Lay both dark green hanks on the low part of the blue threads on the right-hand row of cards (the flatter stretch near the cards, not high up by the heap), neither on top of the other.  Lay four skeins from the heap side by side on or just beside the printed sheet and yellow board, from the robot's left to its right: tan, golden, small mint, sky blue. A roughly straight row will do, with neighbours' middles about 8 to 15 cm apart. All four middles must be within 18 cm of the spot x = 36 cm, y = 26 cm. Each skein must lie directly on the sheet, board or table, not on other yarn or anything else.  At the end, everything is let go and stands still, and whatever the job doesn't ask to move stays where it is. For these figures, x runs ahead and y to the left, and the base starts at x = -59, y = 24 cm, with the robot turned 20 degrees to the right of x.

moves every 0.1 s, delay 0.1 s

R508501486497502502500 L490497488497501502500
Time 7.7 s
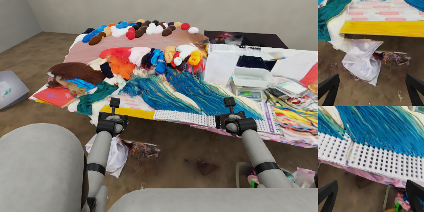C545 R587656383513567573598479501090e576603266 L443656384487565574598521499089e454603266

R515501472495504503500 L483493477495502505500
R527504453491507504500 L471492462493504507500
R532509440488508506500 L465495451489505508500
R533509436487509507500 L460494446488505510500
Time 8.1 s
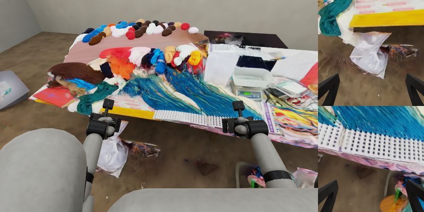C545 R595656370515574566599485494090e578605258 L433652373483570570596529495089e447602258

R532508436487509506500 L461491447489505510500
R530506437488508507500 L463492446488505509500
R530506437488508507500 L463494445487505509500
R531506437488508506500 L464494445488505509500
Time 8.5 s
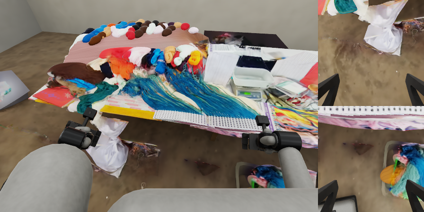C545 R610658344515586549598493482090e581606245 L415646352475577559590541484089e432596242

R529506438488508507500 L465495445488505509500
R529505441488508507500 L466497444487505508500
R528504444488507506500 L466497443486506508500
R520502458491505504500 L466497443486505509500
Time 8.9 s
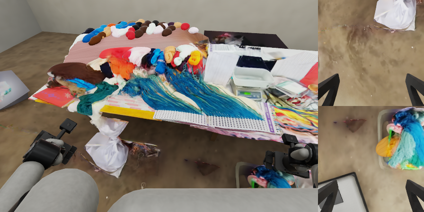C545 R623660319511594532595499469090e584605235 L396640331466580549582551473089e424587227

R515502469494504503500 L468499443486505508500
R505502485497501502500 L468499446487505508500
R500502494 L467499448488505508500
L477501458492502504500
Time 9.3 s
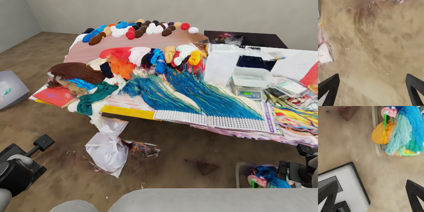C545 R629660308510596524593500464090e586603231 L380636310457582537570557457089e425581212

L482500467494500503500
L493501486497501501500
L497501495
L500502499
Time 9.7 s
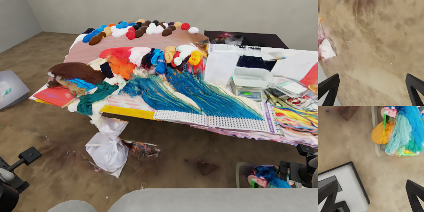C545 R629660308510597524594499465090e586603231 L374635300453582533567557453089e435587205

L501503499
L501503499
L501502499
hold
hold
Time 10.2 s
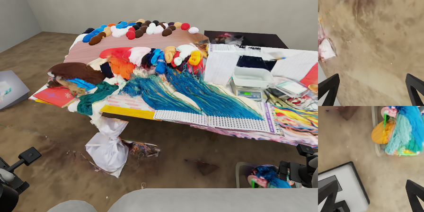C545 R629660308510597524594500465090e587603231 L374635300454582533567557453089e436587205

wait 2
R500507500e500507500 L500508500e500507501
R500515500e500514500 L500514500e499514501
R500520500e500520500 L500520500e500520501
R501521500e500521500 L500522500e500522501
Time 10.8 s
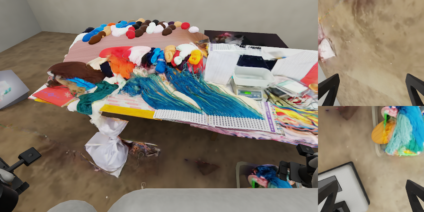C545 R629662308509597524593500464090e586605231 L374637301454582533567557452089e435589205

R501521500e500522500 L500522500e499522501
R501521501e500522500 L501522500e499521500
R501522500e500522501 L501522501e499522501
R501521500e500522500 L501521501e499522501
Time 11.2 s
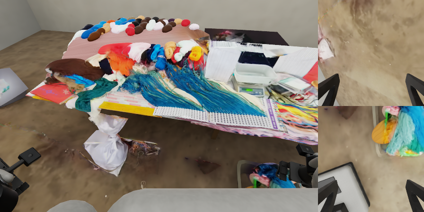C545 R628663309509597524594500465090e587605231 L374638300454583532568556453089e436590205

R501521501e500522501 L501522501e500522501
R502522500e500521501 L501522501e500521501
R502521500e500521500 L501521501e499521501
R502521501e500522500 L500521500e499521500
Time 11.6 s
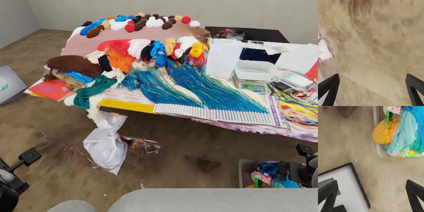C545 R628661307508597524594501465090e586603230 L374636298454583532568556453089e435588204

R502521501e500522500 L500521500e499522500
R502515501e500516500 L501516501e500516501
R501509501e500510501 L501510501e500510501
R502504501e500505500 L500505500e499505500
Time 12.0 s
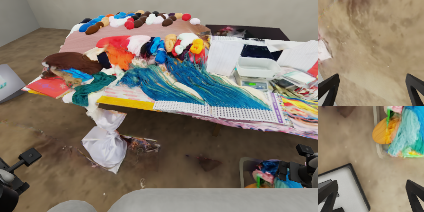C545 R627659309508597524594500465090e586602231 L373635299454583532568556453089e435586204

R502504501e500505500 L500504500e499504500
R502504501e500506500 L500503501e499505500
R501504502e500506500 L500502502e499505500
R501503503e500507500 L500502502e498506500
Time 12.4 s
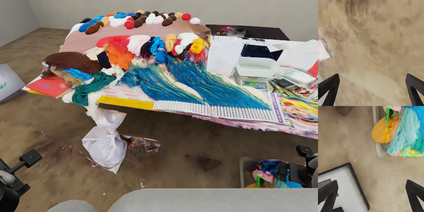C545 R627660308509597523594500465090e586602231 L373636298454583531568556452089e435587204

R501504502e501508500 L499501502e497506500
R501505502e500508500 L500503502e498506500
R502503501e500505500 L503504503e499505501
R502502501e500505500 L502503502e499504500
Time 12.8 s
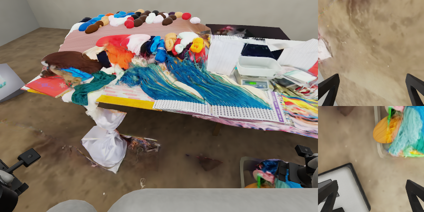C546 R627664307508597524594501465090e586605230 L373639299453583532567556452089e435590205

R502502501e500506500 L502504501e498504500
R503503501e501507500 L501502502e498505500
R501502502e501507500 L500502502e498505500
R501503502e500505500 L501502501e499504500
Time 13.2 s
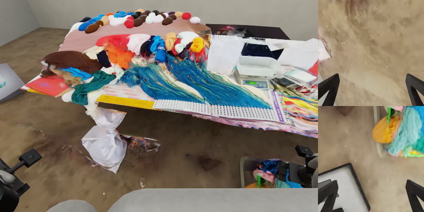C546 R627664307508597524594501465090e586605230 L373639299454583532567556452089e435590205

R503500500e500502500 L503502502e499501500
R503499500e500501500 L503501502e499500501
R503499501e500501501 L503500502e499500500
R502499501 L502500501
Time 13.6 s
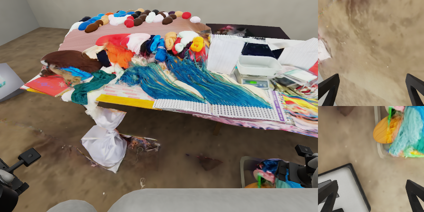C545 R627662308508597524594501465090e586604231 L373637300454583532568556452089e435588205

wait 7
B505501497
B510502494
B515503492
B518504490
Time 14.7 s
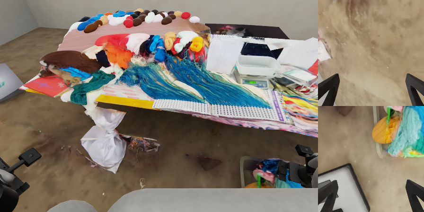C545 R624661309509597524594500465090e582603231 L370636300454583532568556453089e432587205

B519506490
B519506490
B519507489
B519507490
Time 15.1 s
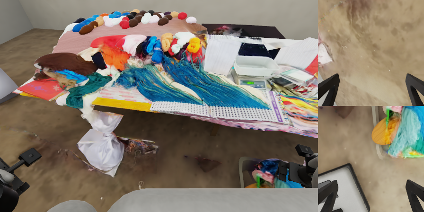C545 R628663309508597524594500466090e587605231 L374638299454583532568556453089e436590204

B519507490
B519506490
B519506489
B518506489
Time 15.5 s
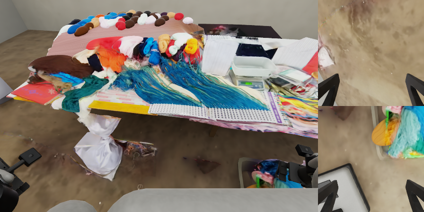C545 R632663313508597524594500466090e591605235 L378638302454583532568556453089e440589208

B518507489
B518507490
B519507490
B519507490
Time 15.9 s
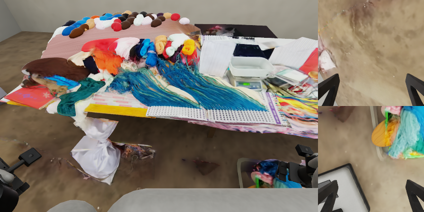C545 R633663308509597524594500465090e591605231 L379638300454583532568556452089e440589206

B519506490
B519506490
B519506489
B519507489
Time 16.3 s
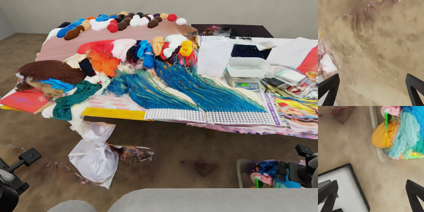C545 R629663308509597524594500465090e588605231 L375638299454583532568556453089e437589205

B519507490
B519507490
B518507490
B518506490
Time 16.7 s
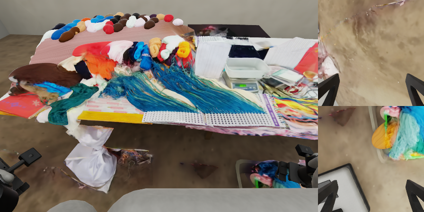C545 R627660309509597524594500465090e585602232 L373636302454583532567556452089e434587206

B518506490
B519506489
B519507489
B519507489
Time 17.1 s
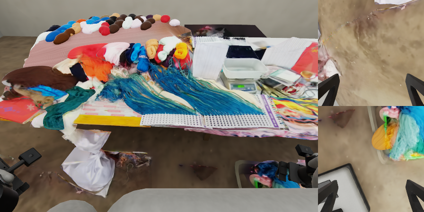C545 R627661310509597524594500465090e586603233 L374636303454583532567556452089e435588208

B519507490
B518507490
B518507490
B518507490
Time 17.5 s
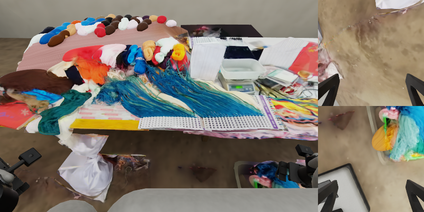C545 R631663309508597524594500466090e590605232 L377638298454583532568556453089e440589204

B519506489
B519506489
B519506490
B519507490
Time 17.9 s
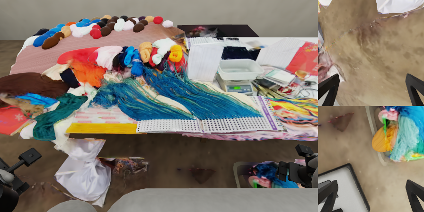C545 R634661310508597524594500466090e593603233 L380636299454583532568556453089e443588205

B518507490
B518507489
B518507490
B518506490
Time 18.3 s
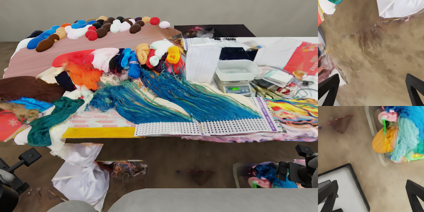C545 R627661307508597524594500466090e586603230 L373637297454583532568556453089e435588203

B519506490
B519506490
B519507489
B519507489
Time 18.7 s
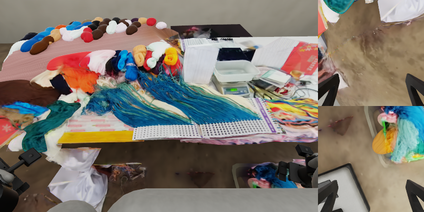C546 R630662308508597524594500466090e590604230 L377638297454583532568556453089e439589203

B518507489
B518507490
B518506490
B518506490
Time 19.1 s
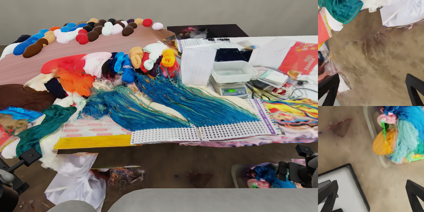C545 R625660312508597524594500466090e584602235 L371636302454583532568556453089e433587207

B518506490
B518506489
B519506489
B519506490
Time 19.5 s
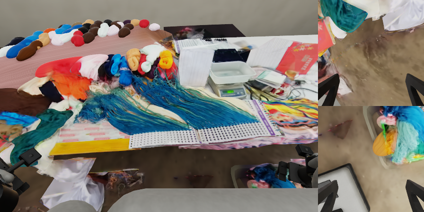C545 R627659310508597524594500466090e586601232 L373635300454583532568556453089e435586205

B519506490
B519506490
B519505490
B518505489
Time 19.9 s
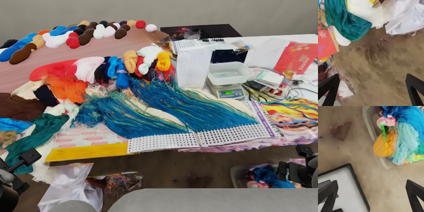C545 R629662309508597524594500466090e588604232 L375638300454583532568556453089e437589205

B519505490
B519505490
B519504490
B519504490
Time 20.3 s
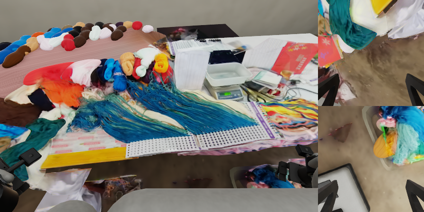C545 R630663308508597524594500466090e589605231 L376638299454583532568556453089e438590204

B519504489
B519503489
B519503489
B520502490
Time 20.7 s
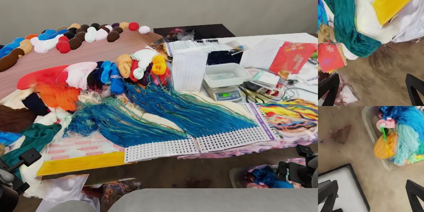C545 R627662305509597524594500465090e585604228 L373637297454583532568556452089e434588202

B520502490
B520502490
B520503490
B519503490
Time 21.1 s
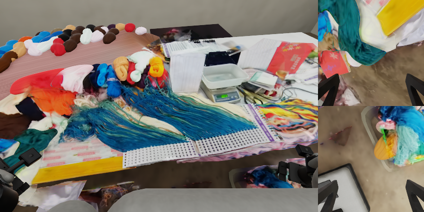C545 R626663311509597524594500465090e585606234 L373639302454583532568556452089e434590207

B519503489
B519502489
B520502489
B520502490
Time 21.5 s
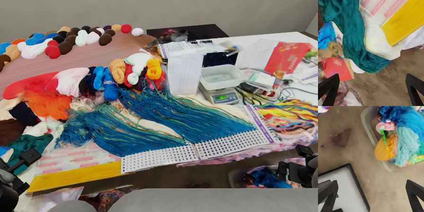C546 R626662308509597524594500465090e584604231 L372637301454583532568556452089e433588206

B520502490
B520503490
B520503490
B520503490
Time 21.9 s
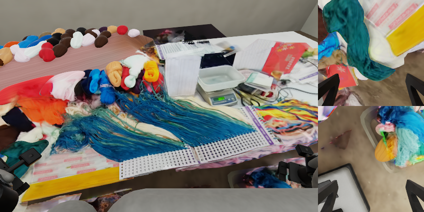C544 R631660309509597524594500465090e589602232 L377635301454583532568556452089e438587206

B520503490
B520502490
B520502489
B520502490
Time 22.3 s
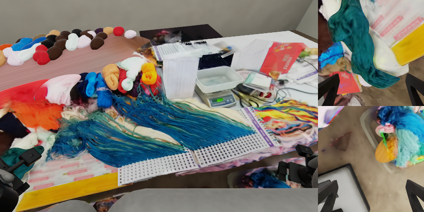C546 R626664308509597524594500465090e585606231 L373639300454583532568556452089e434590205

B520503489
B520503489
B519503490
B519502490
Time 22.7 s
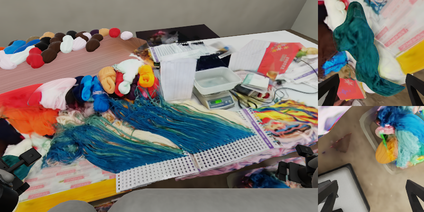C545 R628663309509597524594500465090e586605232 L374638301454583532568556452089e435589206

B515501493
B510500496
B506499498
hold
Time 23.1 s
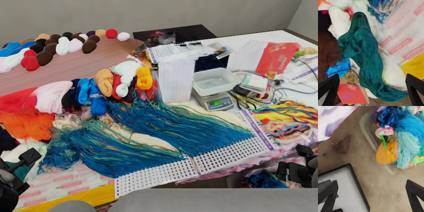C545 R628663306509597524594500465090e586605229 L374638297454583532568556453089e436589202

hold
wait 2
L497505504502499504500
L494510507505498508500
L491516511507497512494e514521511
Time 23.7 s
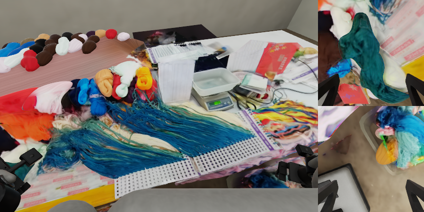C545 R628663306509597524594500465090e586605229 L374639298451581534566559454089e436590203

L484515512509495516494e518526516
L486517516511495516492
L484516517512495518495
L486515516512495518493
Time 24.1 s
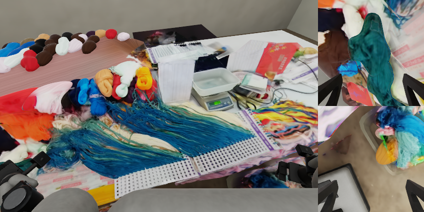C545 R628663306509597524594500465090e586605229 L369647303433563539554577466080e442598209

L488515514511495518495
L489519513508497513500
L490524513505498507500
L491522510503499503500
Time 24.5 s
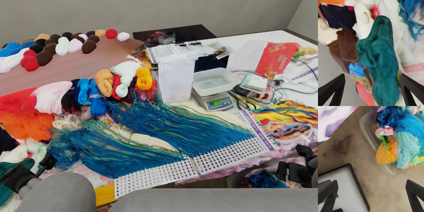C545 R628663306509597524594500465090e586605229 L364656307420543542538590479074e446605220

L493520509
L497511505
L500504503
L501500503
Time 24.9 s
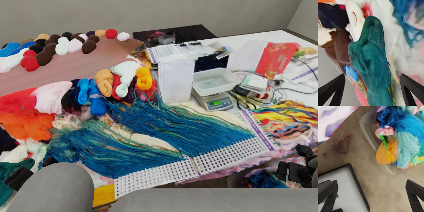C545 R628663306509597524594500465090e586605229 L361662308419541541536591480074e446606226

L501500503
L501500503
L501500502
L501500502
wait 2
L493505505
L486509510
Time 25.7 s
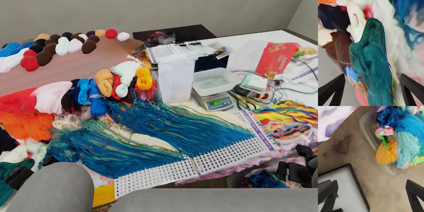C545 R628663306509597524594500465090e586605229 L361662309419541542536591481074e446606228

L483508511
L484505511
L484504510
L484505508
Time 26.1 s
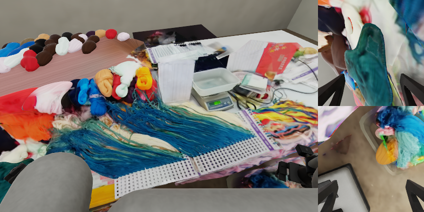C545 R628663306509597524594500465090e586605229 L356666313419541542537591481074e443606236

L490502505500500501460e500500515
L496499502499500501460e503502506
L499501500499500501460
L499502498499500500461
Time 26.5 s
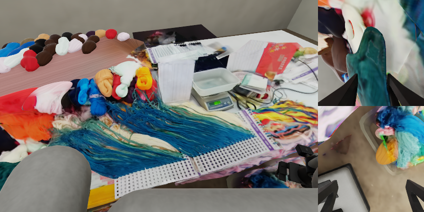C545 R628663306509597524594500465090e586605229 L353667315419540542536592482031e442605241

L499501499499500500477
L499501499499500500486
L499501498499500500486
L499501498499500500486
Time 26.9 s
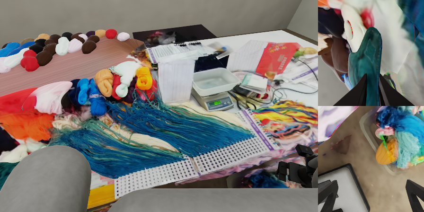C545 R628663306509597524594500465090e586605229 L353667315419540542535592481014e442605241

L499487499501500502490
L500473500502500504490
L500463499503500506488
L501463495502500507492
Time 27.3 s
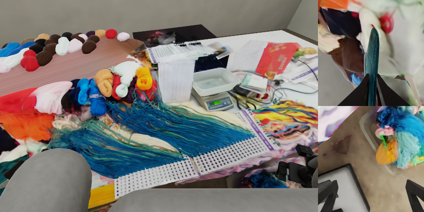C545 R628663306509597524594500465090e586605229 L353658317417535544532594485009e443606237

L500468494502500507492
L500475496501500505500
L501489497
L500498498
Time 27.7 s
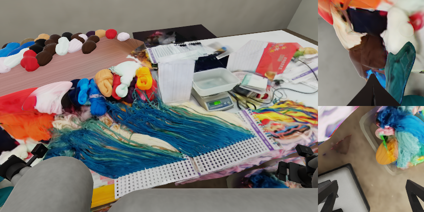C545 R628663306509597524594500465090e586605229 L353645316415528545525596488000e444606231

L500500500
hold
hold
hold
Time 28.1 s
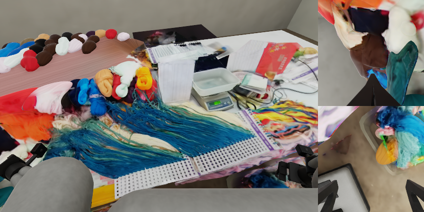C545 R628663306509597524594500465090e586605229 L353645316415528544524596487000e444606230

L506502492499499498522
L513505483499498496522
L516513476497498495540
L517521473496497494531
L512522482498498496532
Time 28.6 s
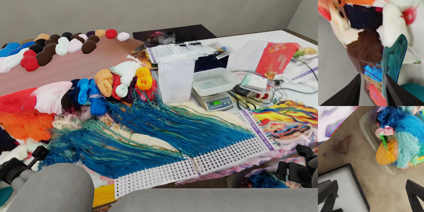C545 R628663306509597524594500465090e586605229 L357646311416533542529595486038e446606226

L506521492499499499518
L502513497500500500508
L502505500
L500499502
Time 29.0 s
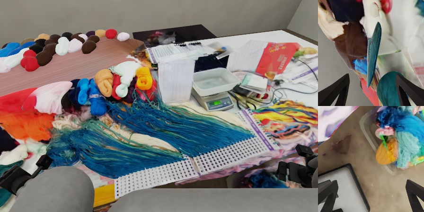C545 R628663306509597524594500465090e586605229 L360654306416537540533593483062e449607223

L500499502
L500499502
hold
hold
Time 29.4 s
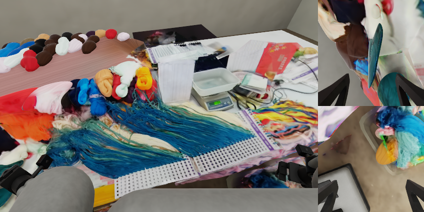C545 R628663306509597524594500465090e586605229 L360653306416536540532593484062e449607223

hold
hold
hold
L493506503499500503487
L486512507497500507487
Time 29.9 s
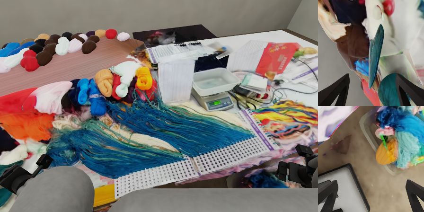C545 R628663306509597524594500465090e586605229 L359653307415535540531594484059e448607225

L484513509496501508484
L483509511497502507492
L482504509498501505500
L484502509e497500523
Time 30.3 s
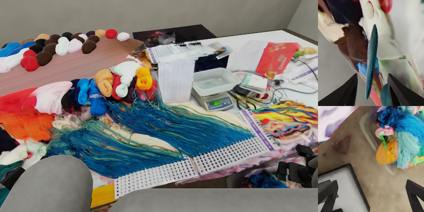C545 R628663306509597524594500465090e586605229 L353659309413529539523595481040e445607234

L485503509e498499523
L485505507
L486504507
L486503507
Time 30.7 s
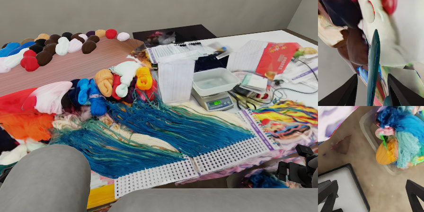C545 R628663306509597524594500465090e586605229 L347660312413529540522595480040e443605242

L490500505500500500460
L496500503500500500460
L500502500500500500476
L500502499500500500493
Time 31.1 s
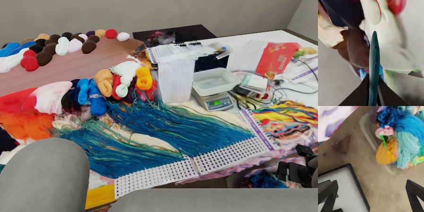C545 R628663306509597524594500465090e586605229 L344660314412528539522596480008e441604247

L500502500500500500493
L500502500499500500493
L504500498
L508499496
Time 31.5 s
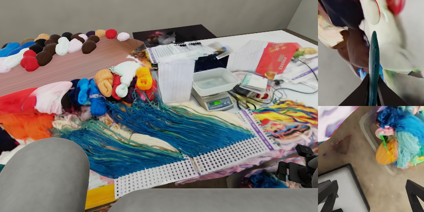C545 R628663306509597524594500465090e586605229 L344660314412528539521596480008e441604247

L510498496e515510488
L511501493e517511489
L508503494
L503504495
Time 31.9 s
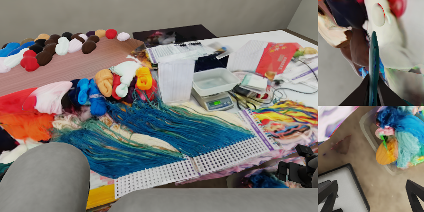C545 R628663306509597524594500465090e586605229 L347658314413527540521596481008e445606244

L500503497
L500502497
L500502497
L500502497
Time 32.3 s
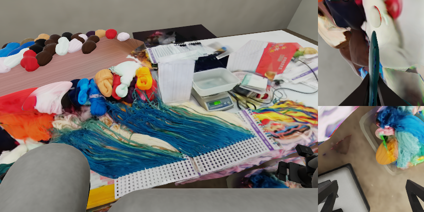C545 R628663306509597524594500465090e586605229 L348659314413528540521596481008e446607243

L499502497
L499502498
hold
hold
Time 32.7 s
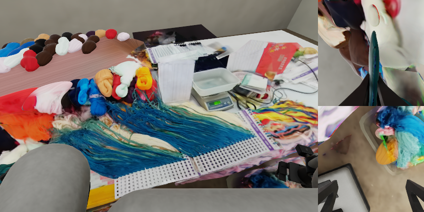C545 R628663306509597524594500465090e586605229 L348659313413528540521596480008e446607242

L508498496
L516495492
L519493490501500499493
L518493489
L511479492503500498493
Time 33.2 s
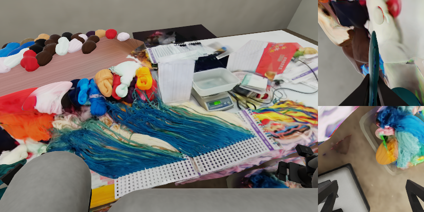C545 R628663306509597524594500465090e586605229 L353655311413528540522596481008e450609235

L506468496506501498493
L503468497506501498493
L504476498504500497493
L504491498
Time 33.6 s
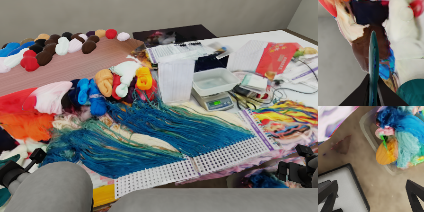C545 R628663306509597524594500465090e586605229 L356642310414526543523596487008e453609227

L502500499
L502505499
L501505499
L501505499
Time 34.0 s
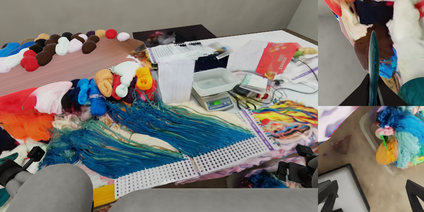C545 R628663306509597524594500465090e586605229 L356640309414526543523596488008e453609226

L501504499
L501503500
L501503500
hold
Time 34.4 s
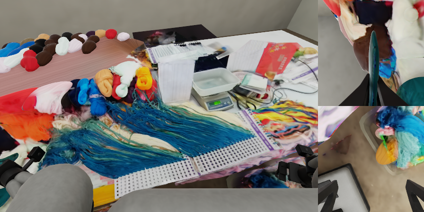C545 R628663306509597524594500465090e586605229 L356640309414527543524596488008e453609225

hold
L505496502501506501493
L511491503502511501493
L518486502502517502493
L522481505502522502493
L526480506503524503493
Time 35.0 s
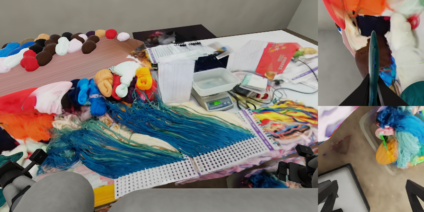C545 R628663306509597524594500465090e586605229 L362637311423527559523596486008e453607218

L527481506503523503493
L530483508503524502493e500492482
L532482510503524503493e501495488
L533484511504523502493
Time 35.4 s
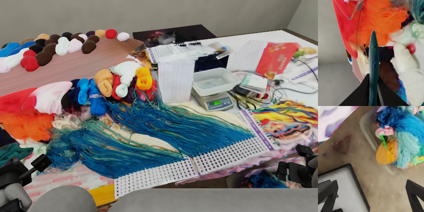C545 R628663306509597524594500465090e586605229 L374630314448522582514597483008e452602207

L536485512504523502493
L538486515502524502493e494497499
L541488517500524502493e496501504
L545495520498522502493
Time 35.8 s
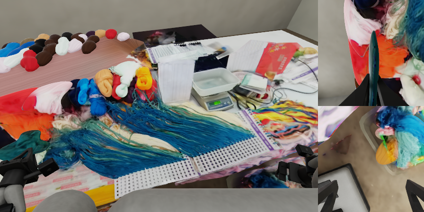C545 R628663306509597524594500465090e586605229 L390624319479518596508598483008e449600205

L550496525497523503493
L559498532497524503493
L563500535497524503493e491507521
L564501534498524503493e493509526
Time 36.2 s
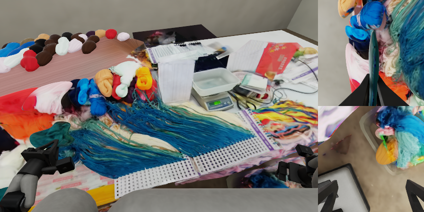C545 R628663306509597524594500465090e586605229 L411625328509523597500597477008e444599208

L560498533499522503493
L562500529498521503493
L563500527498521504493
L566501523499520503493
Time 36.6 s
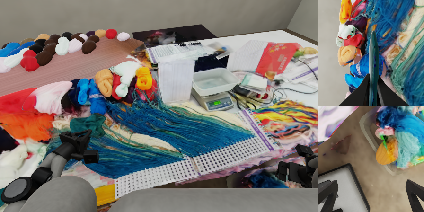C545 R628663306509597524594500465090e586605229 L437627340538527589491596475008e440601217

L565501520499518503493
L565501515500513503493
L565501512500509504493
L565503508500506502493
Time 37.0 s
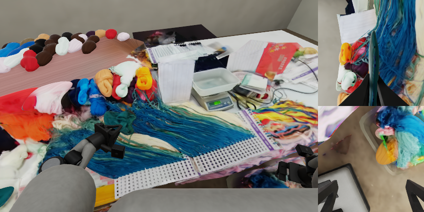C545 R628663306509597524594500465090e586605229 L465629346556531577483595475008e439602226

L565503506501506502493
L564503505501505502493
L564501504501505502493e514509513
L564501504501505502493e515508515
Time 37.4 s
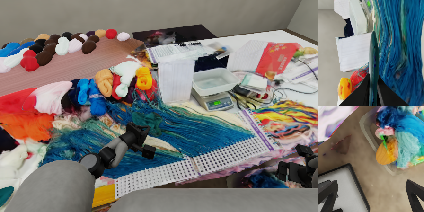C545 R628663306509597524594500465090e586605229 L494633347562533572479595475008e446607229

L563502504501505502493
L563502505501505501493
L563506504500505502493
L563505504500505502493
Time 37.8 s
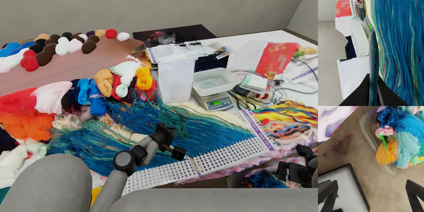C545 R628663306509597524594500465090e586605229 L521635346567534566476594476008e455610235

L564503505500505502493
L564504505501505502493
L565503505501505501493e528501529
L565502505501504501493e529498531
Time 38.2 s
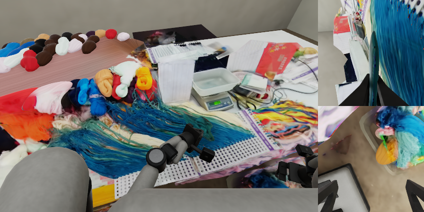C545 R628663306509597524594500465090e586605229 L549639346571537560472593476008e467612244

L564501506502505501493
L555500506502505500493
L547500506502504500493
L528510506
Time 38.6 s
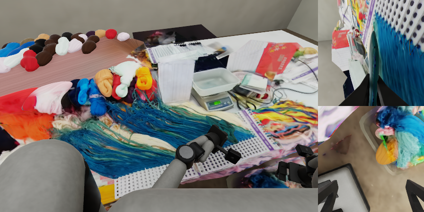C545 R628663306509597524594500465090e586605229 L573642346575539554469592476008e479610254

L515520504
L504523503501500500540
L499520503501500501540
L498510503502500501540
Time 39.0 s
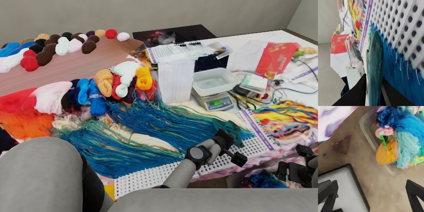C545 R628663306509597524594500465090e586605229 L580650346576538553470592477026e485609259

L500499504502500500536
L500496504502500500523
L500497504502500500510
L499498503
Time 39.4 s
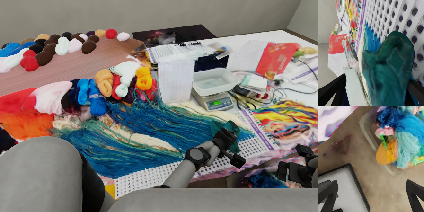C545 R628663306509597524594500465090e586605229 L580652346576539553469592477071e486608260

L499497503
L499499502
hold
hold
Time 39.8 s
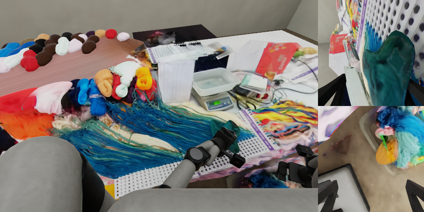C545 R628663306509597524594500465090e586605229 L580651346576538553469592478071e486608260

hold
hold
L486499497
L472497494
L464495492
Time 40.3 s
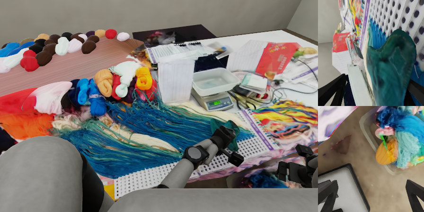C545 R628663306509597524594500465090e586605229 L576648348576536555470593481071e483609259

L463496490497501501500
L461480496497501501500
L459465503
L449470506499497501500
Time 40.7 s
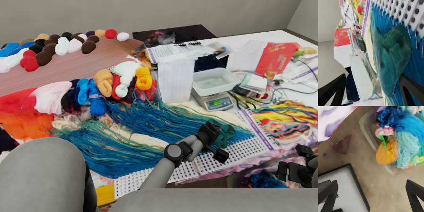C545 R628663306509597524594500465090e586605229 L560640348575537555469593479071e470611253

L441483506499494502500e461497486
L435501503497492503500e460495483
L435508503496491503500
L434507505497490502505
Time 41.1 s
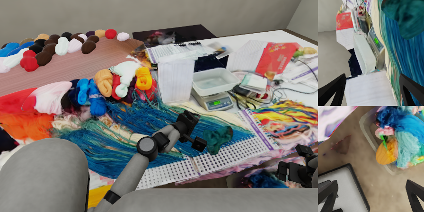C545 R628663306509597524594500465090e586605229 L535630353569537562470593478071e456609248

L436505503497490502505
L436505503497491502500
L436505503497491502500e472489487
L436505504497491502500e473488489
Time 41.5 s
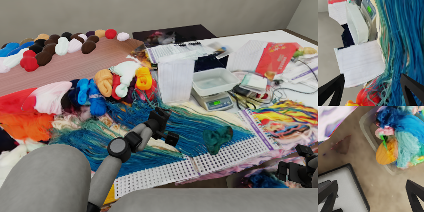C545 R628663306509597524594500465090e586605229 L506630358557540572472592472075e446606241

L437505504497491501500
L436504501498490501505
L437505498498490501505
L437508492498489500500
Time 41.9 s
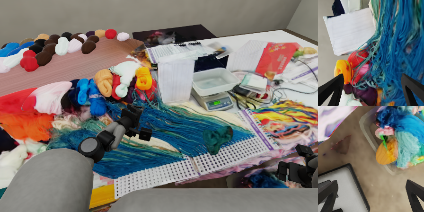C545 R628663306509597524594500465090e586605229 L477629361544542579473590467078e437602237

L437509489498488500500
L437513482498483499500e496495472
L438515478498479498500e504499468
L442517471498478498500
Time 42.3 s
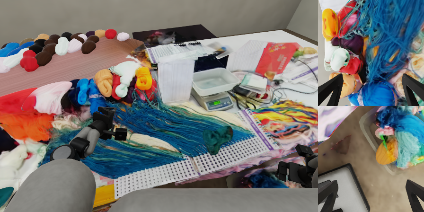C545 R628663306509597524594500465090e586605229 L448630358524542587480590462079e434600228

L443514470499477497500
L443515467500477497500
L444515465500477497500
L444515464500477497500
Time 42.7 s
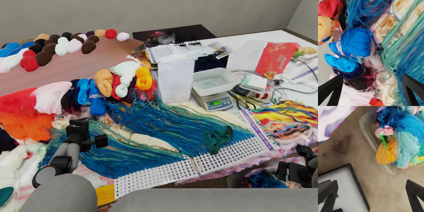C545 R628663306509597524594500465090e586605229 L422633347494542591494591458079e440601217

L444515464500477497500
L446516462500477498500
L448517459500476498500
L455518457500476498500
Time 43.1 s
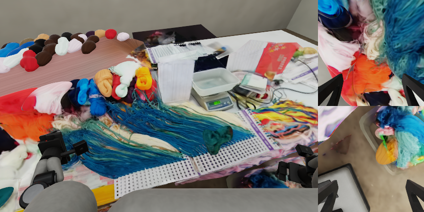C545 R628663306509597524594500465090e586605229 L398636333465540585509592461079e449603212

L459518456500476498500e531511498
L462519450500478498500e531510497
L462521444501479497500
L467521439501480498500
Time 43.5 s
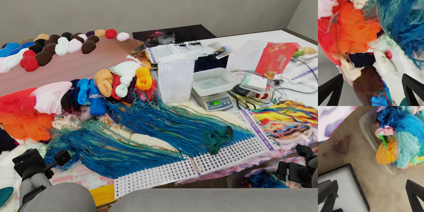C545 R628663306509597524594500465090e586605229 L380641315440539570522592468079e459606210

L473524434500480497500
L480525432500479497500e533505498
L482524430500479498500e535506503
L485525432501479498500
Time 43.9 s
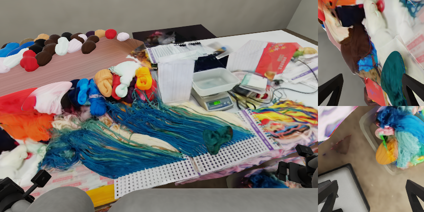C545 R628663306509597524594500465090e586605229 L368647290423539550531592477079e468608209

L484523433501478498500
L487524444501481497500
L489526456501485498500e511507519
L487531467501493499500e500506518
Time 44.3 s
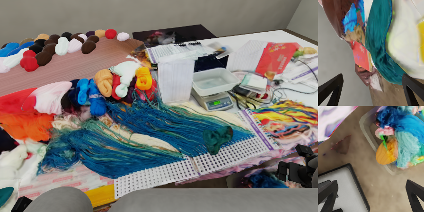C545 R628663306509597524594500465090e586605229 L361656264412540526538592487079e475609211

L486536473
L487534478
L488525485
L493512499e491503510
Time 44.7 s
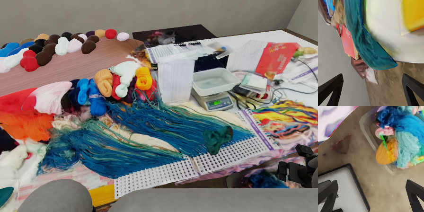C545 R628663306509597524594500465090e586605229 L356669251411540522539591488079e472610216

L497503504e499503508
L500501504
L502504502
L503505500
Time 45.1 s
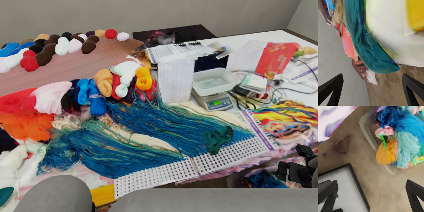C545 R628663306509597524594500465090e586605229 L354670252411539523538592490079e470611218

L503504500
L502503499
L501502499
hold
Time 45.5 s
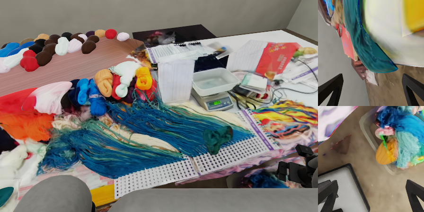C545 R628663306509597524594500465090e586605229 L355670252411539523538592490079e470611218

hold
L497508502
L494514503500501498500
L488510505
L482500510
L480497510
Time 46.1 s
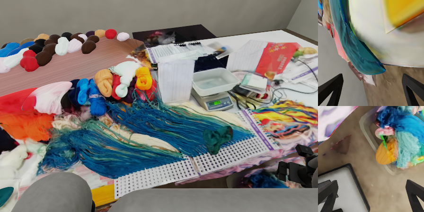C545 R628663306509597524594500465090e586605229 L352676251412543522541590488079e466610220

L481498509e483500516
L480497509e482499516
L478494514502501502500
L500500500500500500500 B500500500
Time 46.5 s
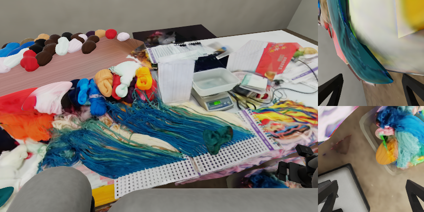C545 R628663306509597524594500465090e586605229 L348678251413544522542590488079e461610224

L500500500
L509499505
L507499503
L503500501e503500498
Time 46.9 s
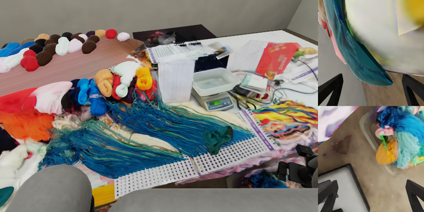C545 R628663306509597524594500465090e586605229 L348678251413544521543590488079e460610225

hold
hold
hold
hold
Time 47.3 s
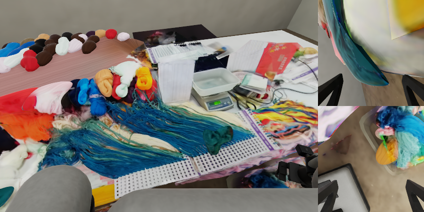C545 R628663306509597524594500465090e586605229 L348678251413544522543590488079e461610224

L502497497
L504494495
L504494495501502504500
L504494495502503507500
L503494495503504509500
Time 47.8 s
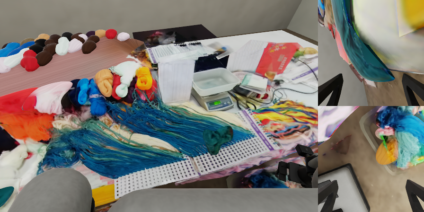C545 R628663306509597524594500465090e586605229 L349675251412540525538592489079e462610222

L502494495503503508500
L497497499502502504500e496501508
L492499503e494501512
L488499505
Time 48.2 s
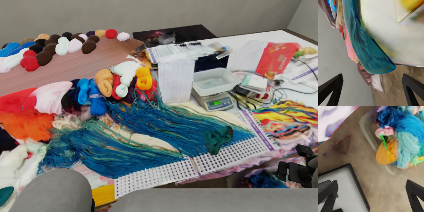C545 R628663306509597524594500465090e586605229 L350674248410532529530595490079e462610222

L488498511
L488497511
L489497508
L489496509
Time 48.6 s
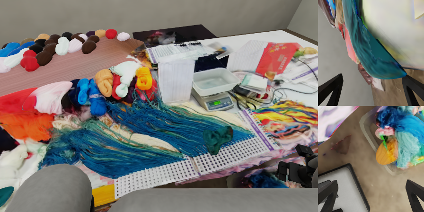C545 R628663306509597524594500465090e586605229 L346674249410532528530595489079e458610225

L500500500500500500500
L500500500
L501500503
L499500503
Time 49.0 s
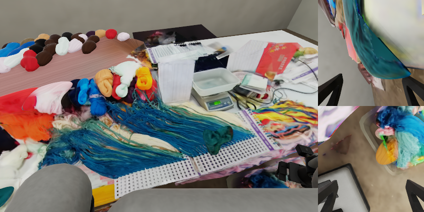C545 R628663306509597524594500465090e586605229 L346673249409532528530595489079e458610225

L499501502
L496499501
L493498499501500500500
L490497497
L490497498502500499500
L491495501
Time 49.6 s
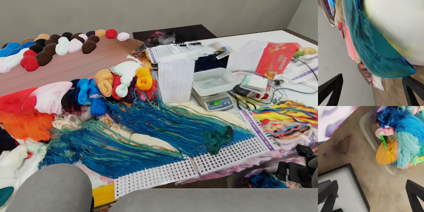C545 R628663306509597524594500465090e586605229 L344673248410533529531595489079e456609225

L491495501
L493497503
L495498506
L495498508
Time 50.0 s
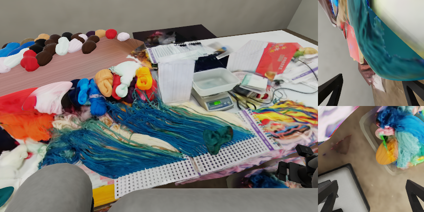C545 R628663306509597524594500465090e586605229 L341671249410532529530595489079e454608225

L495498508e498501511
L496499506e498501510
L498501504
L501504502
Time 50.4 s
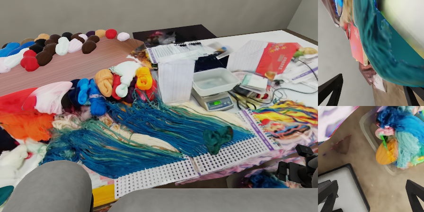C545 R628663306509597524594500465090e586605229 L339669250409531529530595490079e454608227

L501504501
L501503502
L501503502
L500503502
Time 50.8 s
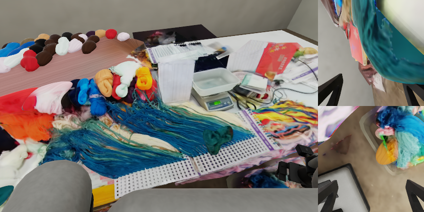C545 R628663306509597524594500465090e586605229 L339670250409531529530595490079e453608227

L500502501
hold
hold
hold
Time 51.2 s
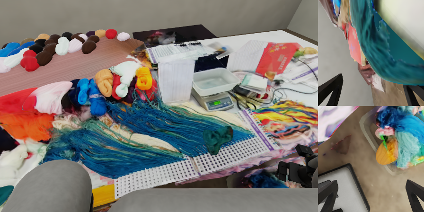C545 R628663306509597524594500465090e586605229 L340670250410532529531595491079e454609228

L499494501
L499489501499500501500
L495492502
L492501501
L490503503
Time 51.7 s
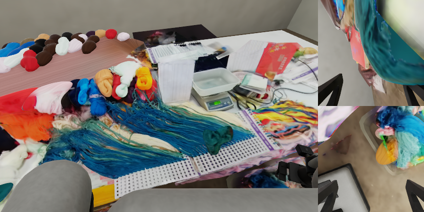C545 R628663306509597524594500465090e586605229 L339669252410533529531594489079e454609228

L489500510
L491496508
L495496502
L497496501
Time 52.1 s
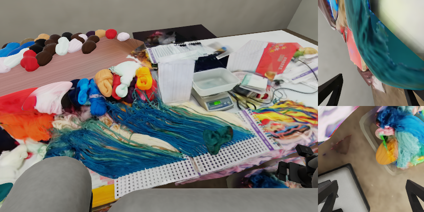C545 R628663306509597524594500465090e586605229 L337671253410534528532594488079e450608230

L498496502
L498496502
L498496502
L499498501
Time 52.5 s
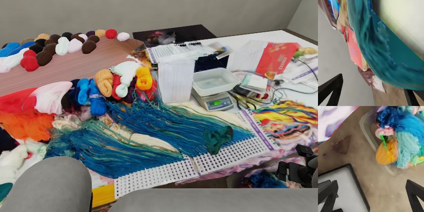C545 R628663306509597524594500465090e586605229 L336670253410533528531594488079e450608230

L499498501
L499499502
hold
hold
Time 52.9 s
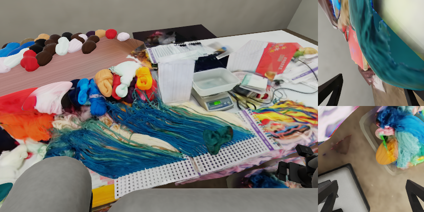C545 R628663306509597524594500465090e586605229 L336670253410533528531595489079e450608230

hold
hold
L498496502501500501487
L496491504501500503487
L495488506502500504480
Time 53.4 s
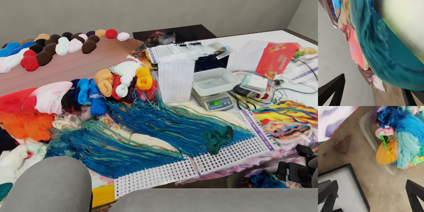C545 R628663306509597524594500465090e586605229 L336669253409532527530595489070e450608230

L495487508502500504488
L496491509502501502460
L498494509502501501460
L500497510501502501460
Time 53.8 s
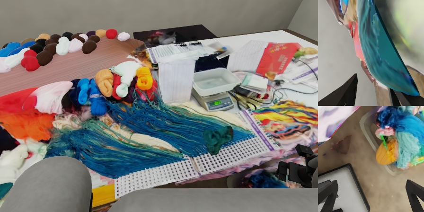C545 R628663306509597524594500465090e586605229 L334666252408529526527596491030e450608230

L500497510501502501480
L500499511501502500494
L501502510
L501502510
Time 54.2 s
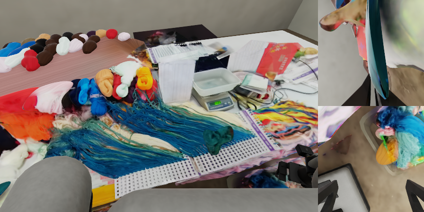C545 R628663306509597524594500465090e586605229 L334664252407526526524597491004e450608230

L501503510
L503493510
L505483509
L507479507500503500500
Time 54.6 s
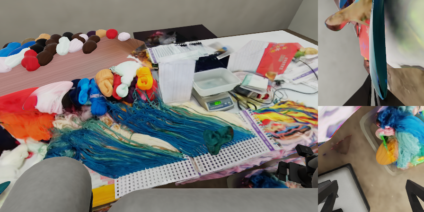C545 R628663306509597524594500465090e586605229 L333660253407525526524597493002e452608229

L510482504
L510486501499502499500
L509488499
L506497496
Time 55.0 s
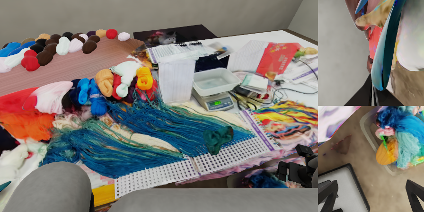C545 R628663306509597524594500465090e586605229 L335650256407522529521597494001e458609226

L504505494
L503508494
L503508494
L503508494
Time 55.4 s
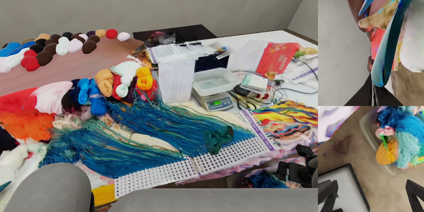C545 R628663306509597524594500465090e586605229 L336648256407522530521598494001e460610225

L503508494
L502506496
L502504497
L501502498
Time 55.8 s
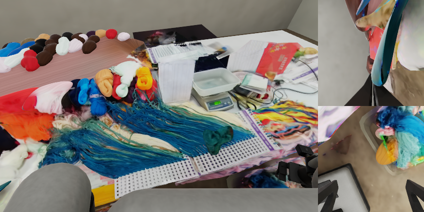C545 R628663306509597524594500465090e586605229 L336649255407524529523597493001e460610225

hold
hold
hold
L501507496
L503514493500500499500
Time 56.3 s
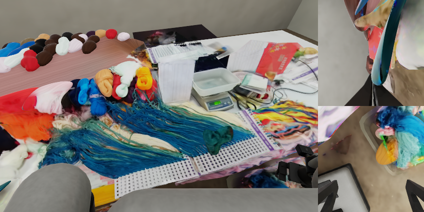C545 R628663306509597524594500465090e586605229 L336650255407524529523597493001e461610225

L505518490
L505517490500499499500
L504516489500499498500
L504516488
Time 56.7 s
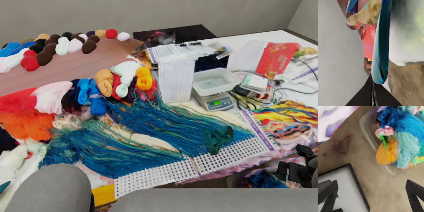C545 R628663306509597524594500465090e586605229 L338657252408527529526596491000e460610225

L504516488500499499500
L504516487500499498500
L503515487500499498500
L504515486499499498500
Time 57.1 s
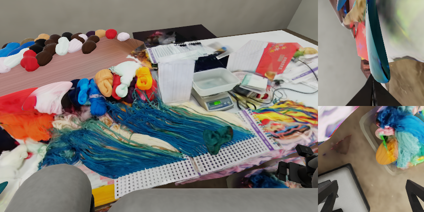C545 R628663306509597524594500465090e586605229 L340663249409530529528595491000e459609224

L504515487499499498500
L504515486500499498500
L504514487500499498500
L503513488500499498500
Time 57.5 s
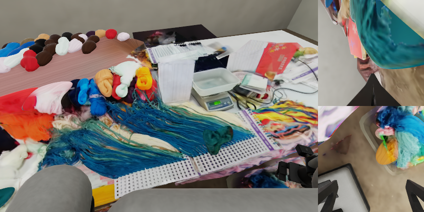C545 R628663306509597524594500465090e586605229 L342669245410534529532594489000e458609223

L502512490
L500500500500500500500
L500500500
hold
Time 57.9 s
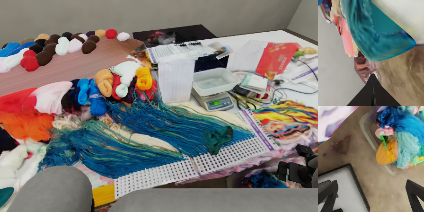C545 R628663306509597524594500465090e586605229 L343672243412537529535593488000e457609223

L499502495
hold
hold
R500504500e500504500 Le503504499
R500507500e500507500 Le505507497
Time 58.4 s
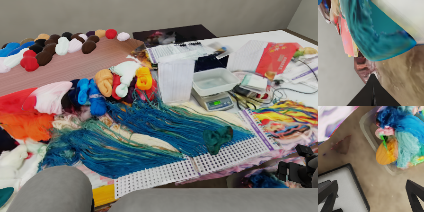C545 R628663306509597524594500465090e586605229 L343673242412537529535593488000e457609223

R501508500e501509500 Le507511496
R500510500e501511500 L500502499e508512496
R500509501e501511500 L501504496e509512495
R499510501e501511500 L501503497e509512495
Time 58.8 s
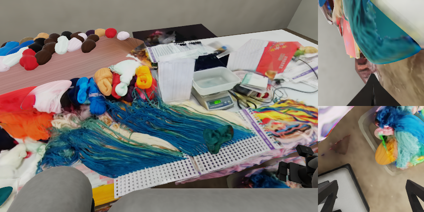C545 R627661309509597523593500464090e585603232 L342668249411535530534594488000e457607226

R500509501e501510500 Le509512495
R500511500e500511500 Le509512496
R501509500e501510500 Le509511495
R500510500e501511500 Le508511496
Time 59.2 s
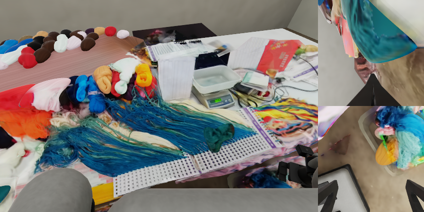C545 R627662306509597523593500464090e584604230 L341666246411536530534593489000e458608223

R501509500e501510500 Le509511496
R500510500e501511500 Le508512496
R500509501e501511500 Le508511496
R500510501e501511500 Le507511496
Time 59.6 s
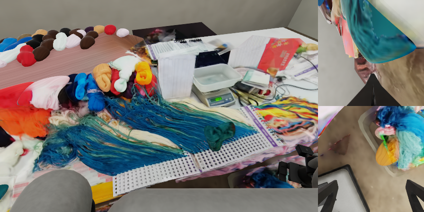C545 R629662310508597524594500467090e588604232 L345664243411536528534593489000e464608221

R501509501e501510500 Le508511497
R500510500e501511500 Le507511497
R501509500e501510500 Le507511497
R501510500e501511500 L500498502e506511497
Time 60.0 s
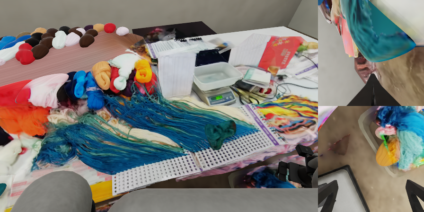C545 R628663310509597524594500466090e587605232 L344662245411536528534593489000e465609222

R501509501e501510500 L500499500e507511497
R500510501e501511500 Le506511497
R501508501e501511500 Le506511497
R500510500e501511500 Le506511497
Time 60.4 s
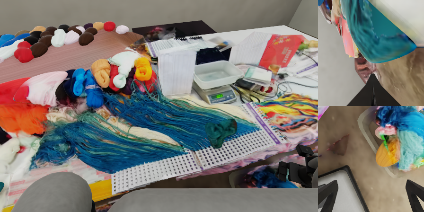C544 R629660312509597524594500466090e588602234 L345656245411536528534593489000e467606222

R500509500e501511500 Le506511497
R500511500e501511500 Le506511497
R501507500e501509500 Le505509498
R499506501e501507500 Le504507499
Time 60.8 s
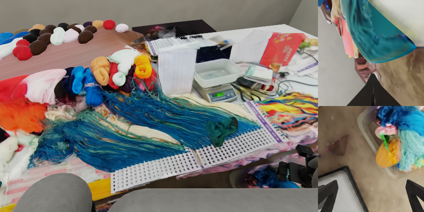C546 R626664308509597524594500465090e585606230 L341657245411536529534593488000e465610219

R500504500e501505500 Le503505499
R501503500e501504500 L500497501e503505498
R501503501e501505500 L500497501e503505498
R500504501e501506500 Le503506498
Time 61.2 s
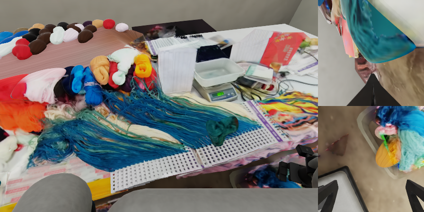C546 R627664307509597524594500465090e585606230 L342656245411536529534593488000e466610219

R499505500e501506500 L500502498e503506499
R500504500e501505500 Le502505499
R501503501e501505500 Le502505499
R501503501e501505500 Le503506499
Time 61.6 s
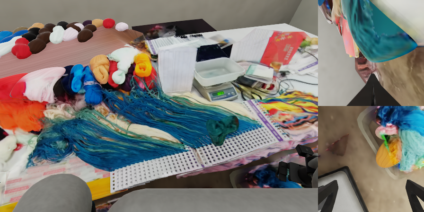C546 R627664308509597524594500465090e585606230 L342655244411536529534593488000e466610219

R500504501e501506500 Le503507499
R500505500e501506500 Le502506499
R501504500e501504500 Le502505499
R500503500e501504500 Le502505499
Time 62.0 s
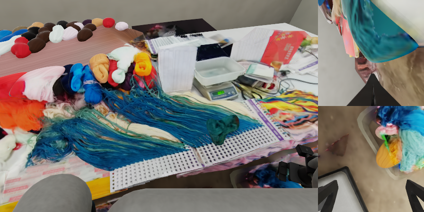C545 R630659310509597524594500465090e588601232 L345648245411536528534593489000e470605220

R501503501e501505500 Le503506498
R501504501e501506500 Le503506498
R500505500e501506500 Le502506499
R500504500e501504500 Le502505499
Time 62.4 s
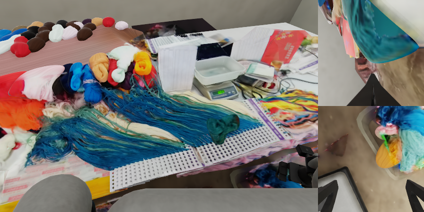C545 R630659309509597524594500465090e588601232 L345647245411536529534593489000e471605220

R500502500e501503500 Le502504499
Re501503500 Le502503499
Re501503500 Le502503499
Re501503500 Le502503499
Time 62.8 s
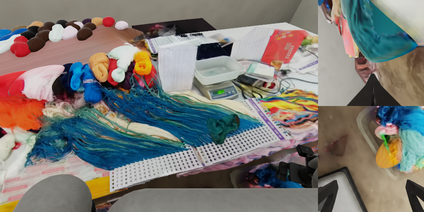C545 R630659309509597524594500465090e588601232 L345647245411536528534593489000e471605219

Re501503500 Le502503499
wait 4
L499500501500506501514
L498500502500511503511
L494498500500517506527
L493498501501521507518e467489488
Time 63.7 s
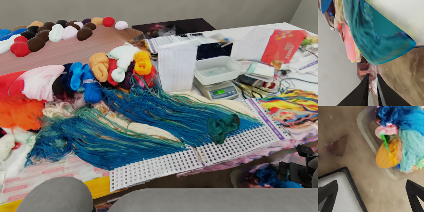C545 R630659309509597524594500465090e588601232 L345646246414534538530594485014e467603217

L492497503501523507529e459487494
L492495504500523508521
L491493508500523509528
L492493507498520505519
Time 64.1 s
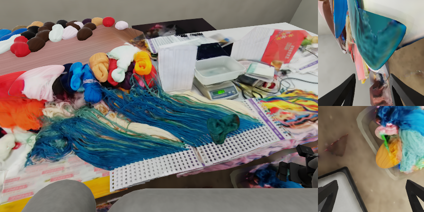C545 R630659309509597524594500466090e588601232 L343646247428525565516597480049e452598213

R500503499 L494498502499511503510
R499505500 L497505500501506504500e496528504
L500508499502507504509e497529504
R504499497 L499507501501507502509
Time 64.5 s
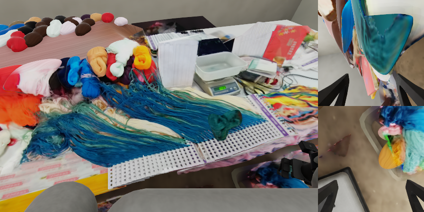C545 R626656310507596525594502465090e588604232 L339640248438524575507597476064e442598212

R504500496 L498506503502508503506
R507500494 L497504500502504503500
R512497495499501497500 L499506498
R510493497499501497500 L500503500
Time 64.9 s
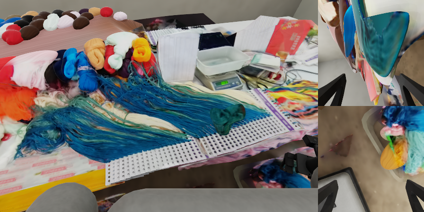C545 R628647310506597525594503466090e595599231 L341631250443522579503597476071e443594212

R506492499
R502494499
R502494499 L500498500
R501496499 L500498500
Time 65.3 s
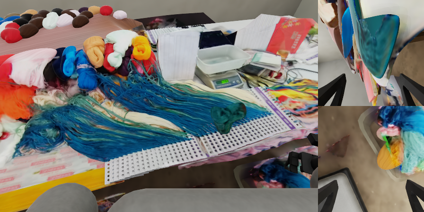C545 R631646313508596525594501466090e598600234 L342633252443521580504597476071e444596215

hold
hold
hold
hold
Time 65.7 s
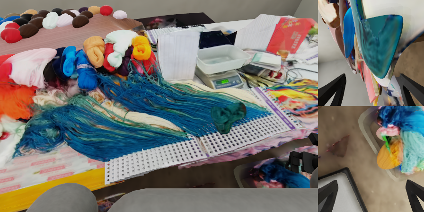C545 R631645313508596525594501466090e599600234 L342632252443521580503597477071e444596215

hold
L498499503501499500500
L496497506502499501500
L495497509
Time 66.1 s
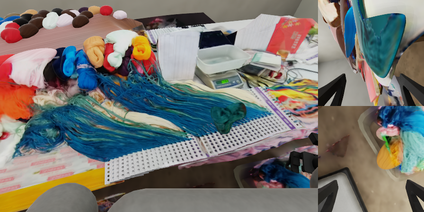C545 R631645313508596525594501466090e599599234 L342631252443520580503597478071e444596215

L494499512501500501500e495504515
L492500513e494503514
L493501514502500501500
L494501513
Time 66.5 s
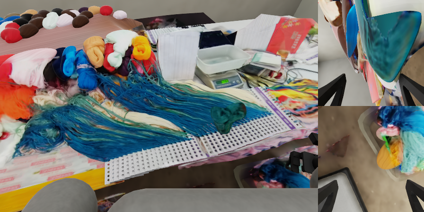C545 R631645313508596525594501466090e599599234 L340630255442518580502598479071e442597218

L493500512
L492499512
L492498512
L493499512
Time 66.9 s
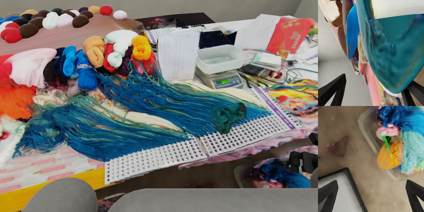C545 R631645313508596525594501466090e599599234 L338630259442518580502598480071e440596219

L493500511
L495500508
L498500505
L499501503
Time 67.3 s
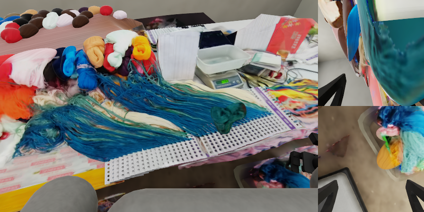C545 R631645313508596525594501466090e599599234 L336630261442517580502598480071e438595221

L499501502
L499501502
L499501502
L500501502
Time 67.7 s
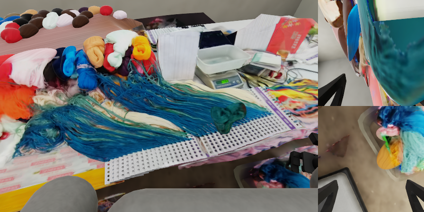C545 R631645313508596525594501466090e599599234 L336630262442517580502598480071e438595221

hold
hold
hold
L500495501500500500488
L500488501500500500488
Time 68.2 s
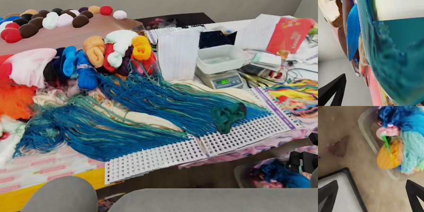C545 R631645313508596525594501466090e599599234 L336629262442517580501598480069e438595221

L500486500500501500481
L502489499500501500488
L502496499499501500460e503504504
L502500498499500500460e502503505
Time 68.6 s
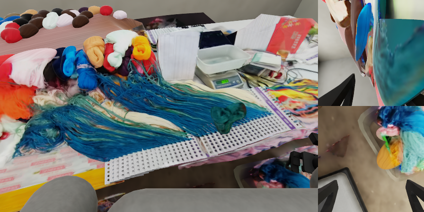C545 R631645313508596525594501466090e599599234 L335623263443515581500598482039e439596221

L501506498498500499468
L501506498498500499488
L501505499498500499492
L501505499498500499492
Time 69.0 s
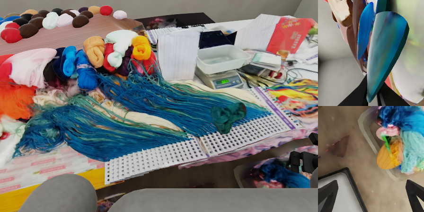C545 R631645313508596525594501466090e599599234 L335622262442514580499598482009e440596221

L501504500498500499492
L501504499
L501504499
L501503499
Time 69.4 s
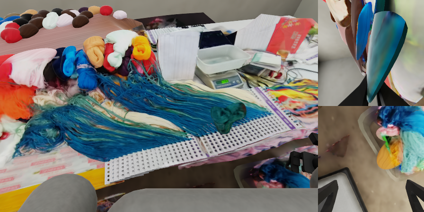C545 R631645313508596525594501466090e599599234 L335622262442515580500598481009e440596221

L501502499
L500502499
hold
hold
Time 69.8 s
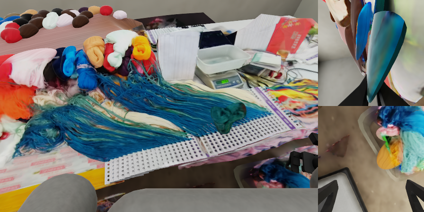C545 R631645313508596525594501466090e599599234 L335623262442515580500598481009e440596221

R500494500e500494500 L500494501e499493500
R500487500e500487500 L500487500e499486500
R500480501e500481500 L500480500e499481500
R500478501e500480500 L499475500e499480500
R500478500e500480499 L499474500e499480500
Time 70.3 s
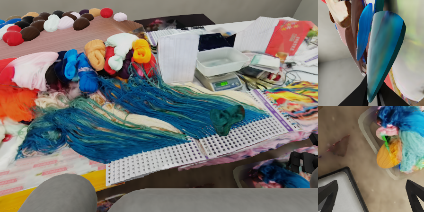C545 R631645309508597525594501465090e598599230 L336624260443517580501598479009e440596218

R500479500e500481499 L498474499e499480500
R500479501e500481500 L498475499e499480499
R500479501e501481500 L499475500e499480499
R500478501e500481500 L498474500e499480500
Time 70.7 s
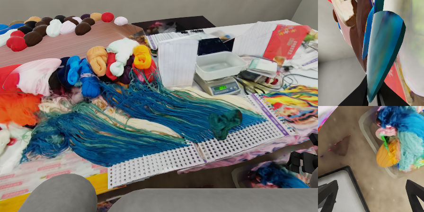C545 R628644309508597525594501465090e595598230 L332623259443518580501598479009e436595218

R500478501e500480500 L498472500e499480500
R500478501e500480500 L498472501e499480500
R500479501e500481500 L498473501e499480500
R500479501e500481500 L498473500e499480500
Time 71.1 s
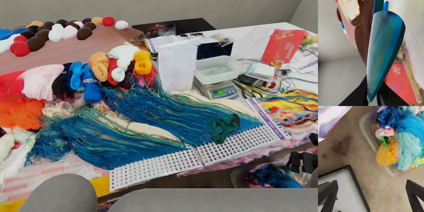C545 R628644309508597525594501466090e595598230 L332624256442518580502598479009e437595216

R499479500e500481499 L498473500e499480499
R500479500e500481499 L498473501e499480499
R500479500e501480499 L498473500e499480500
R500478500e501480499 L498472501e499480500
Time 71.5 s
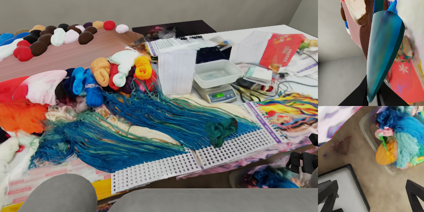C545 R629642308509597524594500465090e597596230 L334621257442518580502598479008e438592217

R500478500e501480499 L498472501e499480500
R500478501e501480499 L498473501e499480500
R500478501e501480499 L498473501e499480500
R500478500e501480499 L498472500e499480500
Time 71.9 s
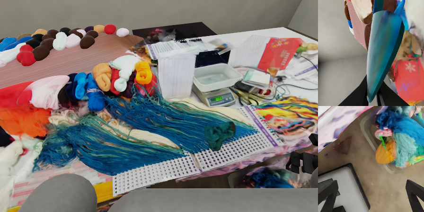C545 R629642310508597525594500466090e597596231 L334622256442518579502598479008e439593216

R500478500e501480499 L498473500e499480500
R500478500e501480499 L498473501e499480499
R500485500e501487499 L498480501e499487499
R500492500e501494499 L498487500e499494500
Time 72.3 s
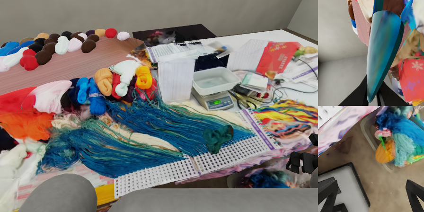C545 R628644306509597524594500465090e595598227 L333624256443518580501598479008e437595215

R500497500e501499499 L498492501e499499500
Re501501499 L498493500e499501499
Re501501499 L498493500e499501499
L498494501
L499495501
L499494500
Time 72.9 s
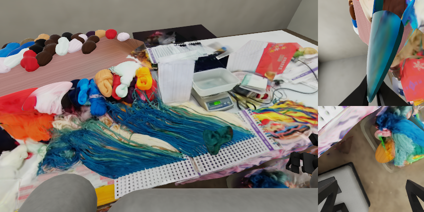C545 R628645306509597524594500465090e595599227 L333624256443518580501598479008e437596215

L499496500
L499497500
L499497500
L500498501
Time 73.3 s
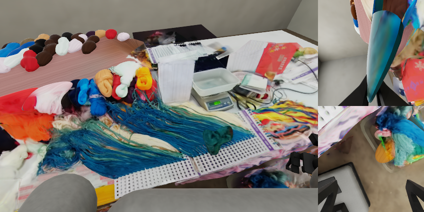C545 R628645306509597524594500465090e595599227 L333624256443517580501598480008e437596215

hold
hold
L509499513500502499492
L518500526501503499492
L529502542501504497492
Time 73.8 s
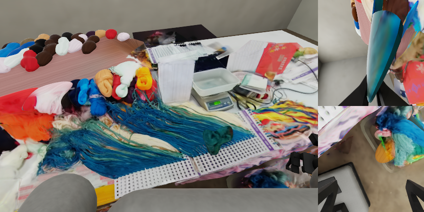C545 R628645306509597524594500465090e595599227 L335623259444516581500598480008e439597215

L535504551501504497492
L538502556501505497492
L538503556501505496492
L540505557500505496492
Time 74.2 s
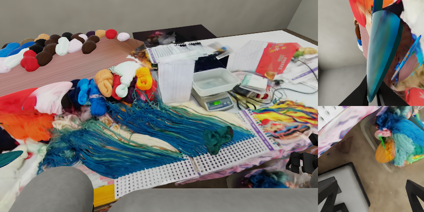C545 R628645306509597524594500465090e595599227 L349623280450517585502598482008e450605220

L540504557500505497492
L543503554500505497492
L545502550500505496492
L550501545500508497492e524506506
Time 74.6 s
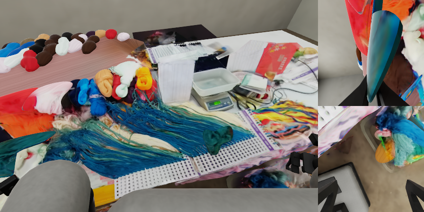C545 R628645306509597524594500465090e595599227 L366624303458517589505598483008e461610227

L553500542499511498492e519503500
L555500534498517499492
L555502527497521499492
L560501523497524500492
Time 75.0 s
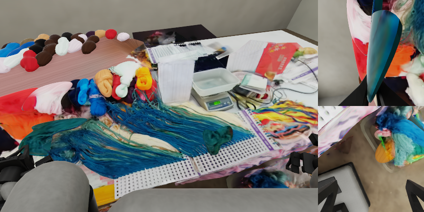C545 R628645306509597524594500465090e595599227 L388623320477517596504599483008e467612229

L564495523498525501492
L566495520498524501492e491497486
L566497518498524501492e489496487
L566499516497525501492
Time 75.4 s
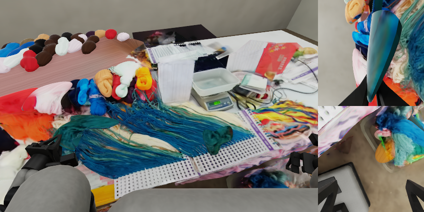C545 R628645306509597524594500465090e595599227 L414621330511518598498598482008e465611225

L564499517498524501492
L563500519499524501492
L561501520499524502492
L559503524497522505492
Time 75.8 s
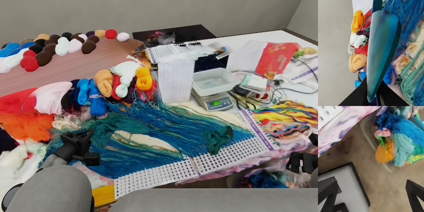C545 R628645306509597524594500465090e595599227 L442621337545518588493598483008e460611226

L559508524496520506492e482497521
L560511525496519506492e483496526
L557513527496518507492
L556514529496518507492
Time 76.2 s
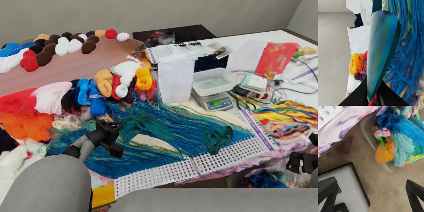C545 R628645306509597524594500465090e595599227 L468625347567525570483597482008e454610237

L556514531497519507492
L555515531497519507492
L556512532498519505492
L546507527499517504492e497474560
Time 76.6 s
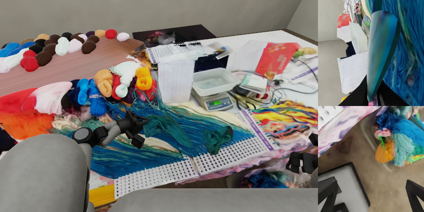C545 R628645306509597524594500465090e595599227 L492634358581535547470594482008e452606256

L535504522499516504492e496469555
L518510517500508504492
L512514513501502503492
L510519506
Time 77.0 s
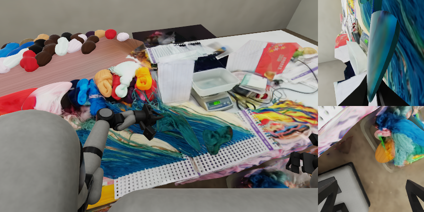C545 R628645306509597524594500465090e595599227 L505638366586539533464592487008e452598275

L507525500
L503515502499500501524
L505502506500500502524
L507501506500501504527
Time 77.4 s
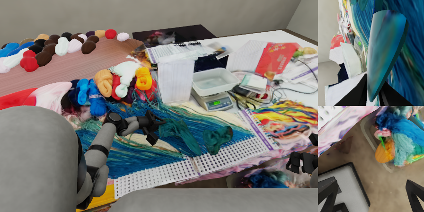C545 R628645306509597524594500465090e595599227 L508646365586539532464592485021e454596279

L504507504498501508513
L503514501497500511518
L505513501497500510513
L507509502497500509518
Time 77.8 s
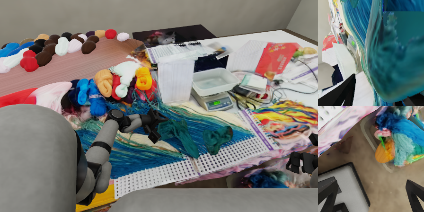C545 R628645306509597524594500465090e595599227 L509649367582548531455588483048e456595281

L506511501496500510513
L505509501497501509516
L505508501497501508510
L503506501498500505505
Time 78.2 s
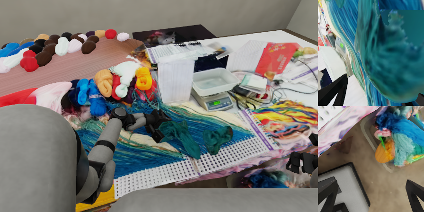C545 R628645306509597524594500465090e595599227 L510654368575559528445581479068e458596281

L502502501
hold
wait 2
L487498497
L473496494
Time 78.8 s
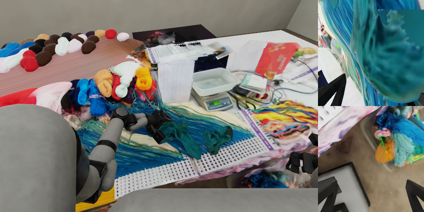C545 R628645306509597524594500465090e595599227 L511655368574561528443579478071e458596281

L463492493499499500500
L461490493497497500500
L472488492492491497505
L481485494489486495505
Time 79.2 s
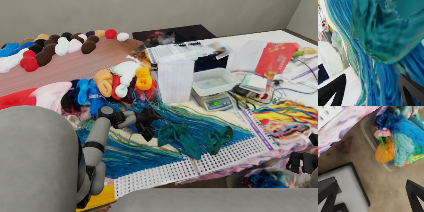C545 R628645306509597524594500465090e595599227 L498649367574561530445579474071e453596277

L484483492487484493506e492514470
L484480493486483492500e488511469
L477479494485484494505
L475479495485483494500
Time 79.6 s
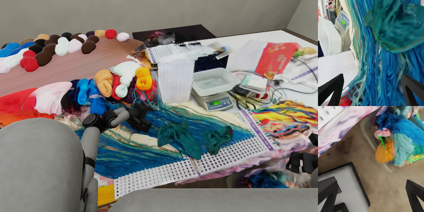C545 R628645306509597524594500465090e595599227 L491639367573558536464578448078e450602267

L478478495486483494506
L480479494486483493500
L480480496486483493506
L480480498487483493500
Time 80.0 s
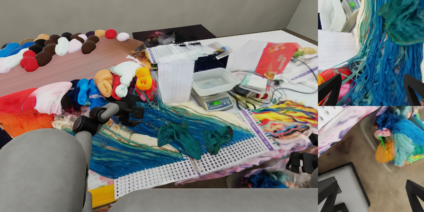C545 R628645306509597524594500465090e595599227 L482629366568559543488567427084e450606257

L481480501487483492505
L480481502487483492500
L479481505490482490500
L478480507493482488500e504501498
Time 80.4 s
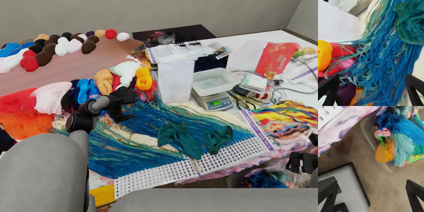C545 R628645306509597524594500465090e595599227 L473620368563560549516552416088e453608254

L477483509494482487500e503500499
L474484511495481488500
L473483515496480488500
L475483516496481487500
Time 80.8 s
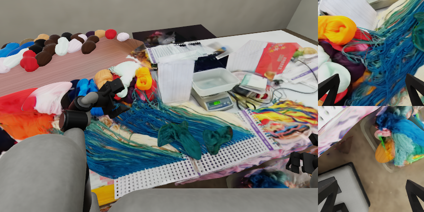C545 R628645306509597524594500465090e595599227 L463615372559555559546537419088e456609256

L473482518497480488500
L472482520497480488500
L472484519496480488500
L471484520496480489500
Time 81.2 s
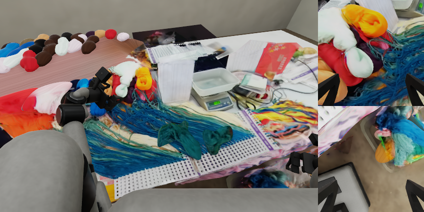C545 R628645306509597524594500465090e595599227 L453609378552548571572519434088e462608261

L476488516495480491500e507493517
L480490512495479492500e507494515
L485494506493478497500
L491495503492479501500
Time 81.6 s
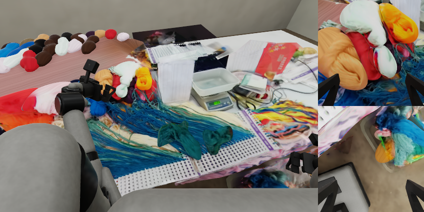C545 R628645306509597524594500465090e595599227 L443607383535549579591503458088e465606268

L493493502492479503500
L490495501491477503500
L493495500492478502500
L493494500492478502500
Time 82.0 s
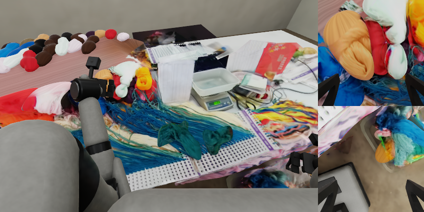C545 R628645306509597524594500465090e595599227 L441607384510561579599500487088e470604274

L493496500491478502500
L494497500492480502500
L495496500494485502500
L496497500495489501500
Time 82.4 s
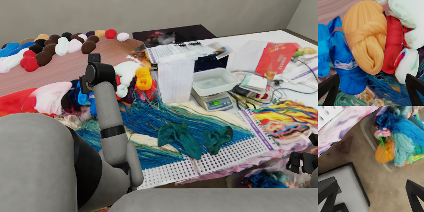C545 R628645306509597524594500465090e595599227 L439607383488570570599502515088e476599281

L497497500498494501500
L497497500500497501500e509496503
L495498498e506498501
L497500498
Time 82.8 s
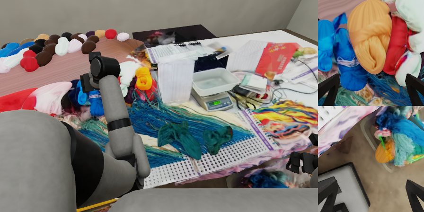C545 R628645306509597524594500465090e595599227 L439606384482572567597503523088e480596285

L497501499
L497500499
L497500499
hold
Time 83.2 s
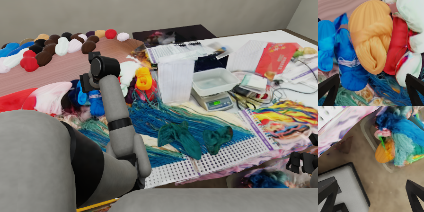C545 R628645306509597524594500465090e595599227 L439606384482572567597503523088e481596285

hold
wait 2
L497505511
L494511522
L495514528
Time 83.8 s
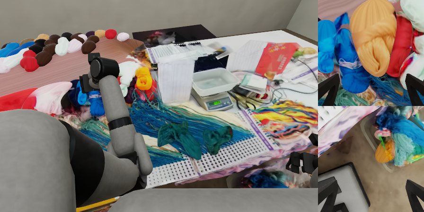C545 R628645306509597524594500465090e595599227 L437609386481572566597504523088e482595286

L498511531
L498510525
L499510520
L498507515
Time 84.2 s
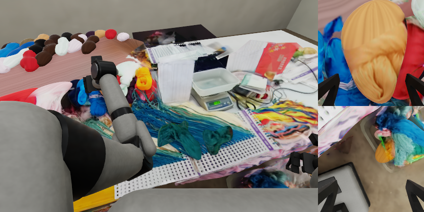C545 R628645306509597524594500465090e595599227 L434617396482573566597504523088e484588292

L499505512
L501503509
L502502505
L502500503500500499495
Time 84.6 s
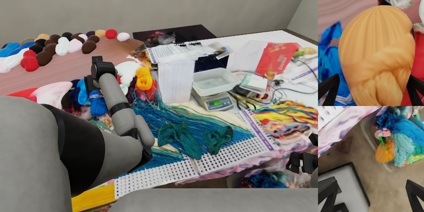C545 R628645306509597524594500465090e595599227 L433619400481572567597504523088e484585295

L502500502500500499495
L501501500500500500495
L500501500500500500495
L500499500500500500495
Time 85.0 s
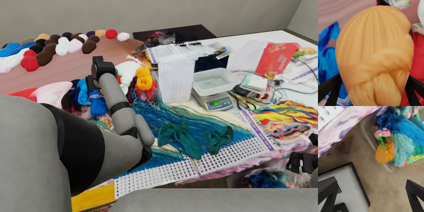C545 R628645306509597524594500465090e595599227 L434619400482572567597503523082e484585295

L500499500500500500495
L500500500500500500495
L499499500500500501495
L499499500500500501495
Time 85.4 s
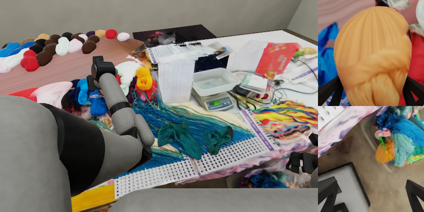C545 R628645306509597524594500465090e595599227 L434619400482572567597503523074e484585295

L499499500500500500495
L499500500500500500495
L500500500500500500495
L501500500500500500495
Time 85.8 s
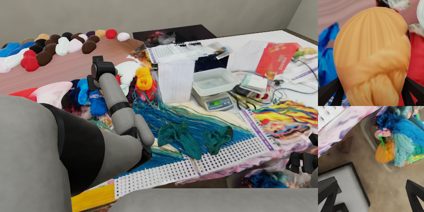C545 R628645306509597524594500465090e595599227 L434619400482572567597503523071e484585295

L500499500500500500495
L500499500500500500507
hold
hold
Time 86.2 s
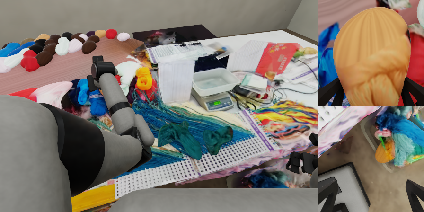C545 R628645306509597524594500465090e595599227 L434619400482572567597503523070e484585295

hold
L501491495
L503482491
L503475489
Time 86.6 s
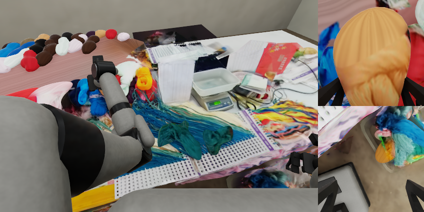C545 R628645306509597524594500465090e595599227 L434617399482572567597503523070e484585295

L502473488
L500478488
L499483490
L499491494
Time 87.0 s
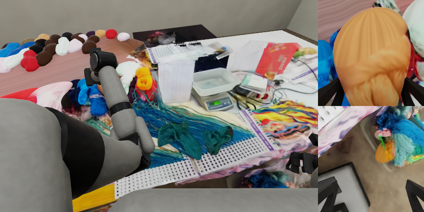C545 R628645306509597524594500465090e595599227 L436607395482572567597503523070e483587293

L499496497
hold
hold
hold
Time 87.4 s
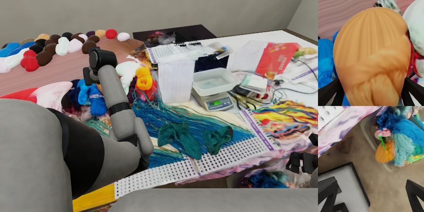C545 R628645306509597524594500465090e595599227 L435606394482572567597504523070e483588293

hold
hold
hold
hold
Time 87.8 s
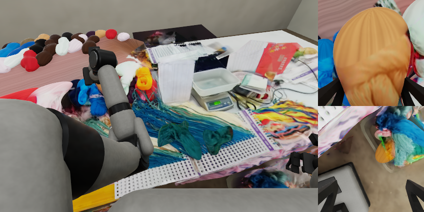C545 R628645306509597524594500465090e595599227 L435606394482572567597503523070e482589292

L490502489500498500500
L479504478501497501500
L464510464500495502500
L457514455500494501500
L453515451500493501500
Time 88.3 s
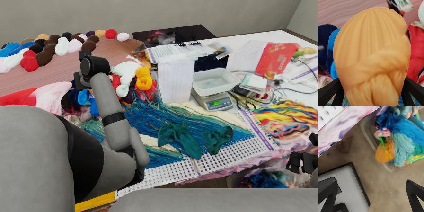C545 R628645306509597524594500465090e595599227 L426607385478570568596504527070e479594287

L454516450500493502500e494520473
L458518451501494502500e500518473
L460520451501494501500
L463523451498497499500
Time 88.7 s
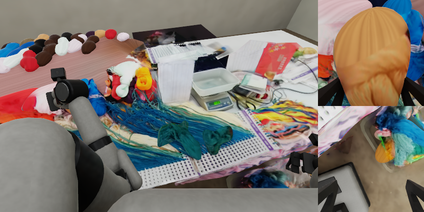C545 R628645306509597524594500465090e595599227 L407613364469569566593506537070e475603276

L465524452496500498500
L464524452494502498500
L467526452492503496500
L468529452491504496500
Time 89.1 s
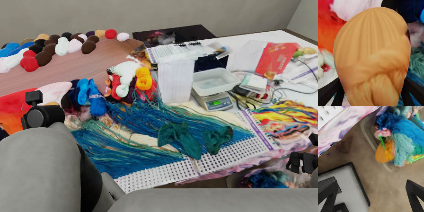C545 R628645306509597524594500465090e595599227 L392623343471574561593505537070e469608264

L469532451491503496500
L470535450491503496500
L470534451492503496500
L470533451492503496500
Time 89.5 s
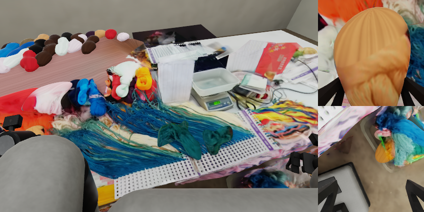C545 R628645306509597524594500465090e595599227 L379636323478582552594505533070e460610253

L470533451492503496500
L471532451492503496500
L470532451492502496500
L475530458492502496500
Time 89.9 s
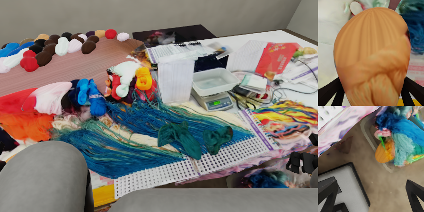C545 R628645306509597524594500465090e595599227 L366649302484589542596504529070e454609245

L480528466493502496500
L489531478492502496500
L496536485490500497500e486494500
L499529494492500499500
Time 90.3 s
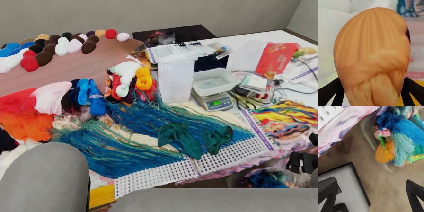C545 R628645306509597524594500465090e595599227 L360663288490595531596501527070e447606242

L498519497495500499500
L496513498
L496511503
L498506506502500501519
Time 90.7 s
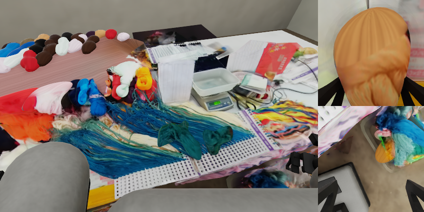C545 R628645306509597524594500465090e595599227 L360673285492597523596502527070e445605242

L499501504502499500519
L499498505502499500512
L500499504
L500500503
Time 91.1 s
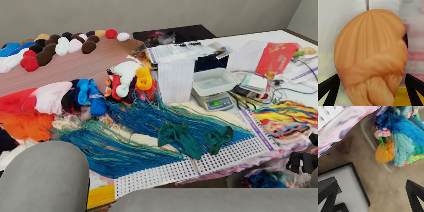C545 R628645306509597524594500465090e595599227 L360674286492597523596502526087e444605243

L500499503
L499499502
hold
hold
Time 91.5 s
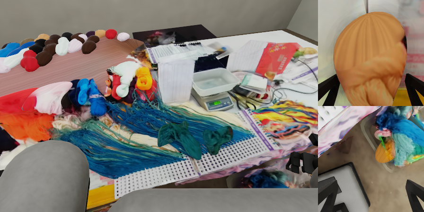C545 R628645306509597524594500465090e595599227 L360674287492597524596501527087e444605244

hold
hold
L501486500
L500472500
L502456501
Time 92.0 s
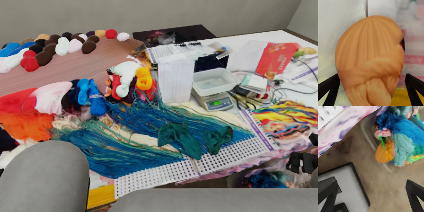C545 R628645306509597524594500465090e595599227 L360670288492596526596501527087e444605243

L502448497
L504461498497508507500
L506478499495514512500e502500469
L511491498494516512500e505501467
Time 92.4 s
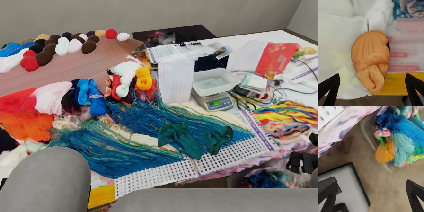C545 R628645306509597524594500465090e595599227 L360652290487596526598508520087e444605236

L512493499494517513500
L511489503495517514500
L513489504496517514500
L512490502495517514500
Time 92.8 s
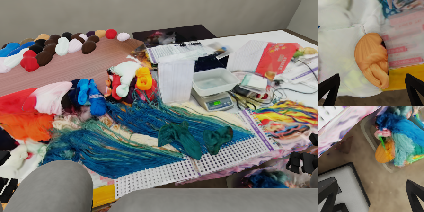C545 R628645306509597524594500465090e595599227 L365647293475593525596527496087e447606225

L512490500494517514500
L513489502495517514500
L512488503495517515500
L511490503495516514500
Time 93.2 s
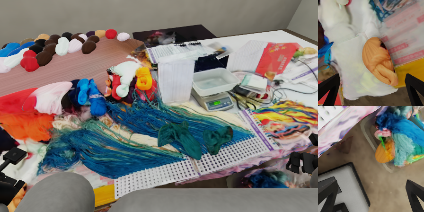C545 R628645306509597524594500465090e595599227 L370642295463588528585545472087e450605216

L511490503495515513500
L508492502496511510500e511500491
L507495502497509507500e513503497
L505499499499504502500
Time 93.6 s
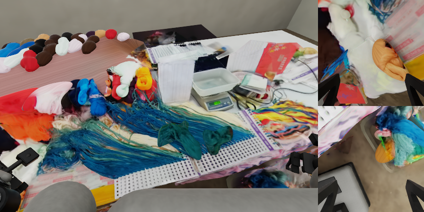C545 R628645306509597524594500465090e595599227 L373639296454583531570555454087e452604210

L502498499
L501498500
L500497500
L500498500
hold
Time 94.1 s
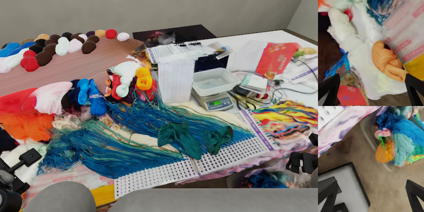C545 R628645306509597524594500465090e595599227 L374639297455583533568556453087e454604210

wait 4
L511495511503498497500
L521490523506496494500
L535485539510495489500
L540477549513494488500e511515536
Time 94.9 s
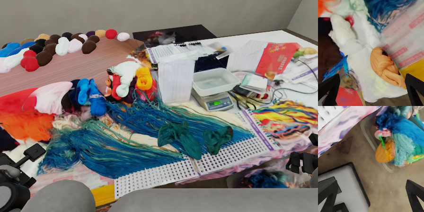C545 R628645306509597524594500465090e595599227 L380637302457583535572555458087e455606213

L544474554514494487500e512514541
L544475554515492486500
L543475553515492486500
L544475553514493486500
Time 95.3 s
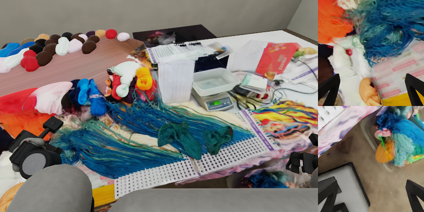C545 R628645306509597524594500465090e595599227 L398628323468582547585547476087e459611228

L543474553514494486500
L544473554515494486500
L544475553515493485500
L543477553515492485500
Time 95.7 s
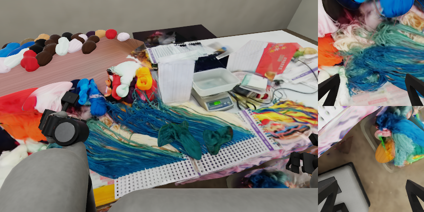C545 R628645306509597524594500465090e595599227 L417619344479577561594533492087e465612245

L544479550516491485500
L546481549517491484500
L546488544510495488500
L544491540504499494500
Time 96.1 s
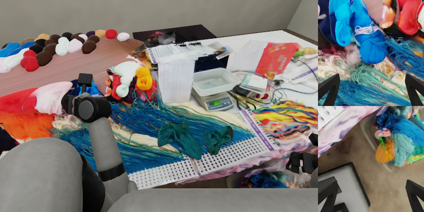C545 R628645306509597524594500465090e595599227 L434613363484566573599515509087e481610261

L542491538
L540493535500500500500
L543495535499500501500
L543495534
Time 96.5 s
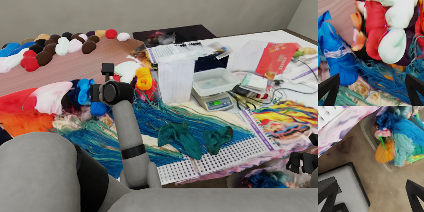C545 R628645306509597524594500465090e595599227 L451611378484565574599513510087e490604271

L545496534499501501500
L546497534
L548497534500501500500
L549497533500501500500e510478521
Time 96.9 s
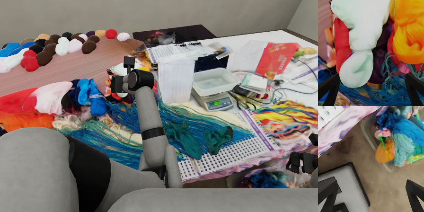C545 R628645306509597524594500465090e595599227 L467612390481566572598517510087e499596279

L542496528e501482519
L530495522500501501500
L515498511
L510497505
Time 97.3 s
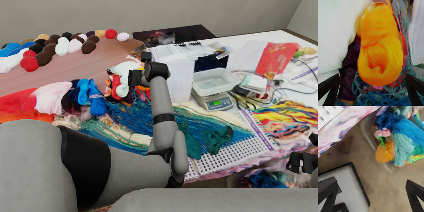C545 R628645306509597524594500465090e595599227 L481612400480567572598518510087e503589285

L504495503
L503496503
L503497502
L502497502
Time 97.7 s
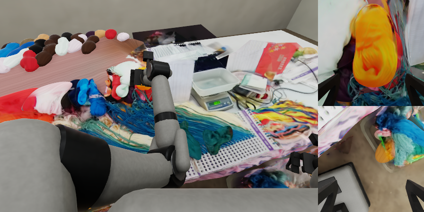C545 R628645306509597524594500465090e595599227 L482612401481567572598518509087e503588286

L502498501
L502498501
hold
hold
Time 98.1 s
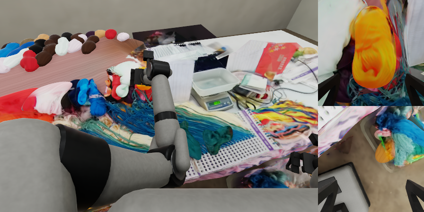C545 R628645306509597524594500465090e595599227 L483612401482566572598517509087e503588287

L499506513500503499500
L498514525501506499500
L498516527501506499500e480489518
L500514526500505499500e478487519
L493510520
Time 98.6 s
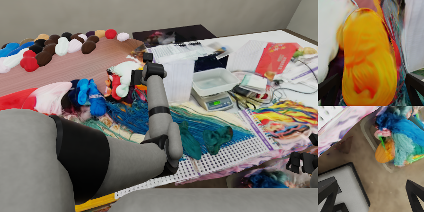C545 R628645306509597524594500465090e595599227 L483619410488567574599514503087e499585291

L495505516
L499503510
L500500505e490497504
L499498502501500501495e491501501
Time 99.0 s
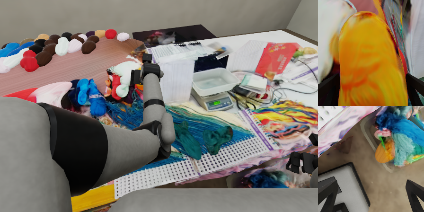C545 R628645306509597524594500465090e595599227 L481621415489566574599515502087e495580297

L496501499500499502495
L498502498499499501492
L499502499499500501492
L499502499499500501492
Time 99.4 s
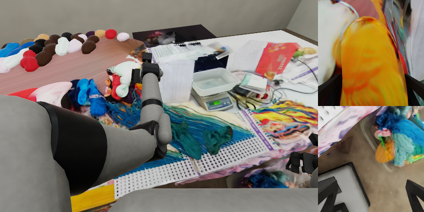C545 R628645306509597524594500465090e595599227 L481621416488565575599516502079e493580297

L500501499500500500492
L500501499500500500492
L499500500500500500492
L499499500500500500492
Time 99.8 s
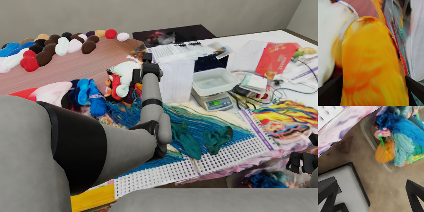C545 R628645306509597524594500465090e595599227 L481621416488566575599516502074e493580297

L500499500500500500495
L500499500500500500495
L500499500500500500506
hold
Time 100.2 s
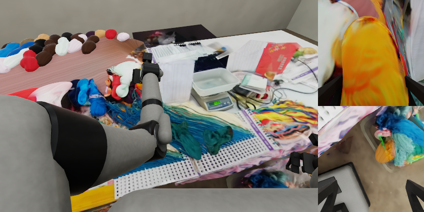C545 R628645306509597524594500465090e595599227 L481621416488566575599516502073e493580297

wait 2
L500488496
L501476493
L503468492
L503468490
L502474491e492506497
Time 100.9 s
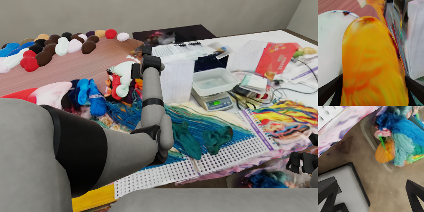C545 R628645306509597524594500465090e595599227 L481611413487566574599517503073e493582295

L501480492e489504499
L497489495
L498494499
L502499500
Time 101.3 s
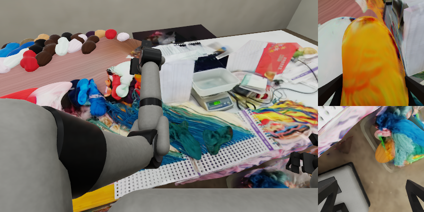C545 R628645306509597524594500465090e595599227 L481605410487566574599516502073e491584295

L502498501
L502498501
L502499500
hold
hold
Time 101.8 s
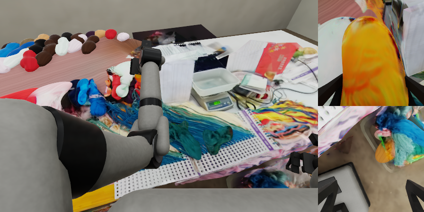C545 R628645306509597524594500465090e595599227 L481605410488566574599516502073e491584294

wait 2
L487500490
L474500479500499499500
L458506466499498497500
L450513458498498497500
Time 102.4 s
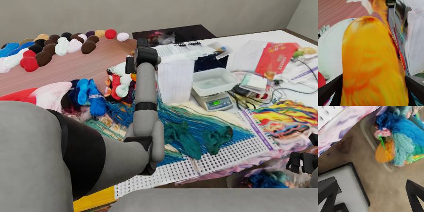C545 R628645306509597524594500465090e595599227 L475601405487564575599515504073e487589291

L445512454498498498500
L446510454498498497500
L445509454498498497500
L447511454499498498500
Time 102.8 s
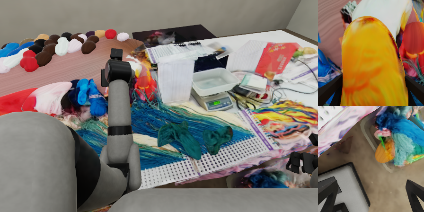C545 R628645306509597524594500465090e595599227 L453604387487566574599511507073e473600279

L450515452499498498500
L452520450498499497500
L455524449496499497500
L457526449495498498500
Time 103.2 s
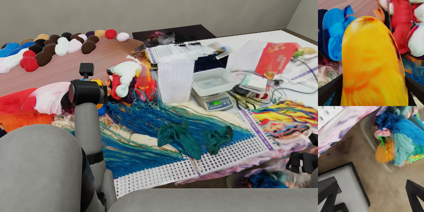C545 R628645306509597524594500465090e595599227 L431609368487567573599508511073e461607264

L462529450495498498500
L463532450494499498500
L467536450494499498500
L467537449494499499500
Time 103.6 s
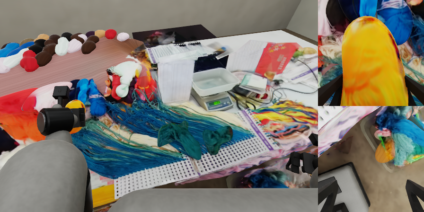C545 R628645306509597524594500465090e595599227 L414621347485572568599507514073e456610247

L470539449494499498500
L469540449494498497500
L469541448494498497500
L469540448494498497500
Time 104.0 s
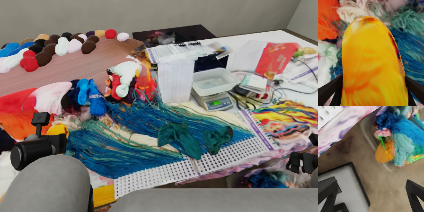C545 R628645306509597524594500465090e595599227 L399634327484577562598508516073e458611233

L469540448494498497500
L469539449495498497500
L473538453494498497500
L477536458494498496500
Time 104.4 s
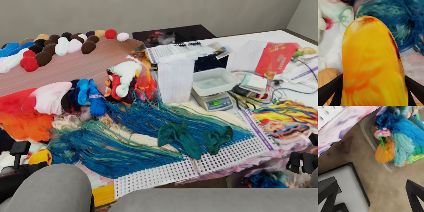C545 R628645306509597524594500465090e595599227 L385650307483581556598507519073e460610225

L488537471492499496500
L495538481490500497500
L499532490491501498500
L497524492492500500500
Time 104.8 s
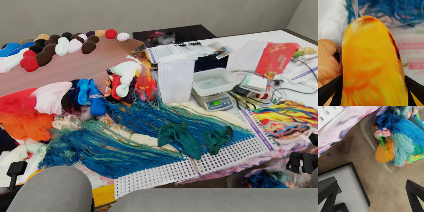C545 R628645306509597524594500465090e595599227 L382666296488588546598503520073e458610224

L496515498496500501500
L497513501
L498507500500500501514
L499503500499500500513
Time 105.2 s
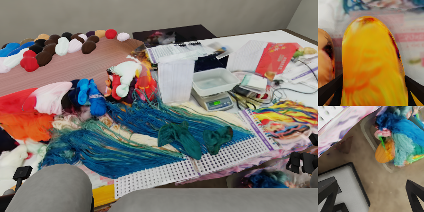C545 R628645306509597524594500465090e595599227 L380673294488590541598505520075e457610225

L499500500500500500508
hold
hold
hold
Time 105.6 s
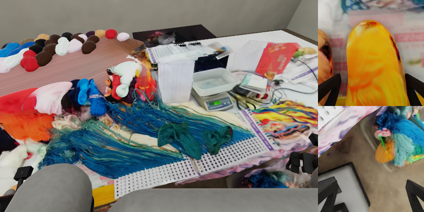C545 R628645306509597524594500465090e595599227 L381673295488590541598505519084e457610225

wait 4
L500483500
L500468500
L505451508506501502500
L511447513512502504500
L530462527510503502500
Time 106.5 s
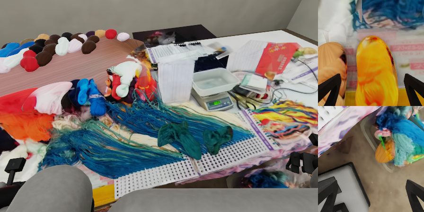C545 R628645306509597524594500465090e595599227 L380658298484587547598507519084e457609224

L543476540506504500500
L547478550504504501496
L538472549504503504500
L538470551505504504495
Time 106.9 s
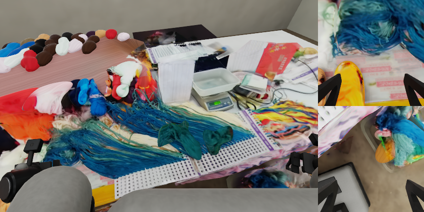C545 R628645306509597524594500465090e595599227 L397648314486583554599507514082e461611226

L539471550505504503500
L538471550505503504500
L538470551505503504500
L539469550506504504495
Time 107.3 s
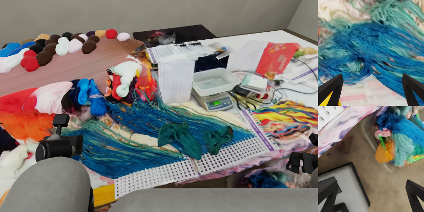C545 R628645306509597524594500465090e595599227 L414638335486579560599510509079e461612235

L539468549506504505495
L538471544505503506495
L536473541504503506500
L532478536501502506500
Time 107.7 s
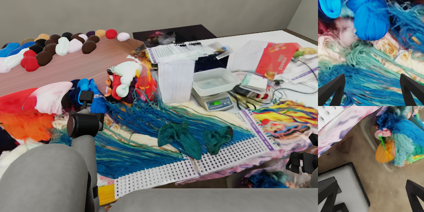C545 R628645306509597524594500465090e595599227 L431627355485573567598517504073e461611248

L532478535500502507500
L532476535501502509500
L533476533502502509500
L533477532501502509500
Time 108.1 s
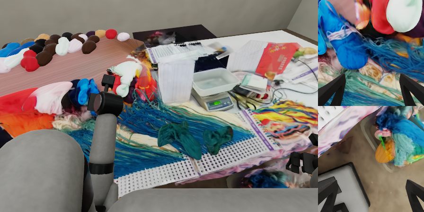C545 R628645306509597524594500465090e595599227 L446619369479570568596528500072e462608262

L534477532501502509500
L528479527501501508500
L522483520501501506500
L510491510
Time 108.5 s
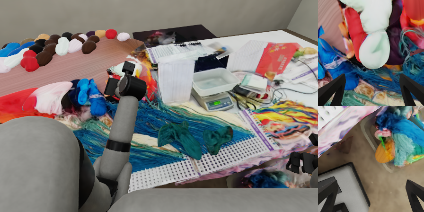C545 R628645306509597524594500465090e595599227 L459611381474567569592540497072e466603274

L502497502
hold
L499501498
L499501498
L498501498
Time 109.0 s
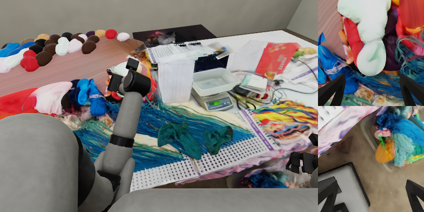C545 R628645306509597524594500465090e595599227 L461610383473566570591541497072e467601276

hold
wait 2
L496507504500505500500
L492513509500510499500
L490521512499512499500
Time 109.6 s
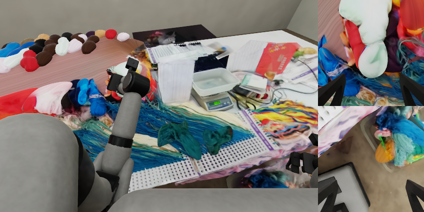C545 R628645306509597524594500465090e595599227 L459610385475565572591542494072e466601276

L491526512498511499500
L497525514498507498500
L498521516499503499500
L502515515
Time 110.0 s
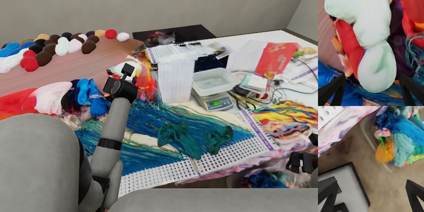C545 R628645306509597524594500465090e595599227 L455619390482566573589542483072e461601275

L502508514
L501501511
L502500506
L503499503501501499495
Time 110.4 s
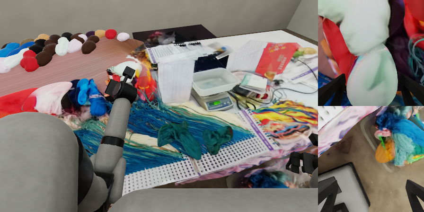C545 R628645306509597524594500465090e595599227 L454624394483567573589542483072e463601277

L502499502500500499495
L502499502500500499492
L502498502500501499492
L502498502501501499492
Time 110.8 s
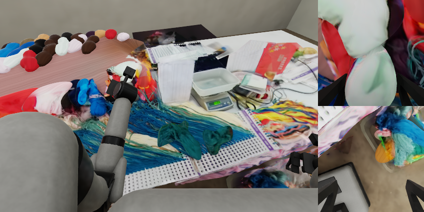C545 R628645306509597524594500465090e595599227 L455624394483566573589542483063e464601277

L502499501500500499492
L500499500500500499492
L501499500500500499492
L501499500500500500492
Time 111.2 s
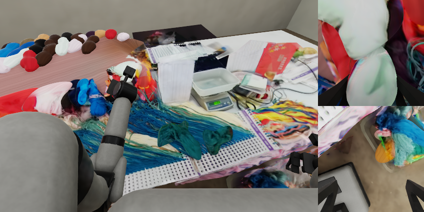C545 R628645306509597524594500465090e595599227 L455624394484566573589541482052e464600277

L500499500500500500492
L500499500500500500492
L500499500500500500495
L500499500500500500495
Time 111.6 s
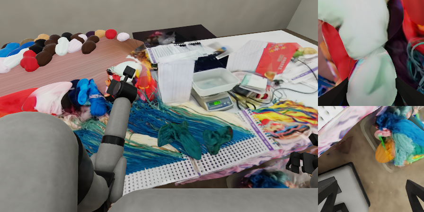C545 R628645306509597524594500465090e595599227 L455624394484566573589541483048e464600277

L500499500500500500506
hold
hold
hold
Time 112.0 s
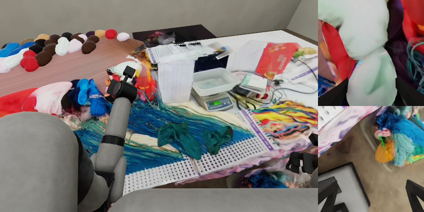C545 R628645306509597524594500465090e595599227 L455624394484566573589541483048e464601277

L502493493
L504486485
L505481480
L503485476
L501489479
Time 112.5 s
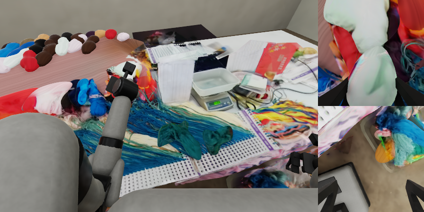C545 R628645306509597524594500465090e595599227 L457616389484565574590541484048e461601275

L501490483
L500496490
L499501496
L499503498
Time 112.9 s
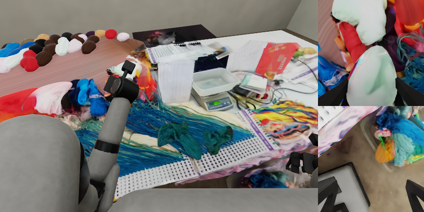C545 R628645306509597524594500465090e595599227 L457612385484565574590541484048e458602272

L499503498
L499503498
L499503498
L500502498
hold
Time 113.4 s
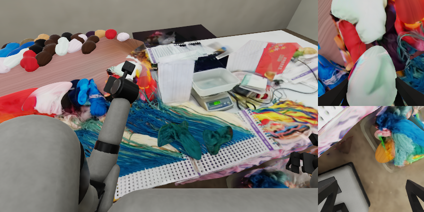C545 R628645306509597524594500465090e595599227 L457613384484566574590541483048e458602272

hold
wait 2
L490504490499499497500
L480508480498497495500
L466515466496494492500
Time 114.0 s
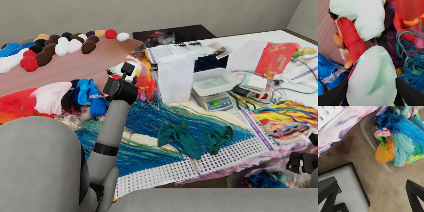C545 R628645306509597524594500465090e595599227 L455613382484566573591539484048e457603269

L464520458495494489500
L461522453494494489500
L464525452494494489500
L466525452495494490500
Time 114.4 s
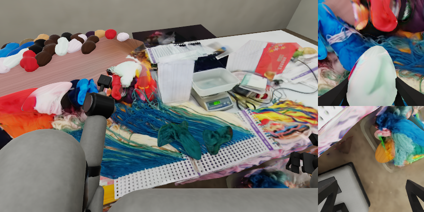C545 R628645306509597524594500465090e595599227 L439621365487573567596525491048e454607256

L468526451495495490500
L470527450496495492500
L471527451497494494500
L475530450497495495500
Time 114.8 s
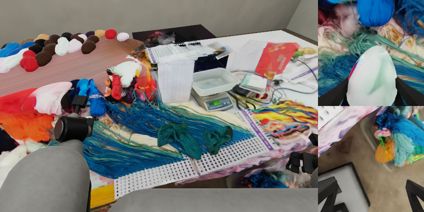C545 R628645306509597524594500465090e595599227 L423631344490578561599514499048e454610240

L476530449497495495500
L477531448497495495500
L478531449498495495500
L479532449498495495500
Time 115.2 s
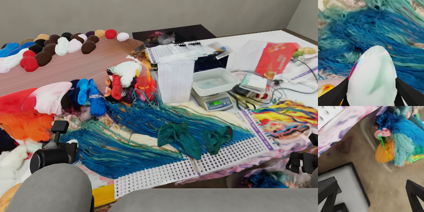C545 R628645306509597524594500465090e595599227 L412642324489581558599509506048e461611226

L478534447497494495500
L482533456496495496500
L487531465496495496500
L494532479494497497500
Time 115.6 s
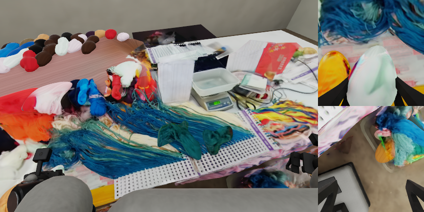C545 R628645306509597524594500465090e595599227 L402656304488585552599506513048e467610218

L499536486491499497500
L499528493492500499500
L496517497495499501500
L495511502e502502510
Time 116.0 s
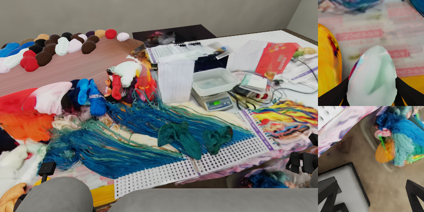C545 R628645306509597524594500465090e595599227 L403670297493590542599502514048e467610217

L497511503
L498506503501500500517
L498501504501500501517
L498497505501500501511
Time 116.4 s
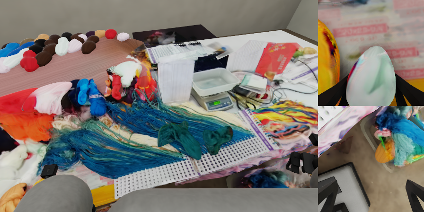C545 R628645306509597524594500465090e595599227 L402674296492591541599502514058e467611219

L498497504
L498497503
L498497504
L498498503
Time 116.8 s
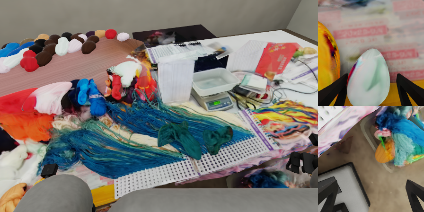C545 R628645306509597524594500465090e595599227 L402674297492591541599502514064e467611219

L499498501
L500499500
L500499500
L500499500
L500485500
L500470500
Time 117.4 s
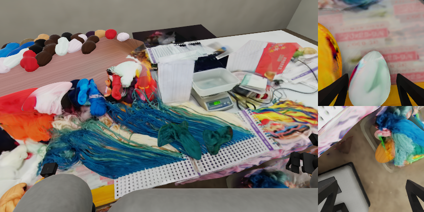C545 R628645306509597524594500465090e595599227 L402673298491591541599503514064e467611219

L501453506506501501500
L500447507511501502500
L506454523512504499500
L511462542511508496500
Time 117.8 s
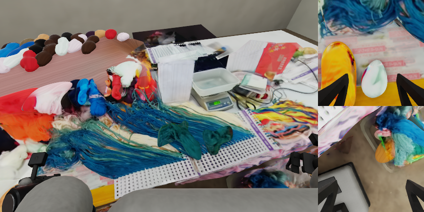C545 R628645306509597524594500465090e595599227 L400654302488586551599505514064e466610218

L511460554510510496500
L508454559511510497500
L508455557510509497505
L508457556510509497505
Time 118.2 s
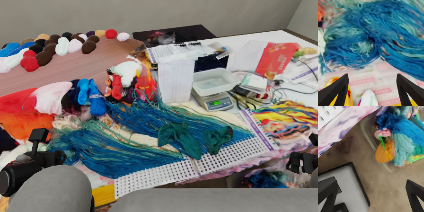C545 R628645306509597524594500465090e595599227 L403638321498578563600500503065e460611227

L509459556510509497505
L508459556510510497500
L508462557511510497500
L506465556511508498500
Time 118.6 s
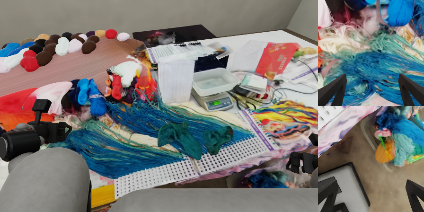C545 R628645306509597524594500465090e595599227 L406623344508569572600497491070e452609242

L506472553507502499500
L504476550503497501500
L502479548502495502500
L500481548502493502500
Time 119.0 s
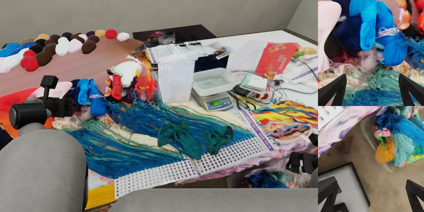C545 R628645306509597524594500465090e595599227 L408613365510563577599498488070e449604258

L500485548502493502500
L502486549502493501500
L501488540502494501500
L503489533502496501500
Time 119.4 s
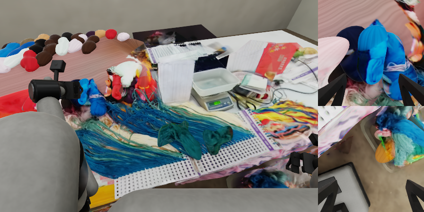C545 R628645306509597524594500465090e595599227 L408609383501562579600500499070e451598274

L501494517
L501497506
hold
hold
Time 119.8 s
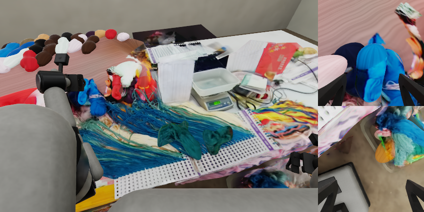C545 R628645306509597524594500465090e595599227 L408607390498561580600500502070e453594281

hold
L497508511500502501500
L497517522500504501500
L498519525
L500514525501502500500
L503507522
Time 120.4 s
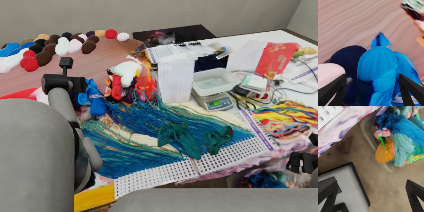C545 R628645306509597524594500465090e595599227 L406616397500562579600503498070e452590285

L502505517
L503503511
L504503506
L503501503501500498495
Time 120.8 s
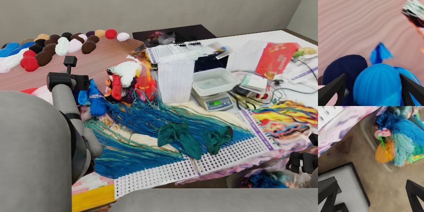C545 R628645306509597524594500465090e595599227 L407617403500560580600504497070e452585290

L503502500500500498495
L503502500500500498492
L502501500500500499492
L502502500500500499492
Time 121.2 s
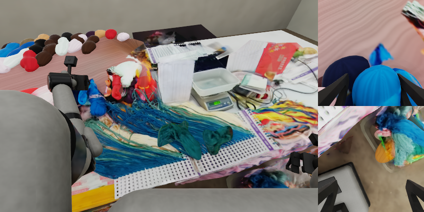C545 R628645306509597524594500465090e595599227 L407617404500560580600503497061e452585290

L501501499500500499492
L500501499500500499492
L500500500500500500492
L499499500500500500492
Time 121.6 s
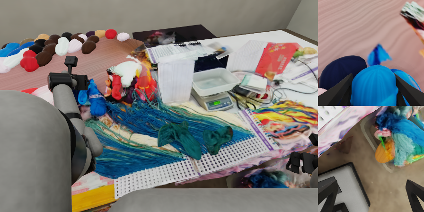C545 R628645306509597524594500465090e595599227 L407617404501560580600502497052e453585290

L499499500500500500492
L500500499500500500495
L500500499500500500495
L499499500500500500506
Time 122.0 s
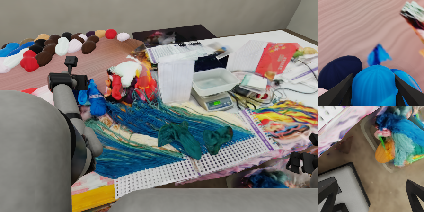C545 R628645306509597524594500465090e595599227 L407617404501560580600502497050e453585290

hold
hold
hold
L500486496
L500472492
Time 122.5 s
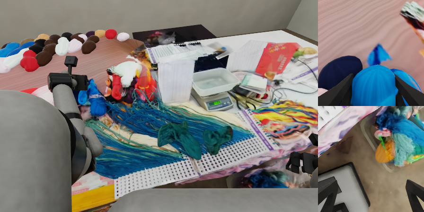C545 R628645306509597524594500465090e595599227 L407617404501560580600502498050e452585290

L501465492
L499468492
L500484495
L501497497
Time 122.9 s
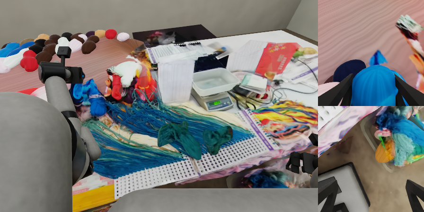C545 R628645306509597524594500465090e595599227 L407605401501559581600501498050e451586288

L501502498
L501501499
hold
L501498500
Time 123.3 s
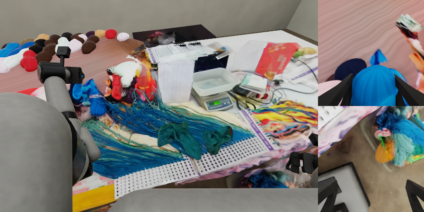C545 R628645306509597524594500465090e595599227 L407605400501559580600501498050e451586288

L501498500
L501498500
hold
hold
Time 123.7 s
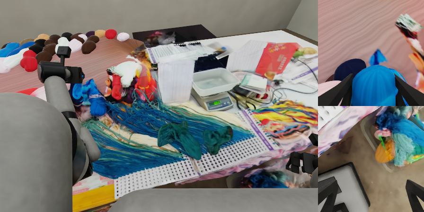C545 R628645306509597524594500465090e595599227 L407605400501560580600501498050e451587288

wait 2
L499506486498499500500
L498512472497499499500
L496523454495498498500
L496531442494496497500
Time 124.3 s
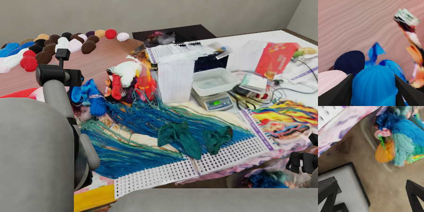C545 R628645306509597524594500465090e595599227 L408606393501561579600501498050e451592282

L494534436494495498500
L496535436493496497500
L501536438493497497500
L503536440493496498500
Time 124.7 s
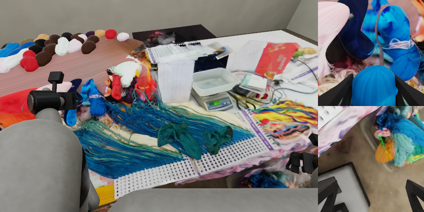C545 R628645306509597524594500465090e595599227 L407619368499567574600497503050e452604265

L510540442490496498500
L512543444487496499500
L515544448486496500500
L519544450486496500500
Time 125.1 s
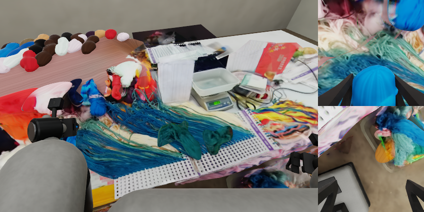C545 R628645306509597524594500465090e595599227 L410635345497578563599496510050e456610247

L518544451486495501500
L517544452486494502500
L514539460488496501500
L510534466490497500500
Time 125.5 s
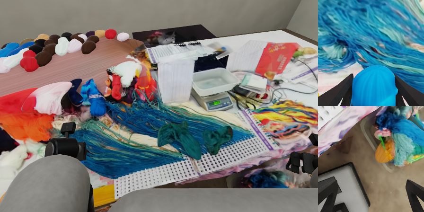C545 R628645306509597524594500465090e595599227 L419653327494588546599499515050e461612235

L504532470490498500500
L503533471490499499500
L502529477492499499500
L499521484494499501500
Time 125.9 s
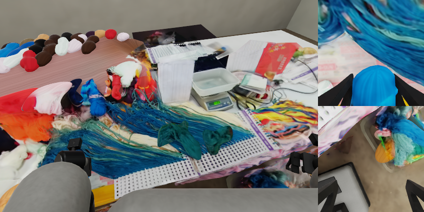C545 R628645306509597524594500465090e595599227 L422665315495594535599499517050e464613230

L499516493497500501500
L499515497
L498510497499499501519
L498504498499499501519
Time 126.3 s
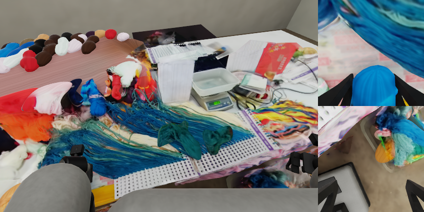C545 R628645306509597524594500465090e595599227 L422672312495595531599500517053e465613229

L498500500500499501512
L498501500
L498501500
L498500500
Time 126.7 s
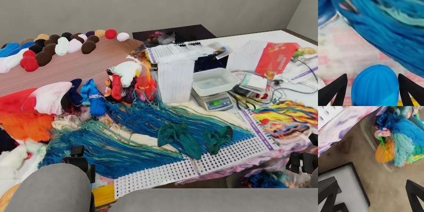C545 R628645306509597524594500465090e595599227 L422672312495595531598500517067e466613229

hold
hold
hold
hold
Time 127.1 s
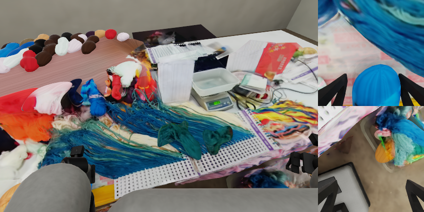C545 R628645306509597524594500465090e595599227 L422672312494595530598500518067e465613229

hold
L499484500
L499468500
L488451500507501501500
L477446497512501502500
L462460479506500501500
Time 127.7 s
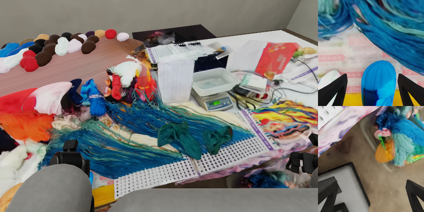C545 R628645306509597524594500465090e595599227 L417658312492593536598502519067e461611226

L458475468
L452480464498501498500
L456483467497501498500
L467487475498501498500
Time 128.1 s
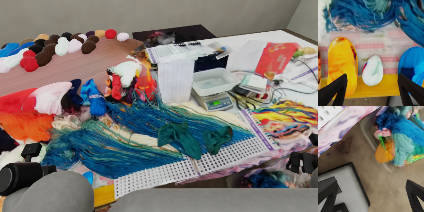C545 R628645306509597524594500465090e595599227 L398646300491592538598502520067e453607218

L477490482
L492496492
L502500498
L504500501
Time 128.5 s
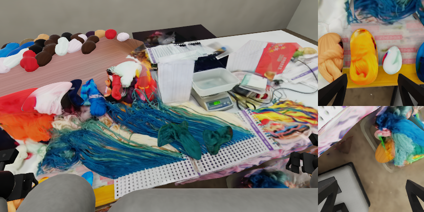C545 R628645306509597524594500465090e595599227 L388642293490592537598502520067e448604216

L504500501
L504500501
L504500501
L503499501
L502499500
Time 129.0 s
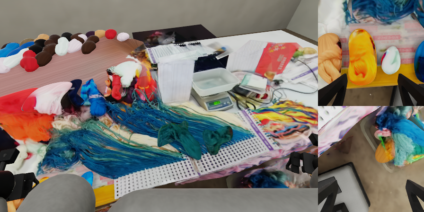C545 R628645306509597524594500465090e595599227 L389642293492592537598501520067e448604216

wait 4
B499505500
B499510500
B498514500
B498518500
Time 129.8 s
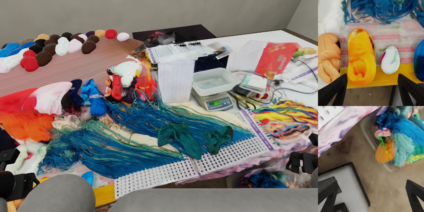C545 R628645306509597524594500465090e595599227 L389642293492592537598500519067e448604215

B498520500
B498520500
B498521500
B497521500
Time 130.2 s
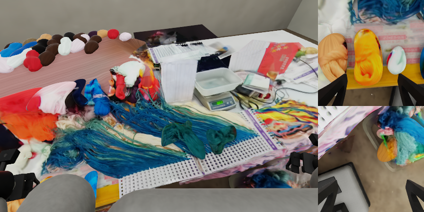C545 R625642309509597524594500466090e592595230 L386639295492592537598500520067e445600217

B497521500
B497521500
B498520500
B498520500
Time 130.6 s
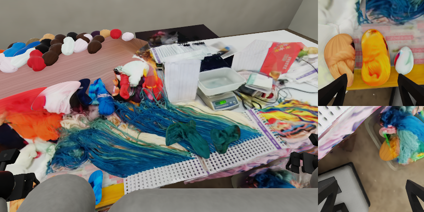C545 R628643308509597524594500466090e596597229 L389641294492592537598500520067e449602216

B498520500
B498520500
B498520500
B498521500
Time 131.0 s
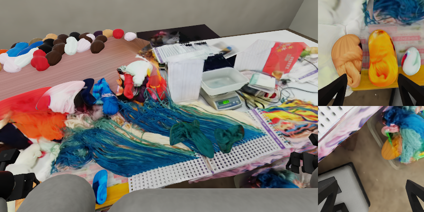C545 R628645308509597524594500465090e595599230 L389643295492592537598500520067e448604217

B497521500
B497521500
B497521500
B498520500
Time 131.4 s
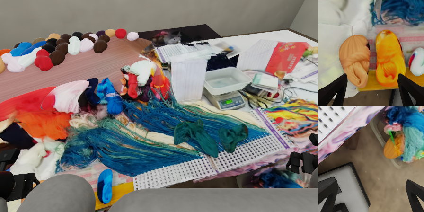C545 R628642311509597524594500465090e595596232 L388640298492592537598500519067e448601220

B498520500
B498520500
B498520500
B498520500
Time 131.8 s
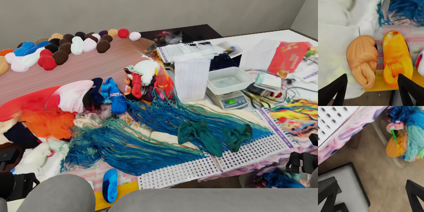C545 R628643308509597524594500465090e595597230 L389640296492592537598500519067e448602218

B498520500
B497521500
B497521500
B497521500
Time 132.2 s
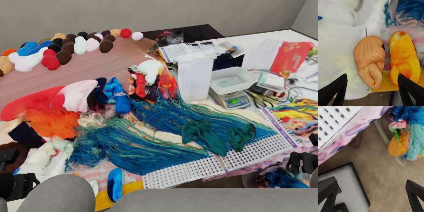C546 R628647308509597524594500466090e596601229 L389644293492592537598500520067e449606216

B498521500
B498520500
B498520500
B498520500
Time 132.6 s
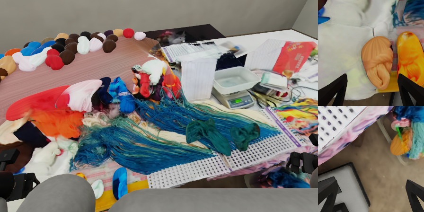C546 R627645307508597524594500466090e595598228 L388642292492592537598500520067e448603215

B498520500
B498520500
B497521500
B498516500
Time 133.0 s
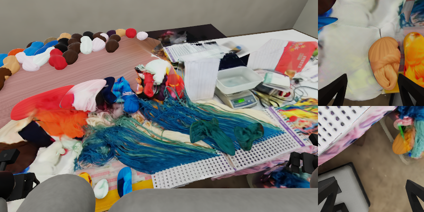C544 R627642310509597524594500465090e594595231 L388639298492592537598500519067e447600220

B499511500
B499506500
hold
hold
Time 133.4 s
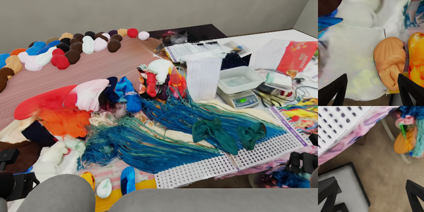C546 R633642307509597524594500465090e600595228 L394639295493592537598500519068e452600216

hold
L496501501498503504500
L492501501496506507500
L485502500494511513495
L479502499493513517495
L479505498493513517493
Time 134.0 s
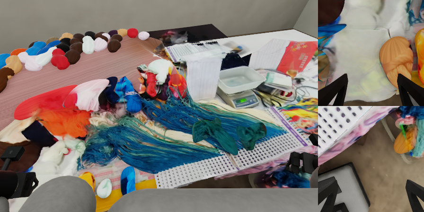C546 R633642307509597524594500465090e600595228 L391639296486593535599512506065e450599215

L479504498493514517500
L479503498492514517495
L478504498492514517500e500497495
L478503499493514518494e503499496
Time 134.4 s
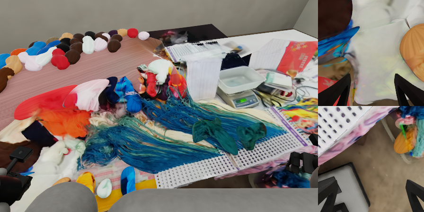C546 R633642307509597524594500465090e600595228 L383640297472591530592535482057e448596211

L480504498494513517500
L480504498493514517494
L479503498492515517500
L479502500493515517494e500498497
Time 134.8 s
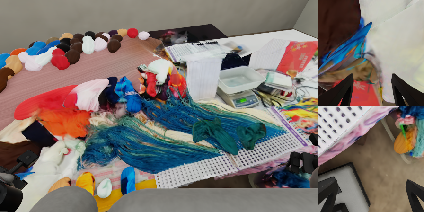C546 R633642307509597524594500465090e600595228 L376642297457585530576552460050e447594209

L479503500493515518500e503501499
L480504499494513517495
L480502501494514517500
L480501501493515517494
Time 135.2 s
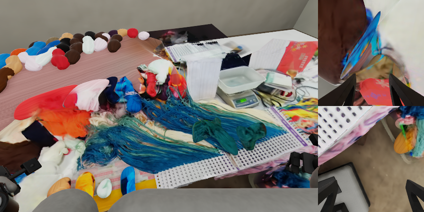C546 R633642307509597524594500465090e600595228 L368643298444576532551563441043e446593208

L481503500493515517500e500500502
L482502501493515517494e504504503
L485504500494514515500
L488500505496512513500
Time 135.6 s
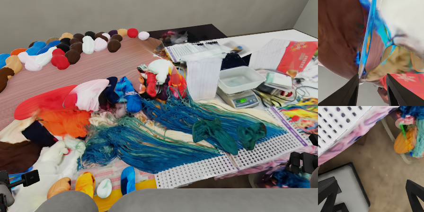C546 R633642307509597524594500465090e600595228 L362645297435566538522564426035e444592208

L490499505497510511500e501503506
L491508509498505506500e504510515
L488514512
L492504515
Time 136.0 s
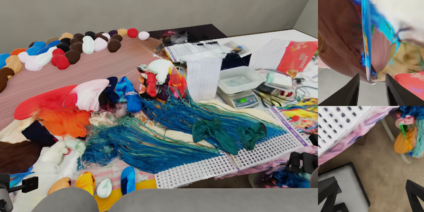C546 R633642307509597524594500465090e600595228 L358649299432561541507561421034e444593210

L494494509
L496494503
L497495502
L497495502
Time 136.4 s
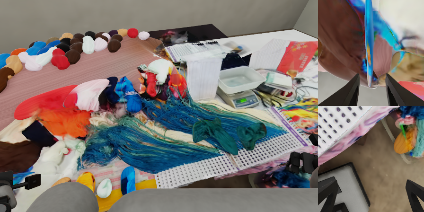C546 R633642307509597524594500465090e600595228 L357650302433561542507561421034e442594213

L497495502
L498496501
L498498501
hold
hold
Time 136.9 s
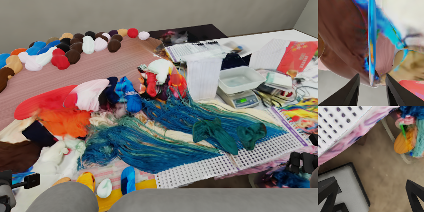C546 R633642307509597524594500465090e600595228 L357649302432560542506562422034e442594214

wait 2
L494504505501501499495
L487509511501501499495
L487510514501501499494
L490508515
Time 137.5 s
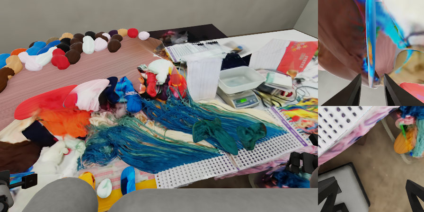C546 R633642307509597524594500465090e600595228 L352652304432559543505562422029e440594218

L490507511
L491509510
L492508509
L493506509
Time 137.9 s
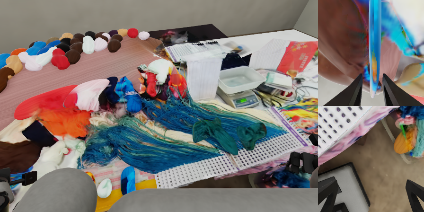C546 R633642307509597524594500465090e600595228 L348655307432559543505563422026e437594225

L495504507
L497503506
L499502504500501499495
L500501502500501499495
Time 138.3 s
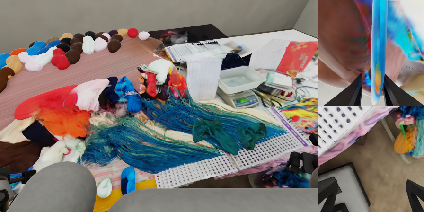C546 R633642307509597524594500465090e600595228 L345657309432559543505563423025e435593229

L502501502500500499490
L502501501500500499490
L502502501500500499491
L502501501500500499494
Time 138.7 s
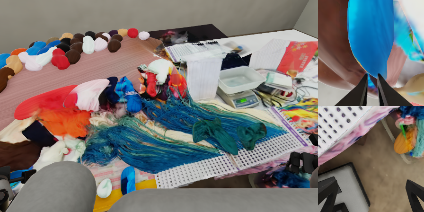C546 R633642307509597524594500465090e600595228 L345657310432559544505563422011e435593230

L501501500500500499495
L501501500500500499495
hold
hold
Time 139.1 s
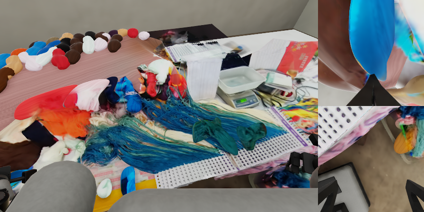C546 R633642307509597524594500465090e600595228 L345657310432559544505563423000e435593230

hold
hold
L500500499500500500505
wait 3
L508490495500500500514
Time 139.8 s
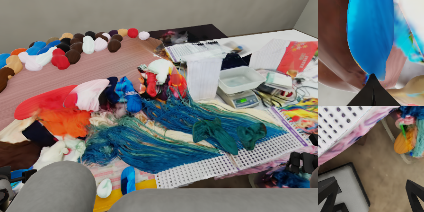C546 R633642307509597524594500465090e600595228 L346657310432559544505563423000e435593229

L515481491500500500508
L516483492496500497508
L515494492492499494500
L513495500489500490506
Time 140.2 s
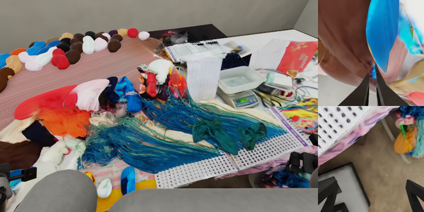C546 R633642307509597524594500465090e600595228 L351651309434562542507561421009e436593223

L510493505486500487505
L508490508485500486507
L509490511485501486506
L508488514485501486508
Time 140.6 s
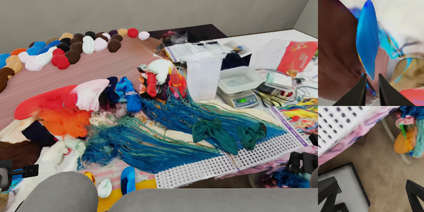C546 R633642307509597524594500465090e600595228 L356652309449582526518540410017e432589224

L507488512485500486505
L505491510486500487506
L505494508487500488505
L502498506492499494500
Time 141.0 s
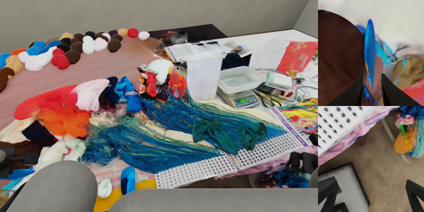C546 R633642307509597524594500465090e600595228 L360650312468595507524516404024e425584233

L501501507497500498500
L501502503
hold
hold
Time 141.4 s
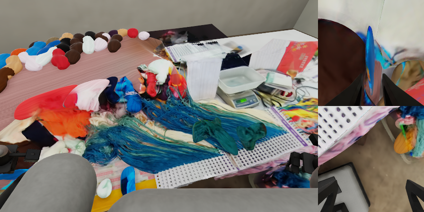C546 R633642307509597524594500465090e600595228 L361651314473596502524509403026e423582238

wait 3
L497506501
L494513502
L494514503
L493509503
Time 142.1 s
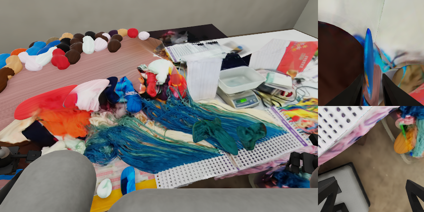C546 R633642307509597524594500465090e600595228 L360655314474596501525508404026e423581241

L494506505
L495507503
L496507502
L496507501
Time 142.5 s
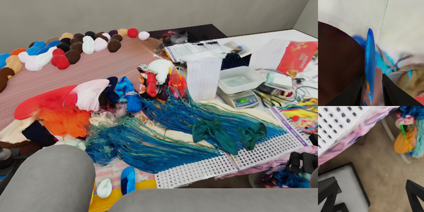C546 R633642307509597524594500465090e600595228 L358658314473596501525508404026e423581244

L498506501
L498504500
L498504499
L498505498
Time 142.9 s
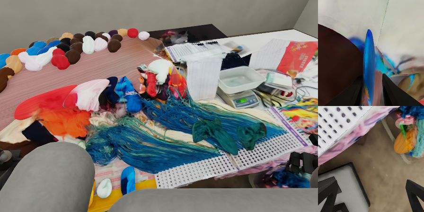C546 R633642307509597524594500465090e600595228 L357661314473596501525509404026e423581246

L499506498
L499505499
L499503500
hold
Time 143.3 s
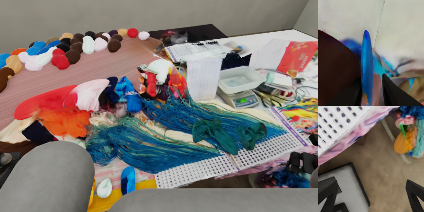C546 R633642307509597524594500465090e600595228 L357663313473596501526508404026e423581246

hold
hold
hold
hold
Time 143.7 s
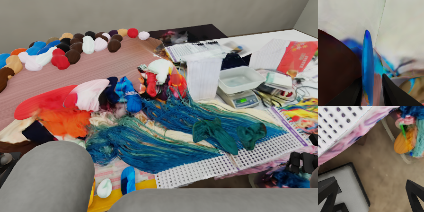C546 R633642307509597524594500465090e600595228 L357663313473596502525509404026e423581246

hold
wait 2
L500499500500500501495
L500499500501500501495
L501499500501500500490
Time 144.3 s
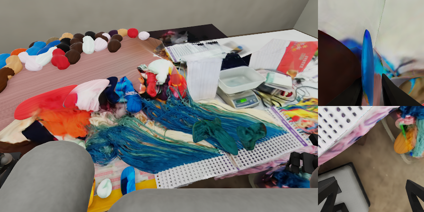C546 R633642307509597524594500465090e600595228 L357663313472596502525509404023e423581246

L501499500500500500490
L500500499500500500491
L500500499500500500494
L500500499500500500495
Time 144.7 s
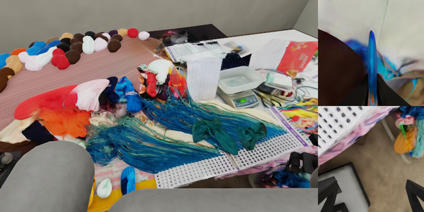C546 R633642307509597524594500465090e600595228 L357663314472596503524510403009e423581246

L501500499500500500495
hold
hold
hold
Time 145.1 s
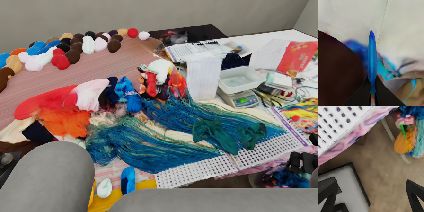C546 R633642307509597524594500465090e600595228 L357663314472596503524510403004e423581245

hold
L500499500500500500505
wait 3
L500491500
L500484499
L500480499
L499479499
L500480499
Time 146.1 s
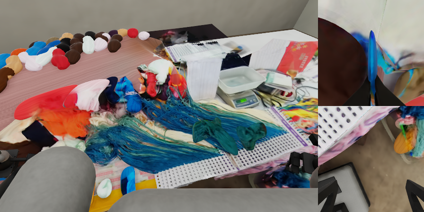C546 R633642307509597524594500465090e600595228 L357657314472596504524511404004e423581242

L501480499
L502476498
L502472498
L500478497503500501500
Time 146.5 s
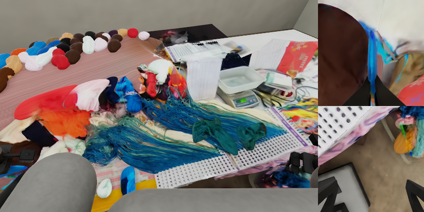C546 R633642307509597524594500465090e600595228 L357648313471596504525511404004e423581238

L500486497507501502500
L500497494512501503500
L501503494517502504500
L501506494515501504500
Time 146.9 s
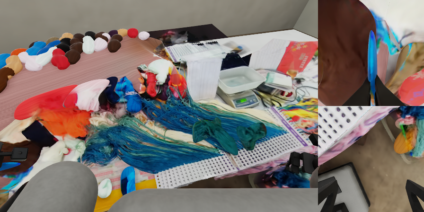C546 R633642307509597524594500465090e600595228 L356641313467593518523526406004e425583231

L499505494512501504500
L497501497516501506500
L495500496520501508500
L498507493522501506500
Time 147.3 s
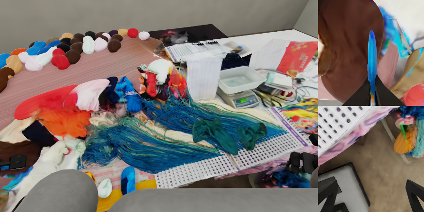C546 R633642307509597524594500465090e600595228 L354642311460583539518549415004e431588224

L497510491522501505500
L495511491522501506500
L496511492522501506500
L499510494519502504500
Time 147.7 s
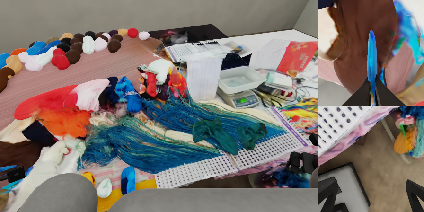C546 R633642307509597524594500465090e600595228 L352644309454561565510576436004e437592220

L498509496516501503500
L498507498509500502500e503506512
L498505499503500500500e503504510
L499507500
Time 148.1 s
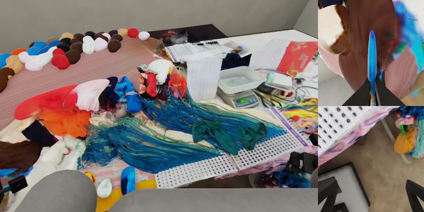C546 R633642307509597524594500465090e600595228 L352647307453545576505587451004e439594222

L498509500
L498508500
L498506499
L497505497
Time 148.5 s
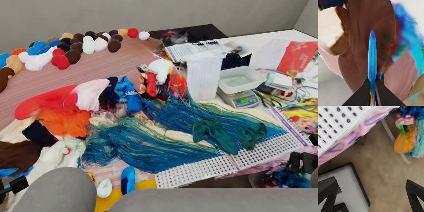C546 R633642307509597524594500465090e600595228 L353648307454544577505588453004e439595224

L497505497
L497505497
L497505497
L497505497
L498505497
L497505497
L497504497
L497504497
L497505497
L497505497
L497506497
L497508496
L497510496
L497511496497498500500
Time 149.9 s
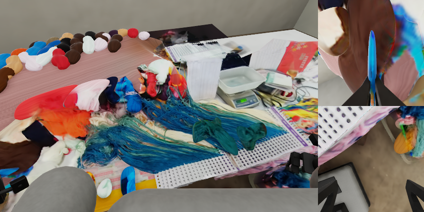C546 R633642307509597524594500465090e600595228 L353649308454543578505589454004e438595224

L497510497496498499522
L497509497496498498522
L497506501492498497527
L498504505489497495516
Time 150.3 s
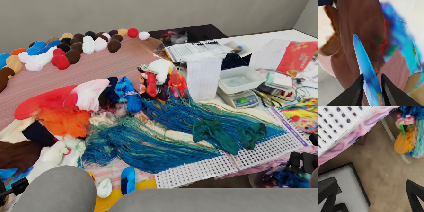C546 R633642307509597524594500465090e600595228 L352653306453549574508586449027e438595225

L499501507489498494520
L498500506489497494514
L501499501493498496509
L505494499
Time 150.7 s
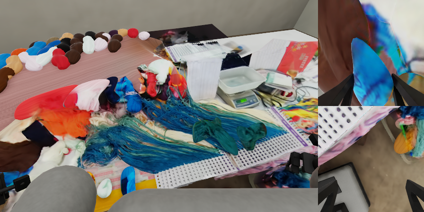C546 R633642307509597524594500465090e600595228 L352656306455564563516575436050e438594225

L506496492
L510503486
L510503485
L509498488
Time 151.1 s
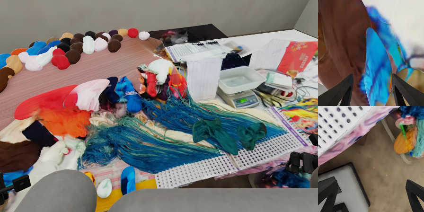C546 R633642307509597524594500465090e600595228 L355654304455563563516575436051e440595221

L506484490
L505475491
L509473491500497498500e521507491
L516477492499495495500e529512495
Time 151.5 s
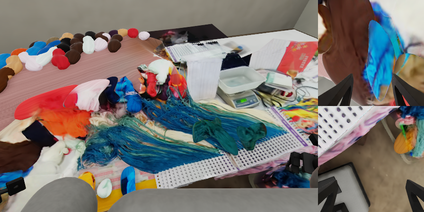C546 R633642307509597524594500465090e600595228 L356646300454563562517575436051e445596215

L523485490499488491511
L526487492499483488510
L528489491499481487513
L528490489499481488508e543517515
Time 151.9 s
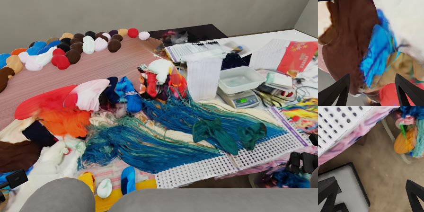C546 R633642307509597524594500465090e600595228 L365638296452570552537570439062e458601214

L522493492499485490508e536514519
L515494495500488492505
L507494501501495497500
L502496503
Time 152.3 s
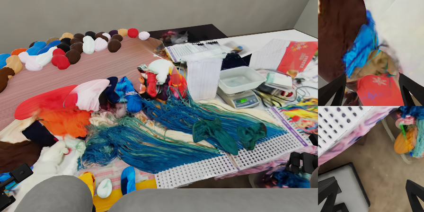C546 R633642307509597524594500465090e600595228 L373636292452577542556563447071e470606217

hold
hold
hold
hold
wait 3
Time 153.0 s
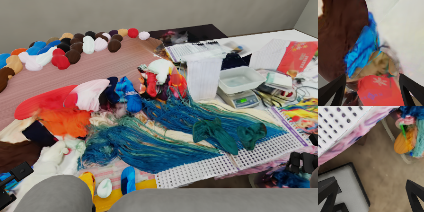C546 R633642307509597524594500465090e600595228 L374636293452577542557564448071e471606218

hold
hold
hold
hold
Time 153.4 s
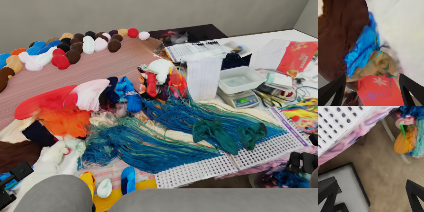C546 R633642307509597524594500465090e600595228 L374636293452577542557564448071e471606218

hold
hold
hold
hold
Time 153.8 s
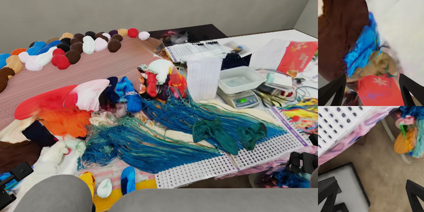C546 R633642307509597524594500465090e600595228 L374636293452577542557564448071e471606218

done
